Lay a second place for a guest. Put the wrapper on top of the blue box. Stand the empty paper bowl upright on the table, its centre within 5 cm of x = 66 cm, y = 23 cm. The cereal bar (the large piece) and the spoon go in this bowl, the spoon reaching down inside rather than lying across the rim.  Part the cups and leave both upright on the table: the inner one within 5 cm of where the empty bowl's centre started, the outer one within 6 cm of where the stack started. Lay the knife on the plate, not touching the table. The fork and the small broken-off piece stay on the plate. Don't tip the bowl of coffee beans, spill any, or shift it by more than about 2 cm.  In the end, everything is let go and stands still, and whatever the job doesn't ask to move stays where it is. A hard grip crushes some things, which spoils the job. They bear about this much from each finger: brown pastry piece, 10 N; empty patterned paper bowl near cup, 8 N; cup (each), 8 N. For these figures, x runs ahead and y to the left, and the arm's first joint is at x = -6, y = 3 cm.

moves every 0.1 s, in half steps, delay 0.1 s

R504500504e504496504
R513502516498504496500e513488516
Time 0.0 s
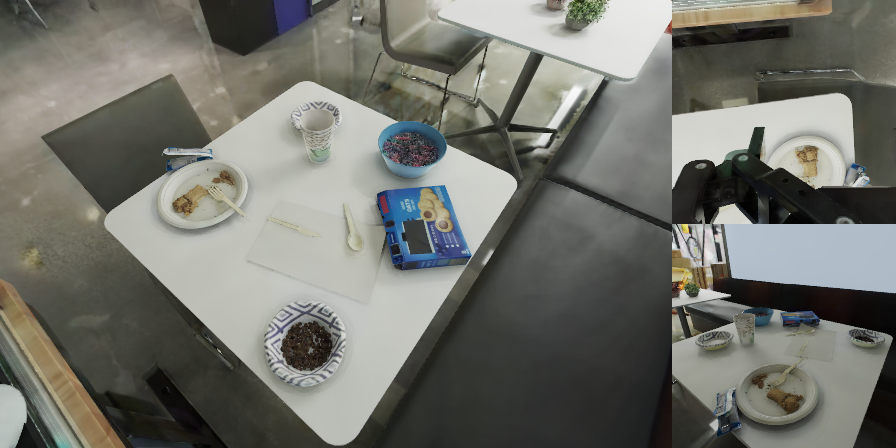C555 R381553326483598497432490572088e346476219

R527504535498508492500e527476533
R544508563496514486500e548460558
R559512592493518480500e569446586
R566522620493520478500e588438615
R571534648493522476500e601438645
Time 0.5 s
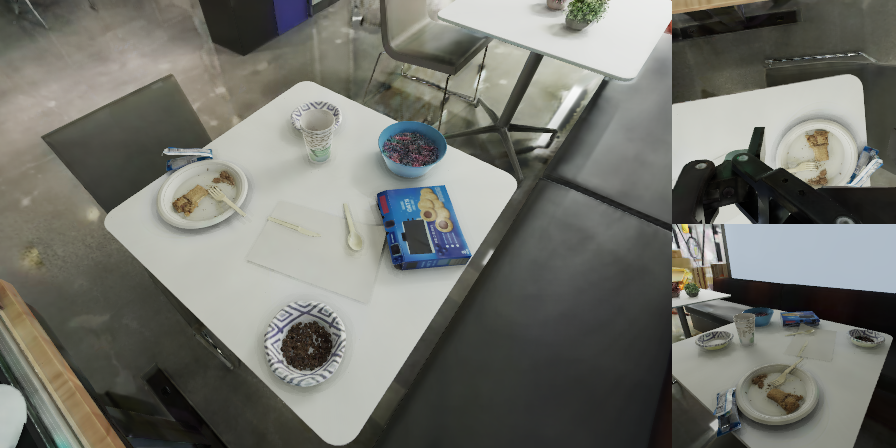C555 R388555335491600497437497577088e352472227

R574552670495524476500e610444670
R570572690497524474500e613458694
R563592704499524474500e609478712
R551614712503524476500e602500725
R537632717507522478500e590526729
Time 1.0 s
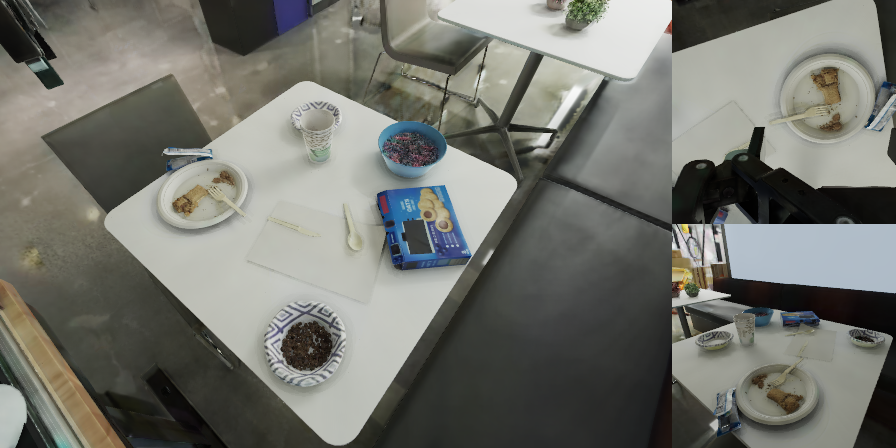C555 R400567365509600497448507585088e367466255

R523650713509518480500e576550728
R507662704511516482500e559570720
R490670688513514484500e545588705
R478672671516510485500e530598685
R469666649516508489500e520604663
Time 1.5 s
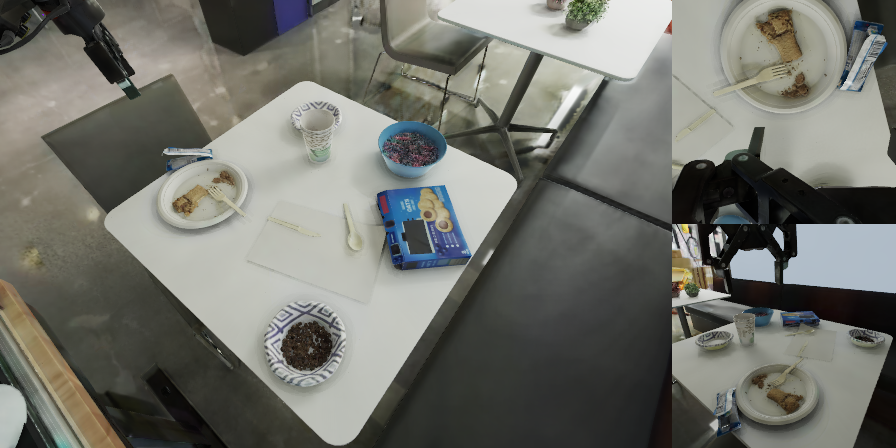C555 R400597397520598503457506590088e378475290

R466652625516506491500e509602638
R469630601514504494500e502592610
R475600581512504496500e497576582
R484564559510504496500e496554554
R495530542508502496500e495532530
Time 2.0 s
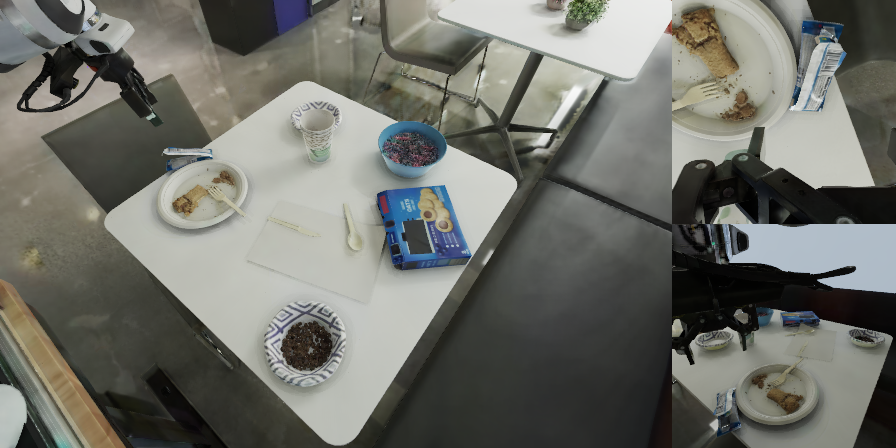C555 R393623412522597508458502591088e381489310

R503506530508502496500
R507494522506502496500
R507490518506502496500
R504492514504502496500
R504494512
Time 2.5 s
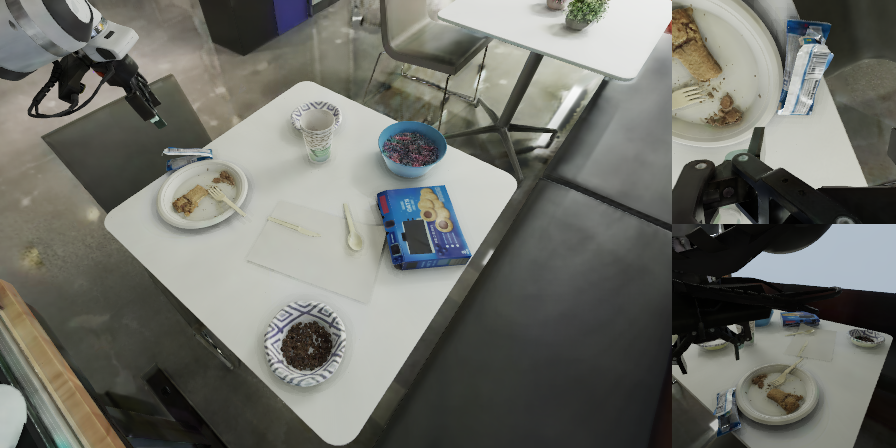C555 R393624415522597509459501591088e380492313

R502496508
R502498506
hold
hold
hold
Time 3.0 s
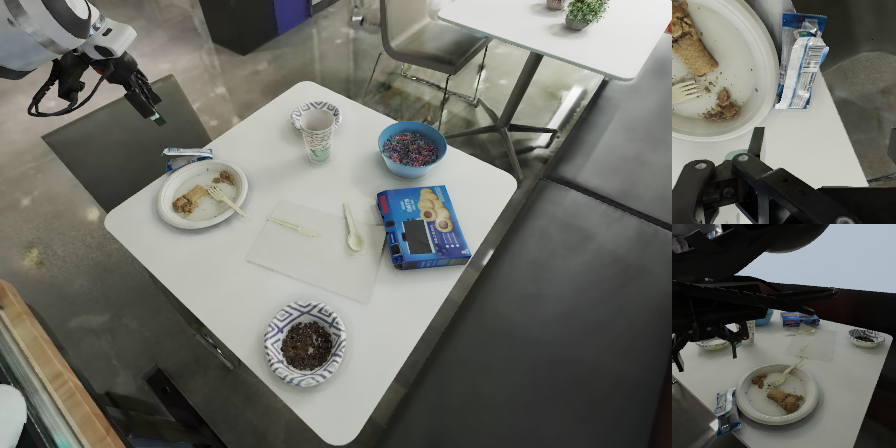C555 R393623416524597510459501591088e380492314

hold
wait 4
R502530498500504500486
R506560496500508500486
R506562496500508500488
R506578498500510500500
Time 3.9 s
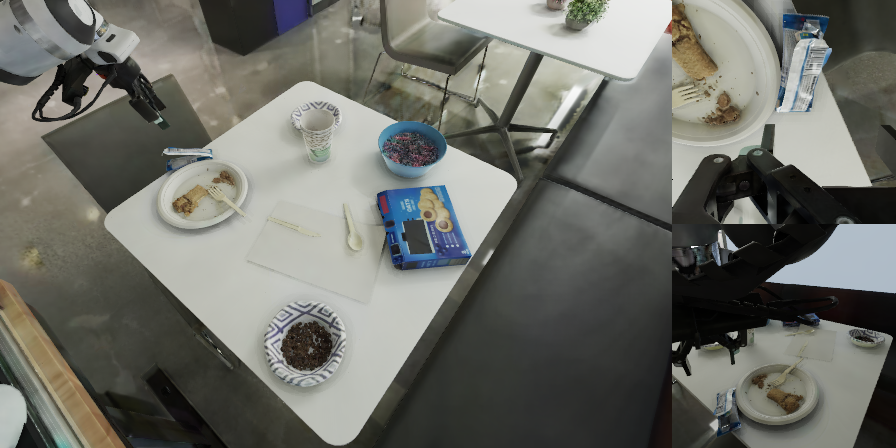C555 R394629415524597509462501592074e380495316

R506582500500514500500
R506582502502514500500
R506588502502512500500
R504592504502510500500
R504584506500506500500
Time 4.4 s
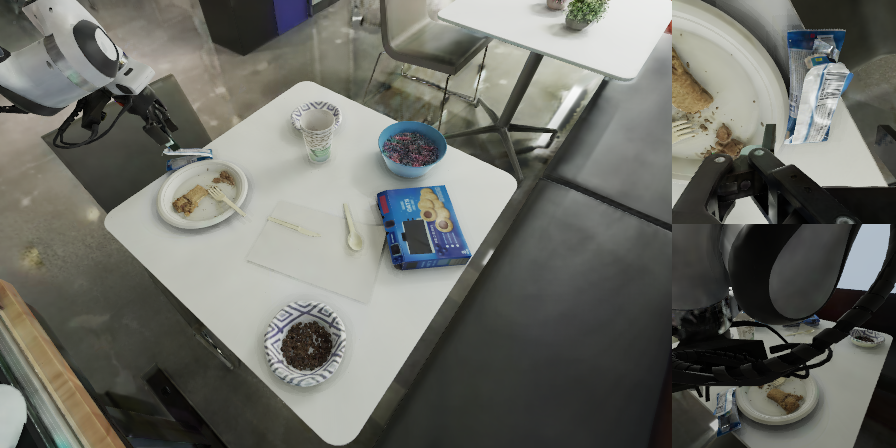C555 R395644414524597508469500595074e380503322

R502572508
R502544508500502498460
R502522508502502498460
R500504508502500498460
R500496506502500500460
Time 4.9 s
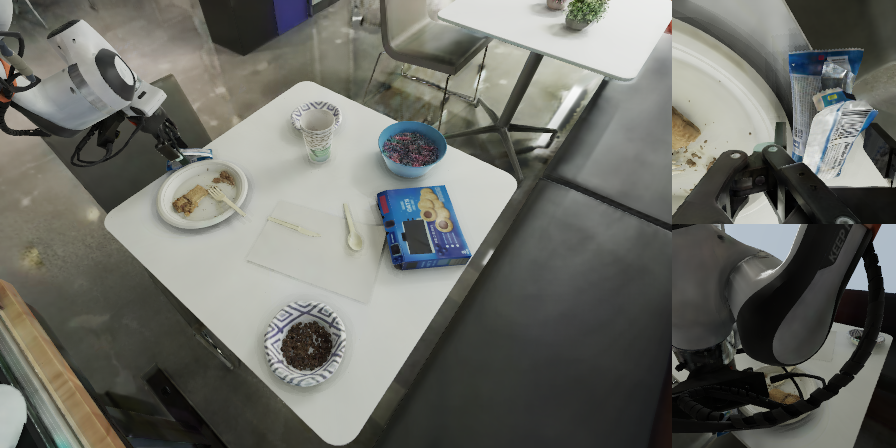C555 R395654414525597507470501595050e379510326

R500494502500500500460
R502496500500502500460
R502498498500502500465
R500498498500500500467
R500498498500500500467
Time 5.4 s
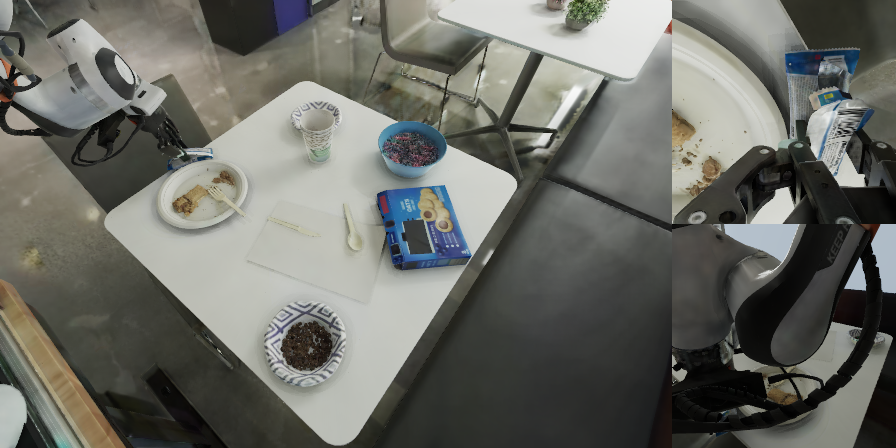C555 R395653415525597508470500595032e379509325

R500498498500500500468
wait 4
R500472498
R500444498
R500408496
R498382488
R497404478494500500490
R493436470492500502490
R493472466490498504490
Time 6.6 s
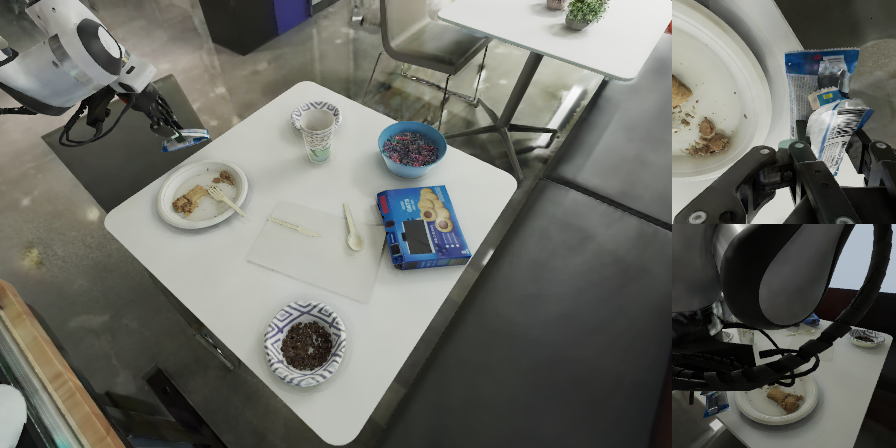C555 R396638419527596512471497596032e379503322

R493494468490498504490
R495502472490498504490
R495502476490498504490
R495498482492498504490
R498494490
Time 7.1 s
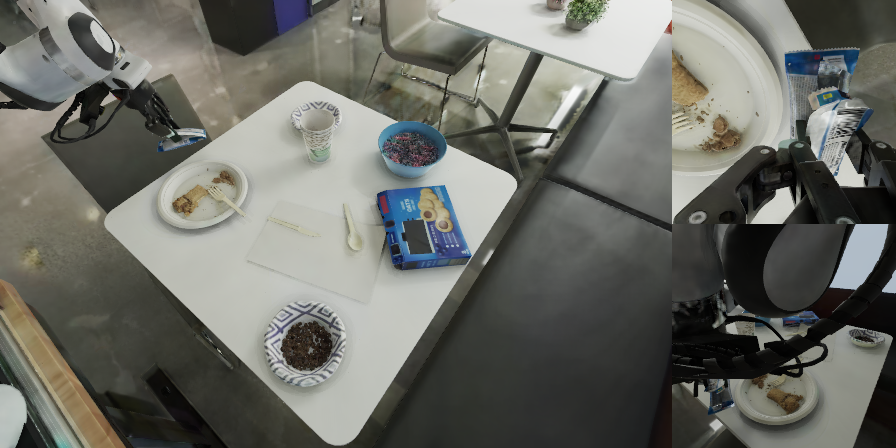C555 R395638415526596508470500595032e379500320

R500492494
R500494498
hold
hold
hold
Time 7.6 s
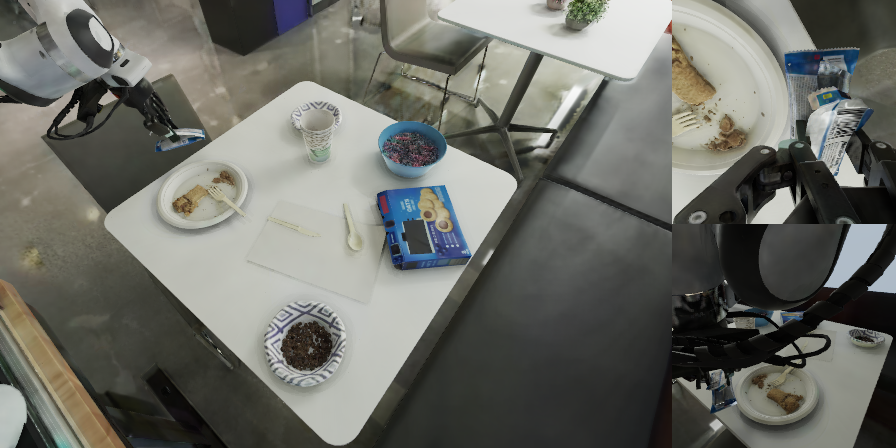C555 R395637414525597507470501595032e380499319

hold
R530502491
R557500480
R567500476
R581496471
R583494471
R585494471506498500490
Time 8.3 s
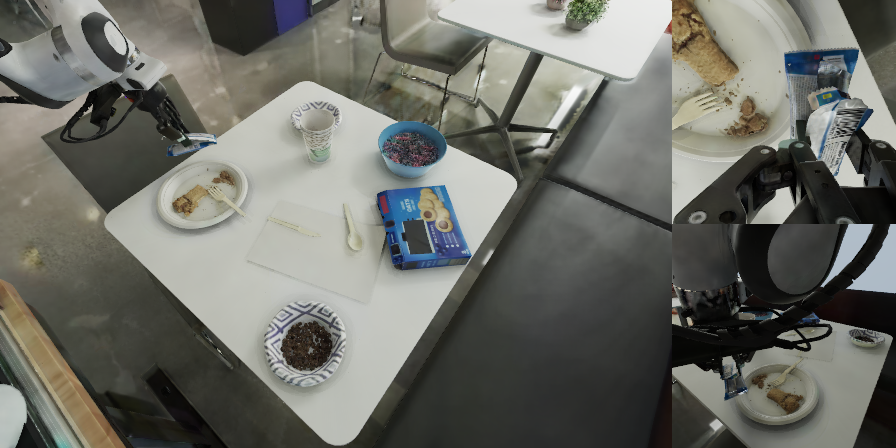C555 R407637409525597504471503596032e384498318

R565496480506496500490
R565496480506496500490
R569496478508496500490
R579496475508496500490
R565496480508496500490
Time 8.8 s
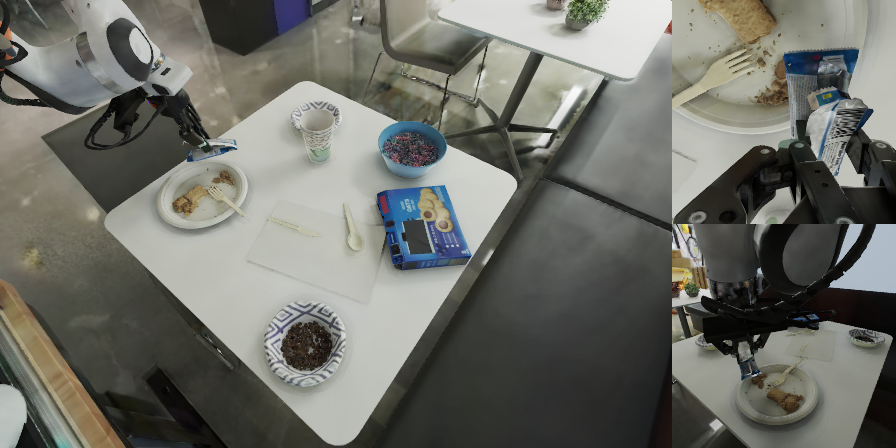C555 R421637403524597505471503596032e390496315

R569494480506496500490
R573494480506496500490
R581494477506496498490
R565496484506496500490
R567496482506496500490
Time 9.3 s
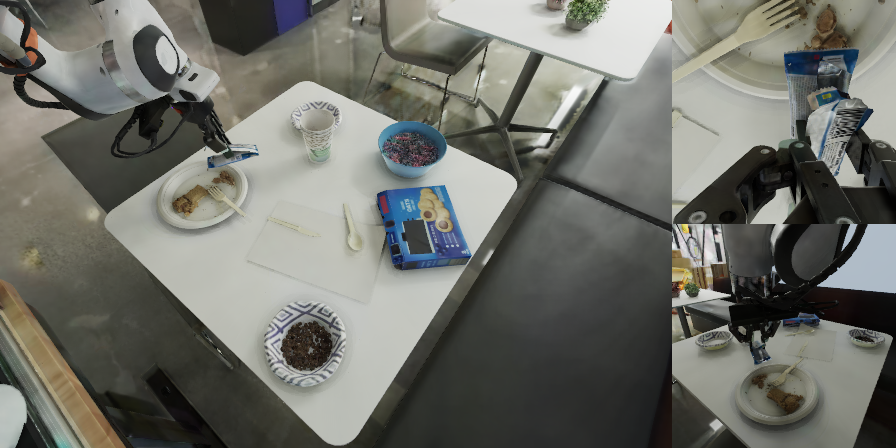C555 R435636397524597504471503596032e396495312

R571496480506496500490
R579496477508496500490
R563496484508496500490
R565496484508496500490
R567496482506496500490
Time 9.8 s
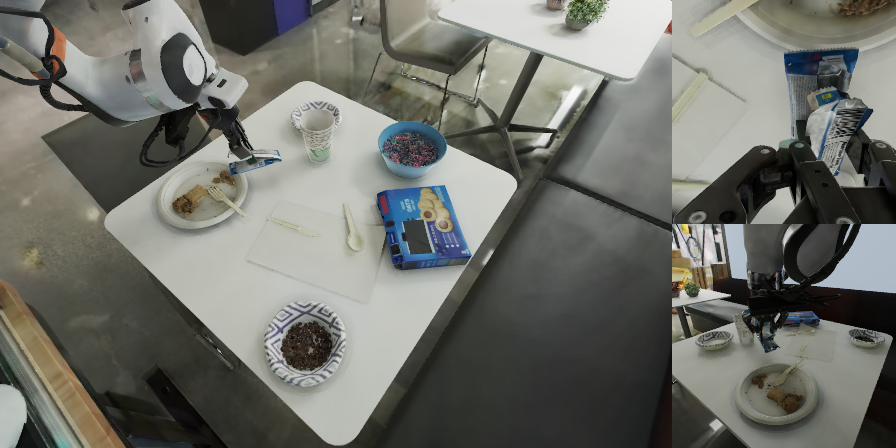C555 R449636392524597505470503595032e402495309

R577496479506496500490
R564498486506498500490
R568498488508498500490
R572498490508498500490
R580498487508496500490
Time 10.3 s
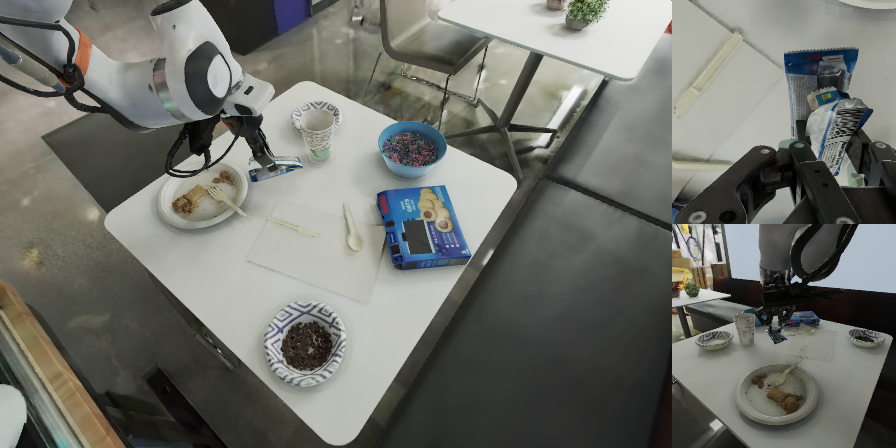C555 R462635385524597505470503595032e407495305

R568498496506496500490
R574500496506496500490
R578500497506496500490
R588504493506498500490
R574508498506498498490
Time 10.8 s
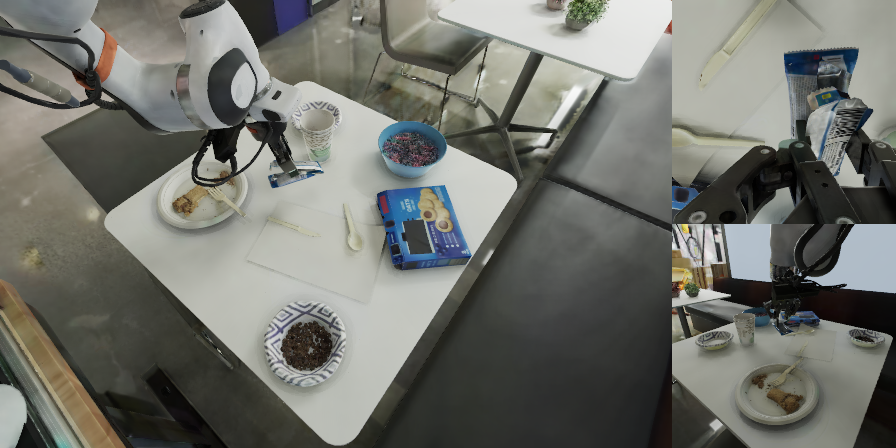C555 R475633379524597506469502595032e412495301

R578512497506498498490
R582514497506498498490
R592514495506498500490
R578514499
R584514497
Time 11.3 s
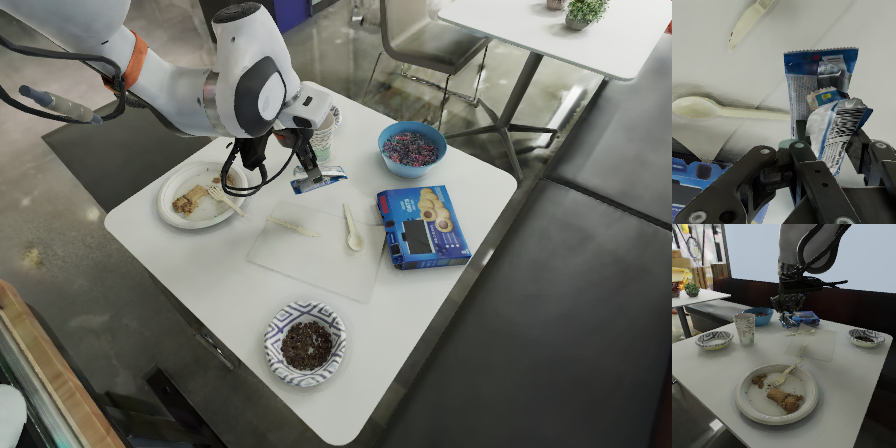C555 R489632373524597506469501595032e418497298

R586514495
R594512491
R580514495
R582514493
R586514491
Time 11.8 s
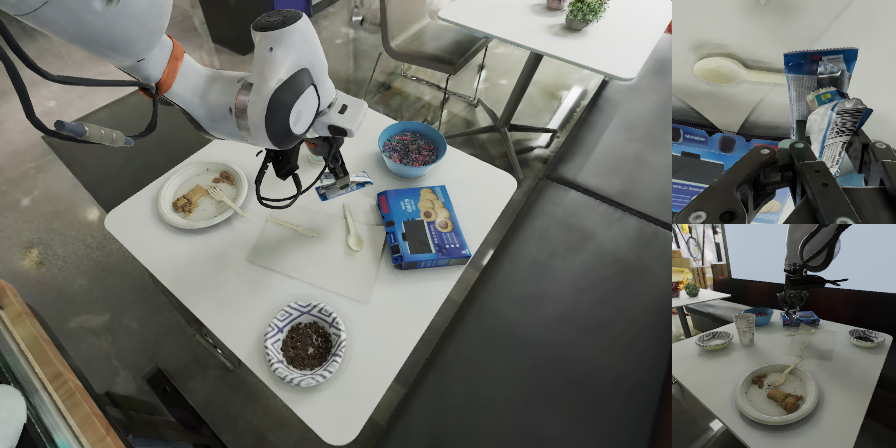C555 R502632368524597508468500595032e424500294

R596514489500498500490
R582514493
R586516491
R588516489
R598516485
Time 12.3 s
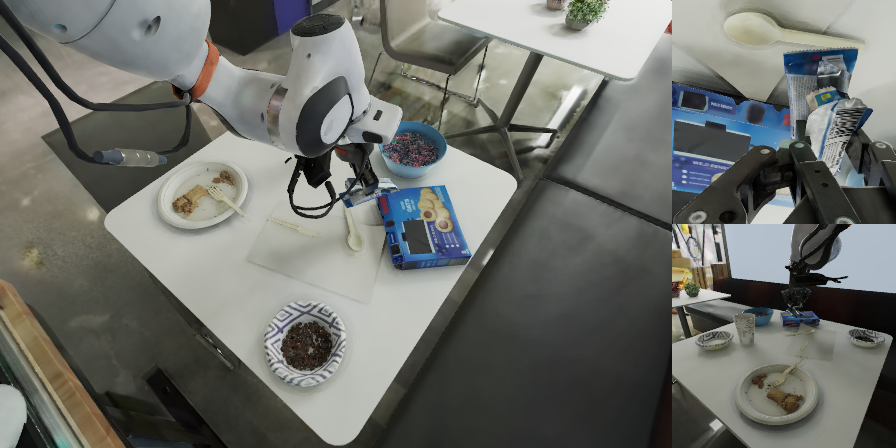C555 R515631363524597507468501595032e430505291

R584516491
R588516489502498498490
R590518489
R600516485
R584518489
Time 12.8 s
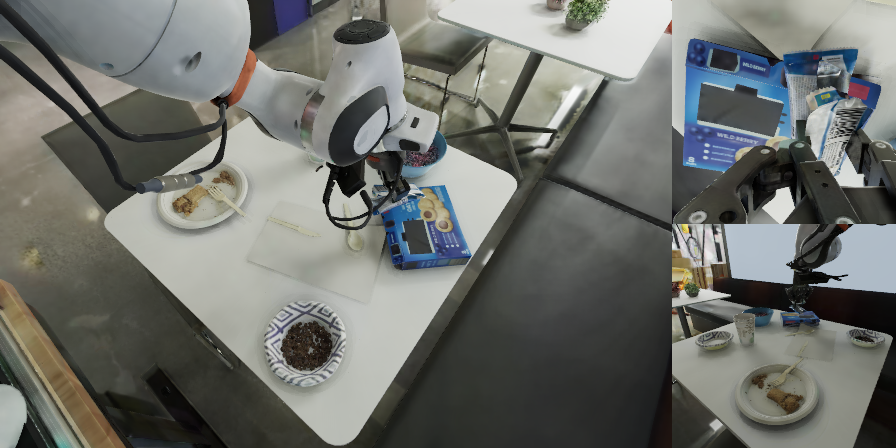C555 R529631357524597507467501594032e435510288

R584528489
R578536491
R574542494
R570542496
R560538498
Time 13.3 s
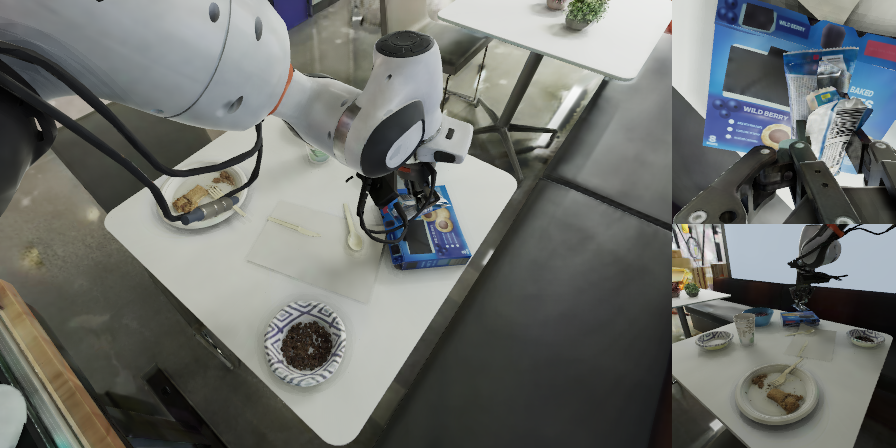C555 R540634353524597507467501594032e439518286

R546538504
R534538507
R524538509
R520538509
R518536507
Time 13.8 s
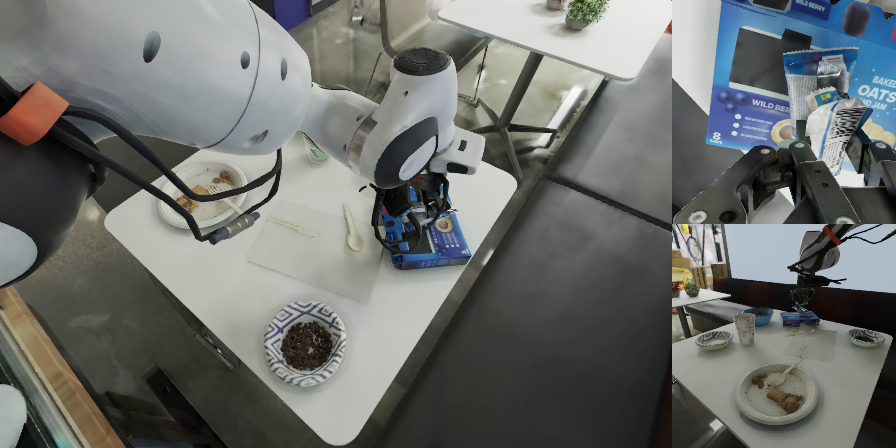C555 R544638353524597508467500594032e442524286

R518536505
R518534505
R518528505502498498526
R518522507502498498526
R518518507502500498526
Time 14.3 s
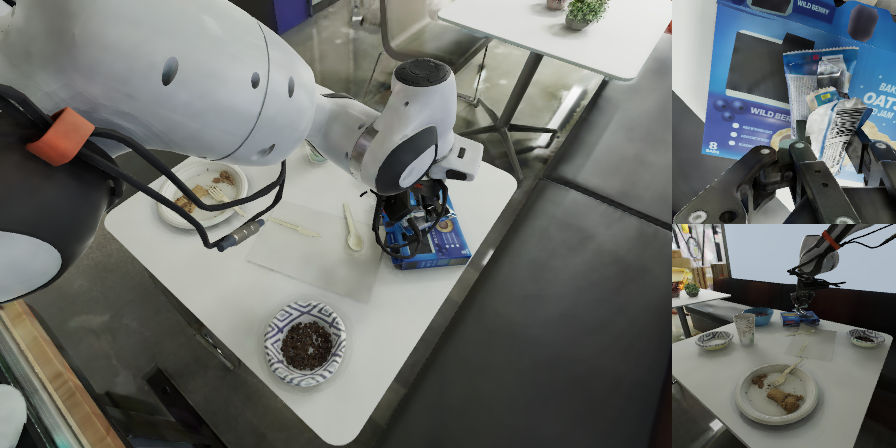C555 R544641353523597508466500594039e443527286

R516516505502500498518
R516516505500500498509
R514516504
R512516504
R508512504
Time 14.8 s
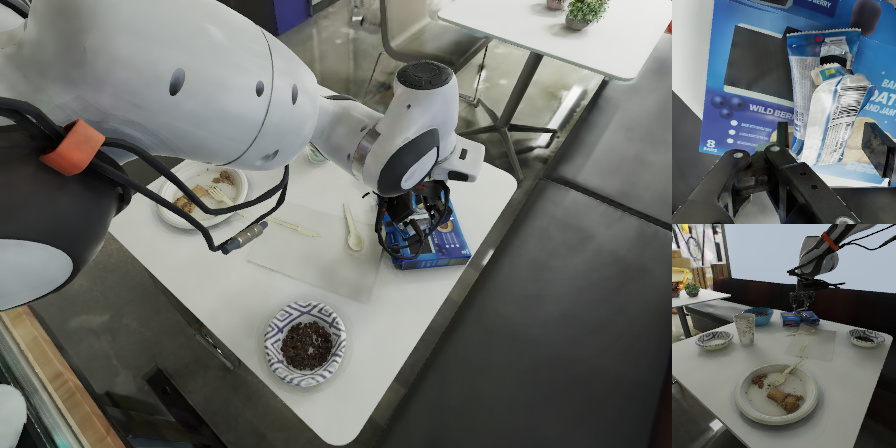C555 R546642353523597509466500594058e443529287

R506506504
hold
hold
R498496500
R496498500
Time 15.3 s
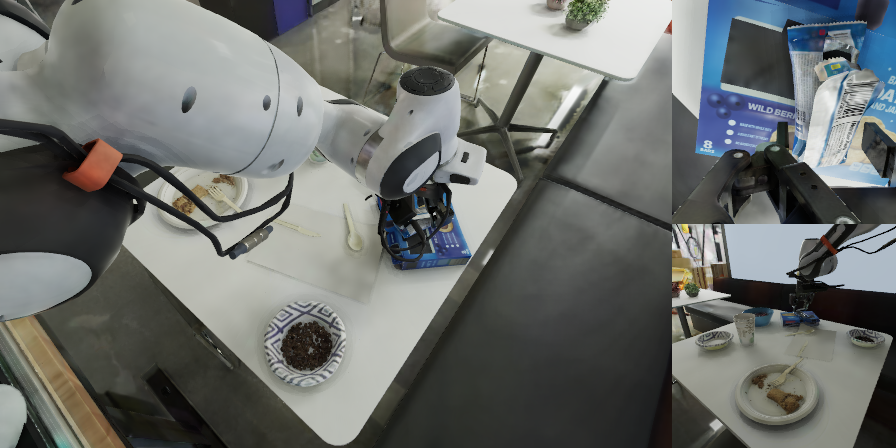C555 R547643354524597509466500594058e443531287

R496498498
R498498496
R498498494
R500498494
R500498494
R500498494
R498498494
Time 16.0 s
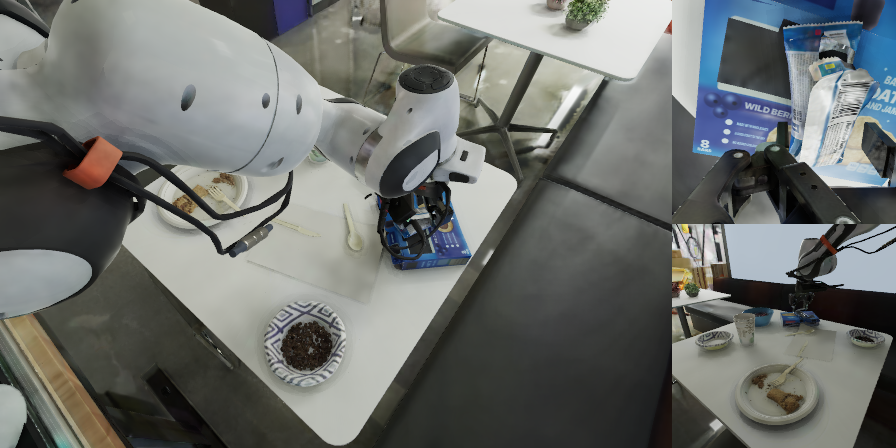C555 R547643354524597509466500594058e443531287

R498498496
R498498498
R496498498
R496498498
R496498498
R498498498
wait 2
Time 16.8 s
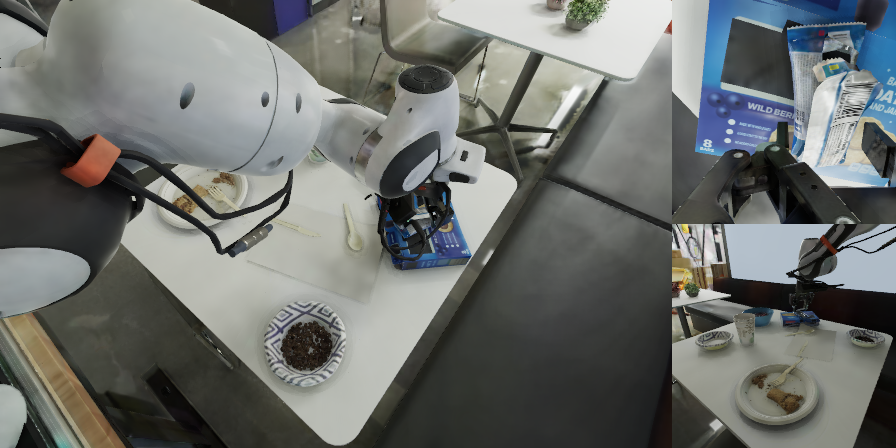C555 R547643353524597508466500594058e443531287

hold
hold
hold
hold
R496464502502504500500
R494428502504506502500
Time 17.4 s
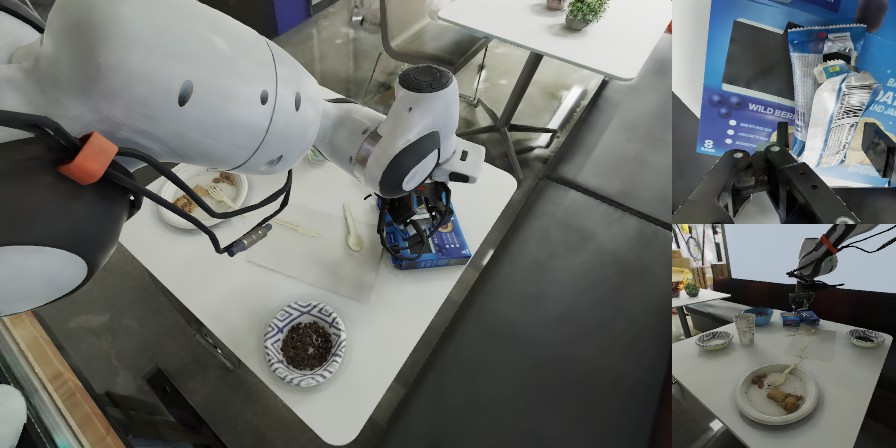C555 R547642353524597508466500594058e443528287

R466424513506512504500
R437432522508516508500
R409452529510520512500
R421474525508516512500
R417490527512516510466
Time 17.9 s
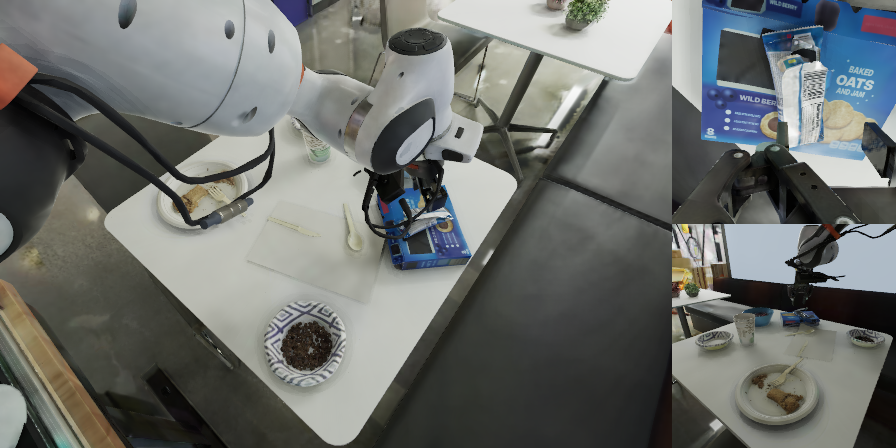C555 R539631356523597508474498597058e439518287

R415502531514518510466
R409508537518522509469
R427506534516516507480
R425502539516518505489
R421500541518520505500
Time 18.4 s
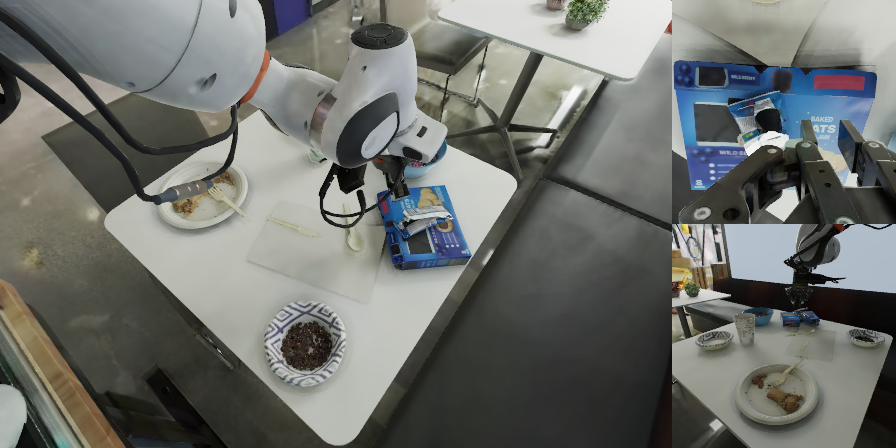C555 R525633360519598510485492599024e435511288

R413500545520522505500
R429498538516518505500
R427498538516518505500
R427498540518520503500
R420500547518522503500
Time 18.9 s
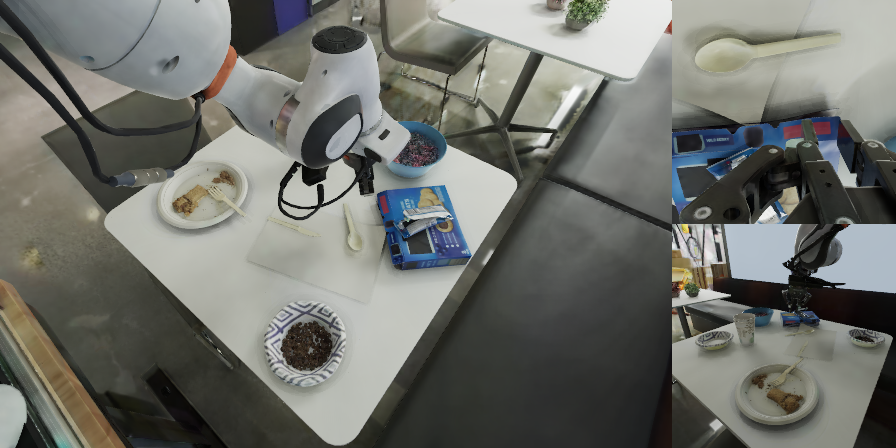C555 R511634366517597515497485599024e431506290

R435500538516518503500
R435500544516518501500
R436498548516522501500
R428500556518524501500
R444498548516518501500
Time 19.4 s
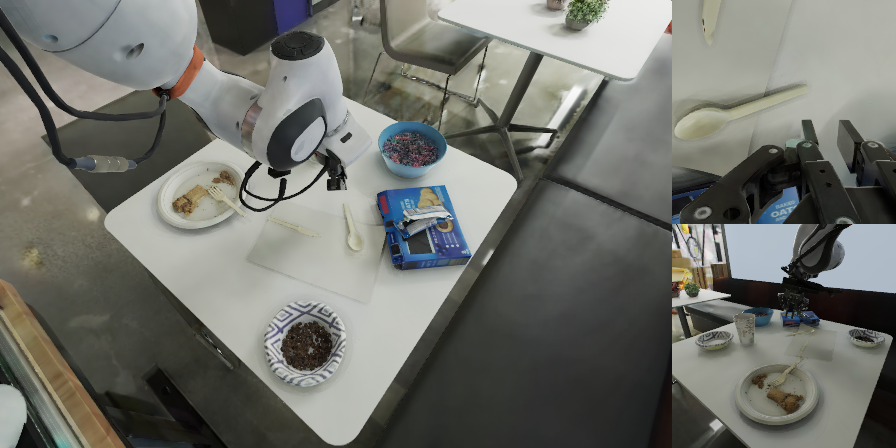C555 R497636372517597520509478597024e427502293

R444498554516518501500
R446496560516522501500
R440498568518524499500
R452498560516518499500
R450500566516518499500
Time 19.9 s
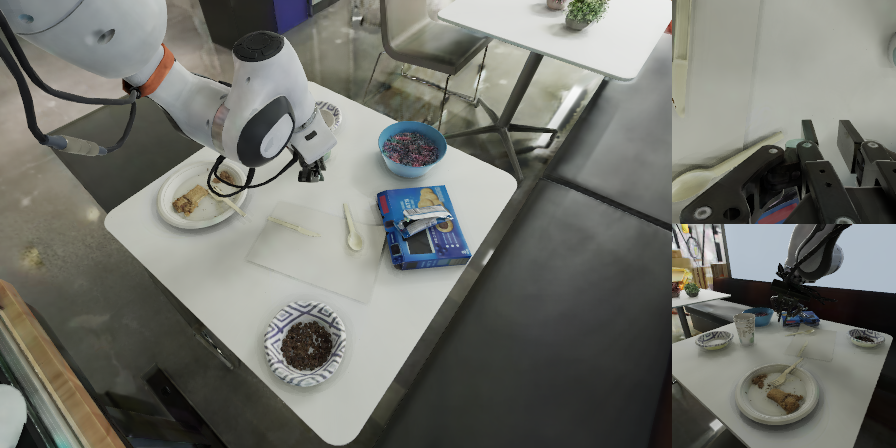C555 R485637381518595525520472594024e421501298

R450500570518522499500
R447500578518524499500
R456502566516518499500
R452504570516518499500
R452506574518522497500
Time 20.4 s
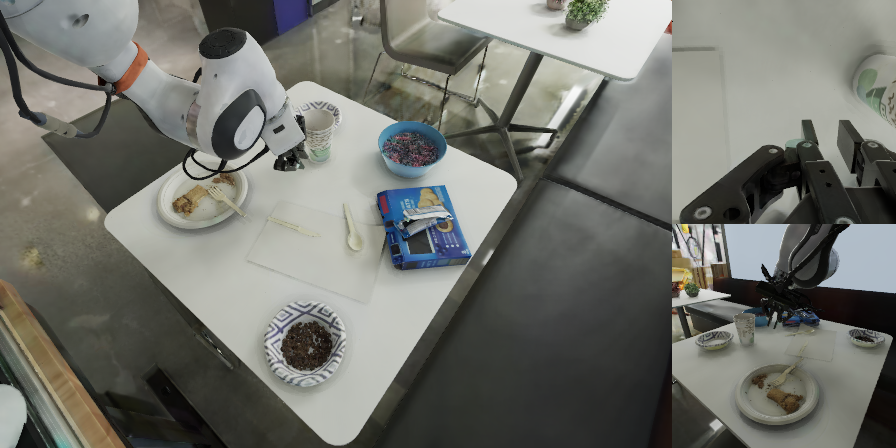C555 R475637391521593529531466589024e414501306

R447510580518524497500
R456512572516518497500
R459516581516518497500
R469520587518520497500
R471522601520524495500
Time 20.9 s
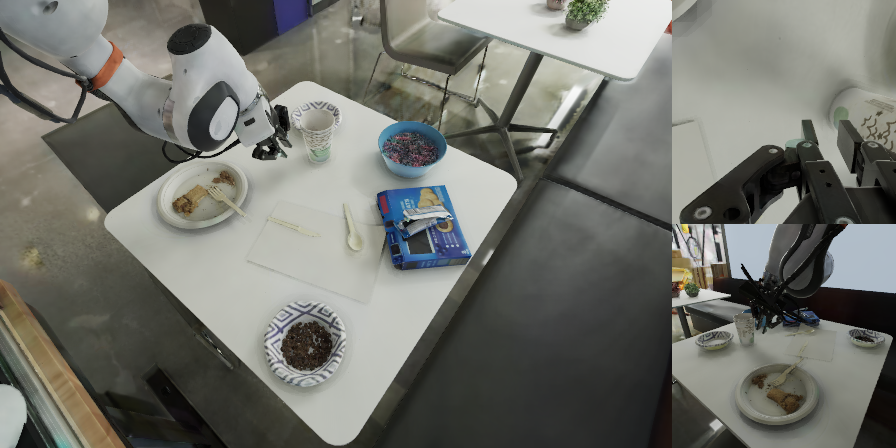C555 R465637400525591532542460581024e404503313

R481522591516518495500
R491524602516518495500
R506526612518518495500
R516526620518520493500
R514528606516516493500
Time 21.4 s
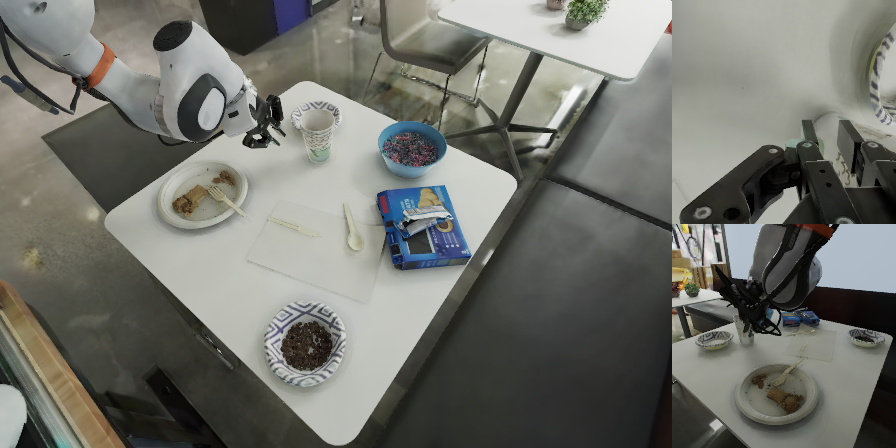C555 R462637413531588535552453571024e396509321

R513532598514514496500
R513532588512512496500
R517530581510512498500
R516528573508510498500
R510528566506508498500
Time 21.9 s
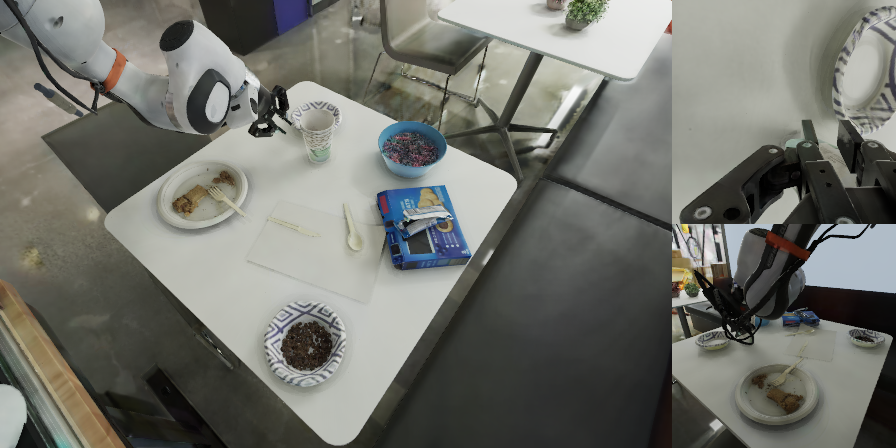C555 R465638424537585538556447563024e392517326

R506528560506506500500
R502528554504506500500
R500528550504504500500
R500526548504504500500
R498526548504504500500
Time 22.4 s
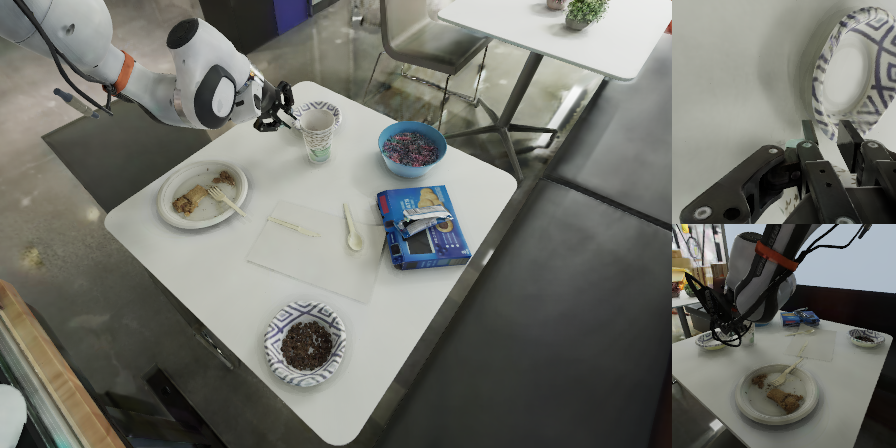C555 R468639429540584538558445560024e391523328

R495528542
R491526536
R489526530
R489526526
R489524524
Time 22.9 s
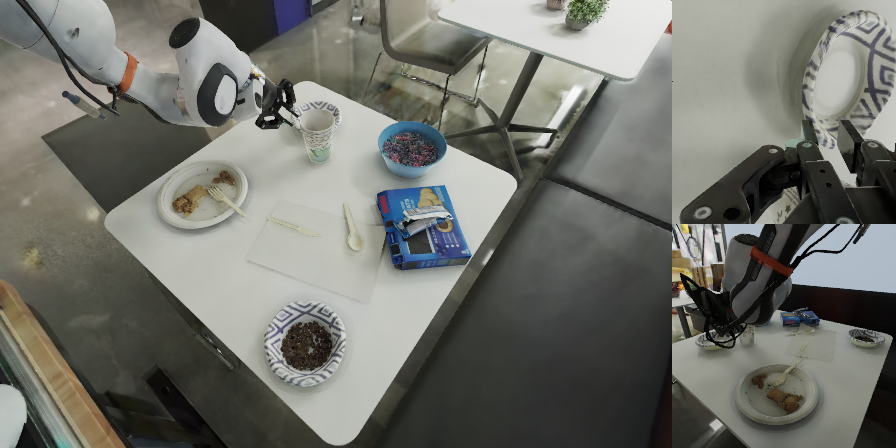C555 R468639432541583538559444558024e390526329

R489524522
R489520524
R493512522
R499502516
R502496508
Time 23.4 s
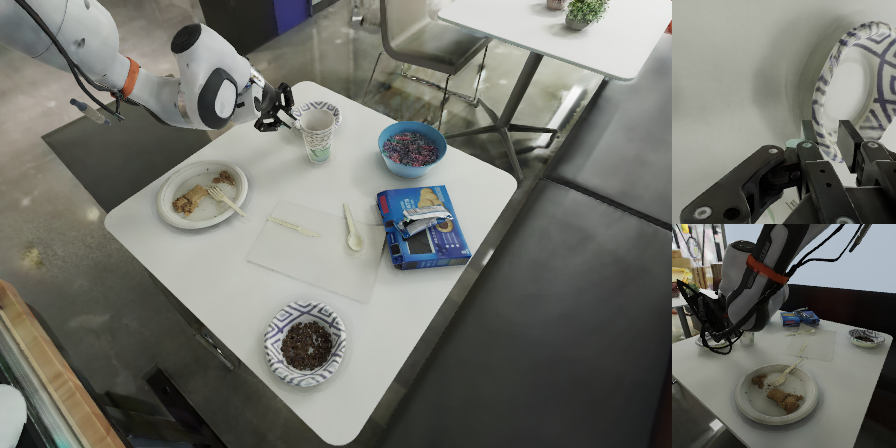C555 R466643434540583538560445558024e390529330

R504492502
R504494498
R502496496
R500498494
R500498494
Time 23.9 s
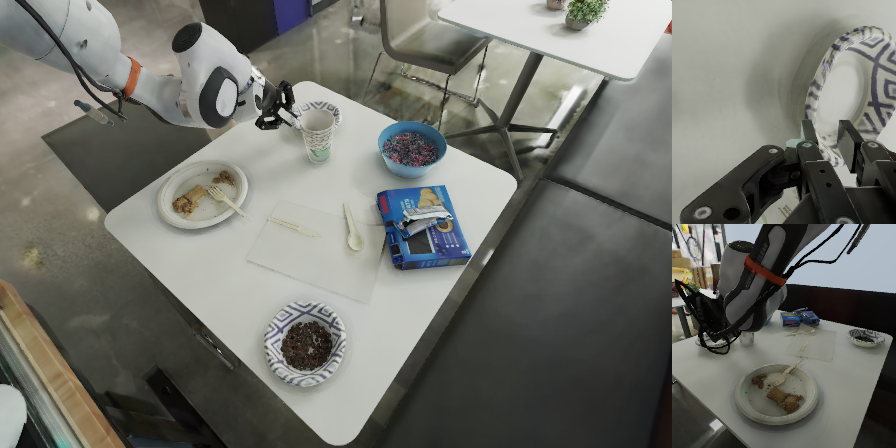C555 R467642435540583539559444558024e390530331

R498498494
R498498494
R498498494
R498498494
R498498494
R498498496
R496498496
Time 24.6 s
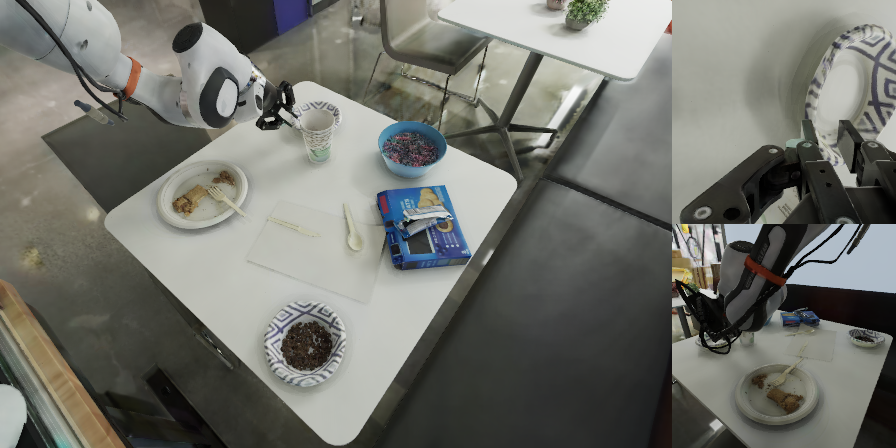C555 R467643435540583539559444558024e390530330

R496498498
R496498498
R496498500
hold
hold
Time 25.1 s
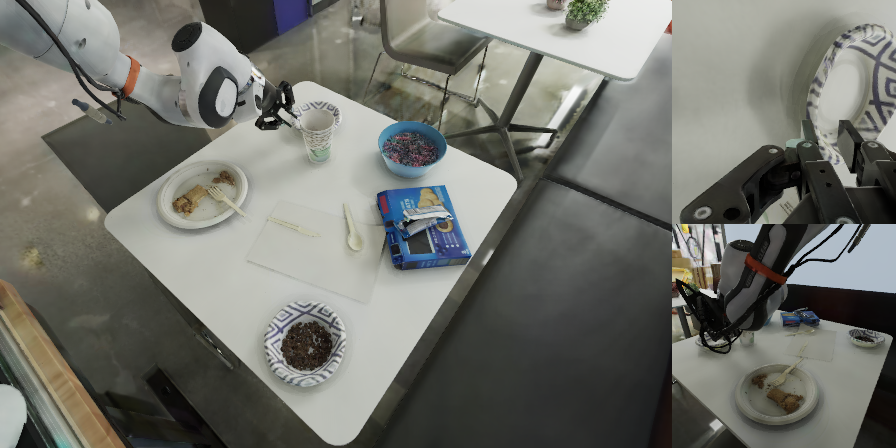C555 R467642435540583539559444558024e390529330

R510520510
R519538519
R521538521
R525546531
R525548535
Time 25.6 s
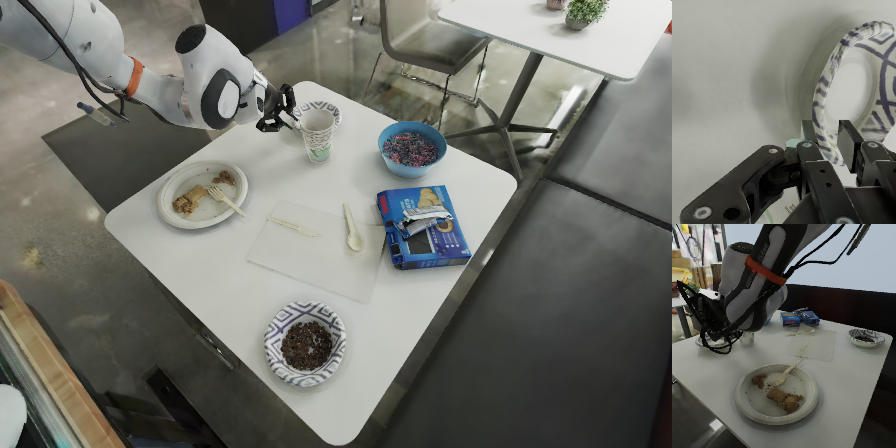C555 R468645434539584538560446558024e392532330

R525548537
R523544537
R519536533
R515532532
R513530530
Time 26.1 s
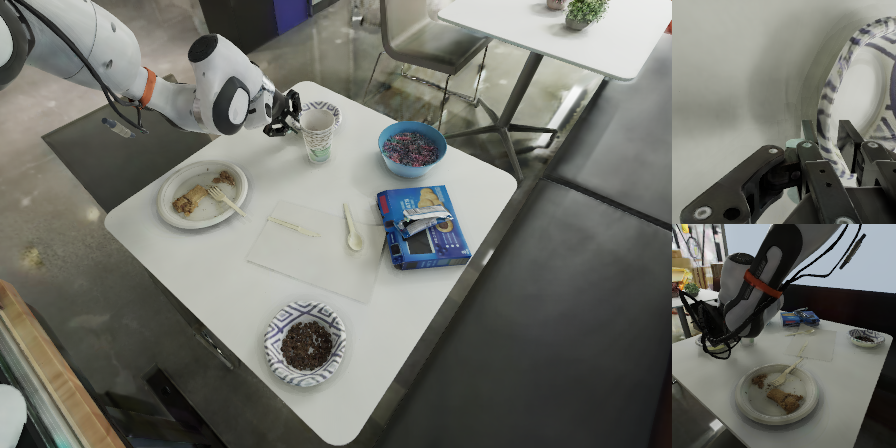C555 R471650437539584538560446559024e394539331

R513530530
R513530530
R513532528
R511528526
R507524524
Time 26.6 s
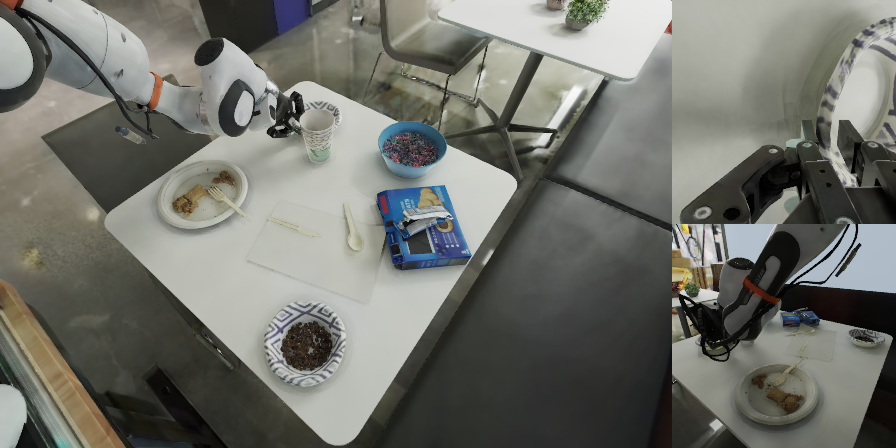C555 R472653438539584538560446559024e395543331

R505520522
R503516520
R503516518
R503516516
R503512516
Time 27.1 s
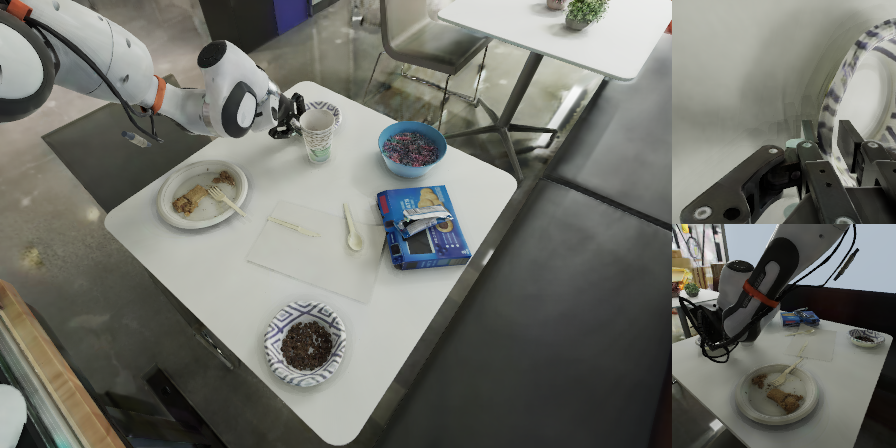C555 R473655439539584537560446559024e396546330

R503504516
R503494516
R502488512
R502488506
R502492500
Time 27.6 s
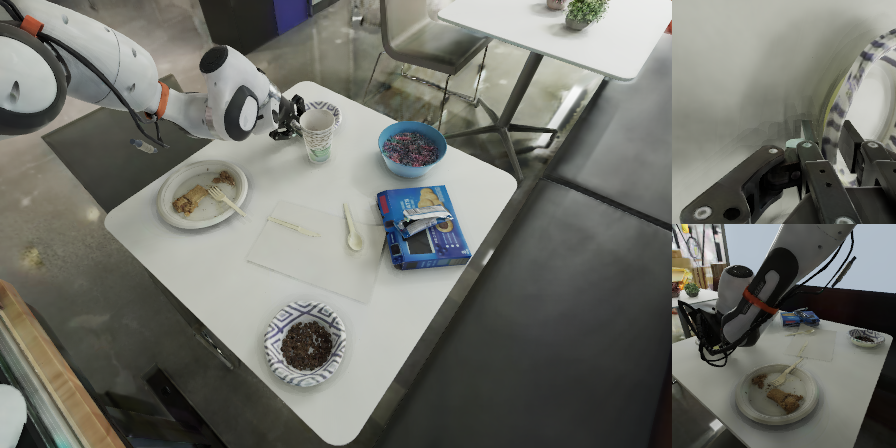C555 R473656441539583539560444558024e397549330

R502498496
R500500494
R498502496
R498502496
R496502496
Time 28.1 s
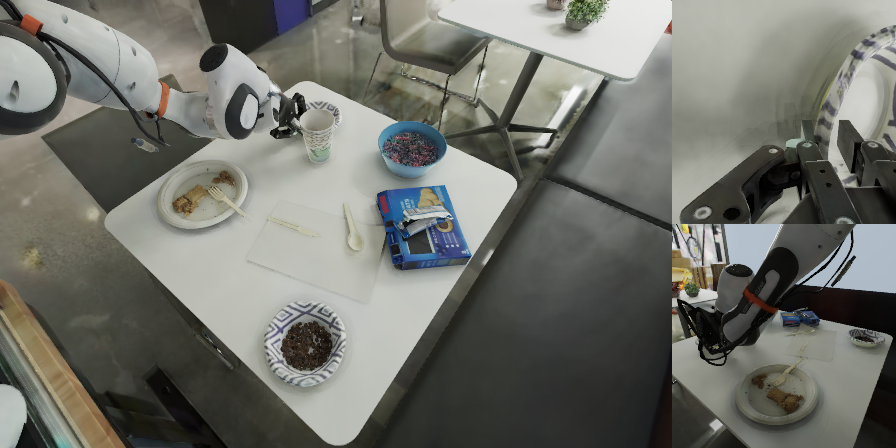C555 R473655441540583539559444558024e397549330

R498500496
R498500496
R498500496
R498500496
R498500498
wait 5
R500498498500500500486
R498498498500500500486
R498498498500500500489
hold
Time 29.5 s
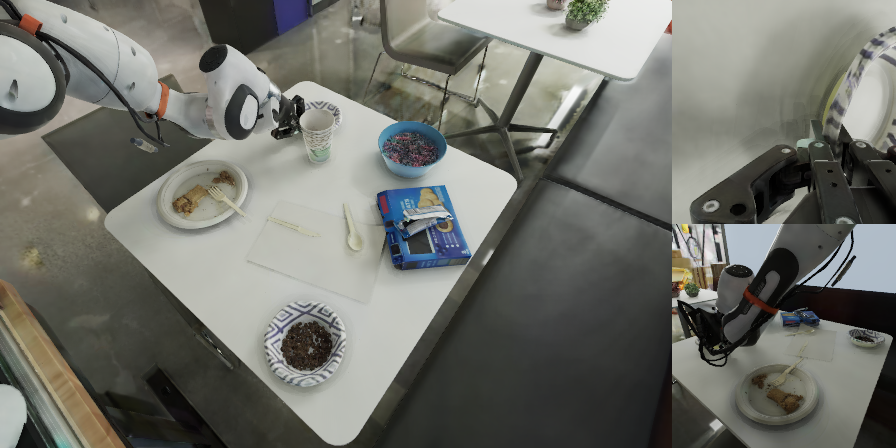C555 R473656441540583539559444558009e396549330

hold
hold
hold
hold
hold
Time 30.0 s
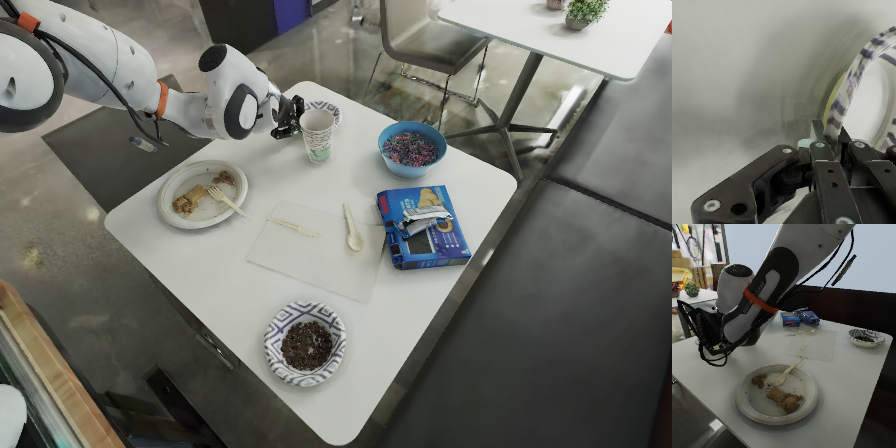C555 R473655441540583538559445559009e396548330

hold
R492498498
R482496497
R460496489502498500500
R439494482502496500500
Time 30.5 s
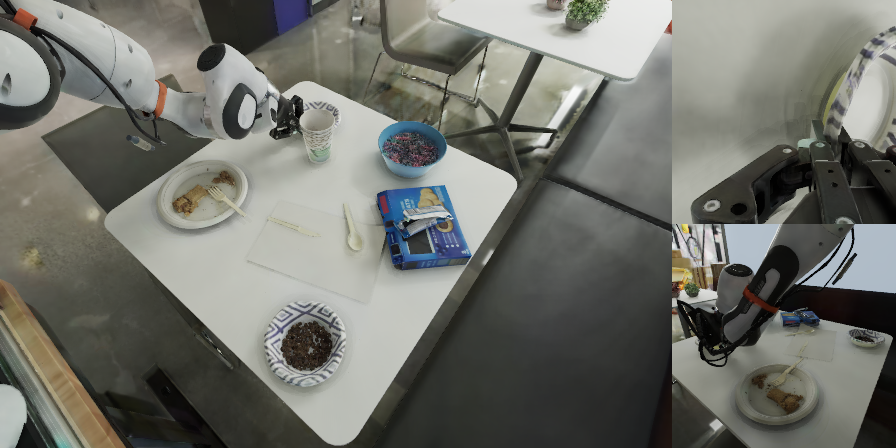C555 R471655440540583538559445559009e394546331

R423494471
R413494461500494500500
R414492449
R420490439500496500500
R427490426500496500500
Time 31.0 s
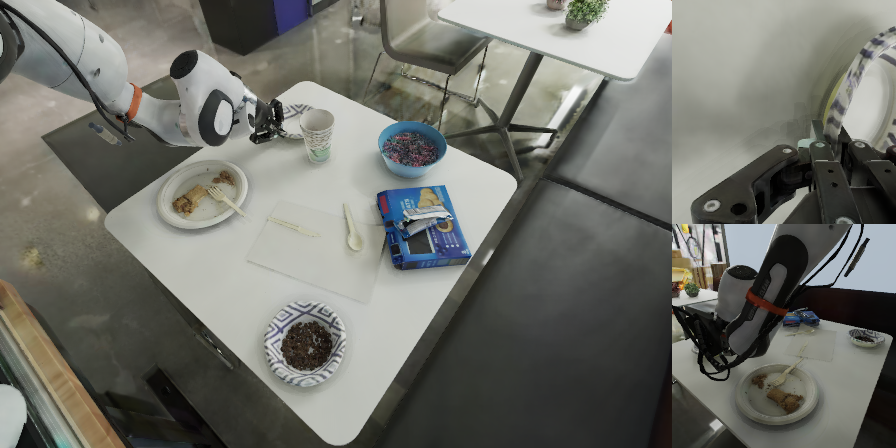C555 R456656435538583540557444561009e386537332

R431488420500496500500
R437488416500496500500
R443488418
R460488437502496500500
R466488447
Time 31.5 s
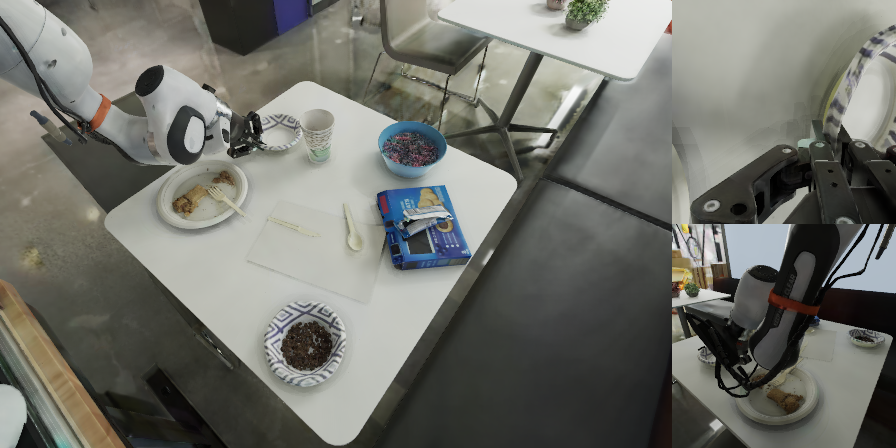C555 R444655422537583541555445563010e380527332

R473488457
R475488465502496502500
R477490473
R481490483
R486490488
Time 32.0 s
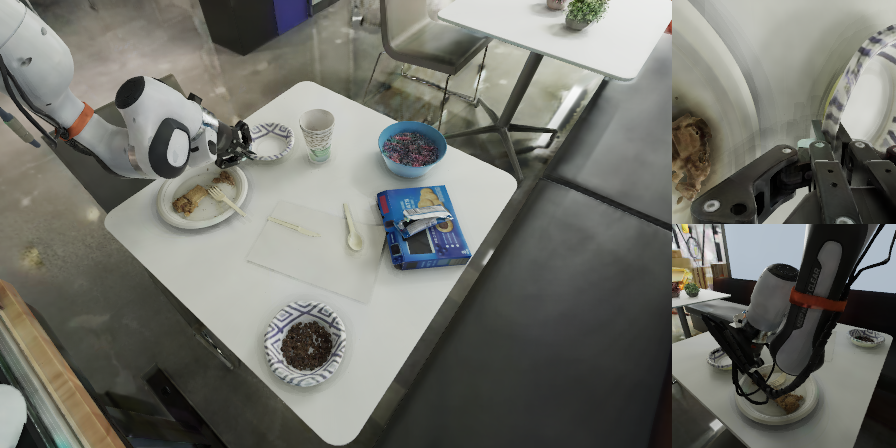C555 R439655413536584541555445563010e377522330

R488492492
R490492494
R490492496
R490492496502494498500
R492494500502494498500
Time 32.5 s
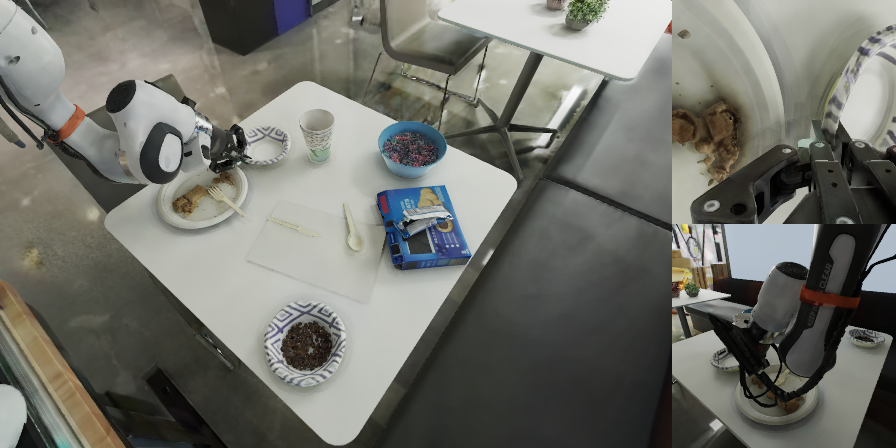C555 R437654410536584541555445563010e376519330

R496494504
R498494510
R502494514504496498512
R503494516504496498512
R503494516504496498510
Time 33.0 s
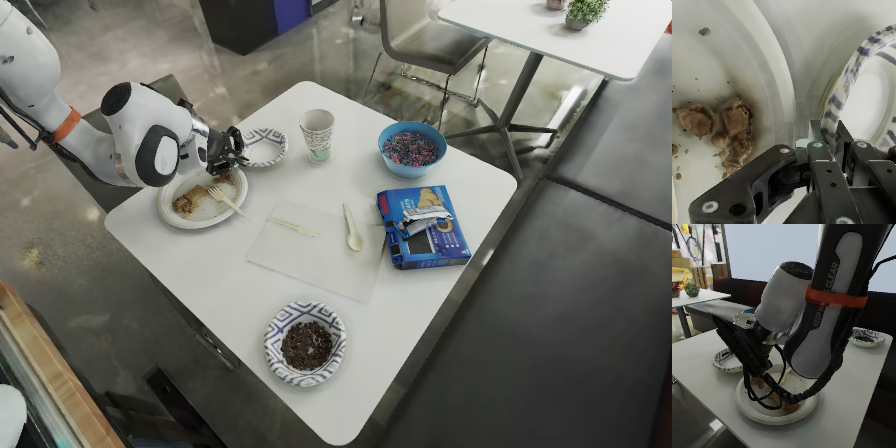C555 R436654409536584541555445563021e376519330

R502496514
R502496514
R504498512
R506498510
R506500508
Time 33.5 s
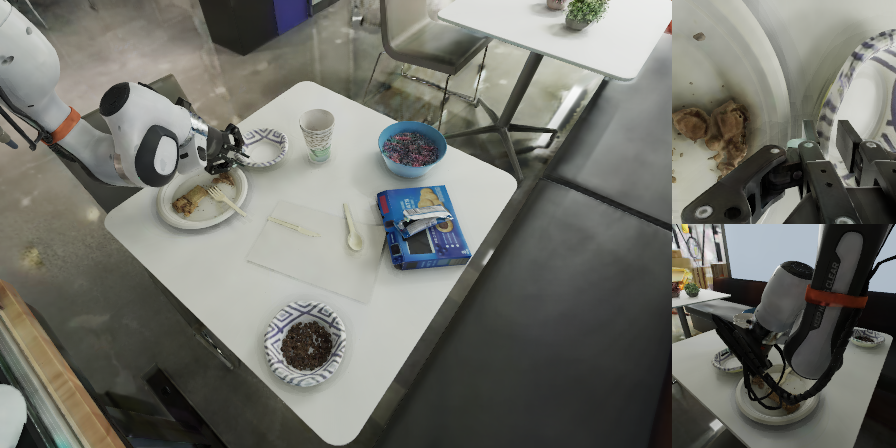C555 R435654409536583543553444564022e376519330

R506500508
R506502506
R504504504
R502504502
R500504500
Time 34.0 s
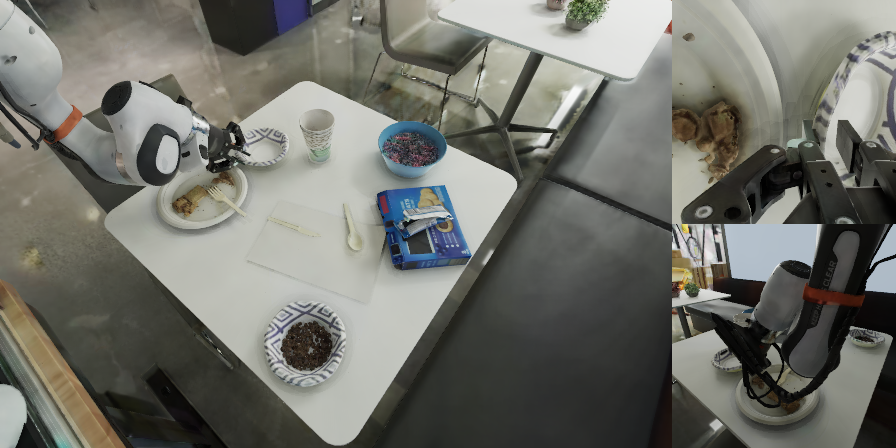C555 R436653410536583543553444564022e377519330

R500504500
R500504500
R500504500
R502504500
R502504500
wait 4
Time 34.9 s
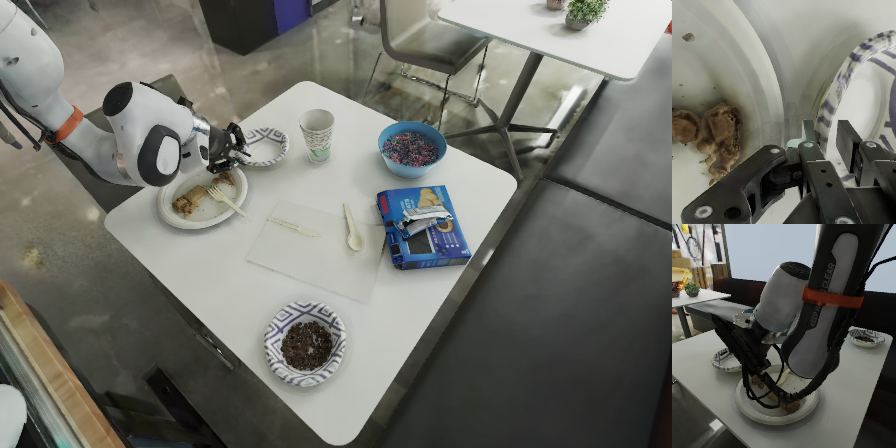C555 R436654411536583543553444564022e377519330

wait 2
R492480488496494500500
R483462479494490500500
R477456473488476500500
R473452467482464503500
R469456461478456503522
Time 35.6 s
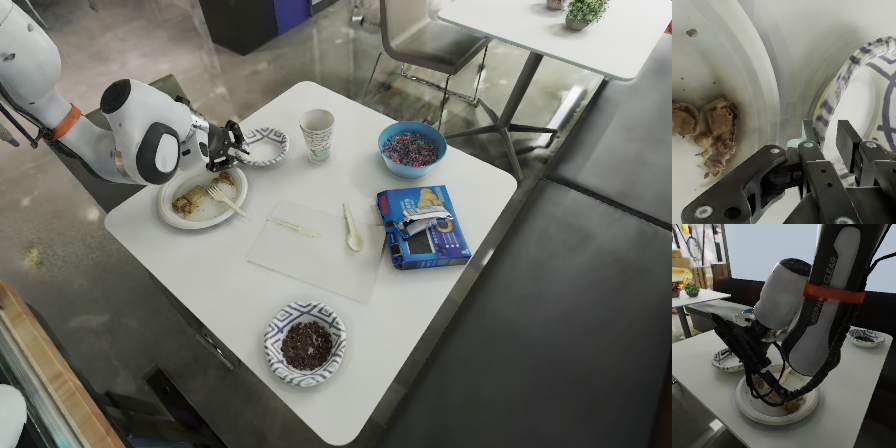C555 R434651411534583544546445570022e379516328

R470462455474454503522
R468470451474454501519
R460478449472452501509
R456484447472452499500
R454488448474452497500
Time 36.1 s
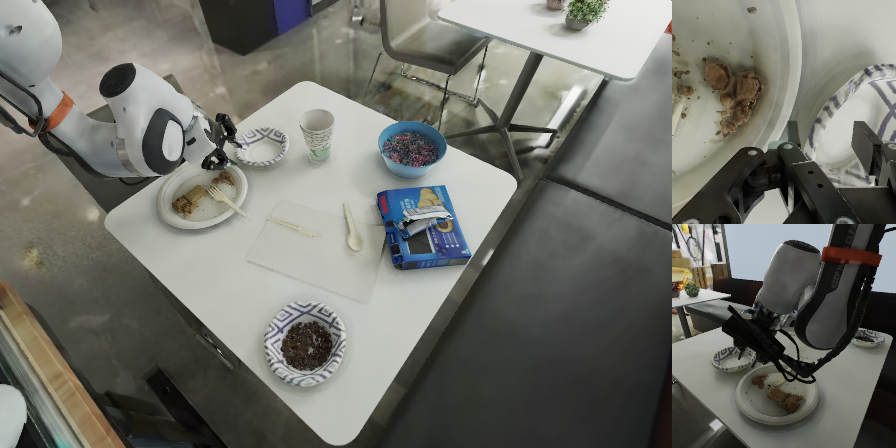C555 R431648407522589541522455587044e387508323

R458488447474452495500
R458488447474450493500
R460488447474450491500
R462486445476452489500
R464486445476452487500
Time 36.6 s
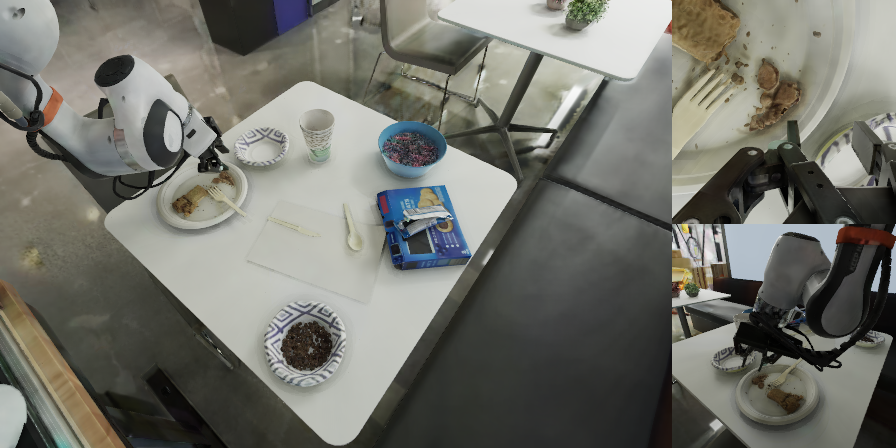C555 R424648403516592535491466594044e391504319

R464488443478452487500
R464488443477452485500
R464488443479452483500
R464488443479452481500
R466488443481452479500
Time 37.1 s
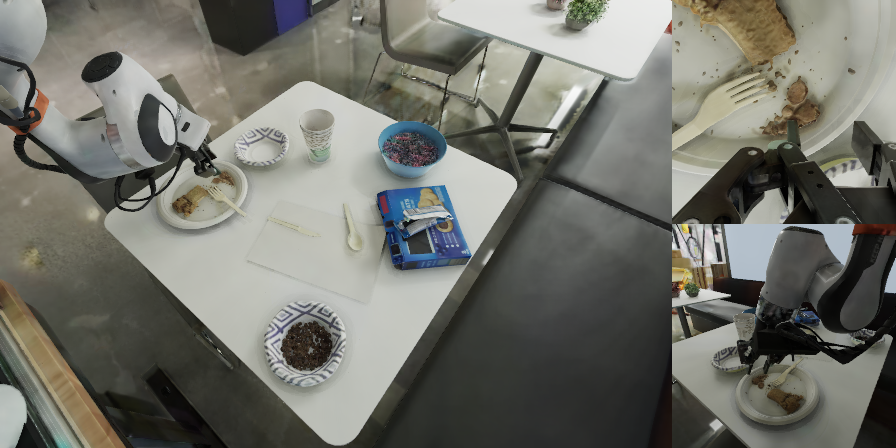C555 R418648398514594531461477589044e389501318

R468486443481452477500
R468486445483452477500
R470486447487454476500
R472486449489458478500
R477488457493466482500
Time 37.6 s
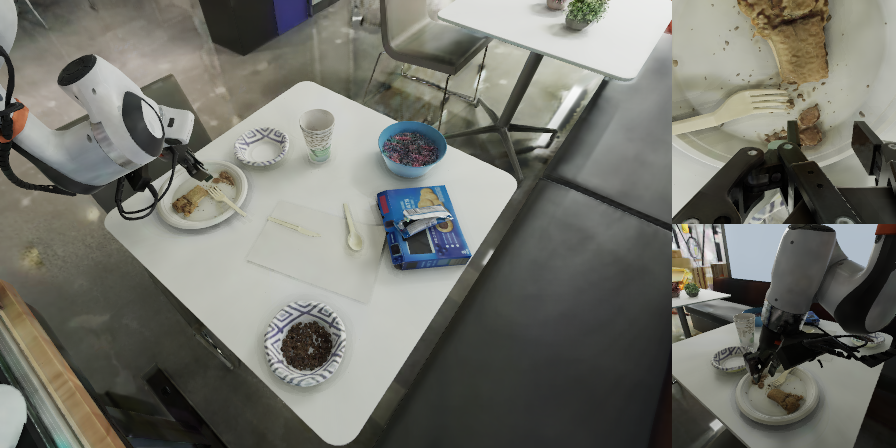C555 R413649392519594528434491575044e381499319

R481494463496472486500
R485500466498478490500
R489508470498480492500
R491514470498480492500
R491516472498480492500
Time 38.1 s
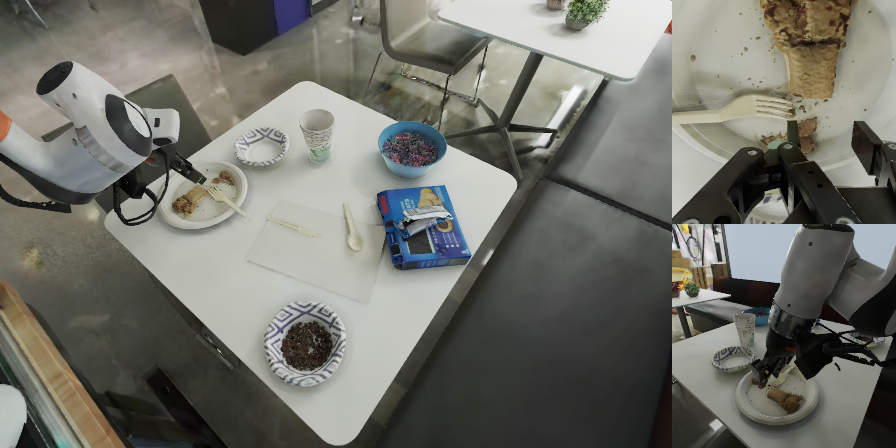C555 R410649389522593529424497565044e372500320

R491512476498484494500
R493506478498490496500
R495500482498494498500
R499496484
R499494484
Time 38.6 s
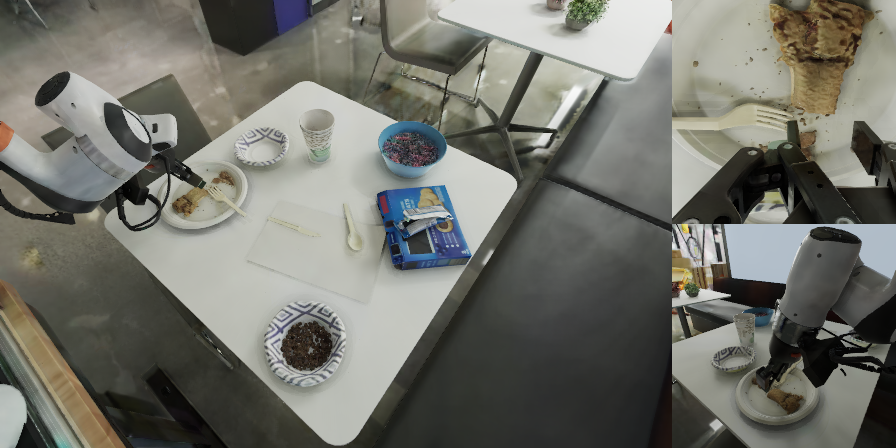C555 R410651388523593530421500561044e368502322

R499494484
R497496484
R496496488
R496496492
R496496496
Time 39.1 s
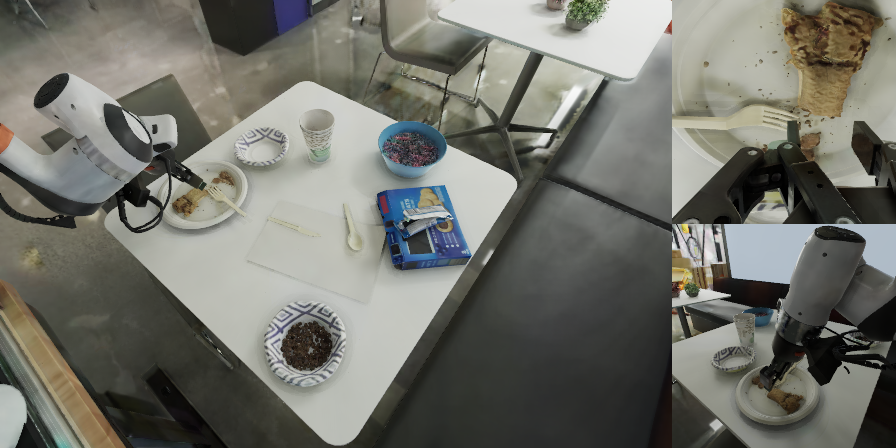C555 R410651386523593529419501559044e368502322

R496496500
R498496500
R498496500
R500496500
hold
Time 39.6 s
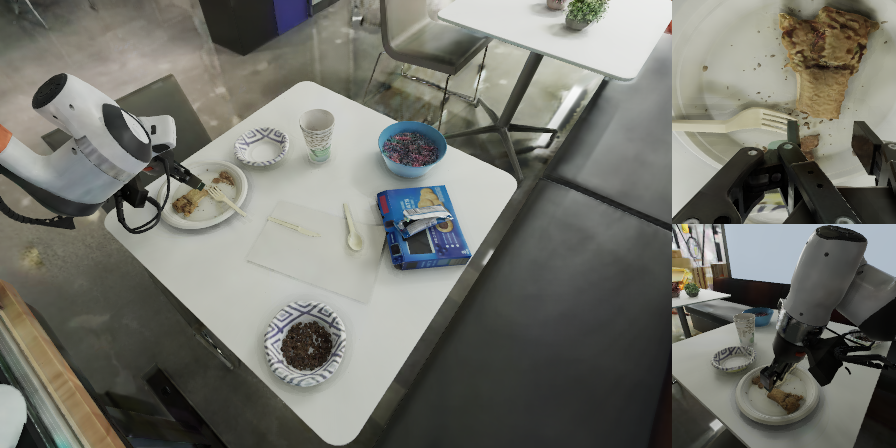C555 R409650386522593530420500560044e367502322

hold
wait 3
R500514498
R500526498500498500500
R500528498
R500534502
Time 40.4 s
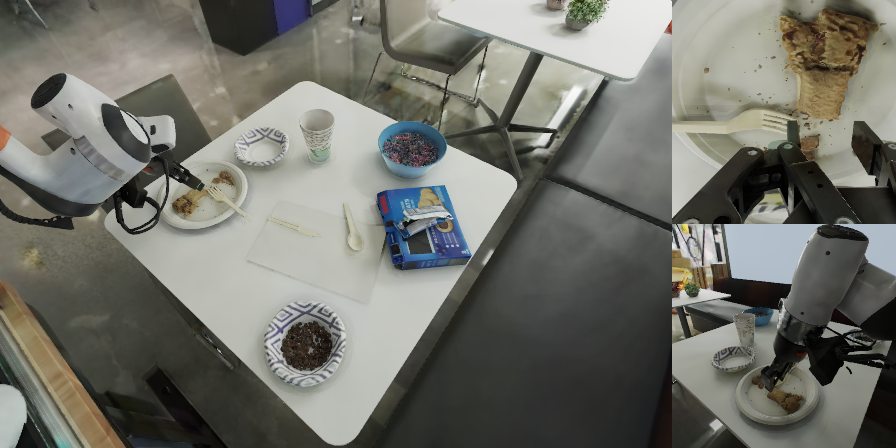C555 R409651386522593529420500560044e367502322

R500536504
R500538508
R500536512
R503536516
R505536518
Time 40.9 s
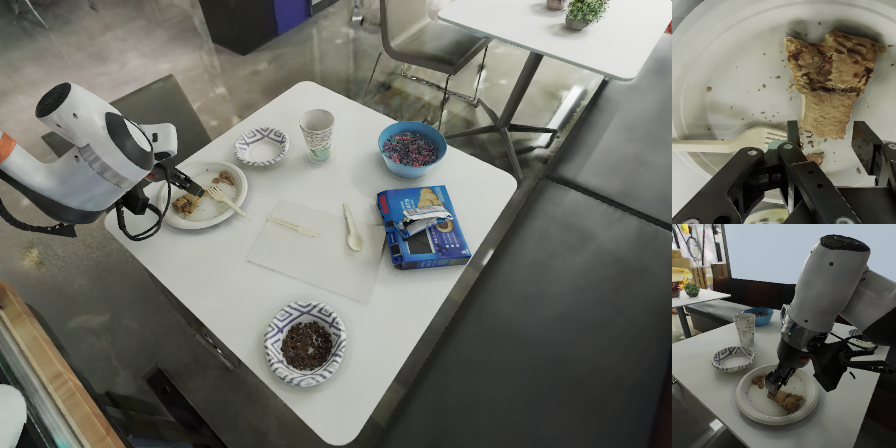C555 R409654384521594528419500559044e367505323

R505534520
R505528520
R505524520
R505520520
R505518518
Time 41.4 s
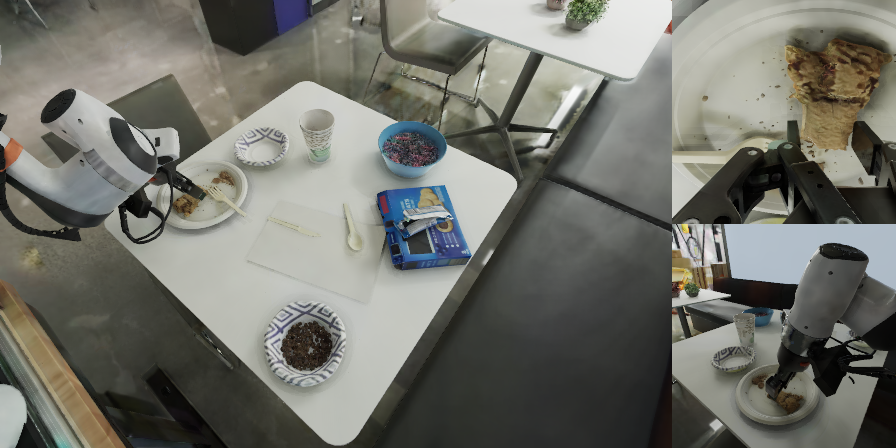C555 R409657384521594528419501559044e366507324

R505516518
R505516518
R505516516
R504512510
R504508506
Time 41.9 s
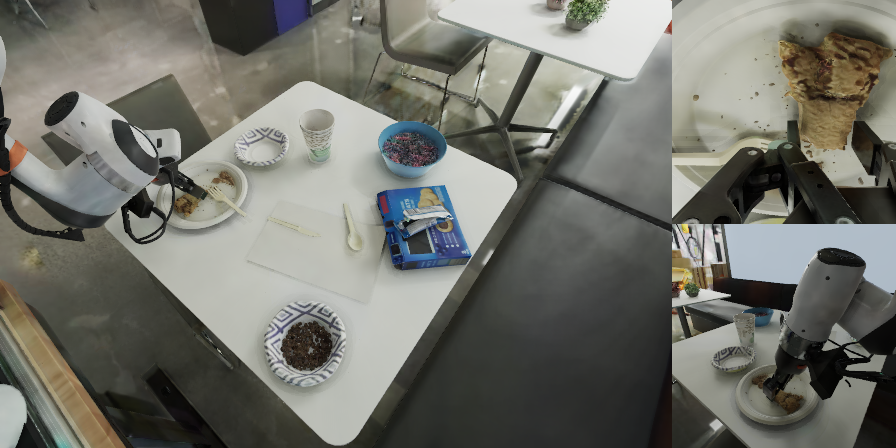C555 R409658386522593530420500559044e365509325

hold
hold
hold
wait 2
R500500498500498500493
R500500498500498500493
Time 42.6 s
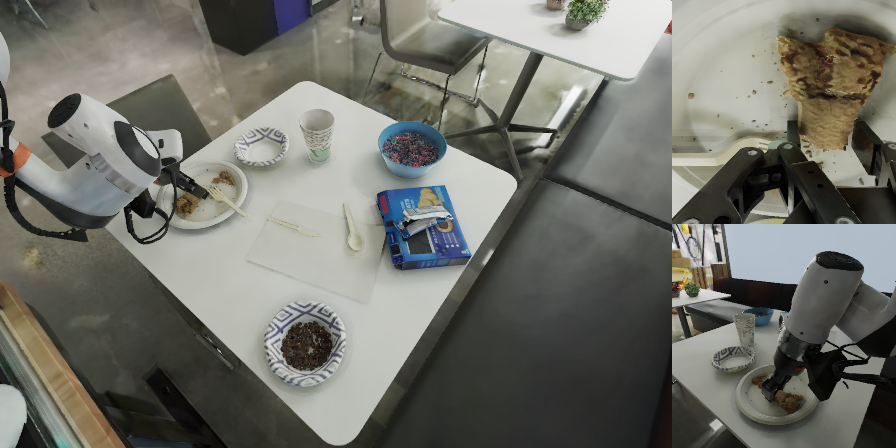C555 R409659386522593530420500559042e365510326

R498500498500498500495
R496502498
R496502498
R496502498
R496502498
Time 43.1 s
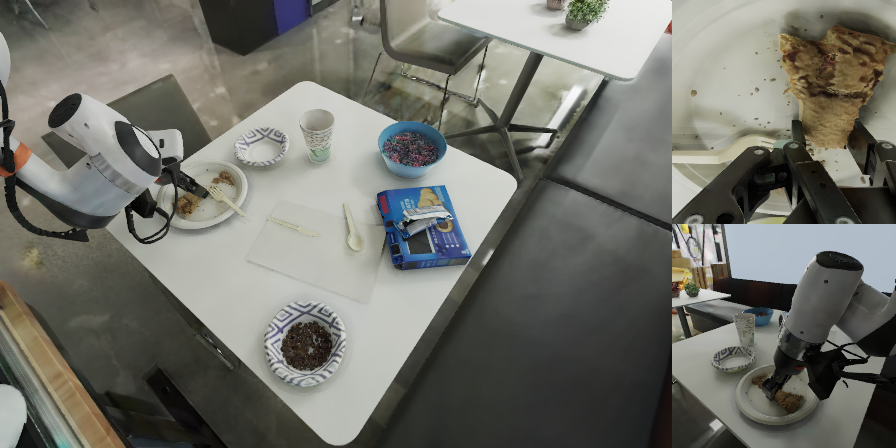C555 R410659386522593530419500559038e365510326

R496502496
R496502496
R496502496
R496492496
R496484496
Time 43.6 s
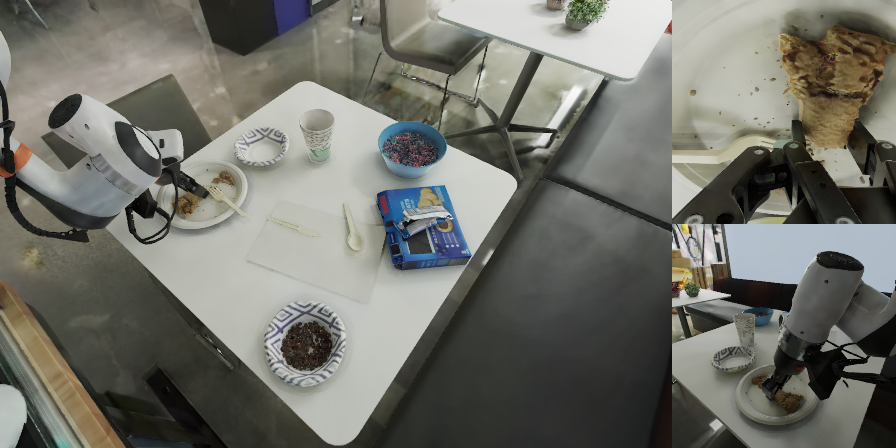C555 R410658387522593531419500559038e365509325

R496464496
R496442496
R496420496
R500402494
R502416488
R507436482494502498500
R511456480494502498500
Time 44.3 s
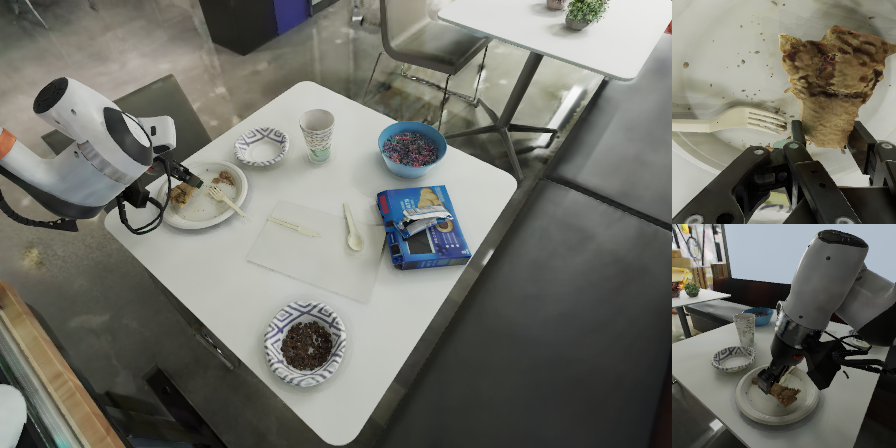C555 R408649389521592533419498558038e366503322

R511470480494502498500
R513476482494500498500
R513476484494500498500
R512474488
R508476494
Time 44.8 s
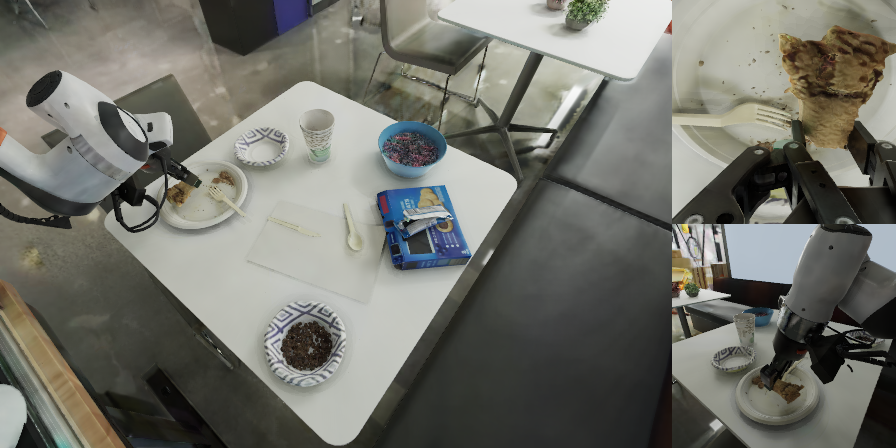C555 R409648386522593531419500558038e367500320

R500484498
R496494500
R494504502
R496508502
R500508502
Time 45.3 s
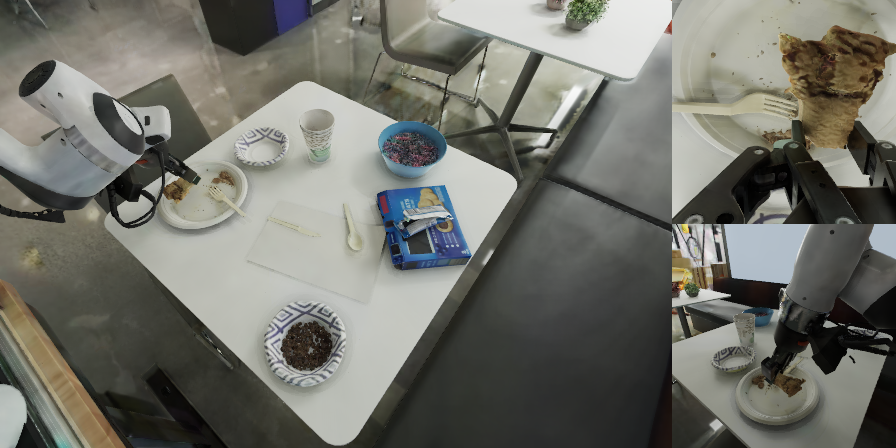C555 R409645386521593530419500558038e369497318

R502506502
R504506502
R504506502
R504506504
R502506504
R502504504
R500502506
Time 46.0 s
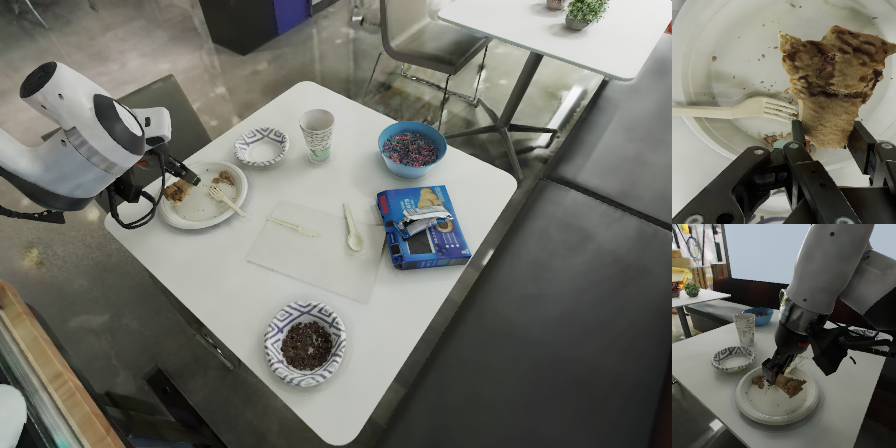C555 R409646385522593530419500559038e369497318

R500500508
R500500508
R500500508
R500500504
hold
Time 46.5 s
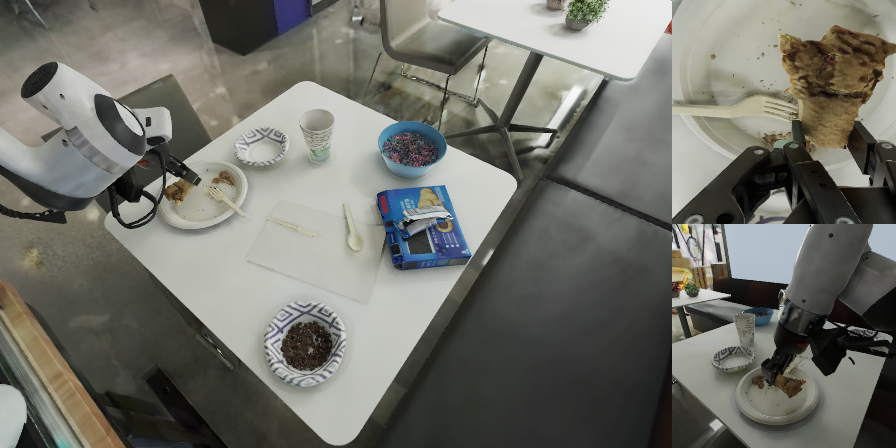C555 R409646386522593530419500558038e369497318

hold
R523498519500514500500
R545498538500526500500
R543498537500526500500
R554496544500532500500
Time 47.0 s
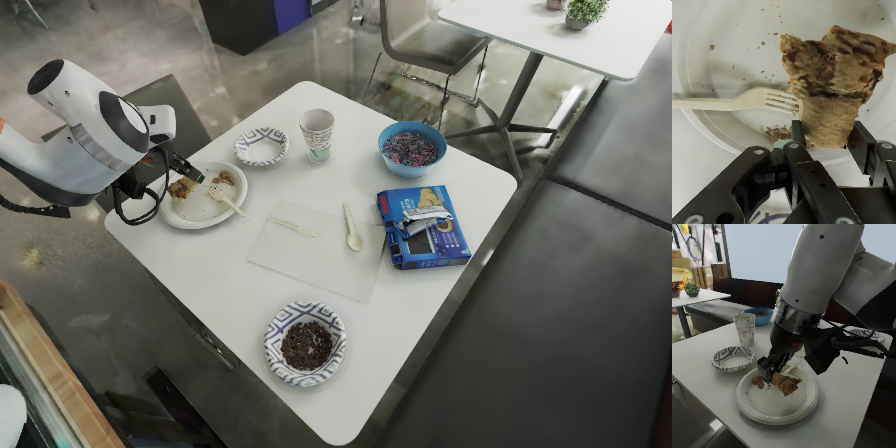C555 R413645390524593529422500563038e372498319

R560496548500538500500
R558498548498540500500
R564498554498542500500
R568500558498544502500
R562502554500542502500
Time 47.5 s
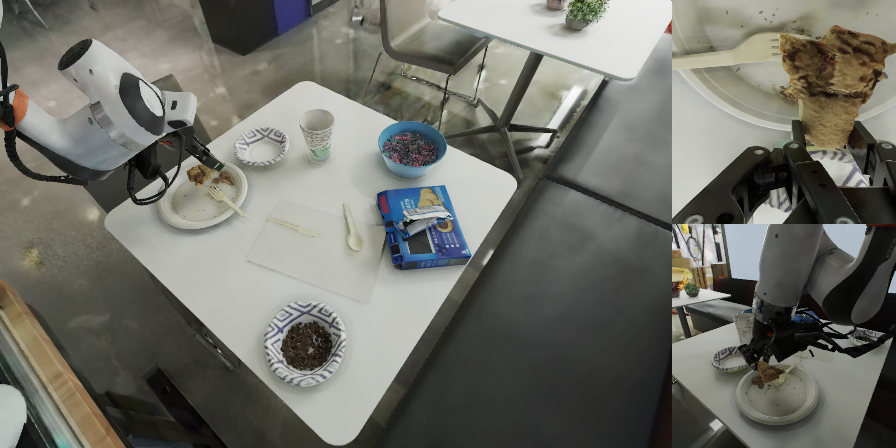C555 R425644399530593523438500578038e379500320

R566504556500544502500
R568506558498546500500
R560506554498542500500
R562506558498542500500
R564506560498544502500
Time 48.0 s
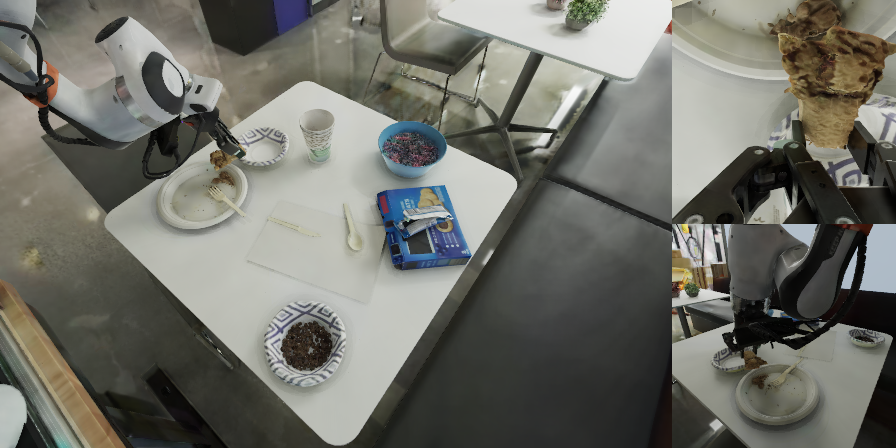C555 R438643408534593516458500591038e385505322

R562506556498542502500
R564510560500544500500
R566514562500544500500
R560516558500542500500
R544534547500534500500
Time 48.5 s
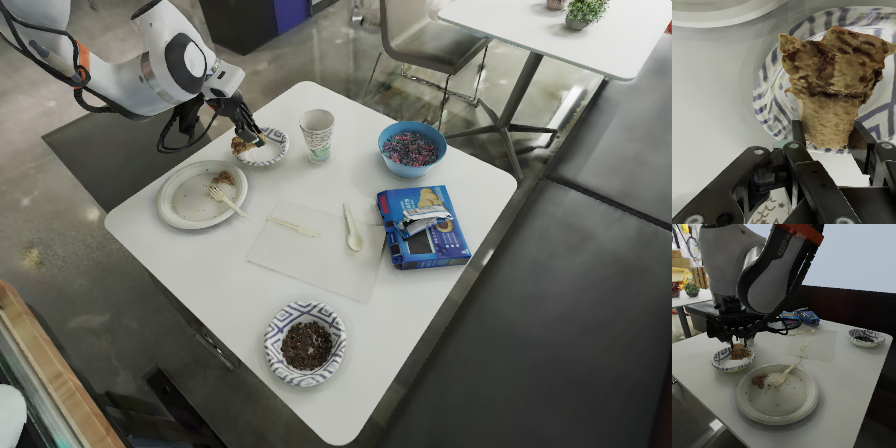C555 R450643418537593507481500598038e389515326

R529546535500526502500
R517552523498522502500
R511548518498518502500
R506538514498516500500
R504526512500514500500
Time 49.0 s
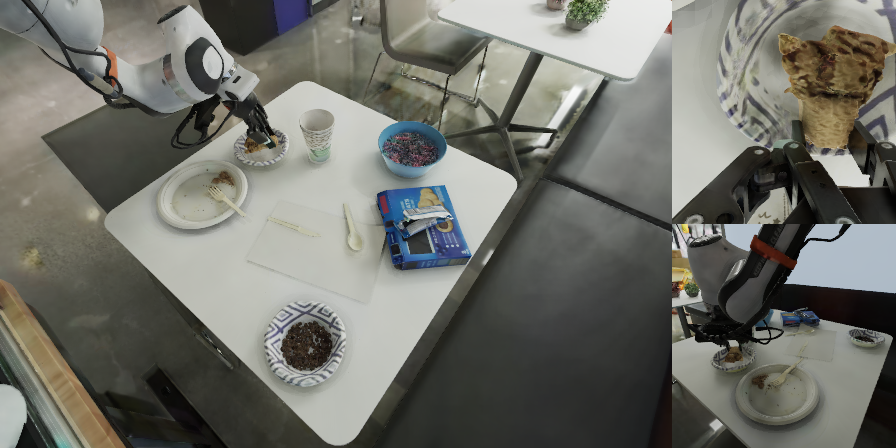C555 R454651422538593504491500600038e391525329

R500520508498510500500
R500516504498510502500
R500516500498508502500
R498518500498508502500
R498516498498508502500
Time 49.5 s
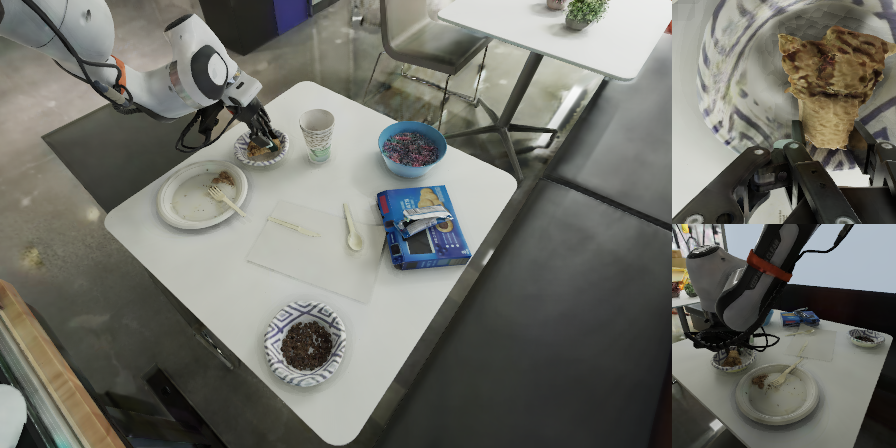C555 R455654423538593503492500600038e392530330

R496512498498508502508
R496506498498508502508
R496502498500508502506
R496500498500508502500
R496500498498508502500
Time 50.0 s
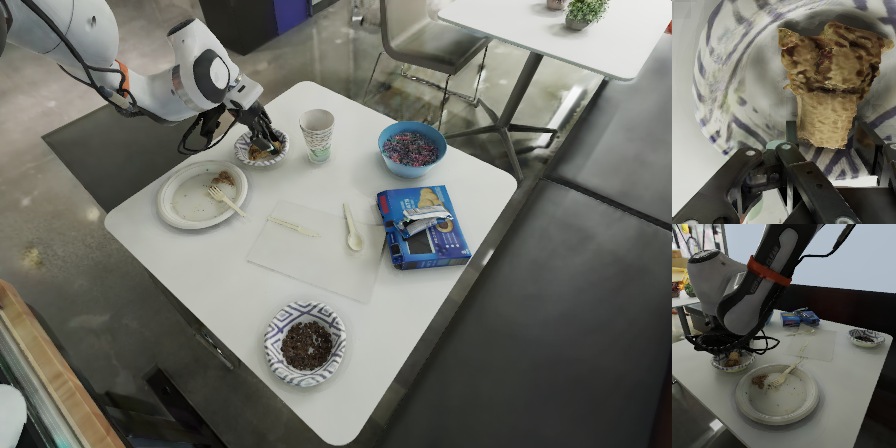C555 R455656423538593503492500600046e392532330

R494500498498506502500
R496500498
hold
hold
hold
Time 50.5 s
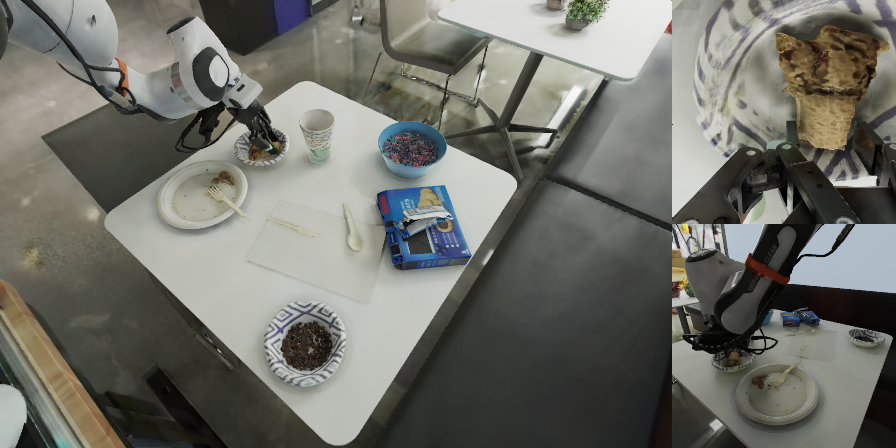C555 R455656423537593502495500600046e392531330

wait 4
R500466500502504502500
R502432498502508504500
R512400490504520512500
R517378479507532520500
R527370467509540526468
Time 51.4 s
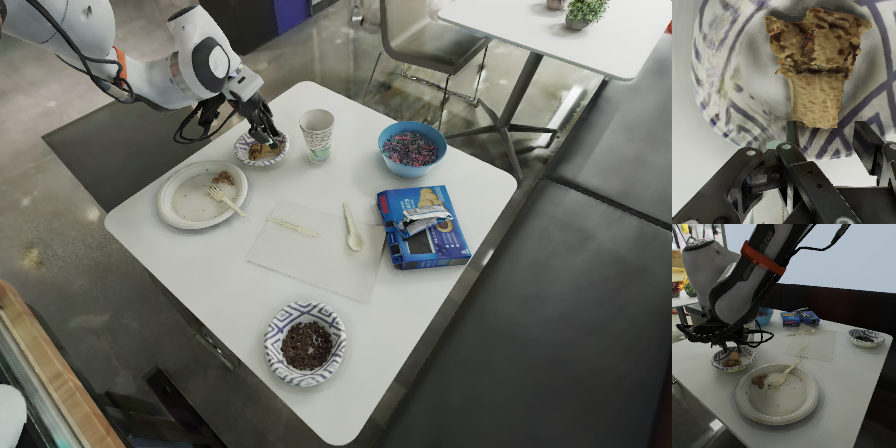C555 R457647424534594501503498600046e394527328

R533374457511542528468
R538386447513544528472
R540398441515544528482
R540418437515542526492
R538436439515538522500
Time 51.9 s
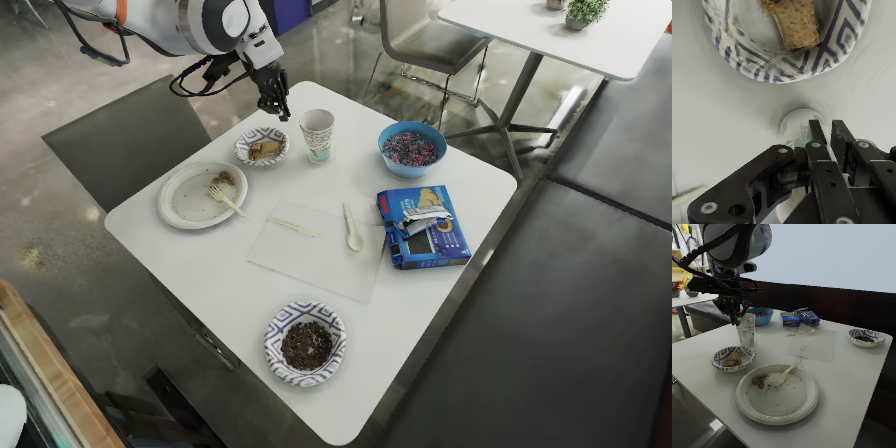C555 R468626419518598503532491594014e402516322

R530452443513532518500
R511470456506522512500
R505482460506518510500
R503488466506516508500
R505490466506516506500
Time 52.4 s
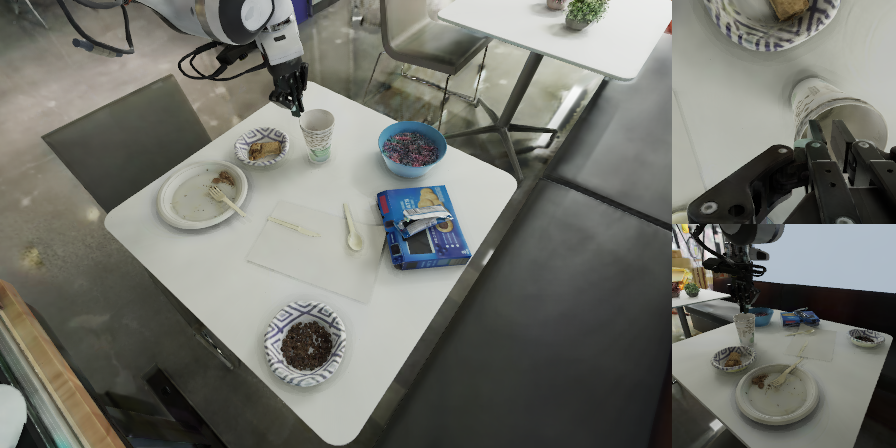C555 R475621414511599507547489588014e407510317

R511490468506514506500
R509488472506512504500
R509488474506512504500
R507488476506510502500
R505488476506510502500
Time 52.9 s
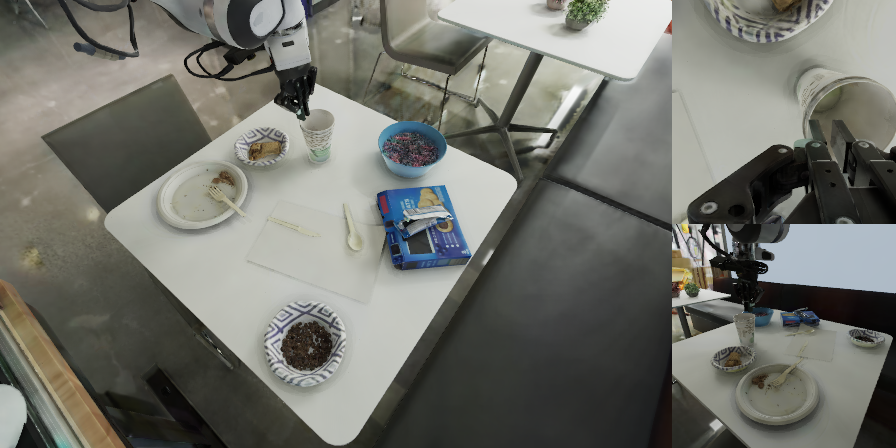C555 R478621410508599509553488584014e409510315

R505488478506510502500
R501490482506508500500
R497490484504504500500
R494490488
R492492488
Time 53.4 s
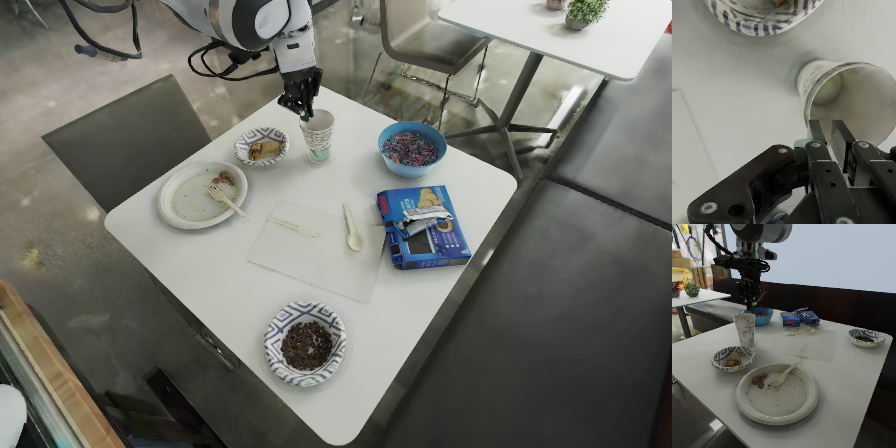C555 R480620409507599509556488582014e410509314

R492490488
R494490488
R494494486
R492500486
R492506488
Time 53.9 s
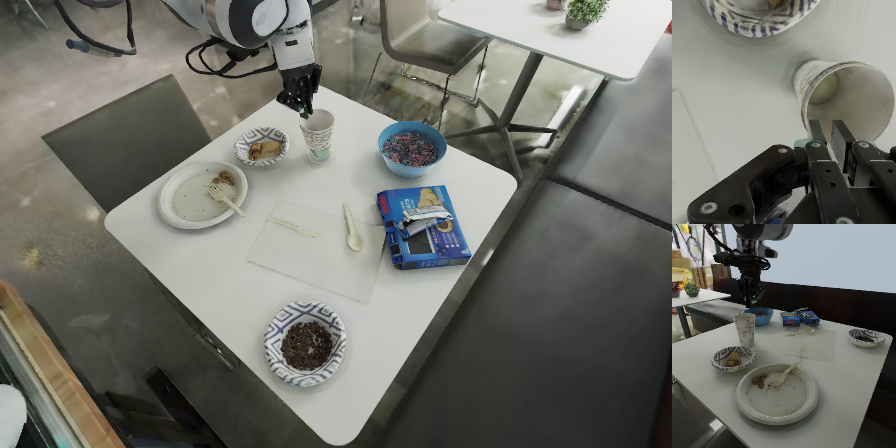C555 R480618409508599511556486582014e409507314

R496508492
R498508496
R502504500
R502502502
R504500504
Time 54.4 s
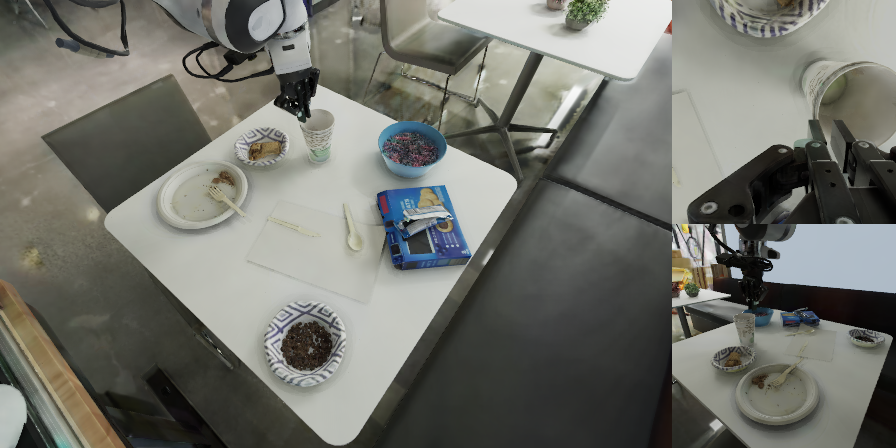C555 R479619407507599511557487581014e409506313

R504500504
R504500504
R504500504
R504500504
R504500504
R504500504
R502500504
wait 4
R502518502
R502532504
R502532504
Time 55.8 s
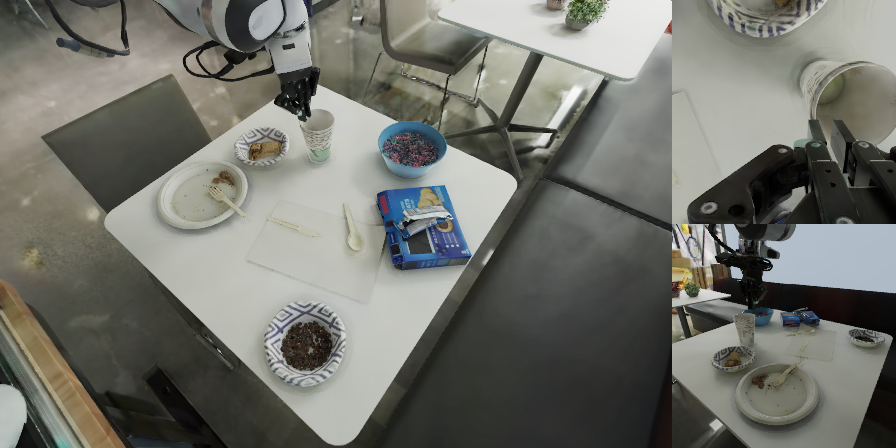C555 R479620407507599511557487581014e409507313

R504536508
R504532510
R506528510
R504526510
R504518510
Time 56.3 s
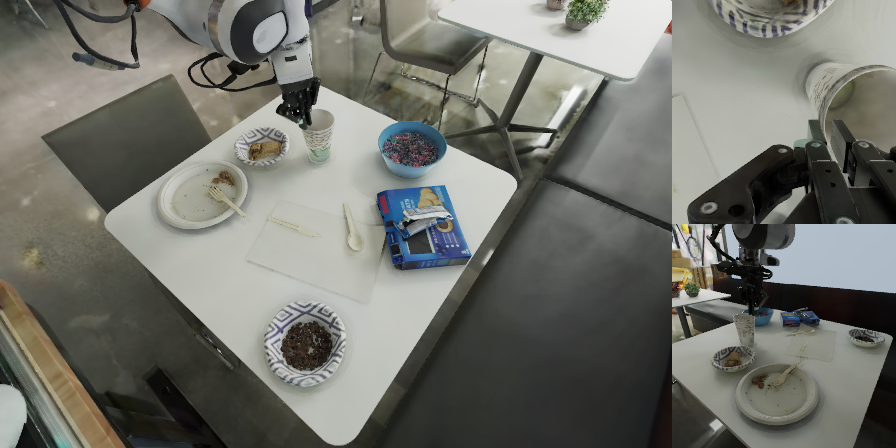C555 R479626408507599510556488582014e410510315

R504518510
R504518510
R504520510
R504518510
R504514508
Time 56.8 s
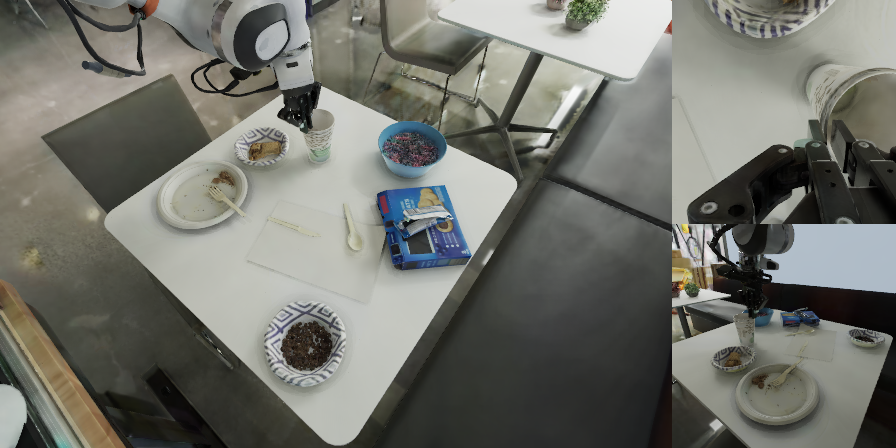C555 R479628408507599510556488582014e410512315

R504508508
R502504506
R502502506
R502502506
R502502504
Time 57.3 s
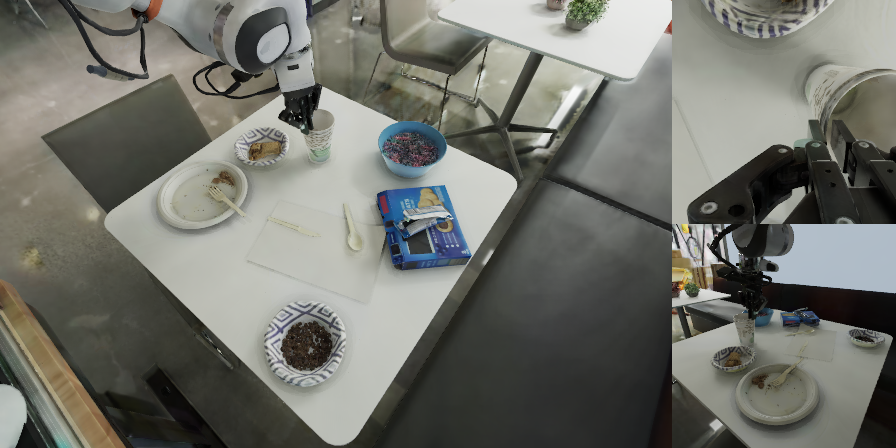C555 R479629408507599510556487582014e411512316

R500504504
R500502502
hold
hold
R500500500500500500487
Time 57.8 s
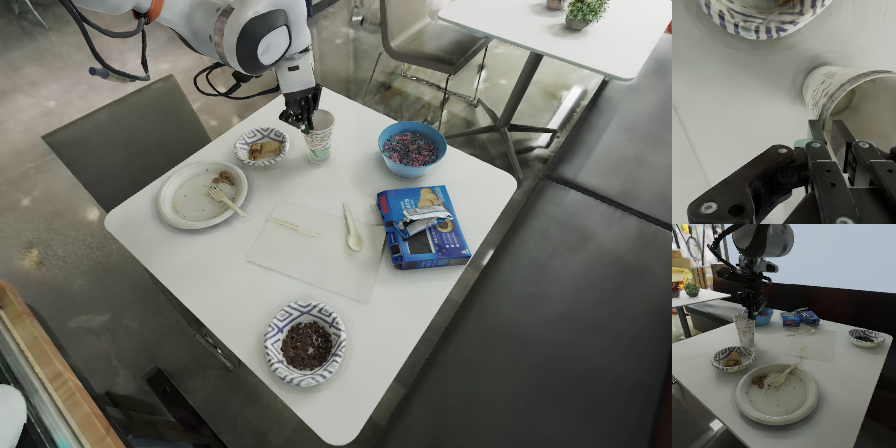C555 R480629409508599511557487581014e411513316

R500500500500500500487
R500500500500500500490
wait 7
R500492500
R500484500
R500472498
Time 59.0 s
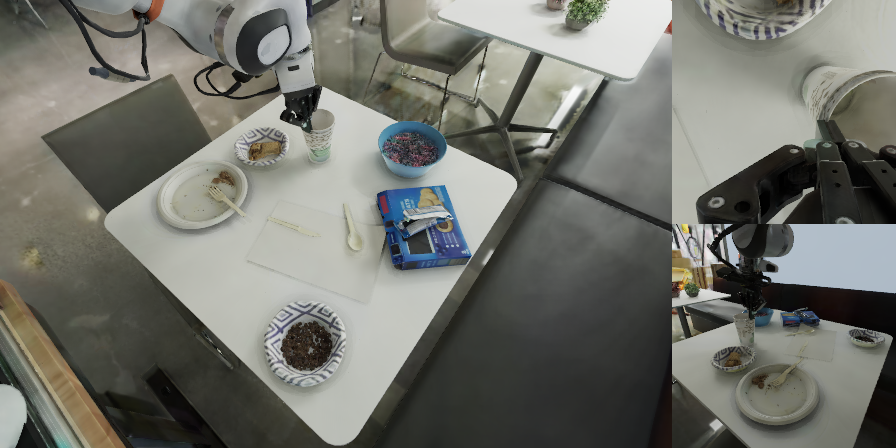C555 R480629409508599511557486581002e411512316

R498460496
R496430494
R494404490
R492382486
R487368480494500502498
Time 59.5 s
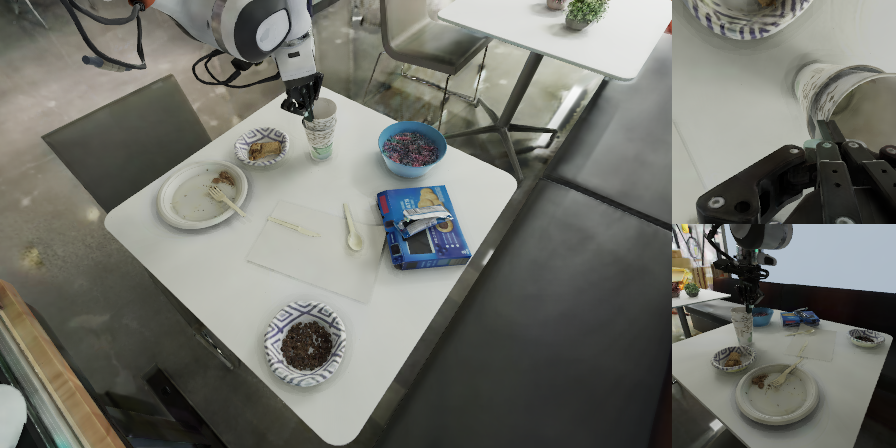C555 R481619412509599514556483581002e410509314

R487364476494500502498
R487366472492500502498
R487406470492500502498
R489446470490500502498
R491480470490500502498
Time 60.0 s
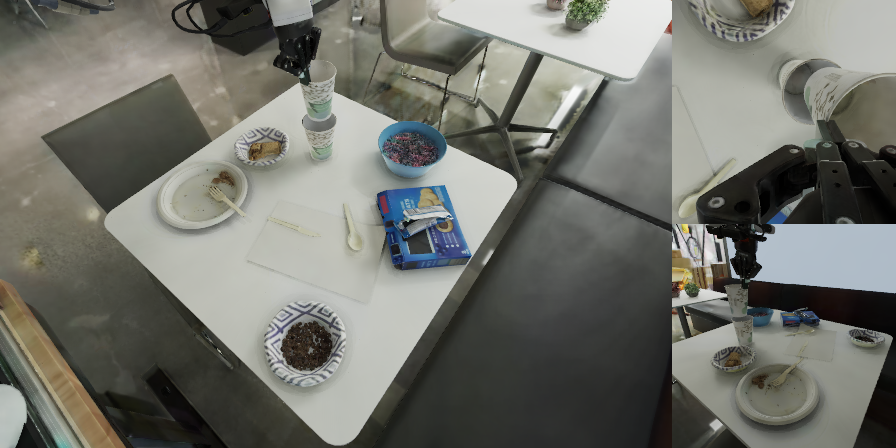C555 R481598413508598515556483581002e407501310

R493498470490500500498
R493500472492500500498
R495500474492500500498
R495498476492500500498
R495496480494500500498
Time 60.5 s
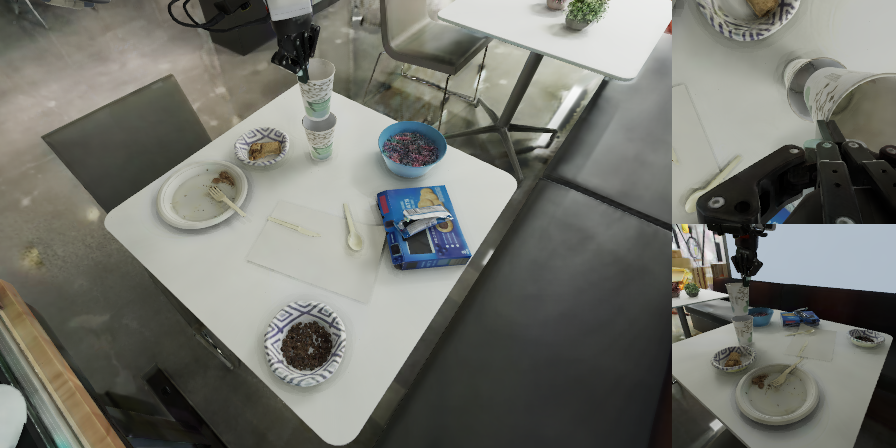C555 R480599411507599513556485581002e407500309

R496492486
R496492492
R496494496
R498498498
hold
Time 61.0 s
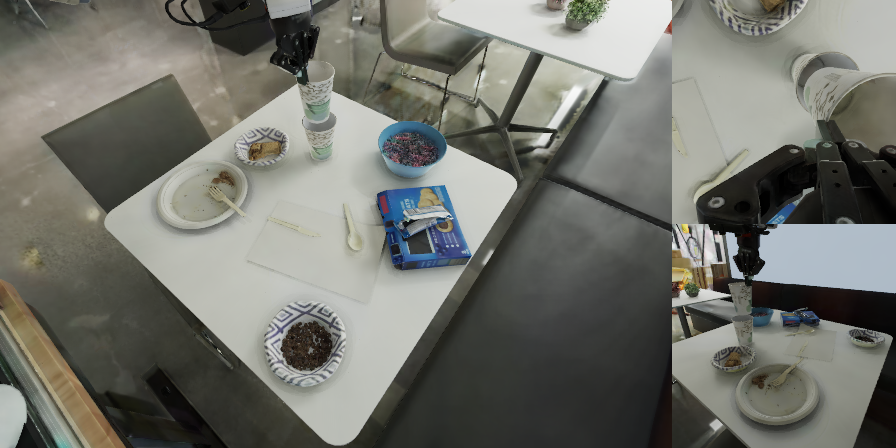C555 R480598409507599511557487581002e407499309

hold
hold
hold
R500500504
R500500504
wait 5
R497500532502500498498
R490500560502498498498
R485502589504496496498
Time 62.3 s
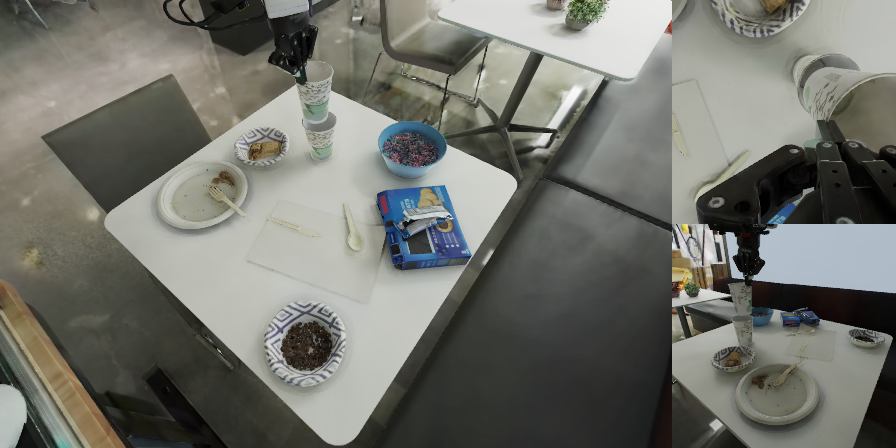C555 R478597411508599512556486581002e406500310

R486506605504494496498
R489512600502494498498
R493528598502494498498
R497542598
R501546586504496500498
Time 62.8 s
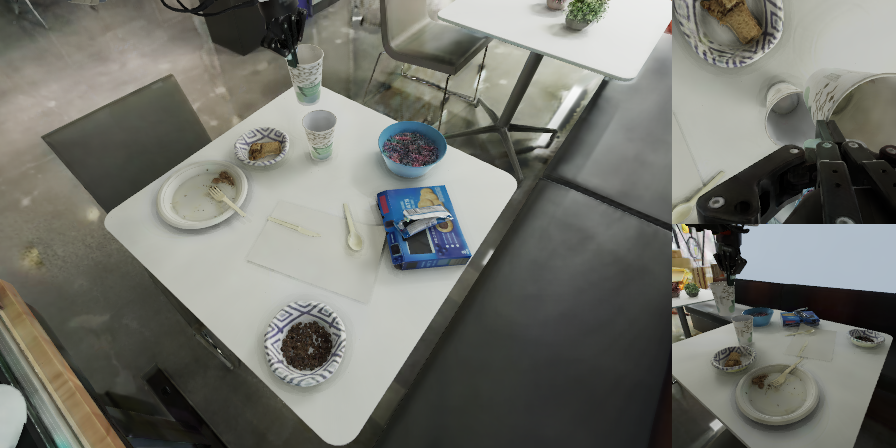C555 R473597426509599514553483583002e406509316

R504566568504496500498
R508584552504496498498
R509586538504496500498
R511592534506496498498
R511592532508494498498
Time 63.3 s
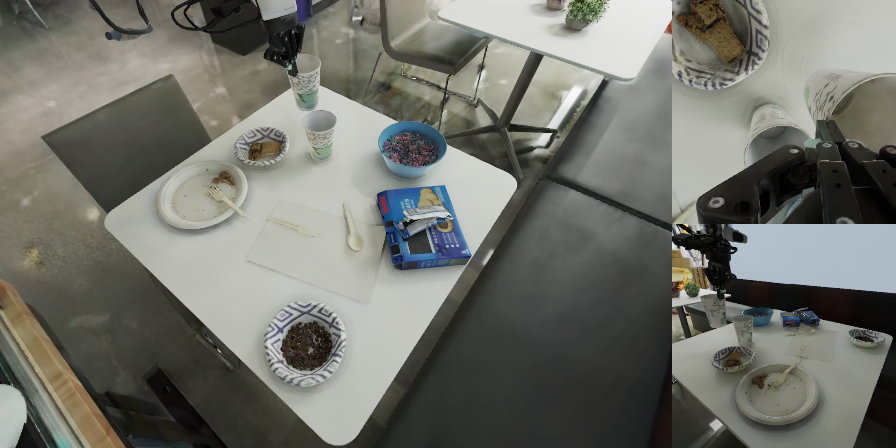C555 R472611433510599514551483585002e407522322

R511586530510494498498
R511564526508494498498
R513554522508494498498
R513544520508494500498
R511540518508494500498
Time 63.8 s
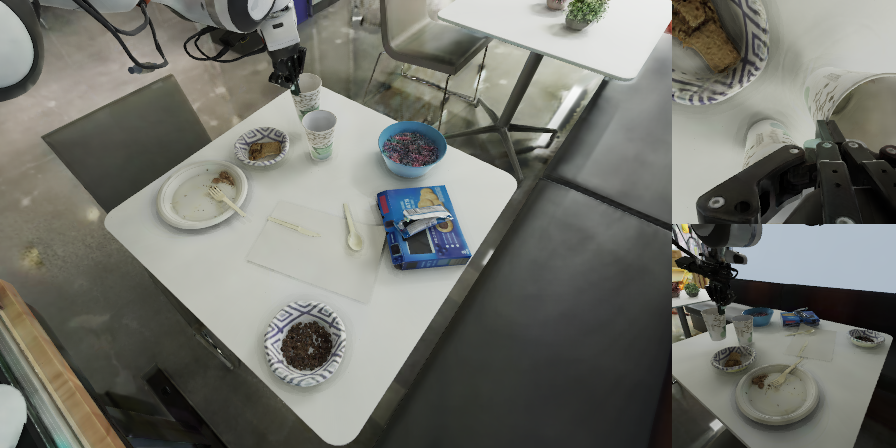C555 R472623435511598515550482585002e408529324

R511538518508494500498
R513536516508494500498
R513532516508494500498
R513530516506496500498
R512528514506496500498
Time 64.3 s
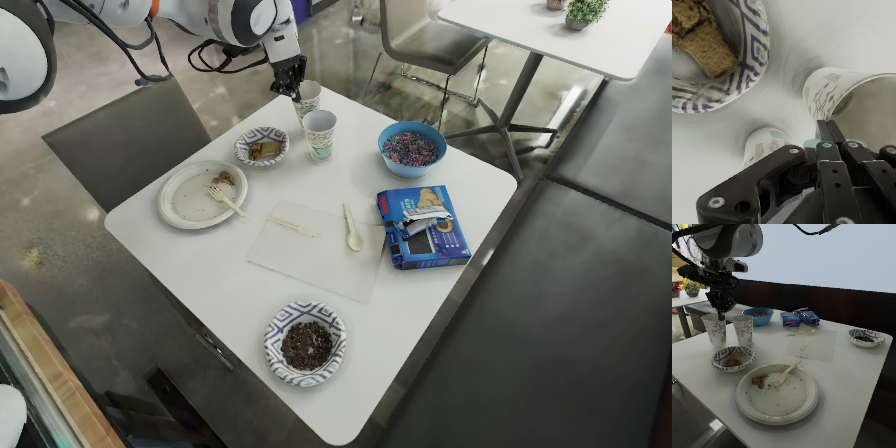C555 R472628435511598516549481585002e408532324

R512528514506496500498
R512524514506496502498
R512520514506496502498
R512514514506496500498
R512510512506496502498
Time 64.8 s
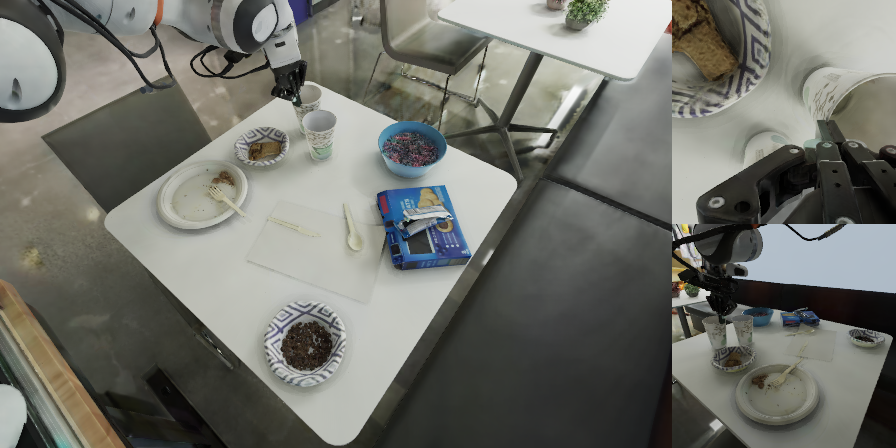C555 R472630436511598516549481585002e408535324

R512510512506496502498
R512508512506496502498
R510510510506496502498
R508508506504496500515
R504504504504498500515
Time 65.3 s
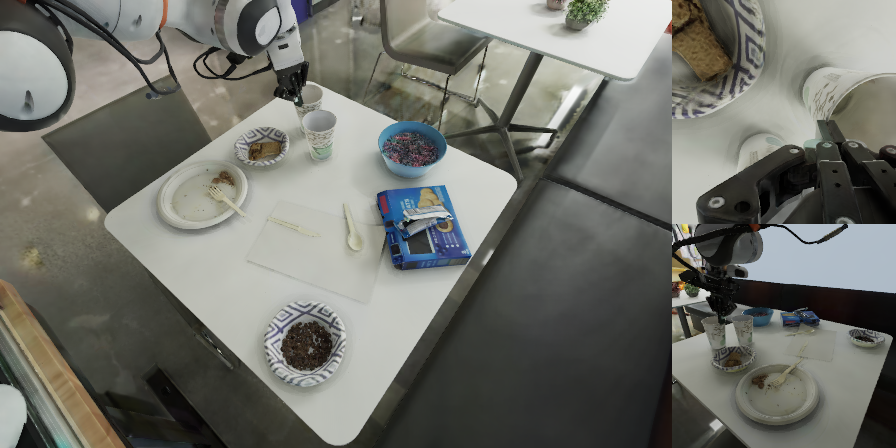C555 R473632437510598518548479585004e409537324

R500500504502498500513
R496498502
R496498500
hold
hold
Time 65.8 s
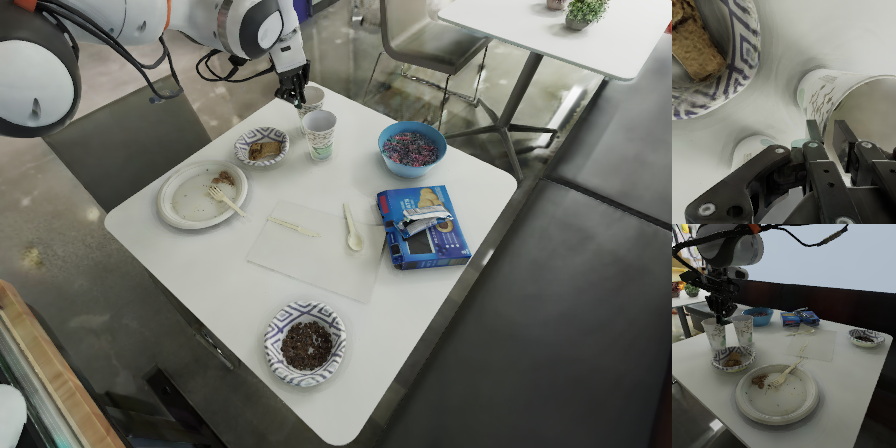C555 R473632437510598519547479585017e410536324

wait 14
R500466486498504500500
R499436474498508500500
R508432448496516502513
R515438421494524504513
R521456403492528504510
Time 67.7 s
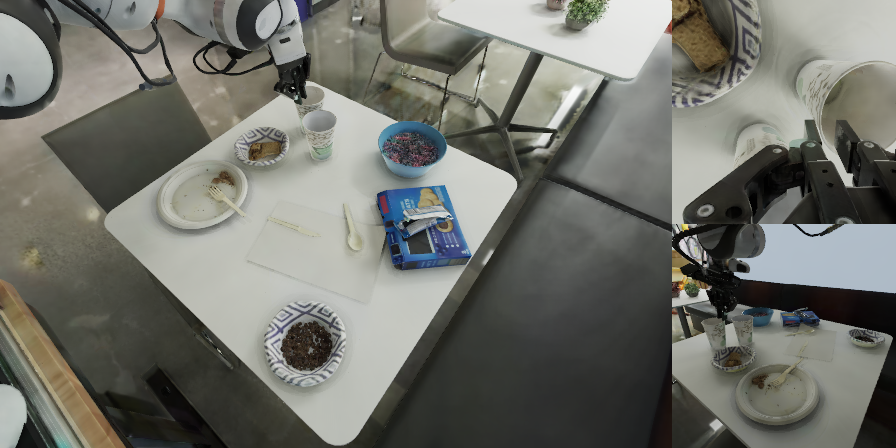C555 R476624433511598518550479584029e410529322

R522476395494532506500
R522488393494532508500
R522496395496534508500
R512496426498526508500
R510496430500526508500
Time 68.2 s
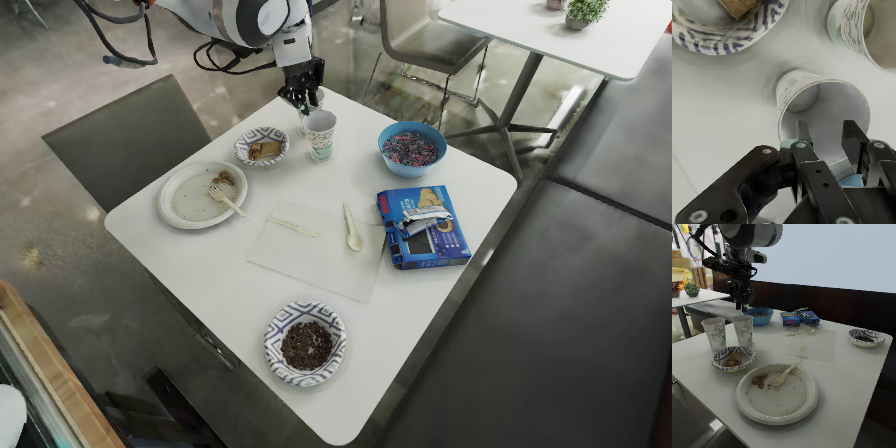C555 R483622415512599511563484576030e410515317

R512496432500528508500
R517496421500530508500
R514494443500524506500
R516498441502526508500
R516504437502528508500
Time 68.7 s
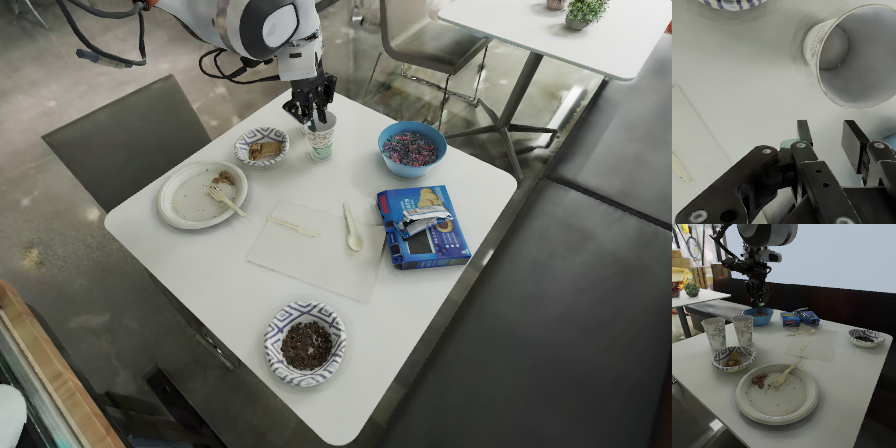C555 R487622401511599507572488568030e411508313

R522510429502530508500
R516506447502524506500
R518510447502526506500
R518516445502528506500
R522522437502530508500
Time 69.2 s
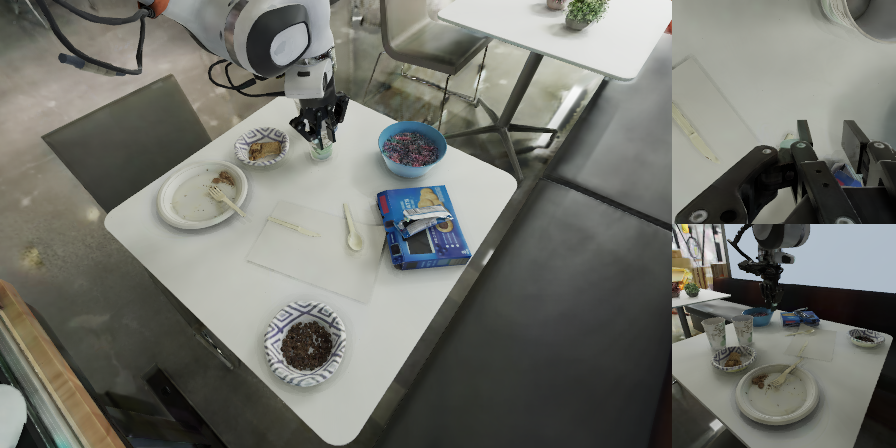C555 R492625388509600503581491558030e412505310

R517518457502524506500
R521520455502524506500
R522524453504528506500
R526530445504530506500
R521522461504524506500
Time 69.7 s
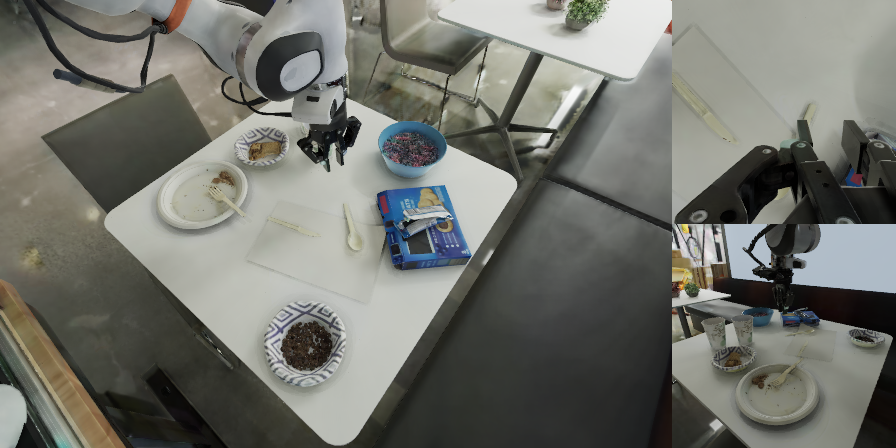C555 R496630375506600500588494546030e415504307

R523526459504526506500
R525528457504528506500
R526534453502528506500
R525528465502524504500
R525528471504522504500
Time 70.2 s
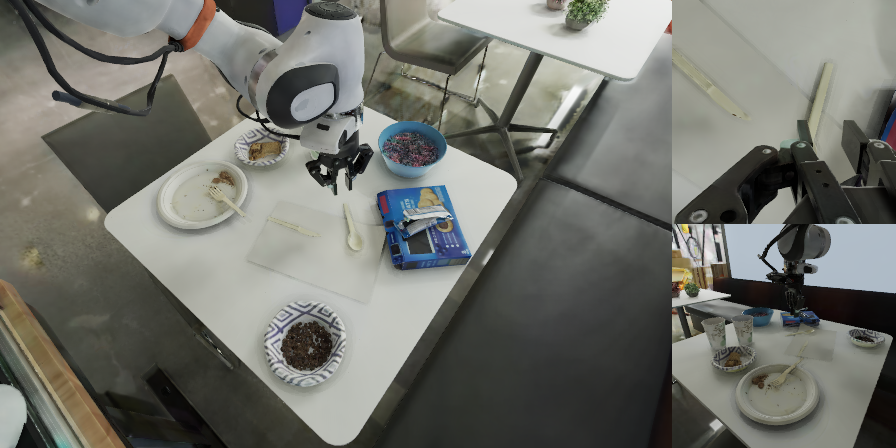C555 R500635362503600498594498535030e418504305

R523528481504520504500
R522528485504520502500
R522526489504518502500
R520524495504516502500
R518520501504514502500
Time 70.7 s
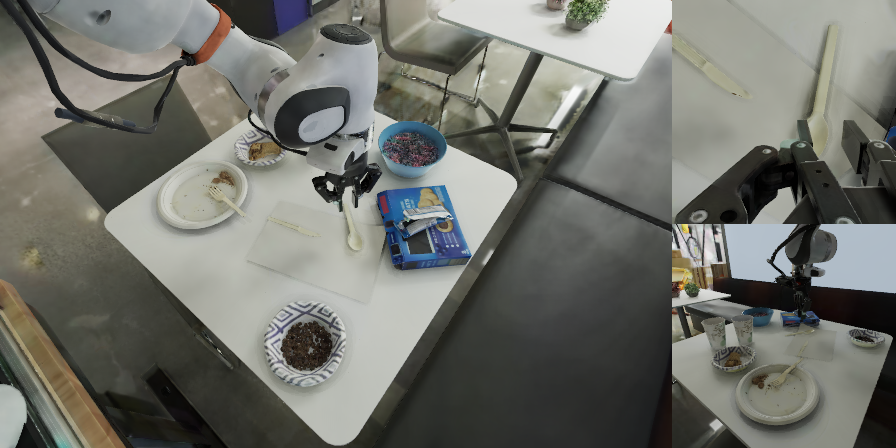C555 R502638355501600498596500527030e420505303

R518518503504514502500
R518518505504512500500
R516518505504512500500
R516518505504512500500
R514516510504512500500
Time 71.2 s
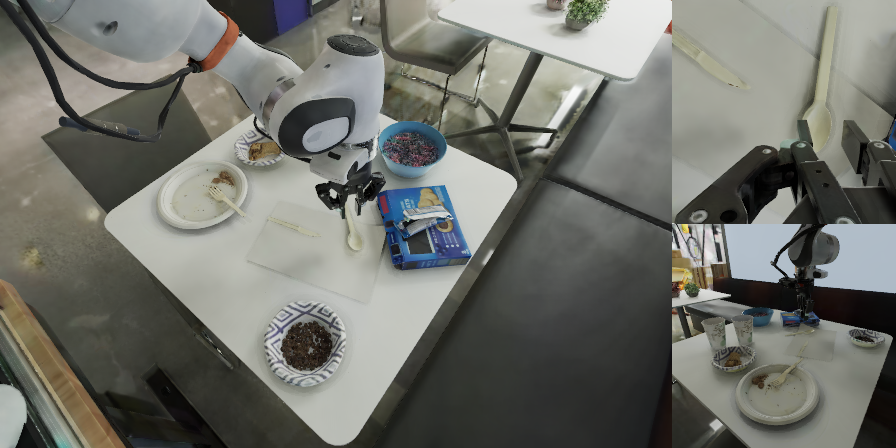C555 R504640352500600498597500524030e421505303

R514514514506510500500
R513512518506508500500
R513510520506508500500
R511510520504506500500
R511510522504506500500
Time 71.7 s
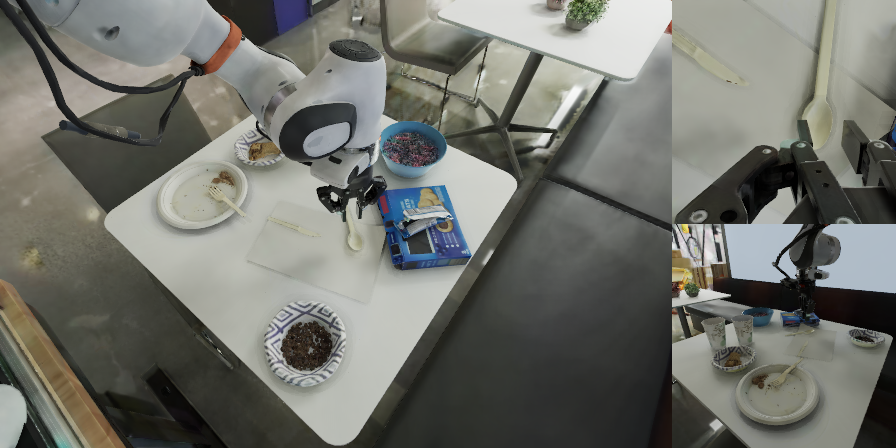C555 R504640351500600498598500522030e422506303

R511508520504506500500
R511506520
R509504516
R506502510
R502502504
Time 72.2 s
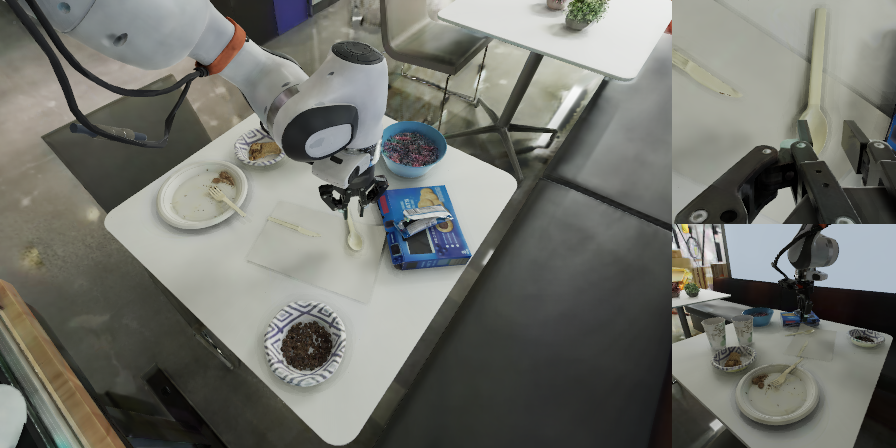C555 R505642354501600500598499519030e422507303

hold
hold
R498498498
R498496498
R496496498
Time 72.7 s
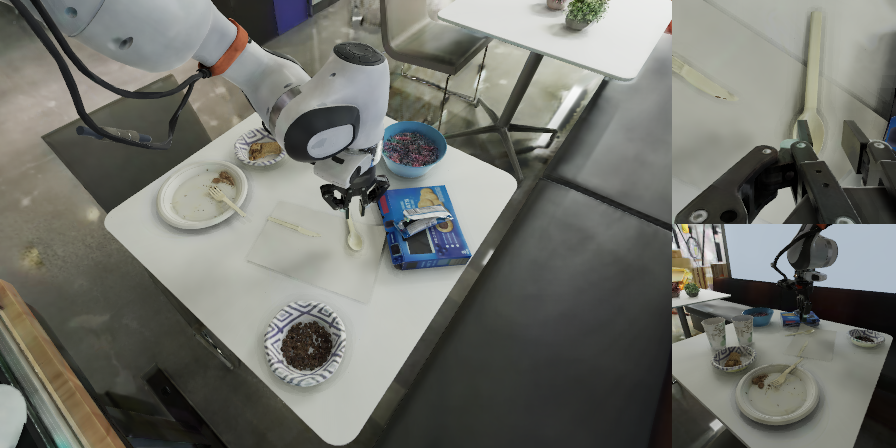C555 R506642354500600500598500519030e423509304

R496498498
R496498498
R496498498
R496498496
R494516504
R492536514
R493558518
R497574522
R505580520
R511578518
R514564514
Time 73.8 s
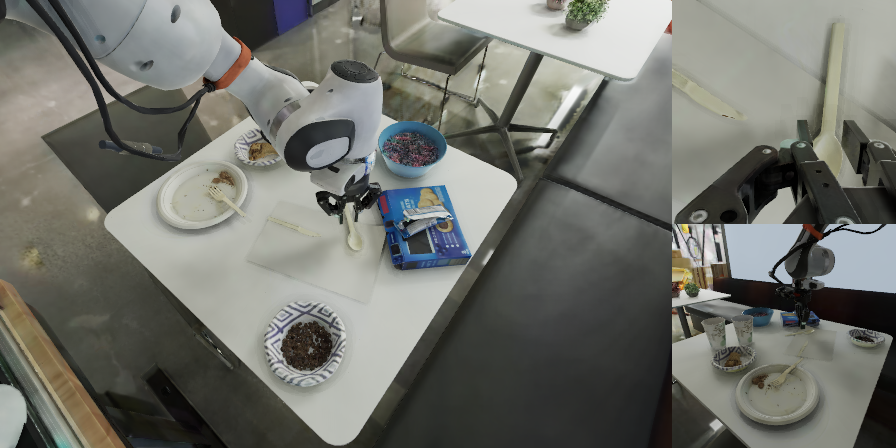C555 R502652356498600499598502520030e424514306

R516550511
R516532509
R516518509
R514510510
R512506510
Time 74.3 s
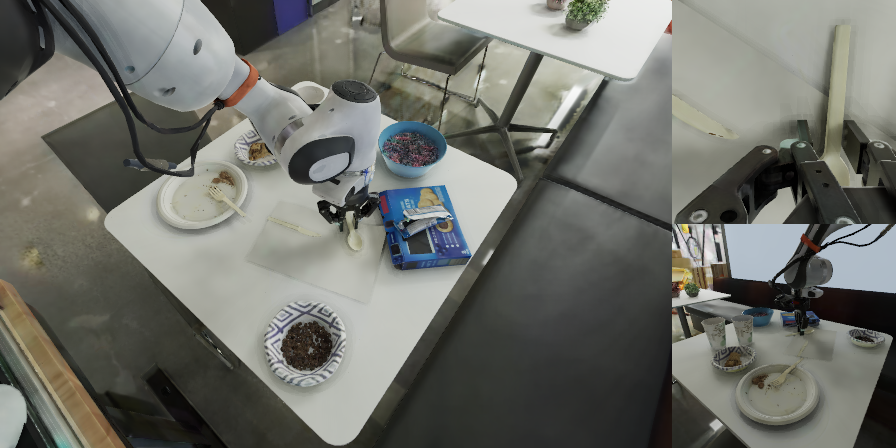C555 R503658356498600499598502520030e426519307

R510506508
R508508508
R508508506502502498470
R506506504500500498470
R504504502500500498473
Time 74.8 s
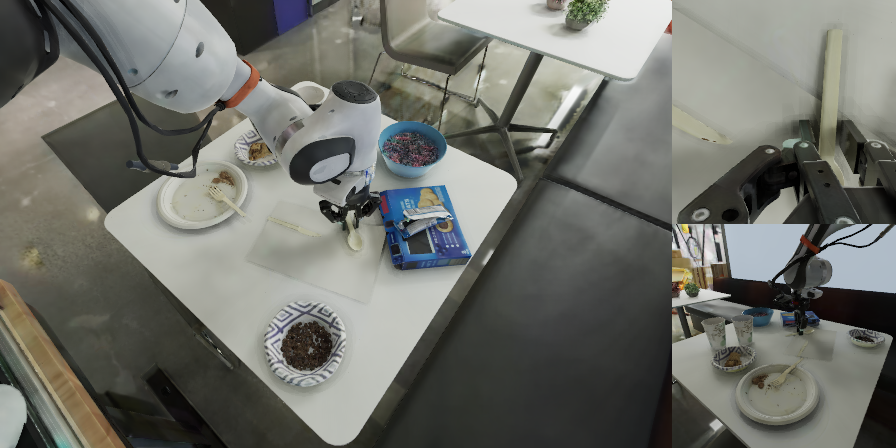C555 R504658357499600500598501519017e426520307

R502502500500500500483
R500500500500500500489
R500500500500500500489
R500500498500500500489
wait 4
R500478498
R500458500
R498424500
R496394498
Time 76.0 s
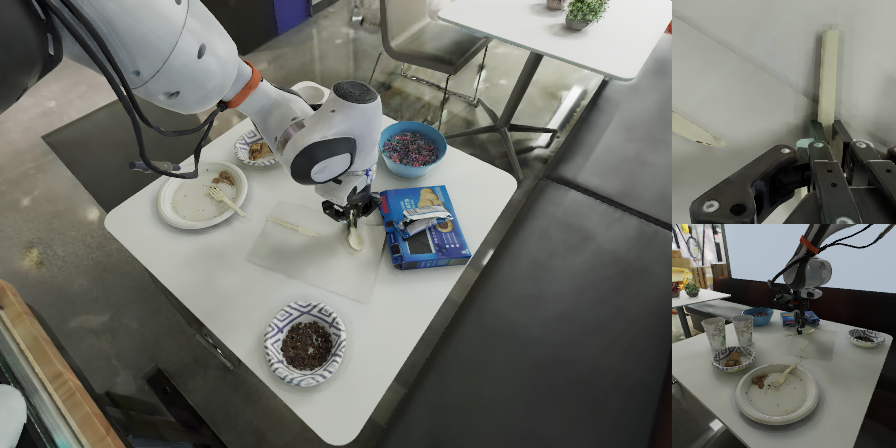C555 R505657359501600501598499519011e426519307

R490406492
R479432481494500504490
R473460475492498506490
R473480473492498506490
R475488475492498504490
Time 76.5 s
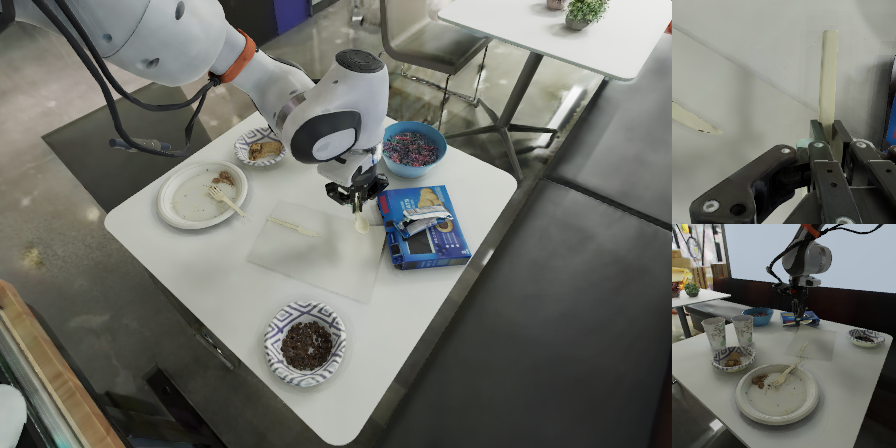C555 R507647360502600503598498518011e424514305

R477486477492498504490
R481484481494498502490
R488482486
R492486492
R496494498
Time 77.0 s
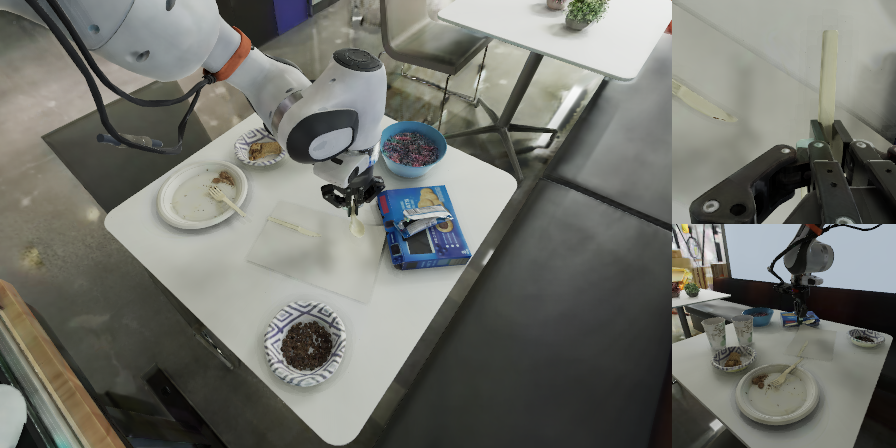C555 R504645358500600500598500519011e423511305

hold
R502506502
R504506502
R506506502
R506504502
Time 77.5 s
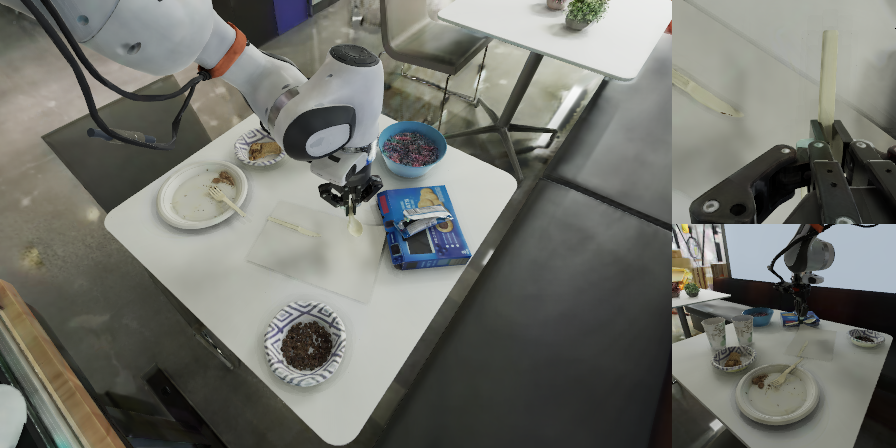C555 R504644357500600500598500519011e422510305

R506504504
R504504504
R504504504
R504504504
R483504525504488500490
R459502543506476502490
R458500545508474502490
R446498554510468502490
R440494556512462502490
R442492550512464502490
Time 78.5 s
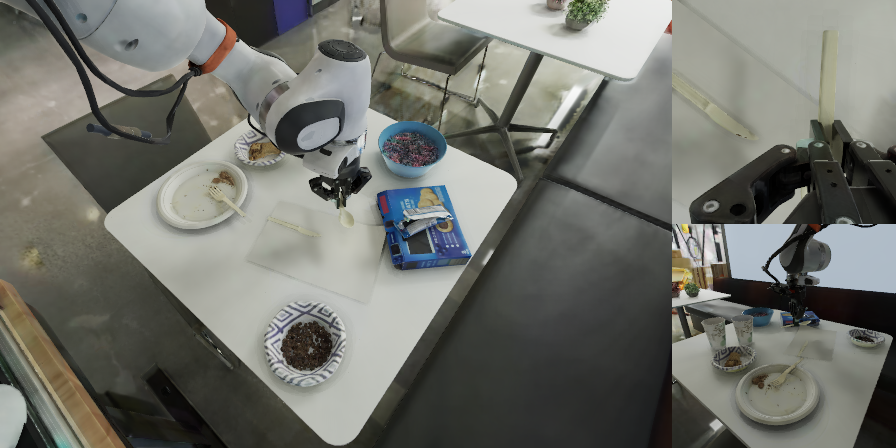C555 R496645365498600502595502532011e421510306

R436486552512462502490
R432482552512458504490
R438480546512462504490
R434480548512460504490
R432480550514458504490
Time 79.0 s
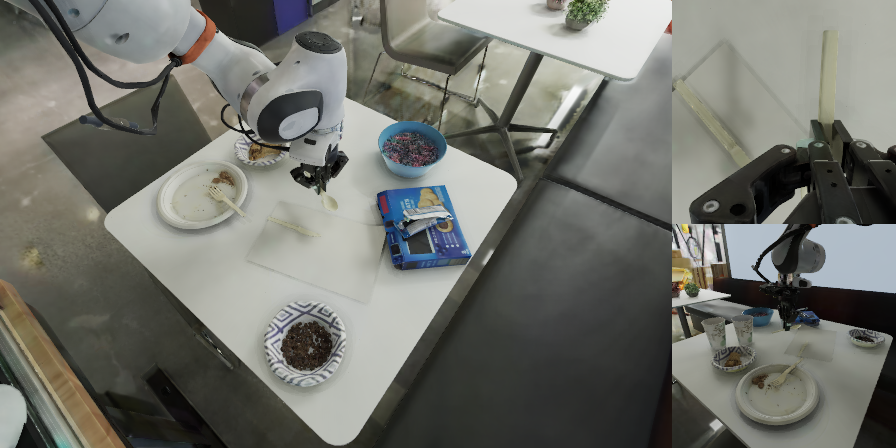C555 R484645376494600506586502551011e420509307

R440482546512462504490
R438482548512462506490
R436482550512460506490
R441482544512462506490
R440482548512460508490
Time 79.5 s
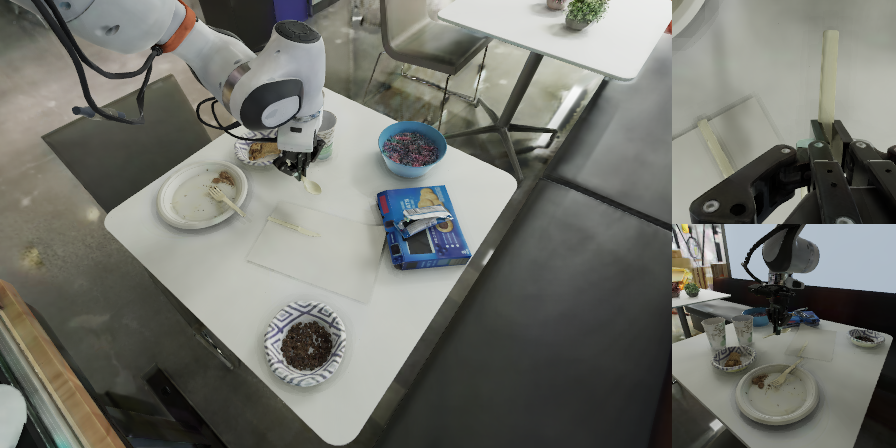C555 R472644387489599510572501569011e418509308

R438482550510458510490
R444482546510462510490
R442482552508462510490
R442484556508460512490
R448488554508462512490
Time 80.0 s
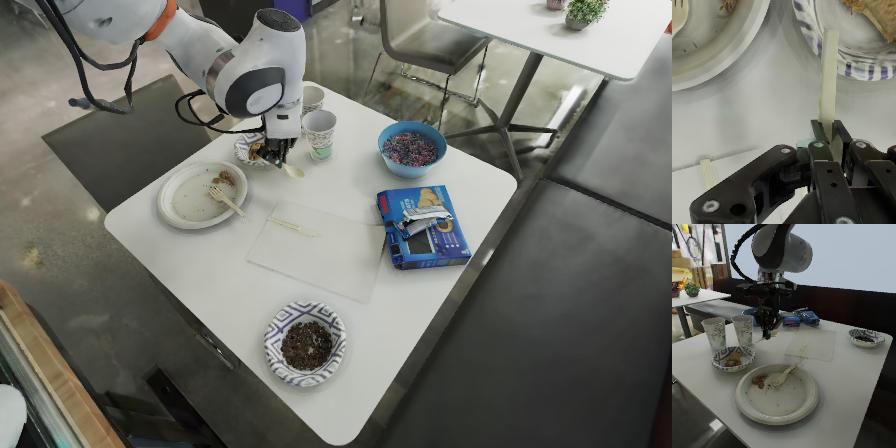C555 R459642396482598511555501584011e417509309

R446492558508460512490
R444494562506460512490
R450496558506462512490
R448502562506462512490
R448506564506460512490
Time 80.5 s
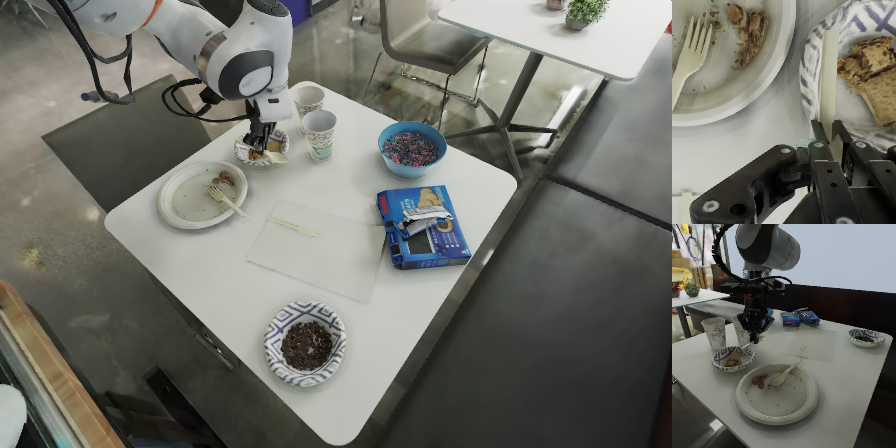C555 R447641405474596508536501593011e417513312

R450510562506462512490
R464524551504468510490
R479534541504474510490
R491538530504478508490
R497536524504482508490
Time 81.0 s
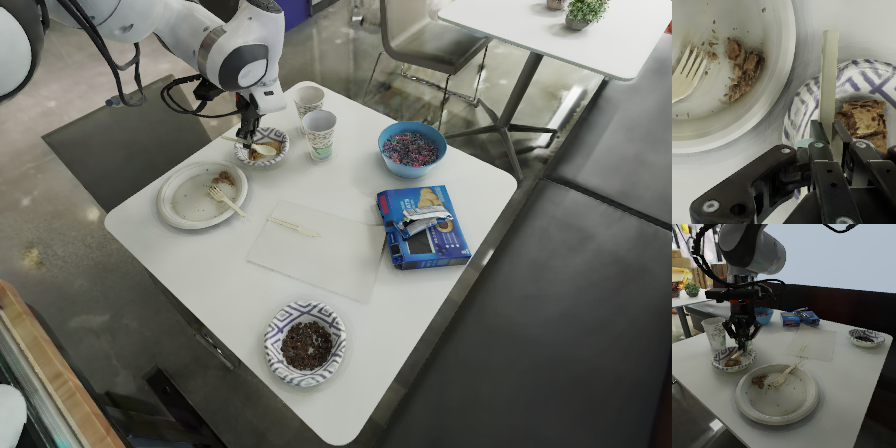C555 R439645412469595504519502598011e416520316

R499530522504486506490
R499518520504488506490
R499514518504490504490
R500512514504492504490
R502512512504494504490
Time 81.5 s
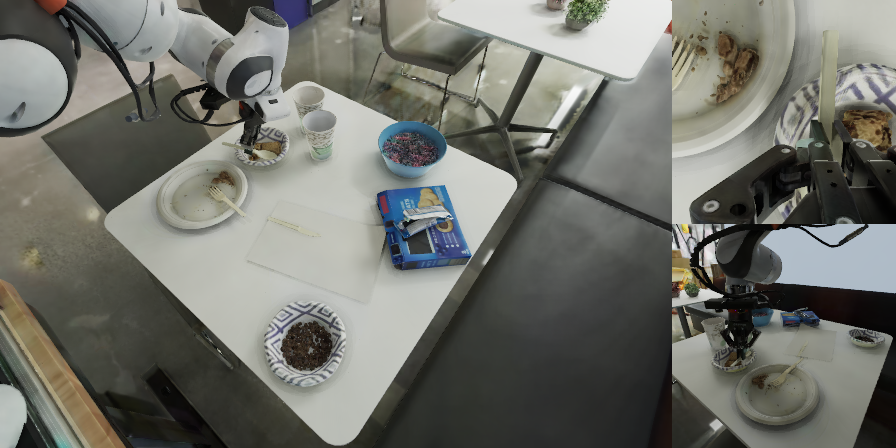C555 R438650414467594503515502599011e417527317

R502514510504494504490
R502512510504494504490
R502508508504494504514
R502504508504494502508
R504500508504494502508
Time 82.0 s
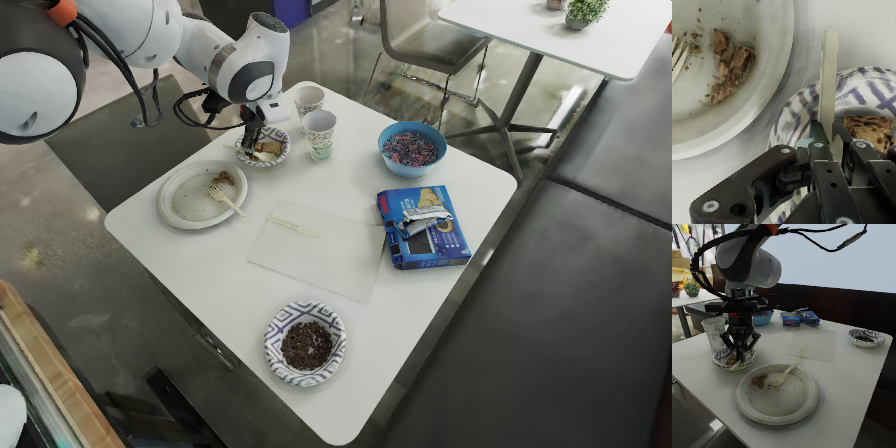C555 R438652414467594503515502599019e417529318

R504498508504494502500
R504496510504494502500
R502498508
R500498506
hold
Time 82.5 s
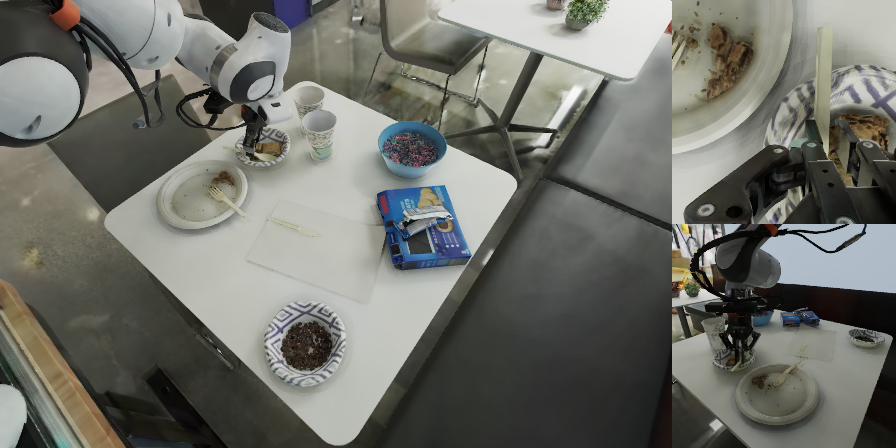C555 R439652415467594504512501599018e417530318

hold
hold
hold
hold
hold
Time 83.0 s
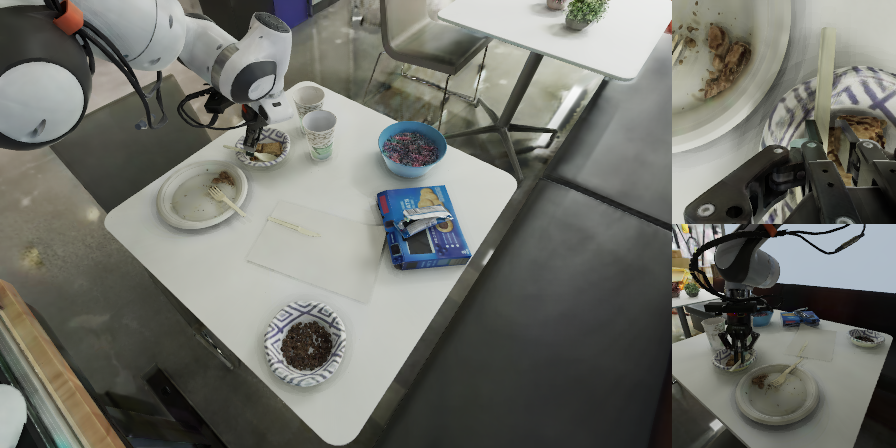C555 R439652415466594503512500599018e417530318

hold
R502468492500502500500
R506438488500504498500
R519434461500508494508
R530436431498512490508
R533448411496514486506
R537468397495516484500
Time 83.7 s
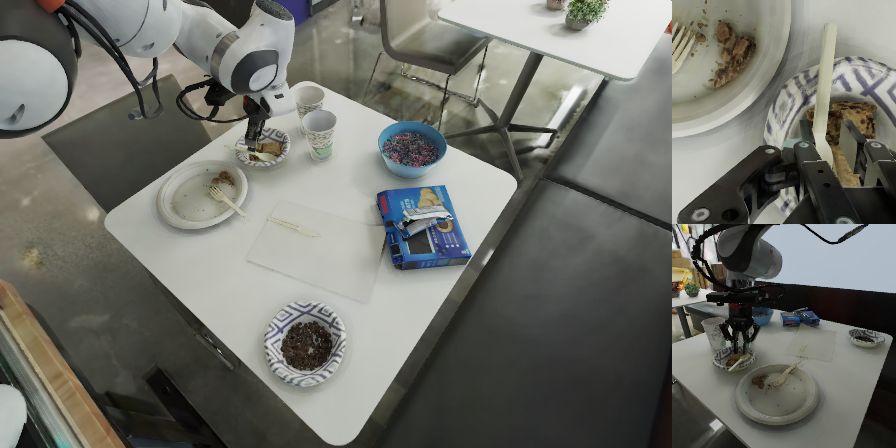C555 R444645412468595505514499599027e418523315

R538482391493518480500
R536490391493518480500
R538492391495520480500
R540490391495520478500
R540488393495518478500
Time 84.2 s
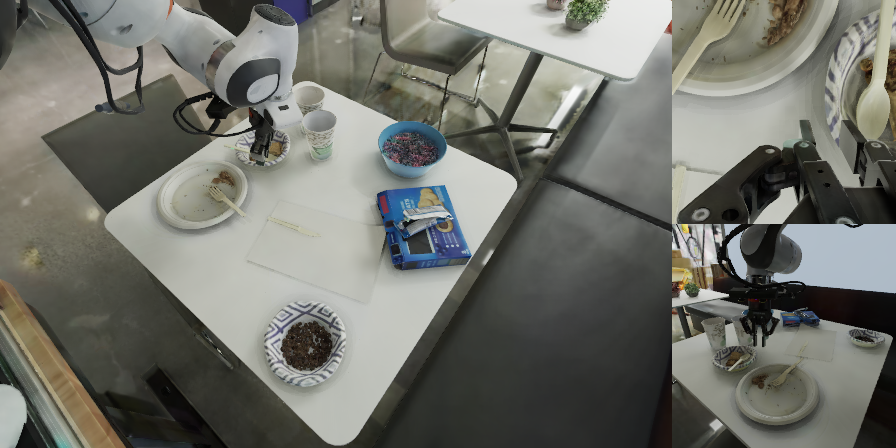C555 R452645396476597505521501598027e419512309

R542486391495518478500
R542486391495518478500
R542486395495518478500
R542486395495518478500
R541484397495518478500
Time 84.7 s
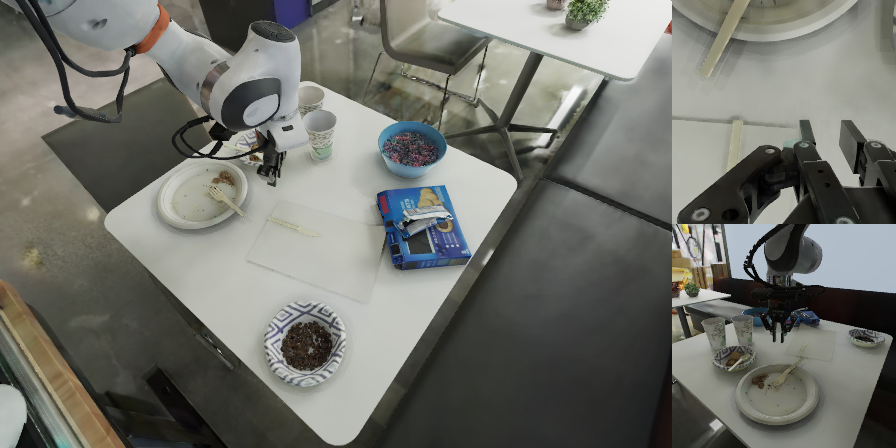C555 R461645380485599503529501596027e418504304

R539484403495516478500
R525482423497514482500
R522482433497512484500
R518482443498510486500
R518484447500510486500
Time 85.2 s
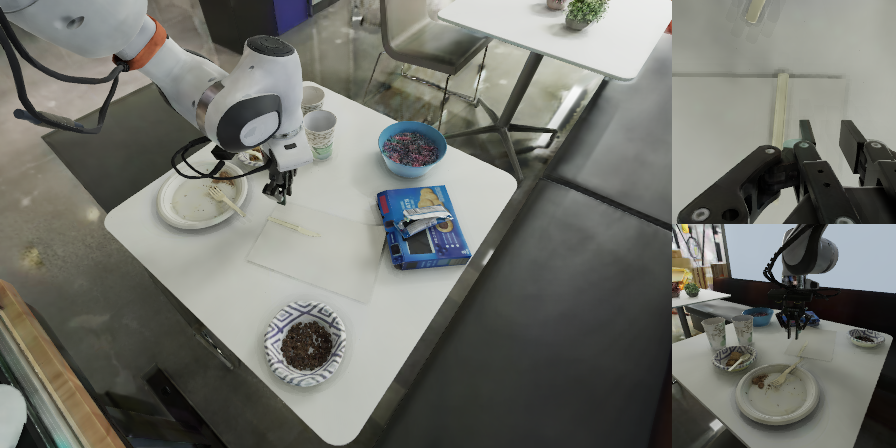C555 R467645367492600501535502594027e418500301

R516484451500510486500
R515484457500510488500
R511484462500508488500
R511484468500508488500
R509484470500508488500
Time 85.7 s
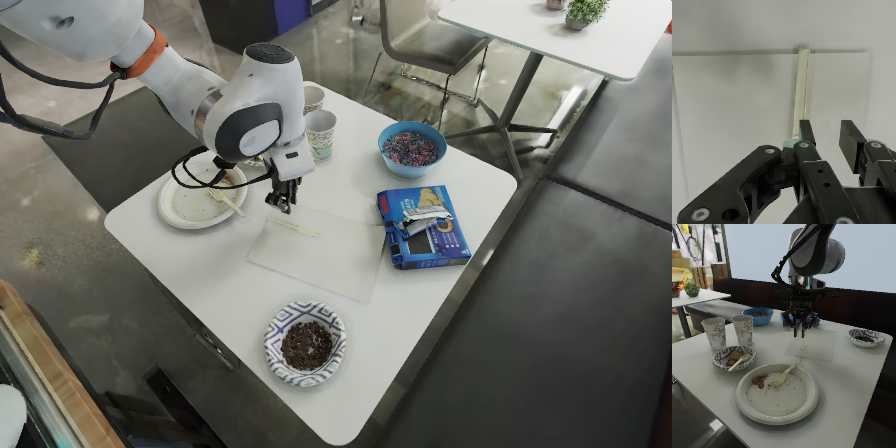C555 R470646362495600499538503593027e417498300

R509484470502508488500
R509484472502506490500
R505484476502506490500
R503482480502504490500
R501482484502504492500
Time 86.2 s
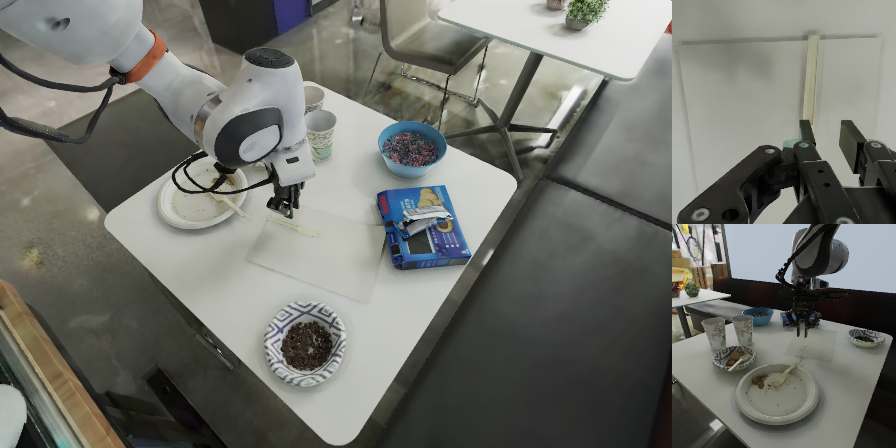C555 R471646359496600499539502592027e417498299

R500482486502504492500
R500482488502504492500
R500484488502504492500
R498486486500504494500
R496490488
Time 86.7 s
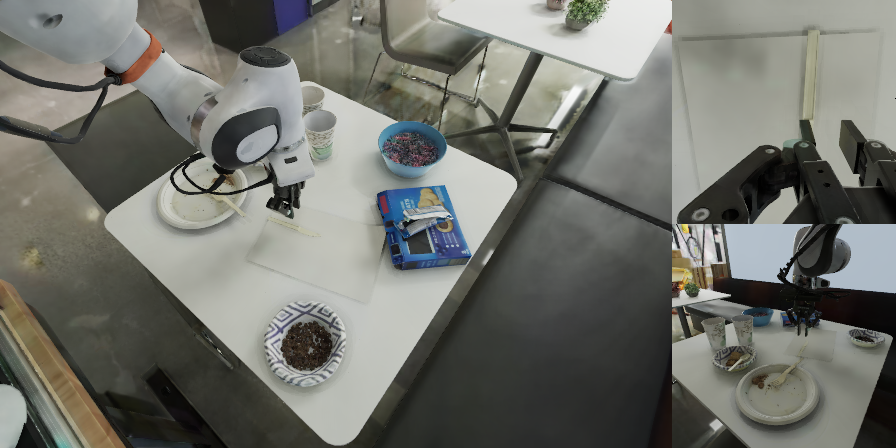C555 R472644358499600500540501592027e416496299

R496494494
hold
hold
R502504504
R504504502
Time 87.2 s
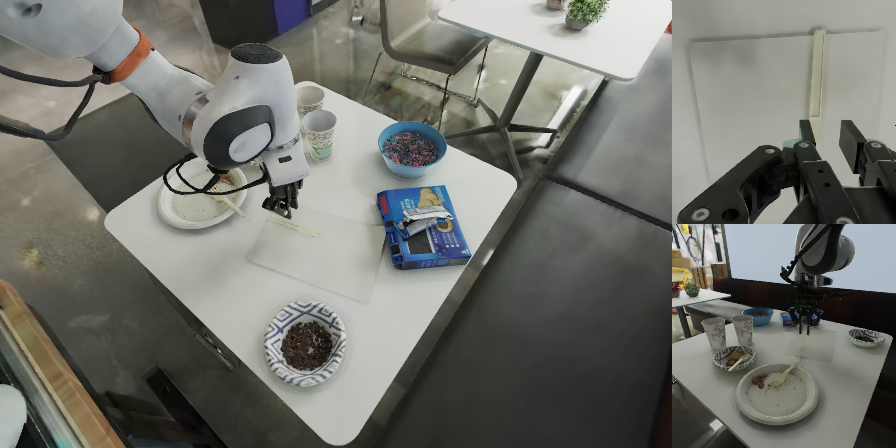C555 R471643357500600500541501591027e415495298

R504504502
R504504502
R504504504
R502504504
R502504504
R502504504
R498526508
R492548510500498500500
R492570514
R492584514
R496576514
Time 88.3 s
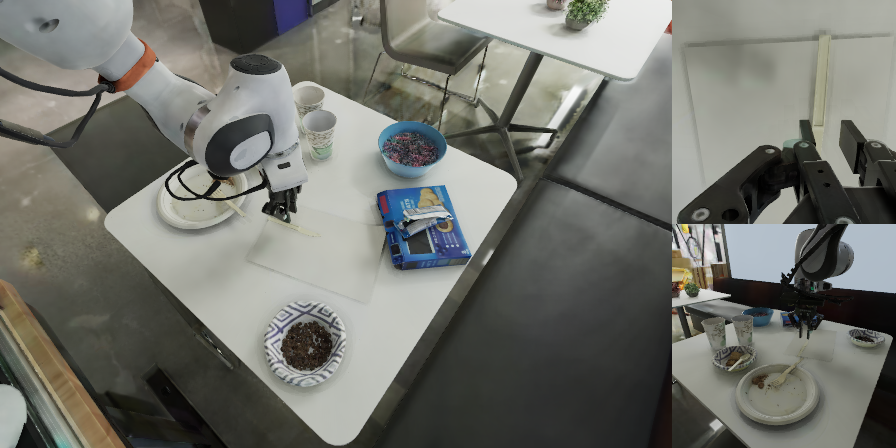C555 R469650357499600499540501592027e417498300

R502564512
R506546512
R508534510
R508520510
R506512508
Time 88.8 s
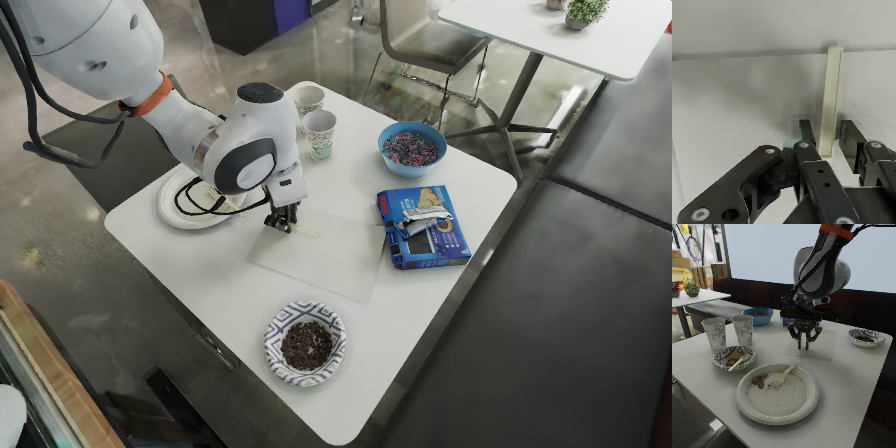C555 R469659358499600499540501592027e419505304

R506506506
R504504506
R504506504
R504506504
R504506504500500500473
R502504502500498500473
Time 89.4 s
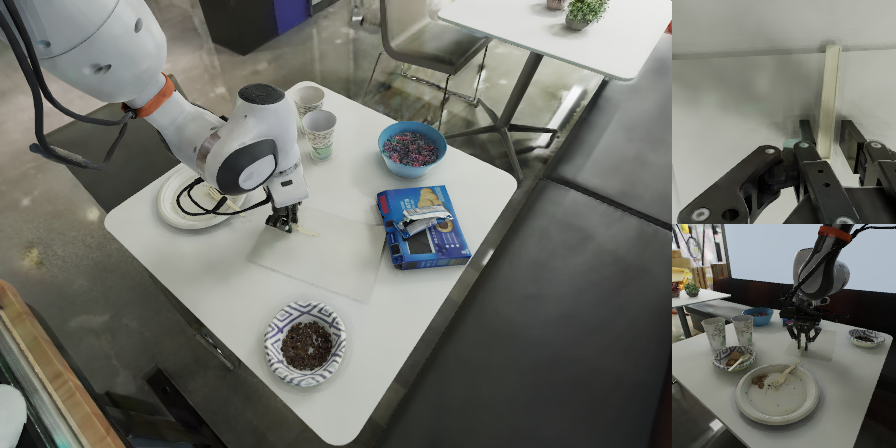C555 R469659359500600499540501592024e419505304

R500506502500498500477
R498506498500500500487
R498506496500500500489
R496506496500500500489
R496506496500500500489
R498506496
R498506496
R498506496
R498506496
R496486496
R496468496
R496436496
R496406496
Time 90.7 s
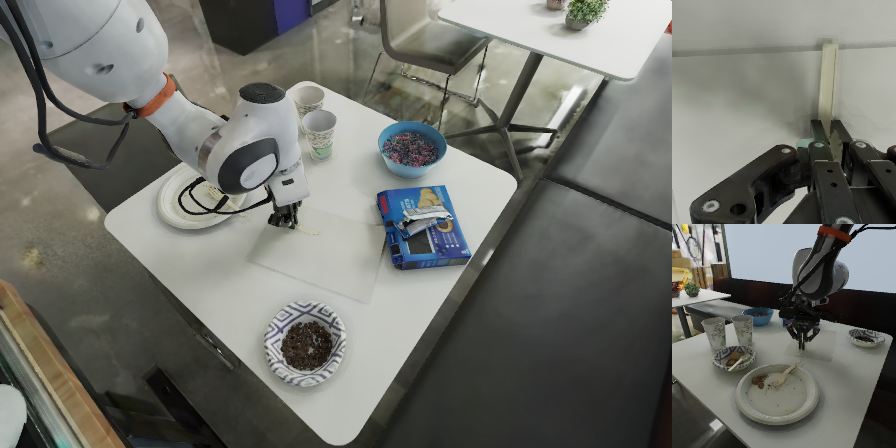C555 R470659359500600500540500592011e419505304

R496408494
R490422488
R483444483
R481462481496500504490
R481470481496500504490
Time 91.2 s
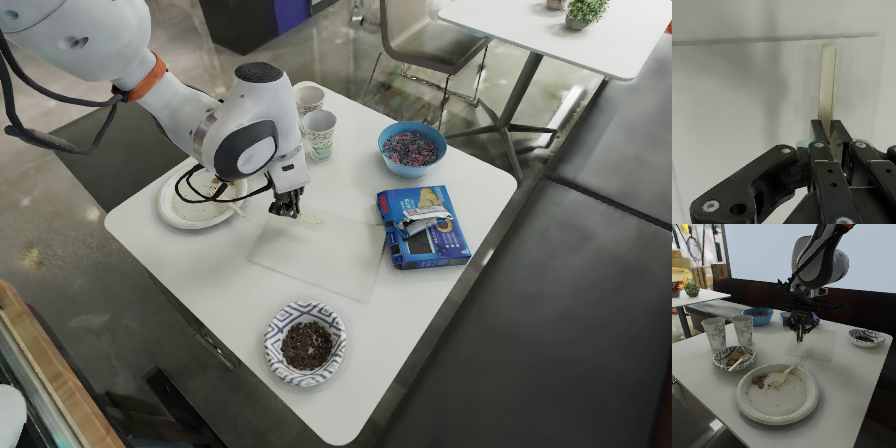C555 R471651361502600501540498592011e417500302

R481470483496500504490
R486470486
R490474492
R494482496
R496494498
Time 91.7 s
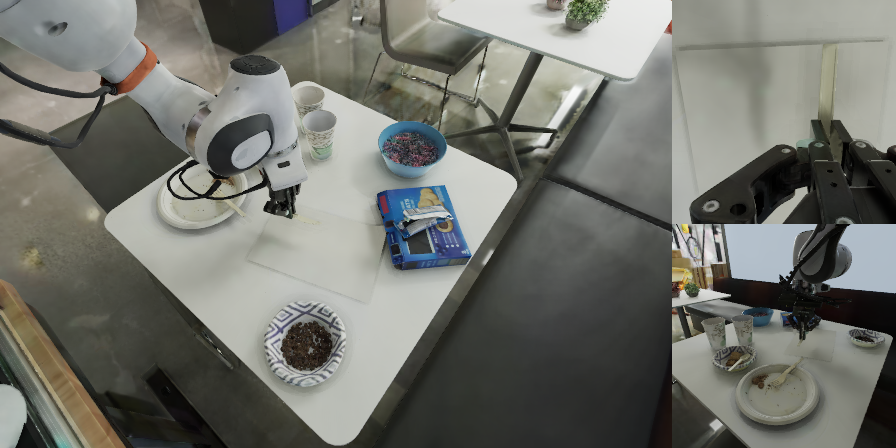C555 R469647359500600500540500592011e416497300

hold
R500508502
R502508504
R504506506
R506506506
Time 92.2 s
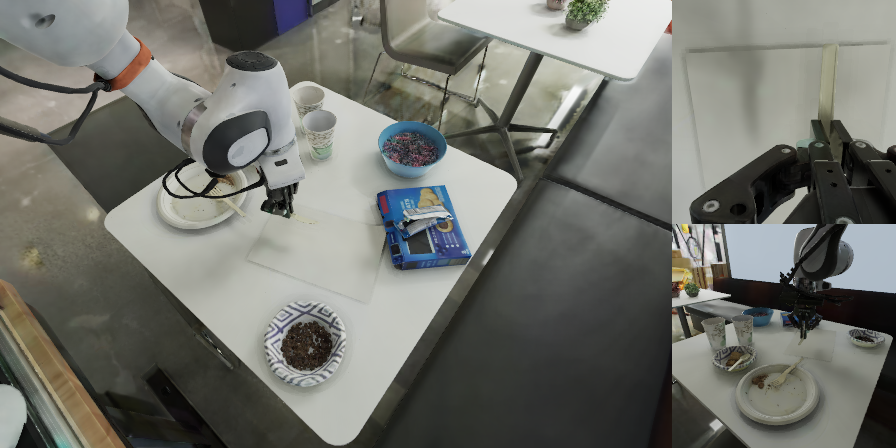C555 R468646358500600499540501592010e415496300

R506506506
R506506506
R506506506
R506506506
R506506506
R506504506
R504502504
hold
R472500511
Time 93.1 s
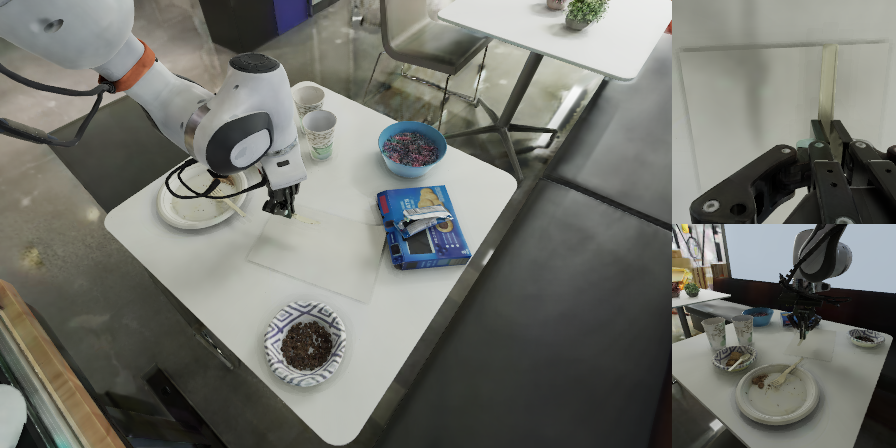C555 R469647359500600500540500592010e416497301

R443498518
R441498518
R425498519
R417494517
R409492517
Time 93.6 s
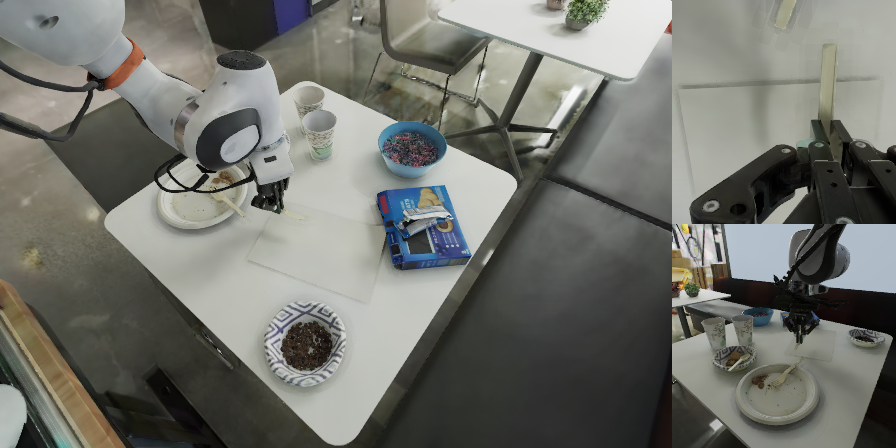C555 R460649364498600500540501592010e413497303

R400488515
R398484515
R400480513
R402478511
R404478511
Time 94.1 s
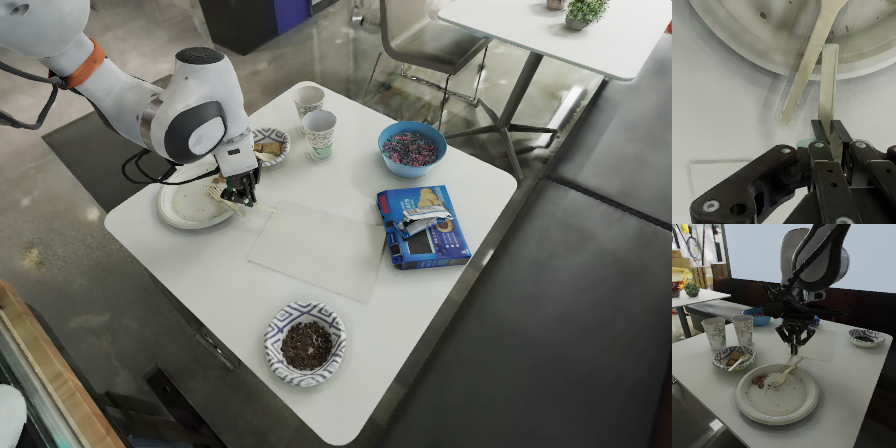C555 R442650370498600500540501592010e406496307

R406480509
R406480511
R404482511
R406482511
R408488511
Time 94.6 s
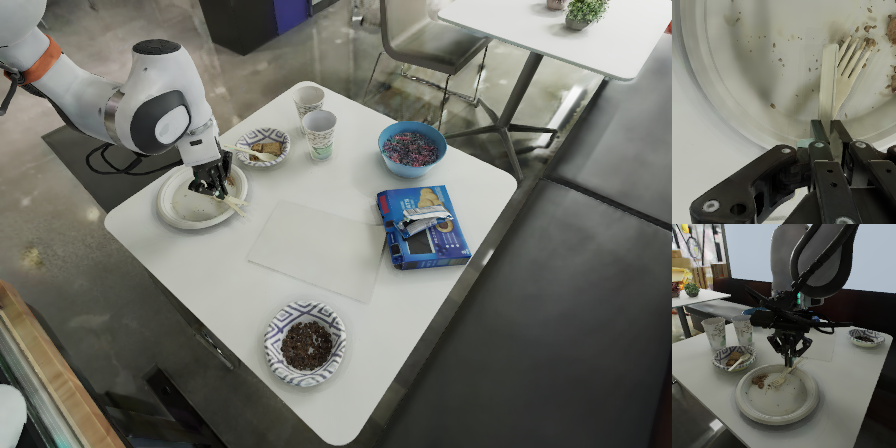C555 R424649376498600499540501592010e398494310

R412492509
R420496509
R442496502
R464510497
R482522493
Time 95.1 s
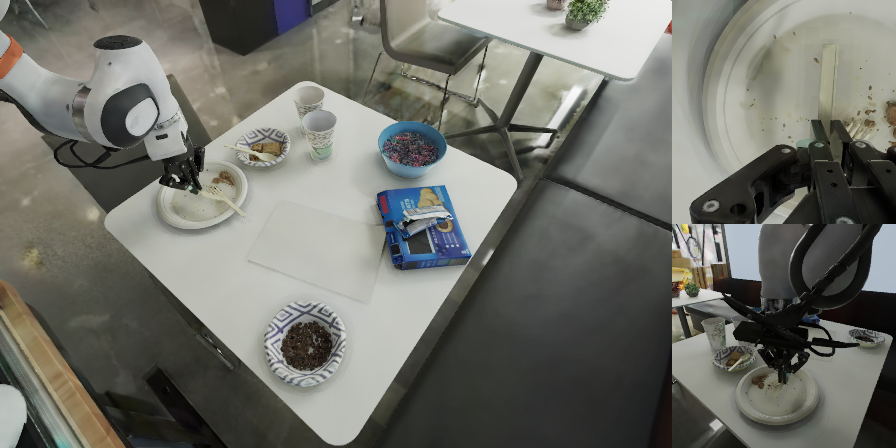C555 R409650380498600499540501592010e392495313

R492532490
R496534490
R498532494
R498522498
R502518500
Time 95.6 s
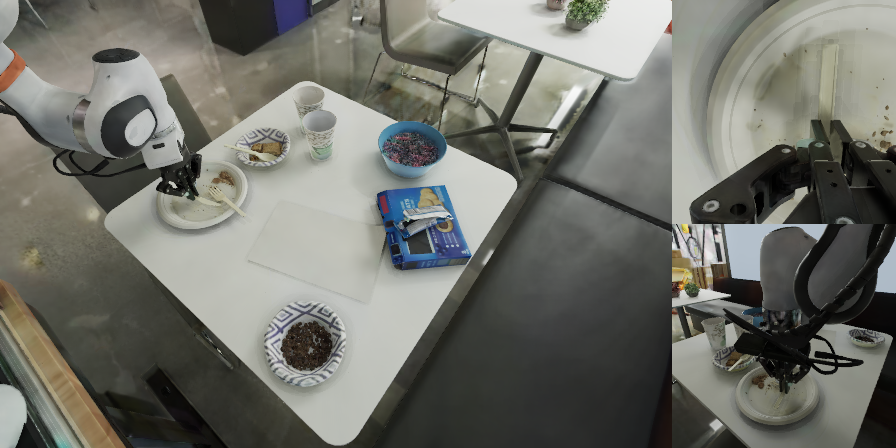C555 R407656379498600499540502592010e392497315

R504516502
R506518502
R506520502
R506514502
R506508502
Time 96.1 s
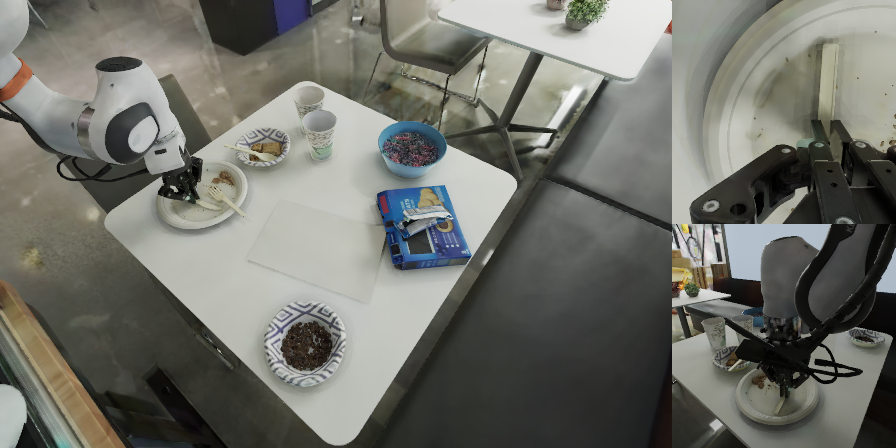C555 R407659379498600499540502592010e392499316

R506504502
R506502502
R506502500
R504502500
R504502498
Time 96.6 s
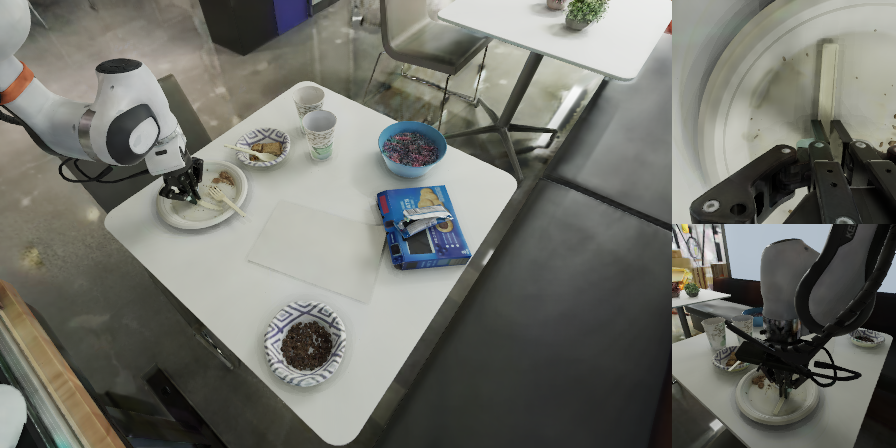C555 R407659379500600500540501592010e391500317

hold
R502502496
R502502496
R502502496
R500502496
R500502496
R500502496500500500514
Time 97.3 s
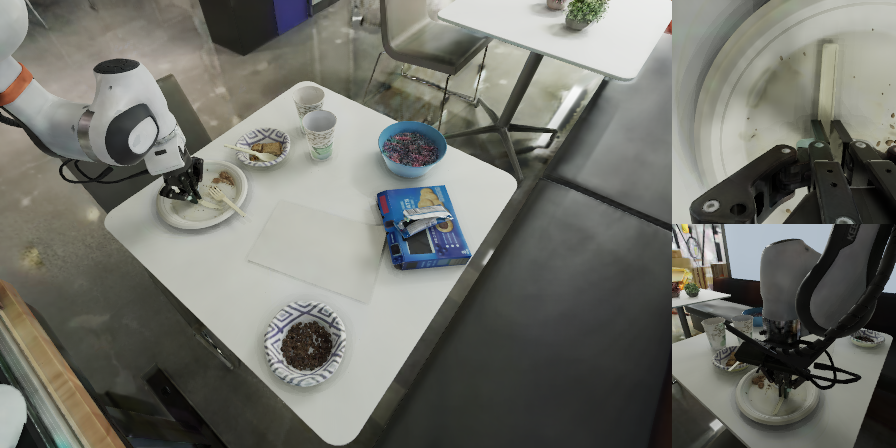C555 R408659380500600500540500592010e390500317

R500502496500500500509
R500502496500500502509
R498502494
R498502494
R498502494
R498502494
R498502494
R498502494
R498502494
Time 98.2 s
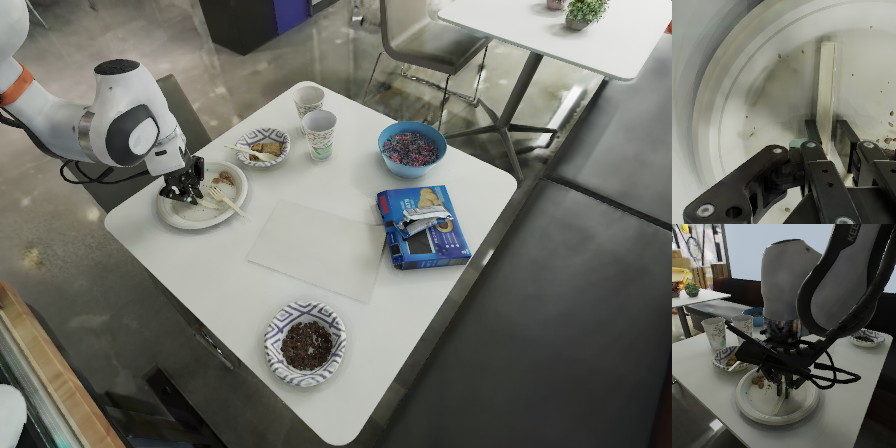C555 R408659380500600501540499592019e391500317

R498474494
R498446494
R505410484
R511374474
R526358451
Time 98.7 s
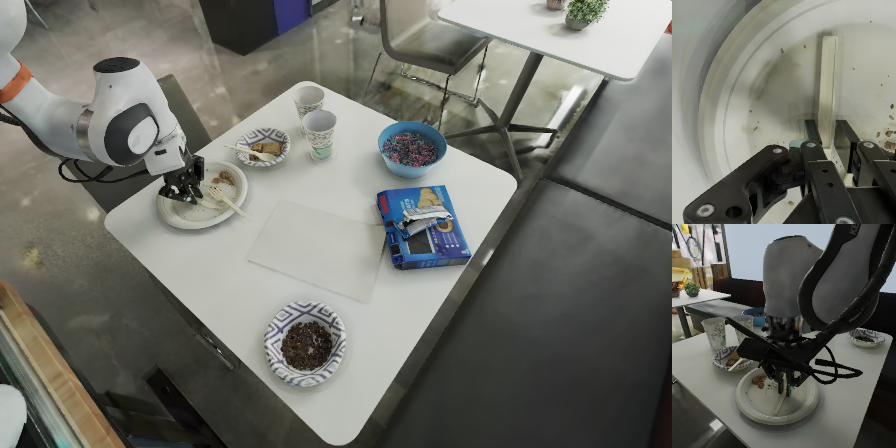C555 R409655378500600501541499591019e391496313

R540354429
R549366408
R551378398
R551386396
R547388398
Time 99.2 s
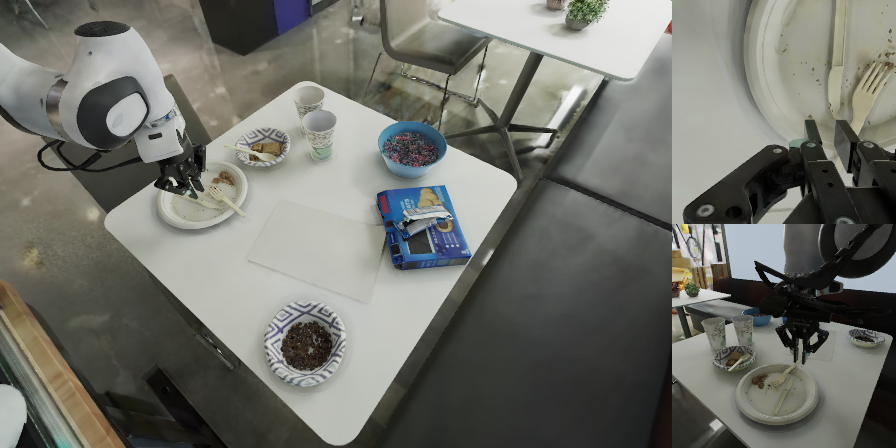C555 R420636364500600500541500591019e392482299

R526412429
R507434460
R490454486
R484468499
R486472504
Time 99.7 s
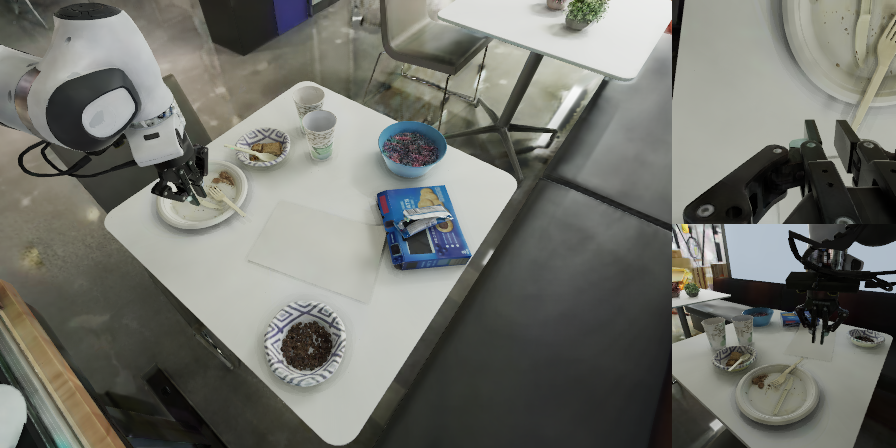C555 R425629355501600500541500591019e391475288

R490474506
R492474506
R496478504
R496486502
R498496500
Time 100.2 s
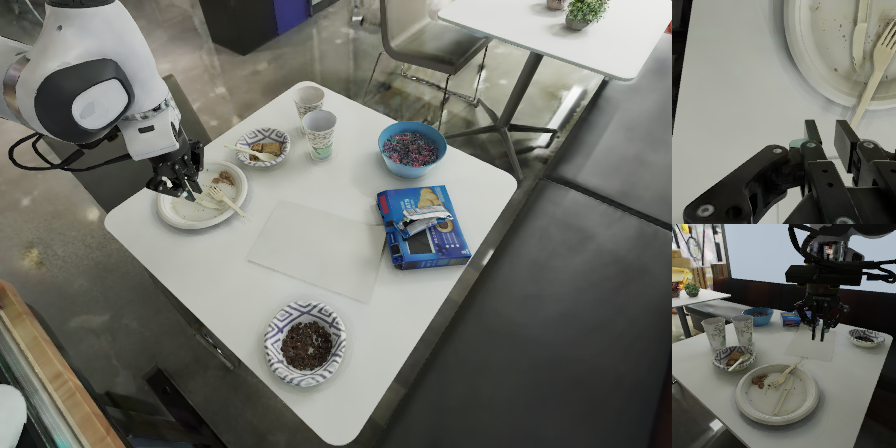C555 R424625356499600500540500592019e389474287

R496504500
R498506500
R500506500
R502504502
R502504502
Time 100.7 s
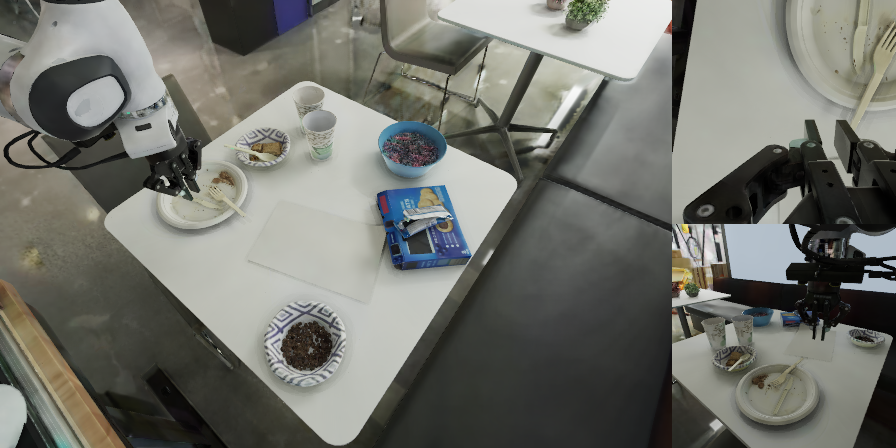C555 R423625355499600500540500592019e389474286

R502504502
R504504502
R504504502
R504504502
R502504502
R502504504
R502502504
R502502504
R502500506
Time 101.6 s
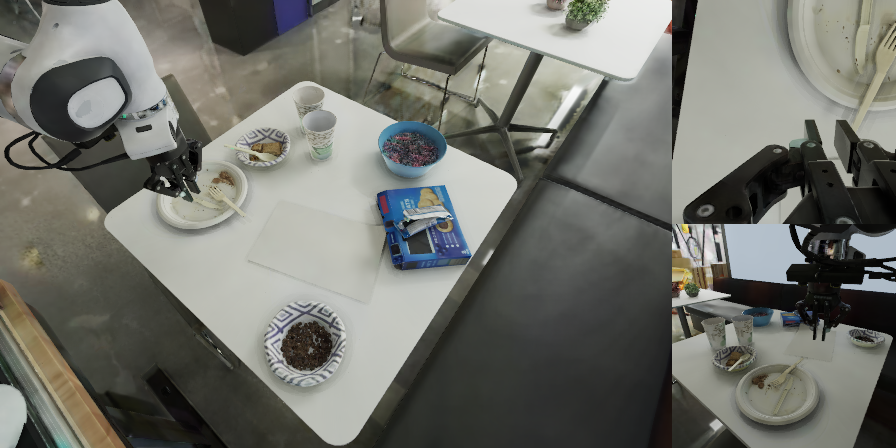C555 R423625355499600500540501592019e389474286

R502500506
R502500506
R502500506
R502500504
hold
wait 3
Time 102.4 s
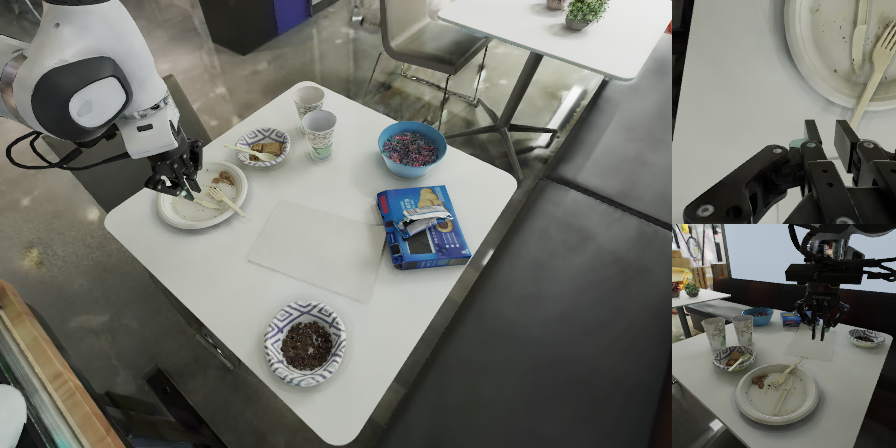C555 R424625356499600500540500592019e389474286

hold
hold
hold
hold
hold
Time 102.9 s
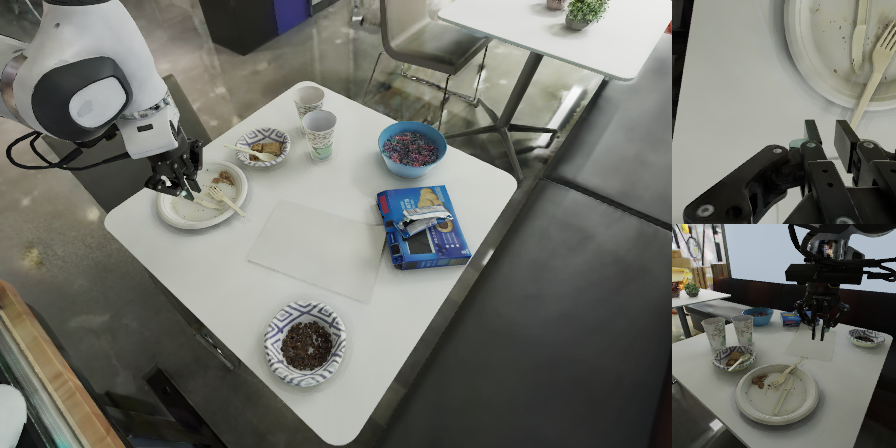C555 R424625356499600500540500592019e389474286

done
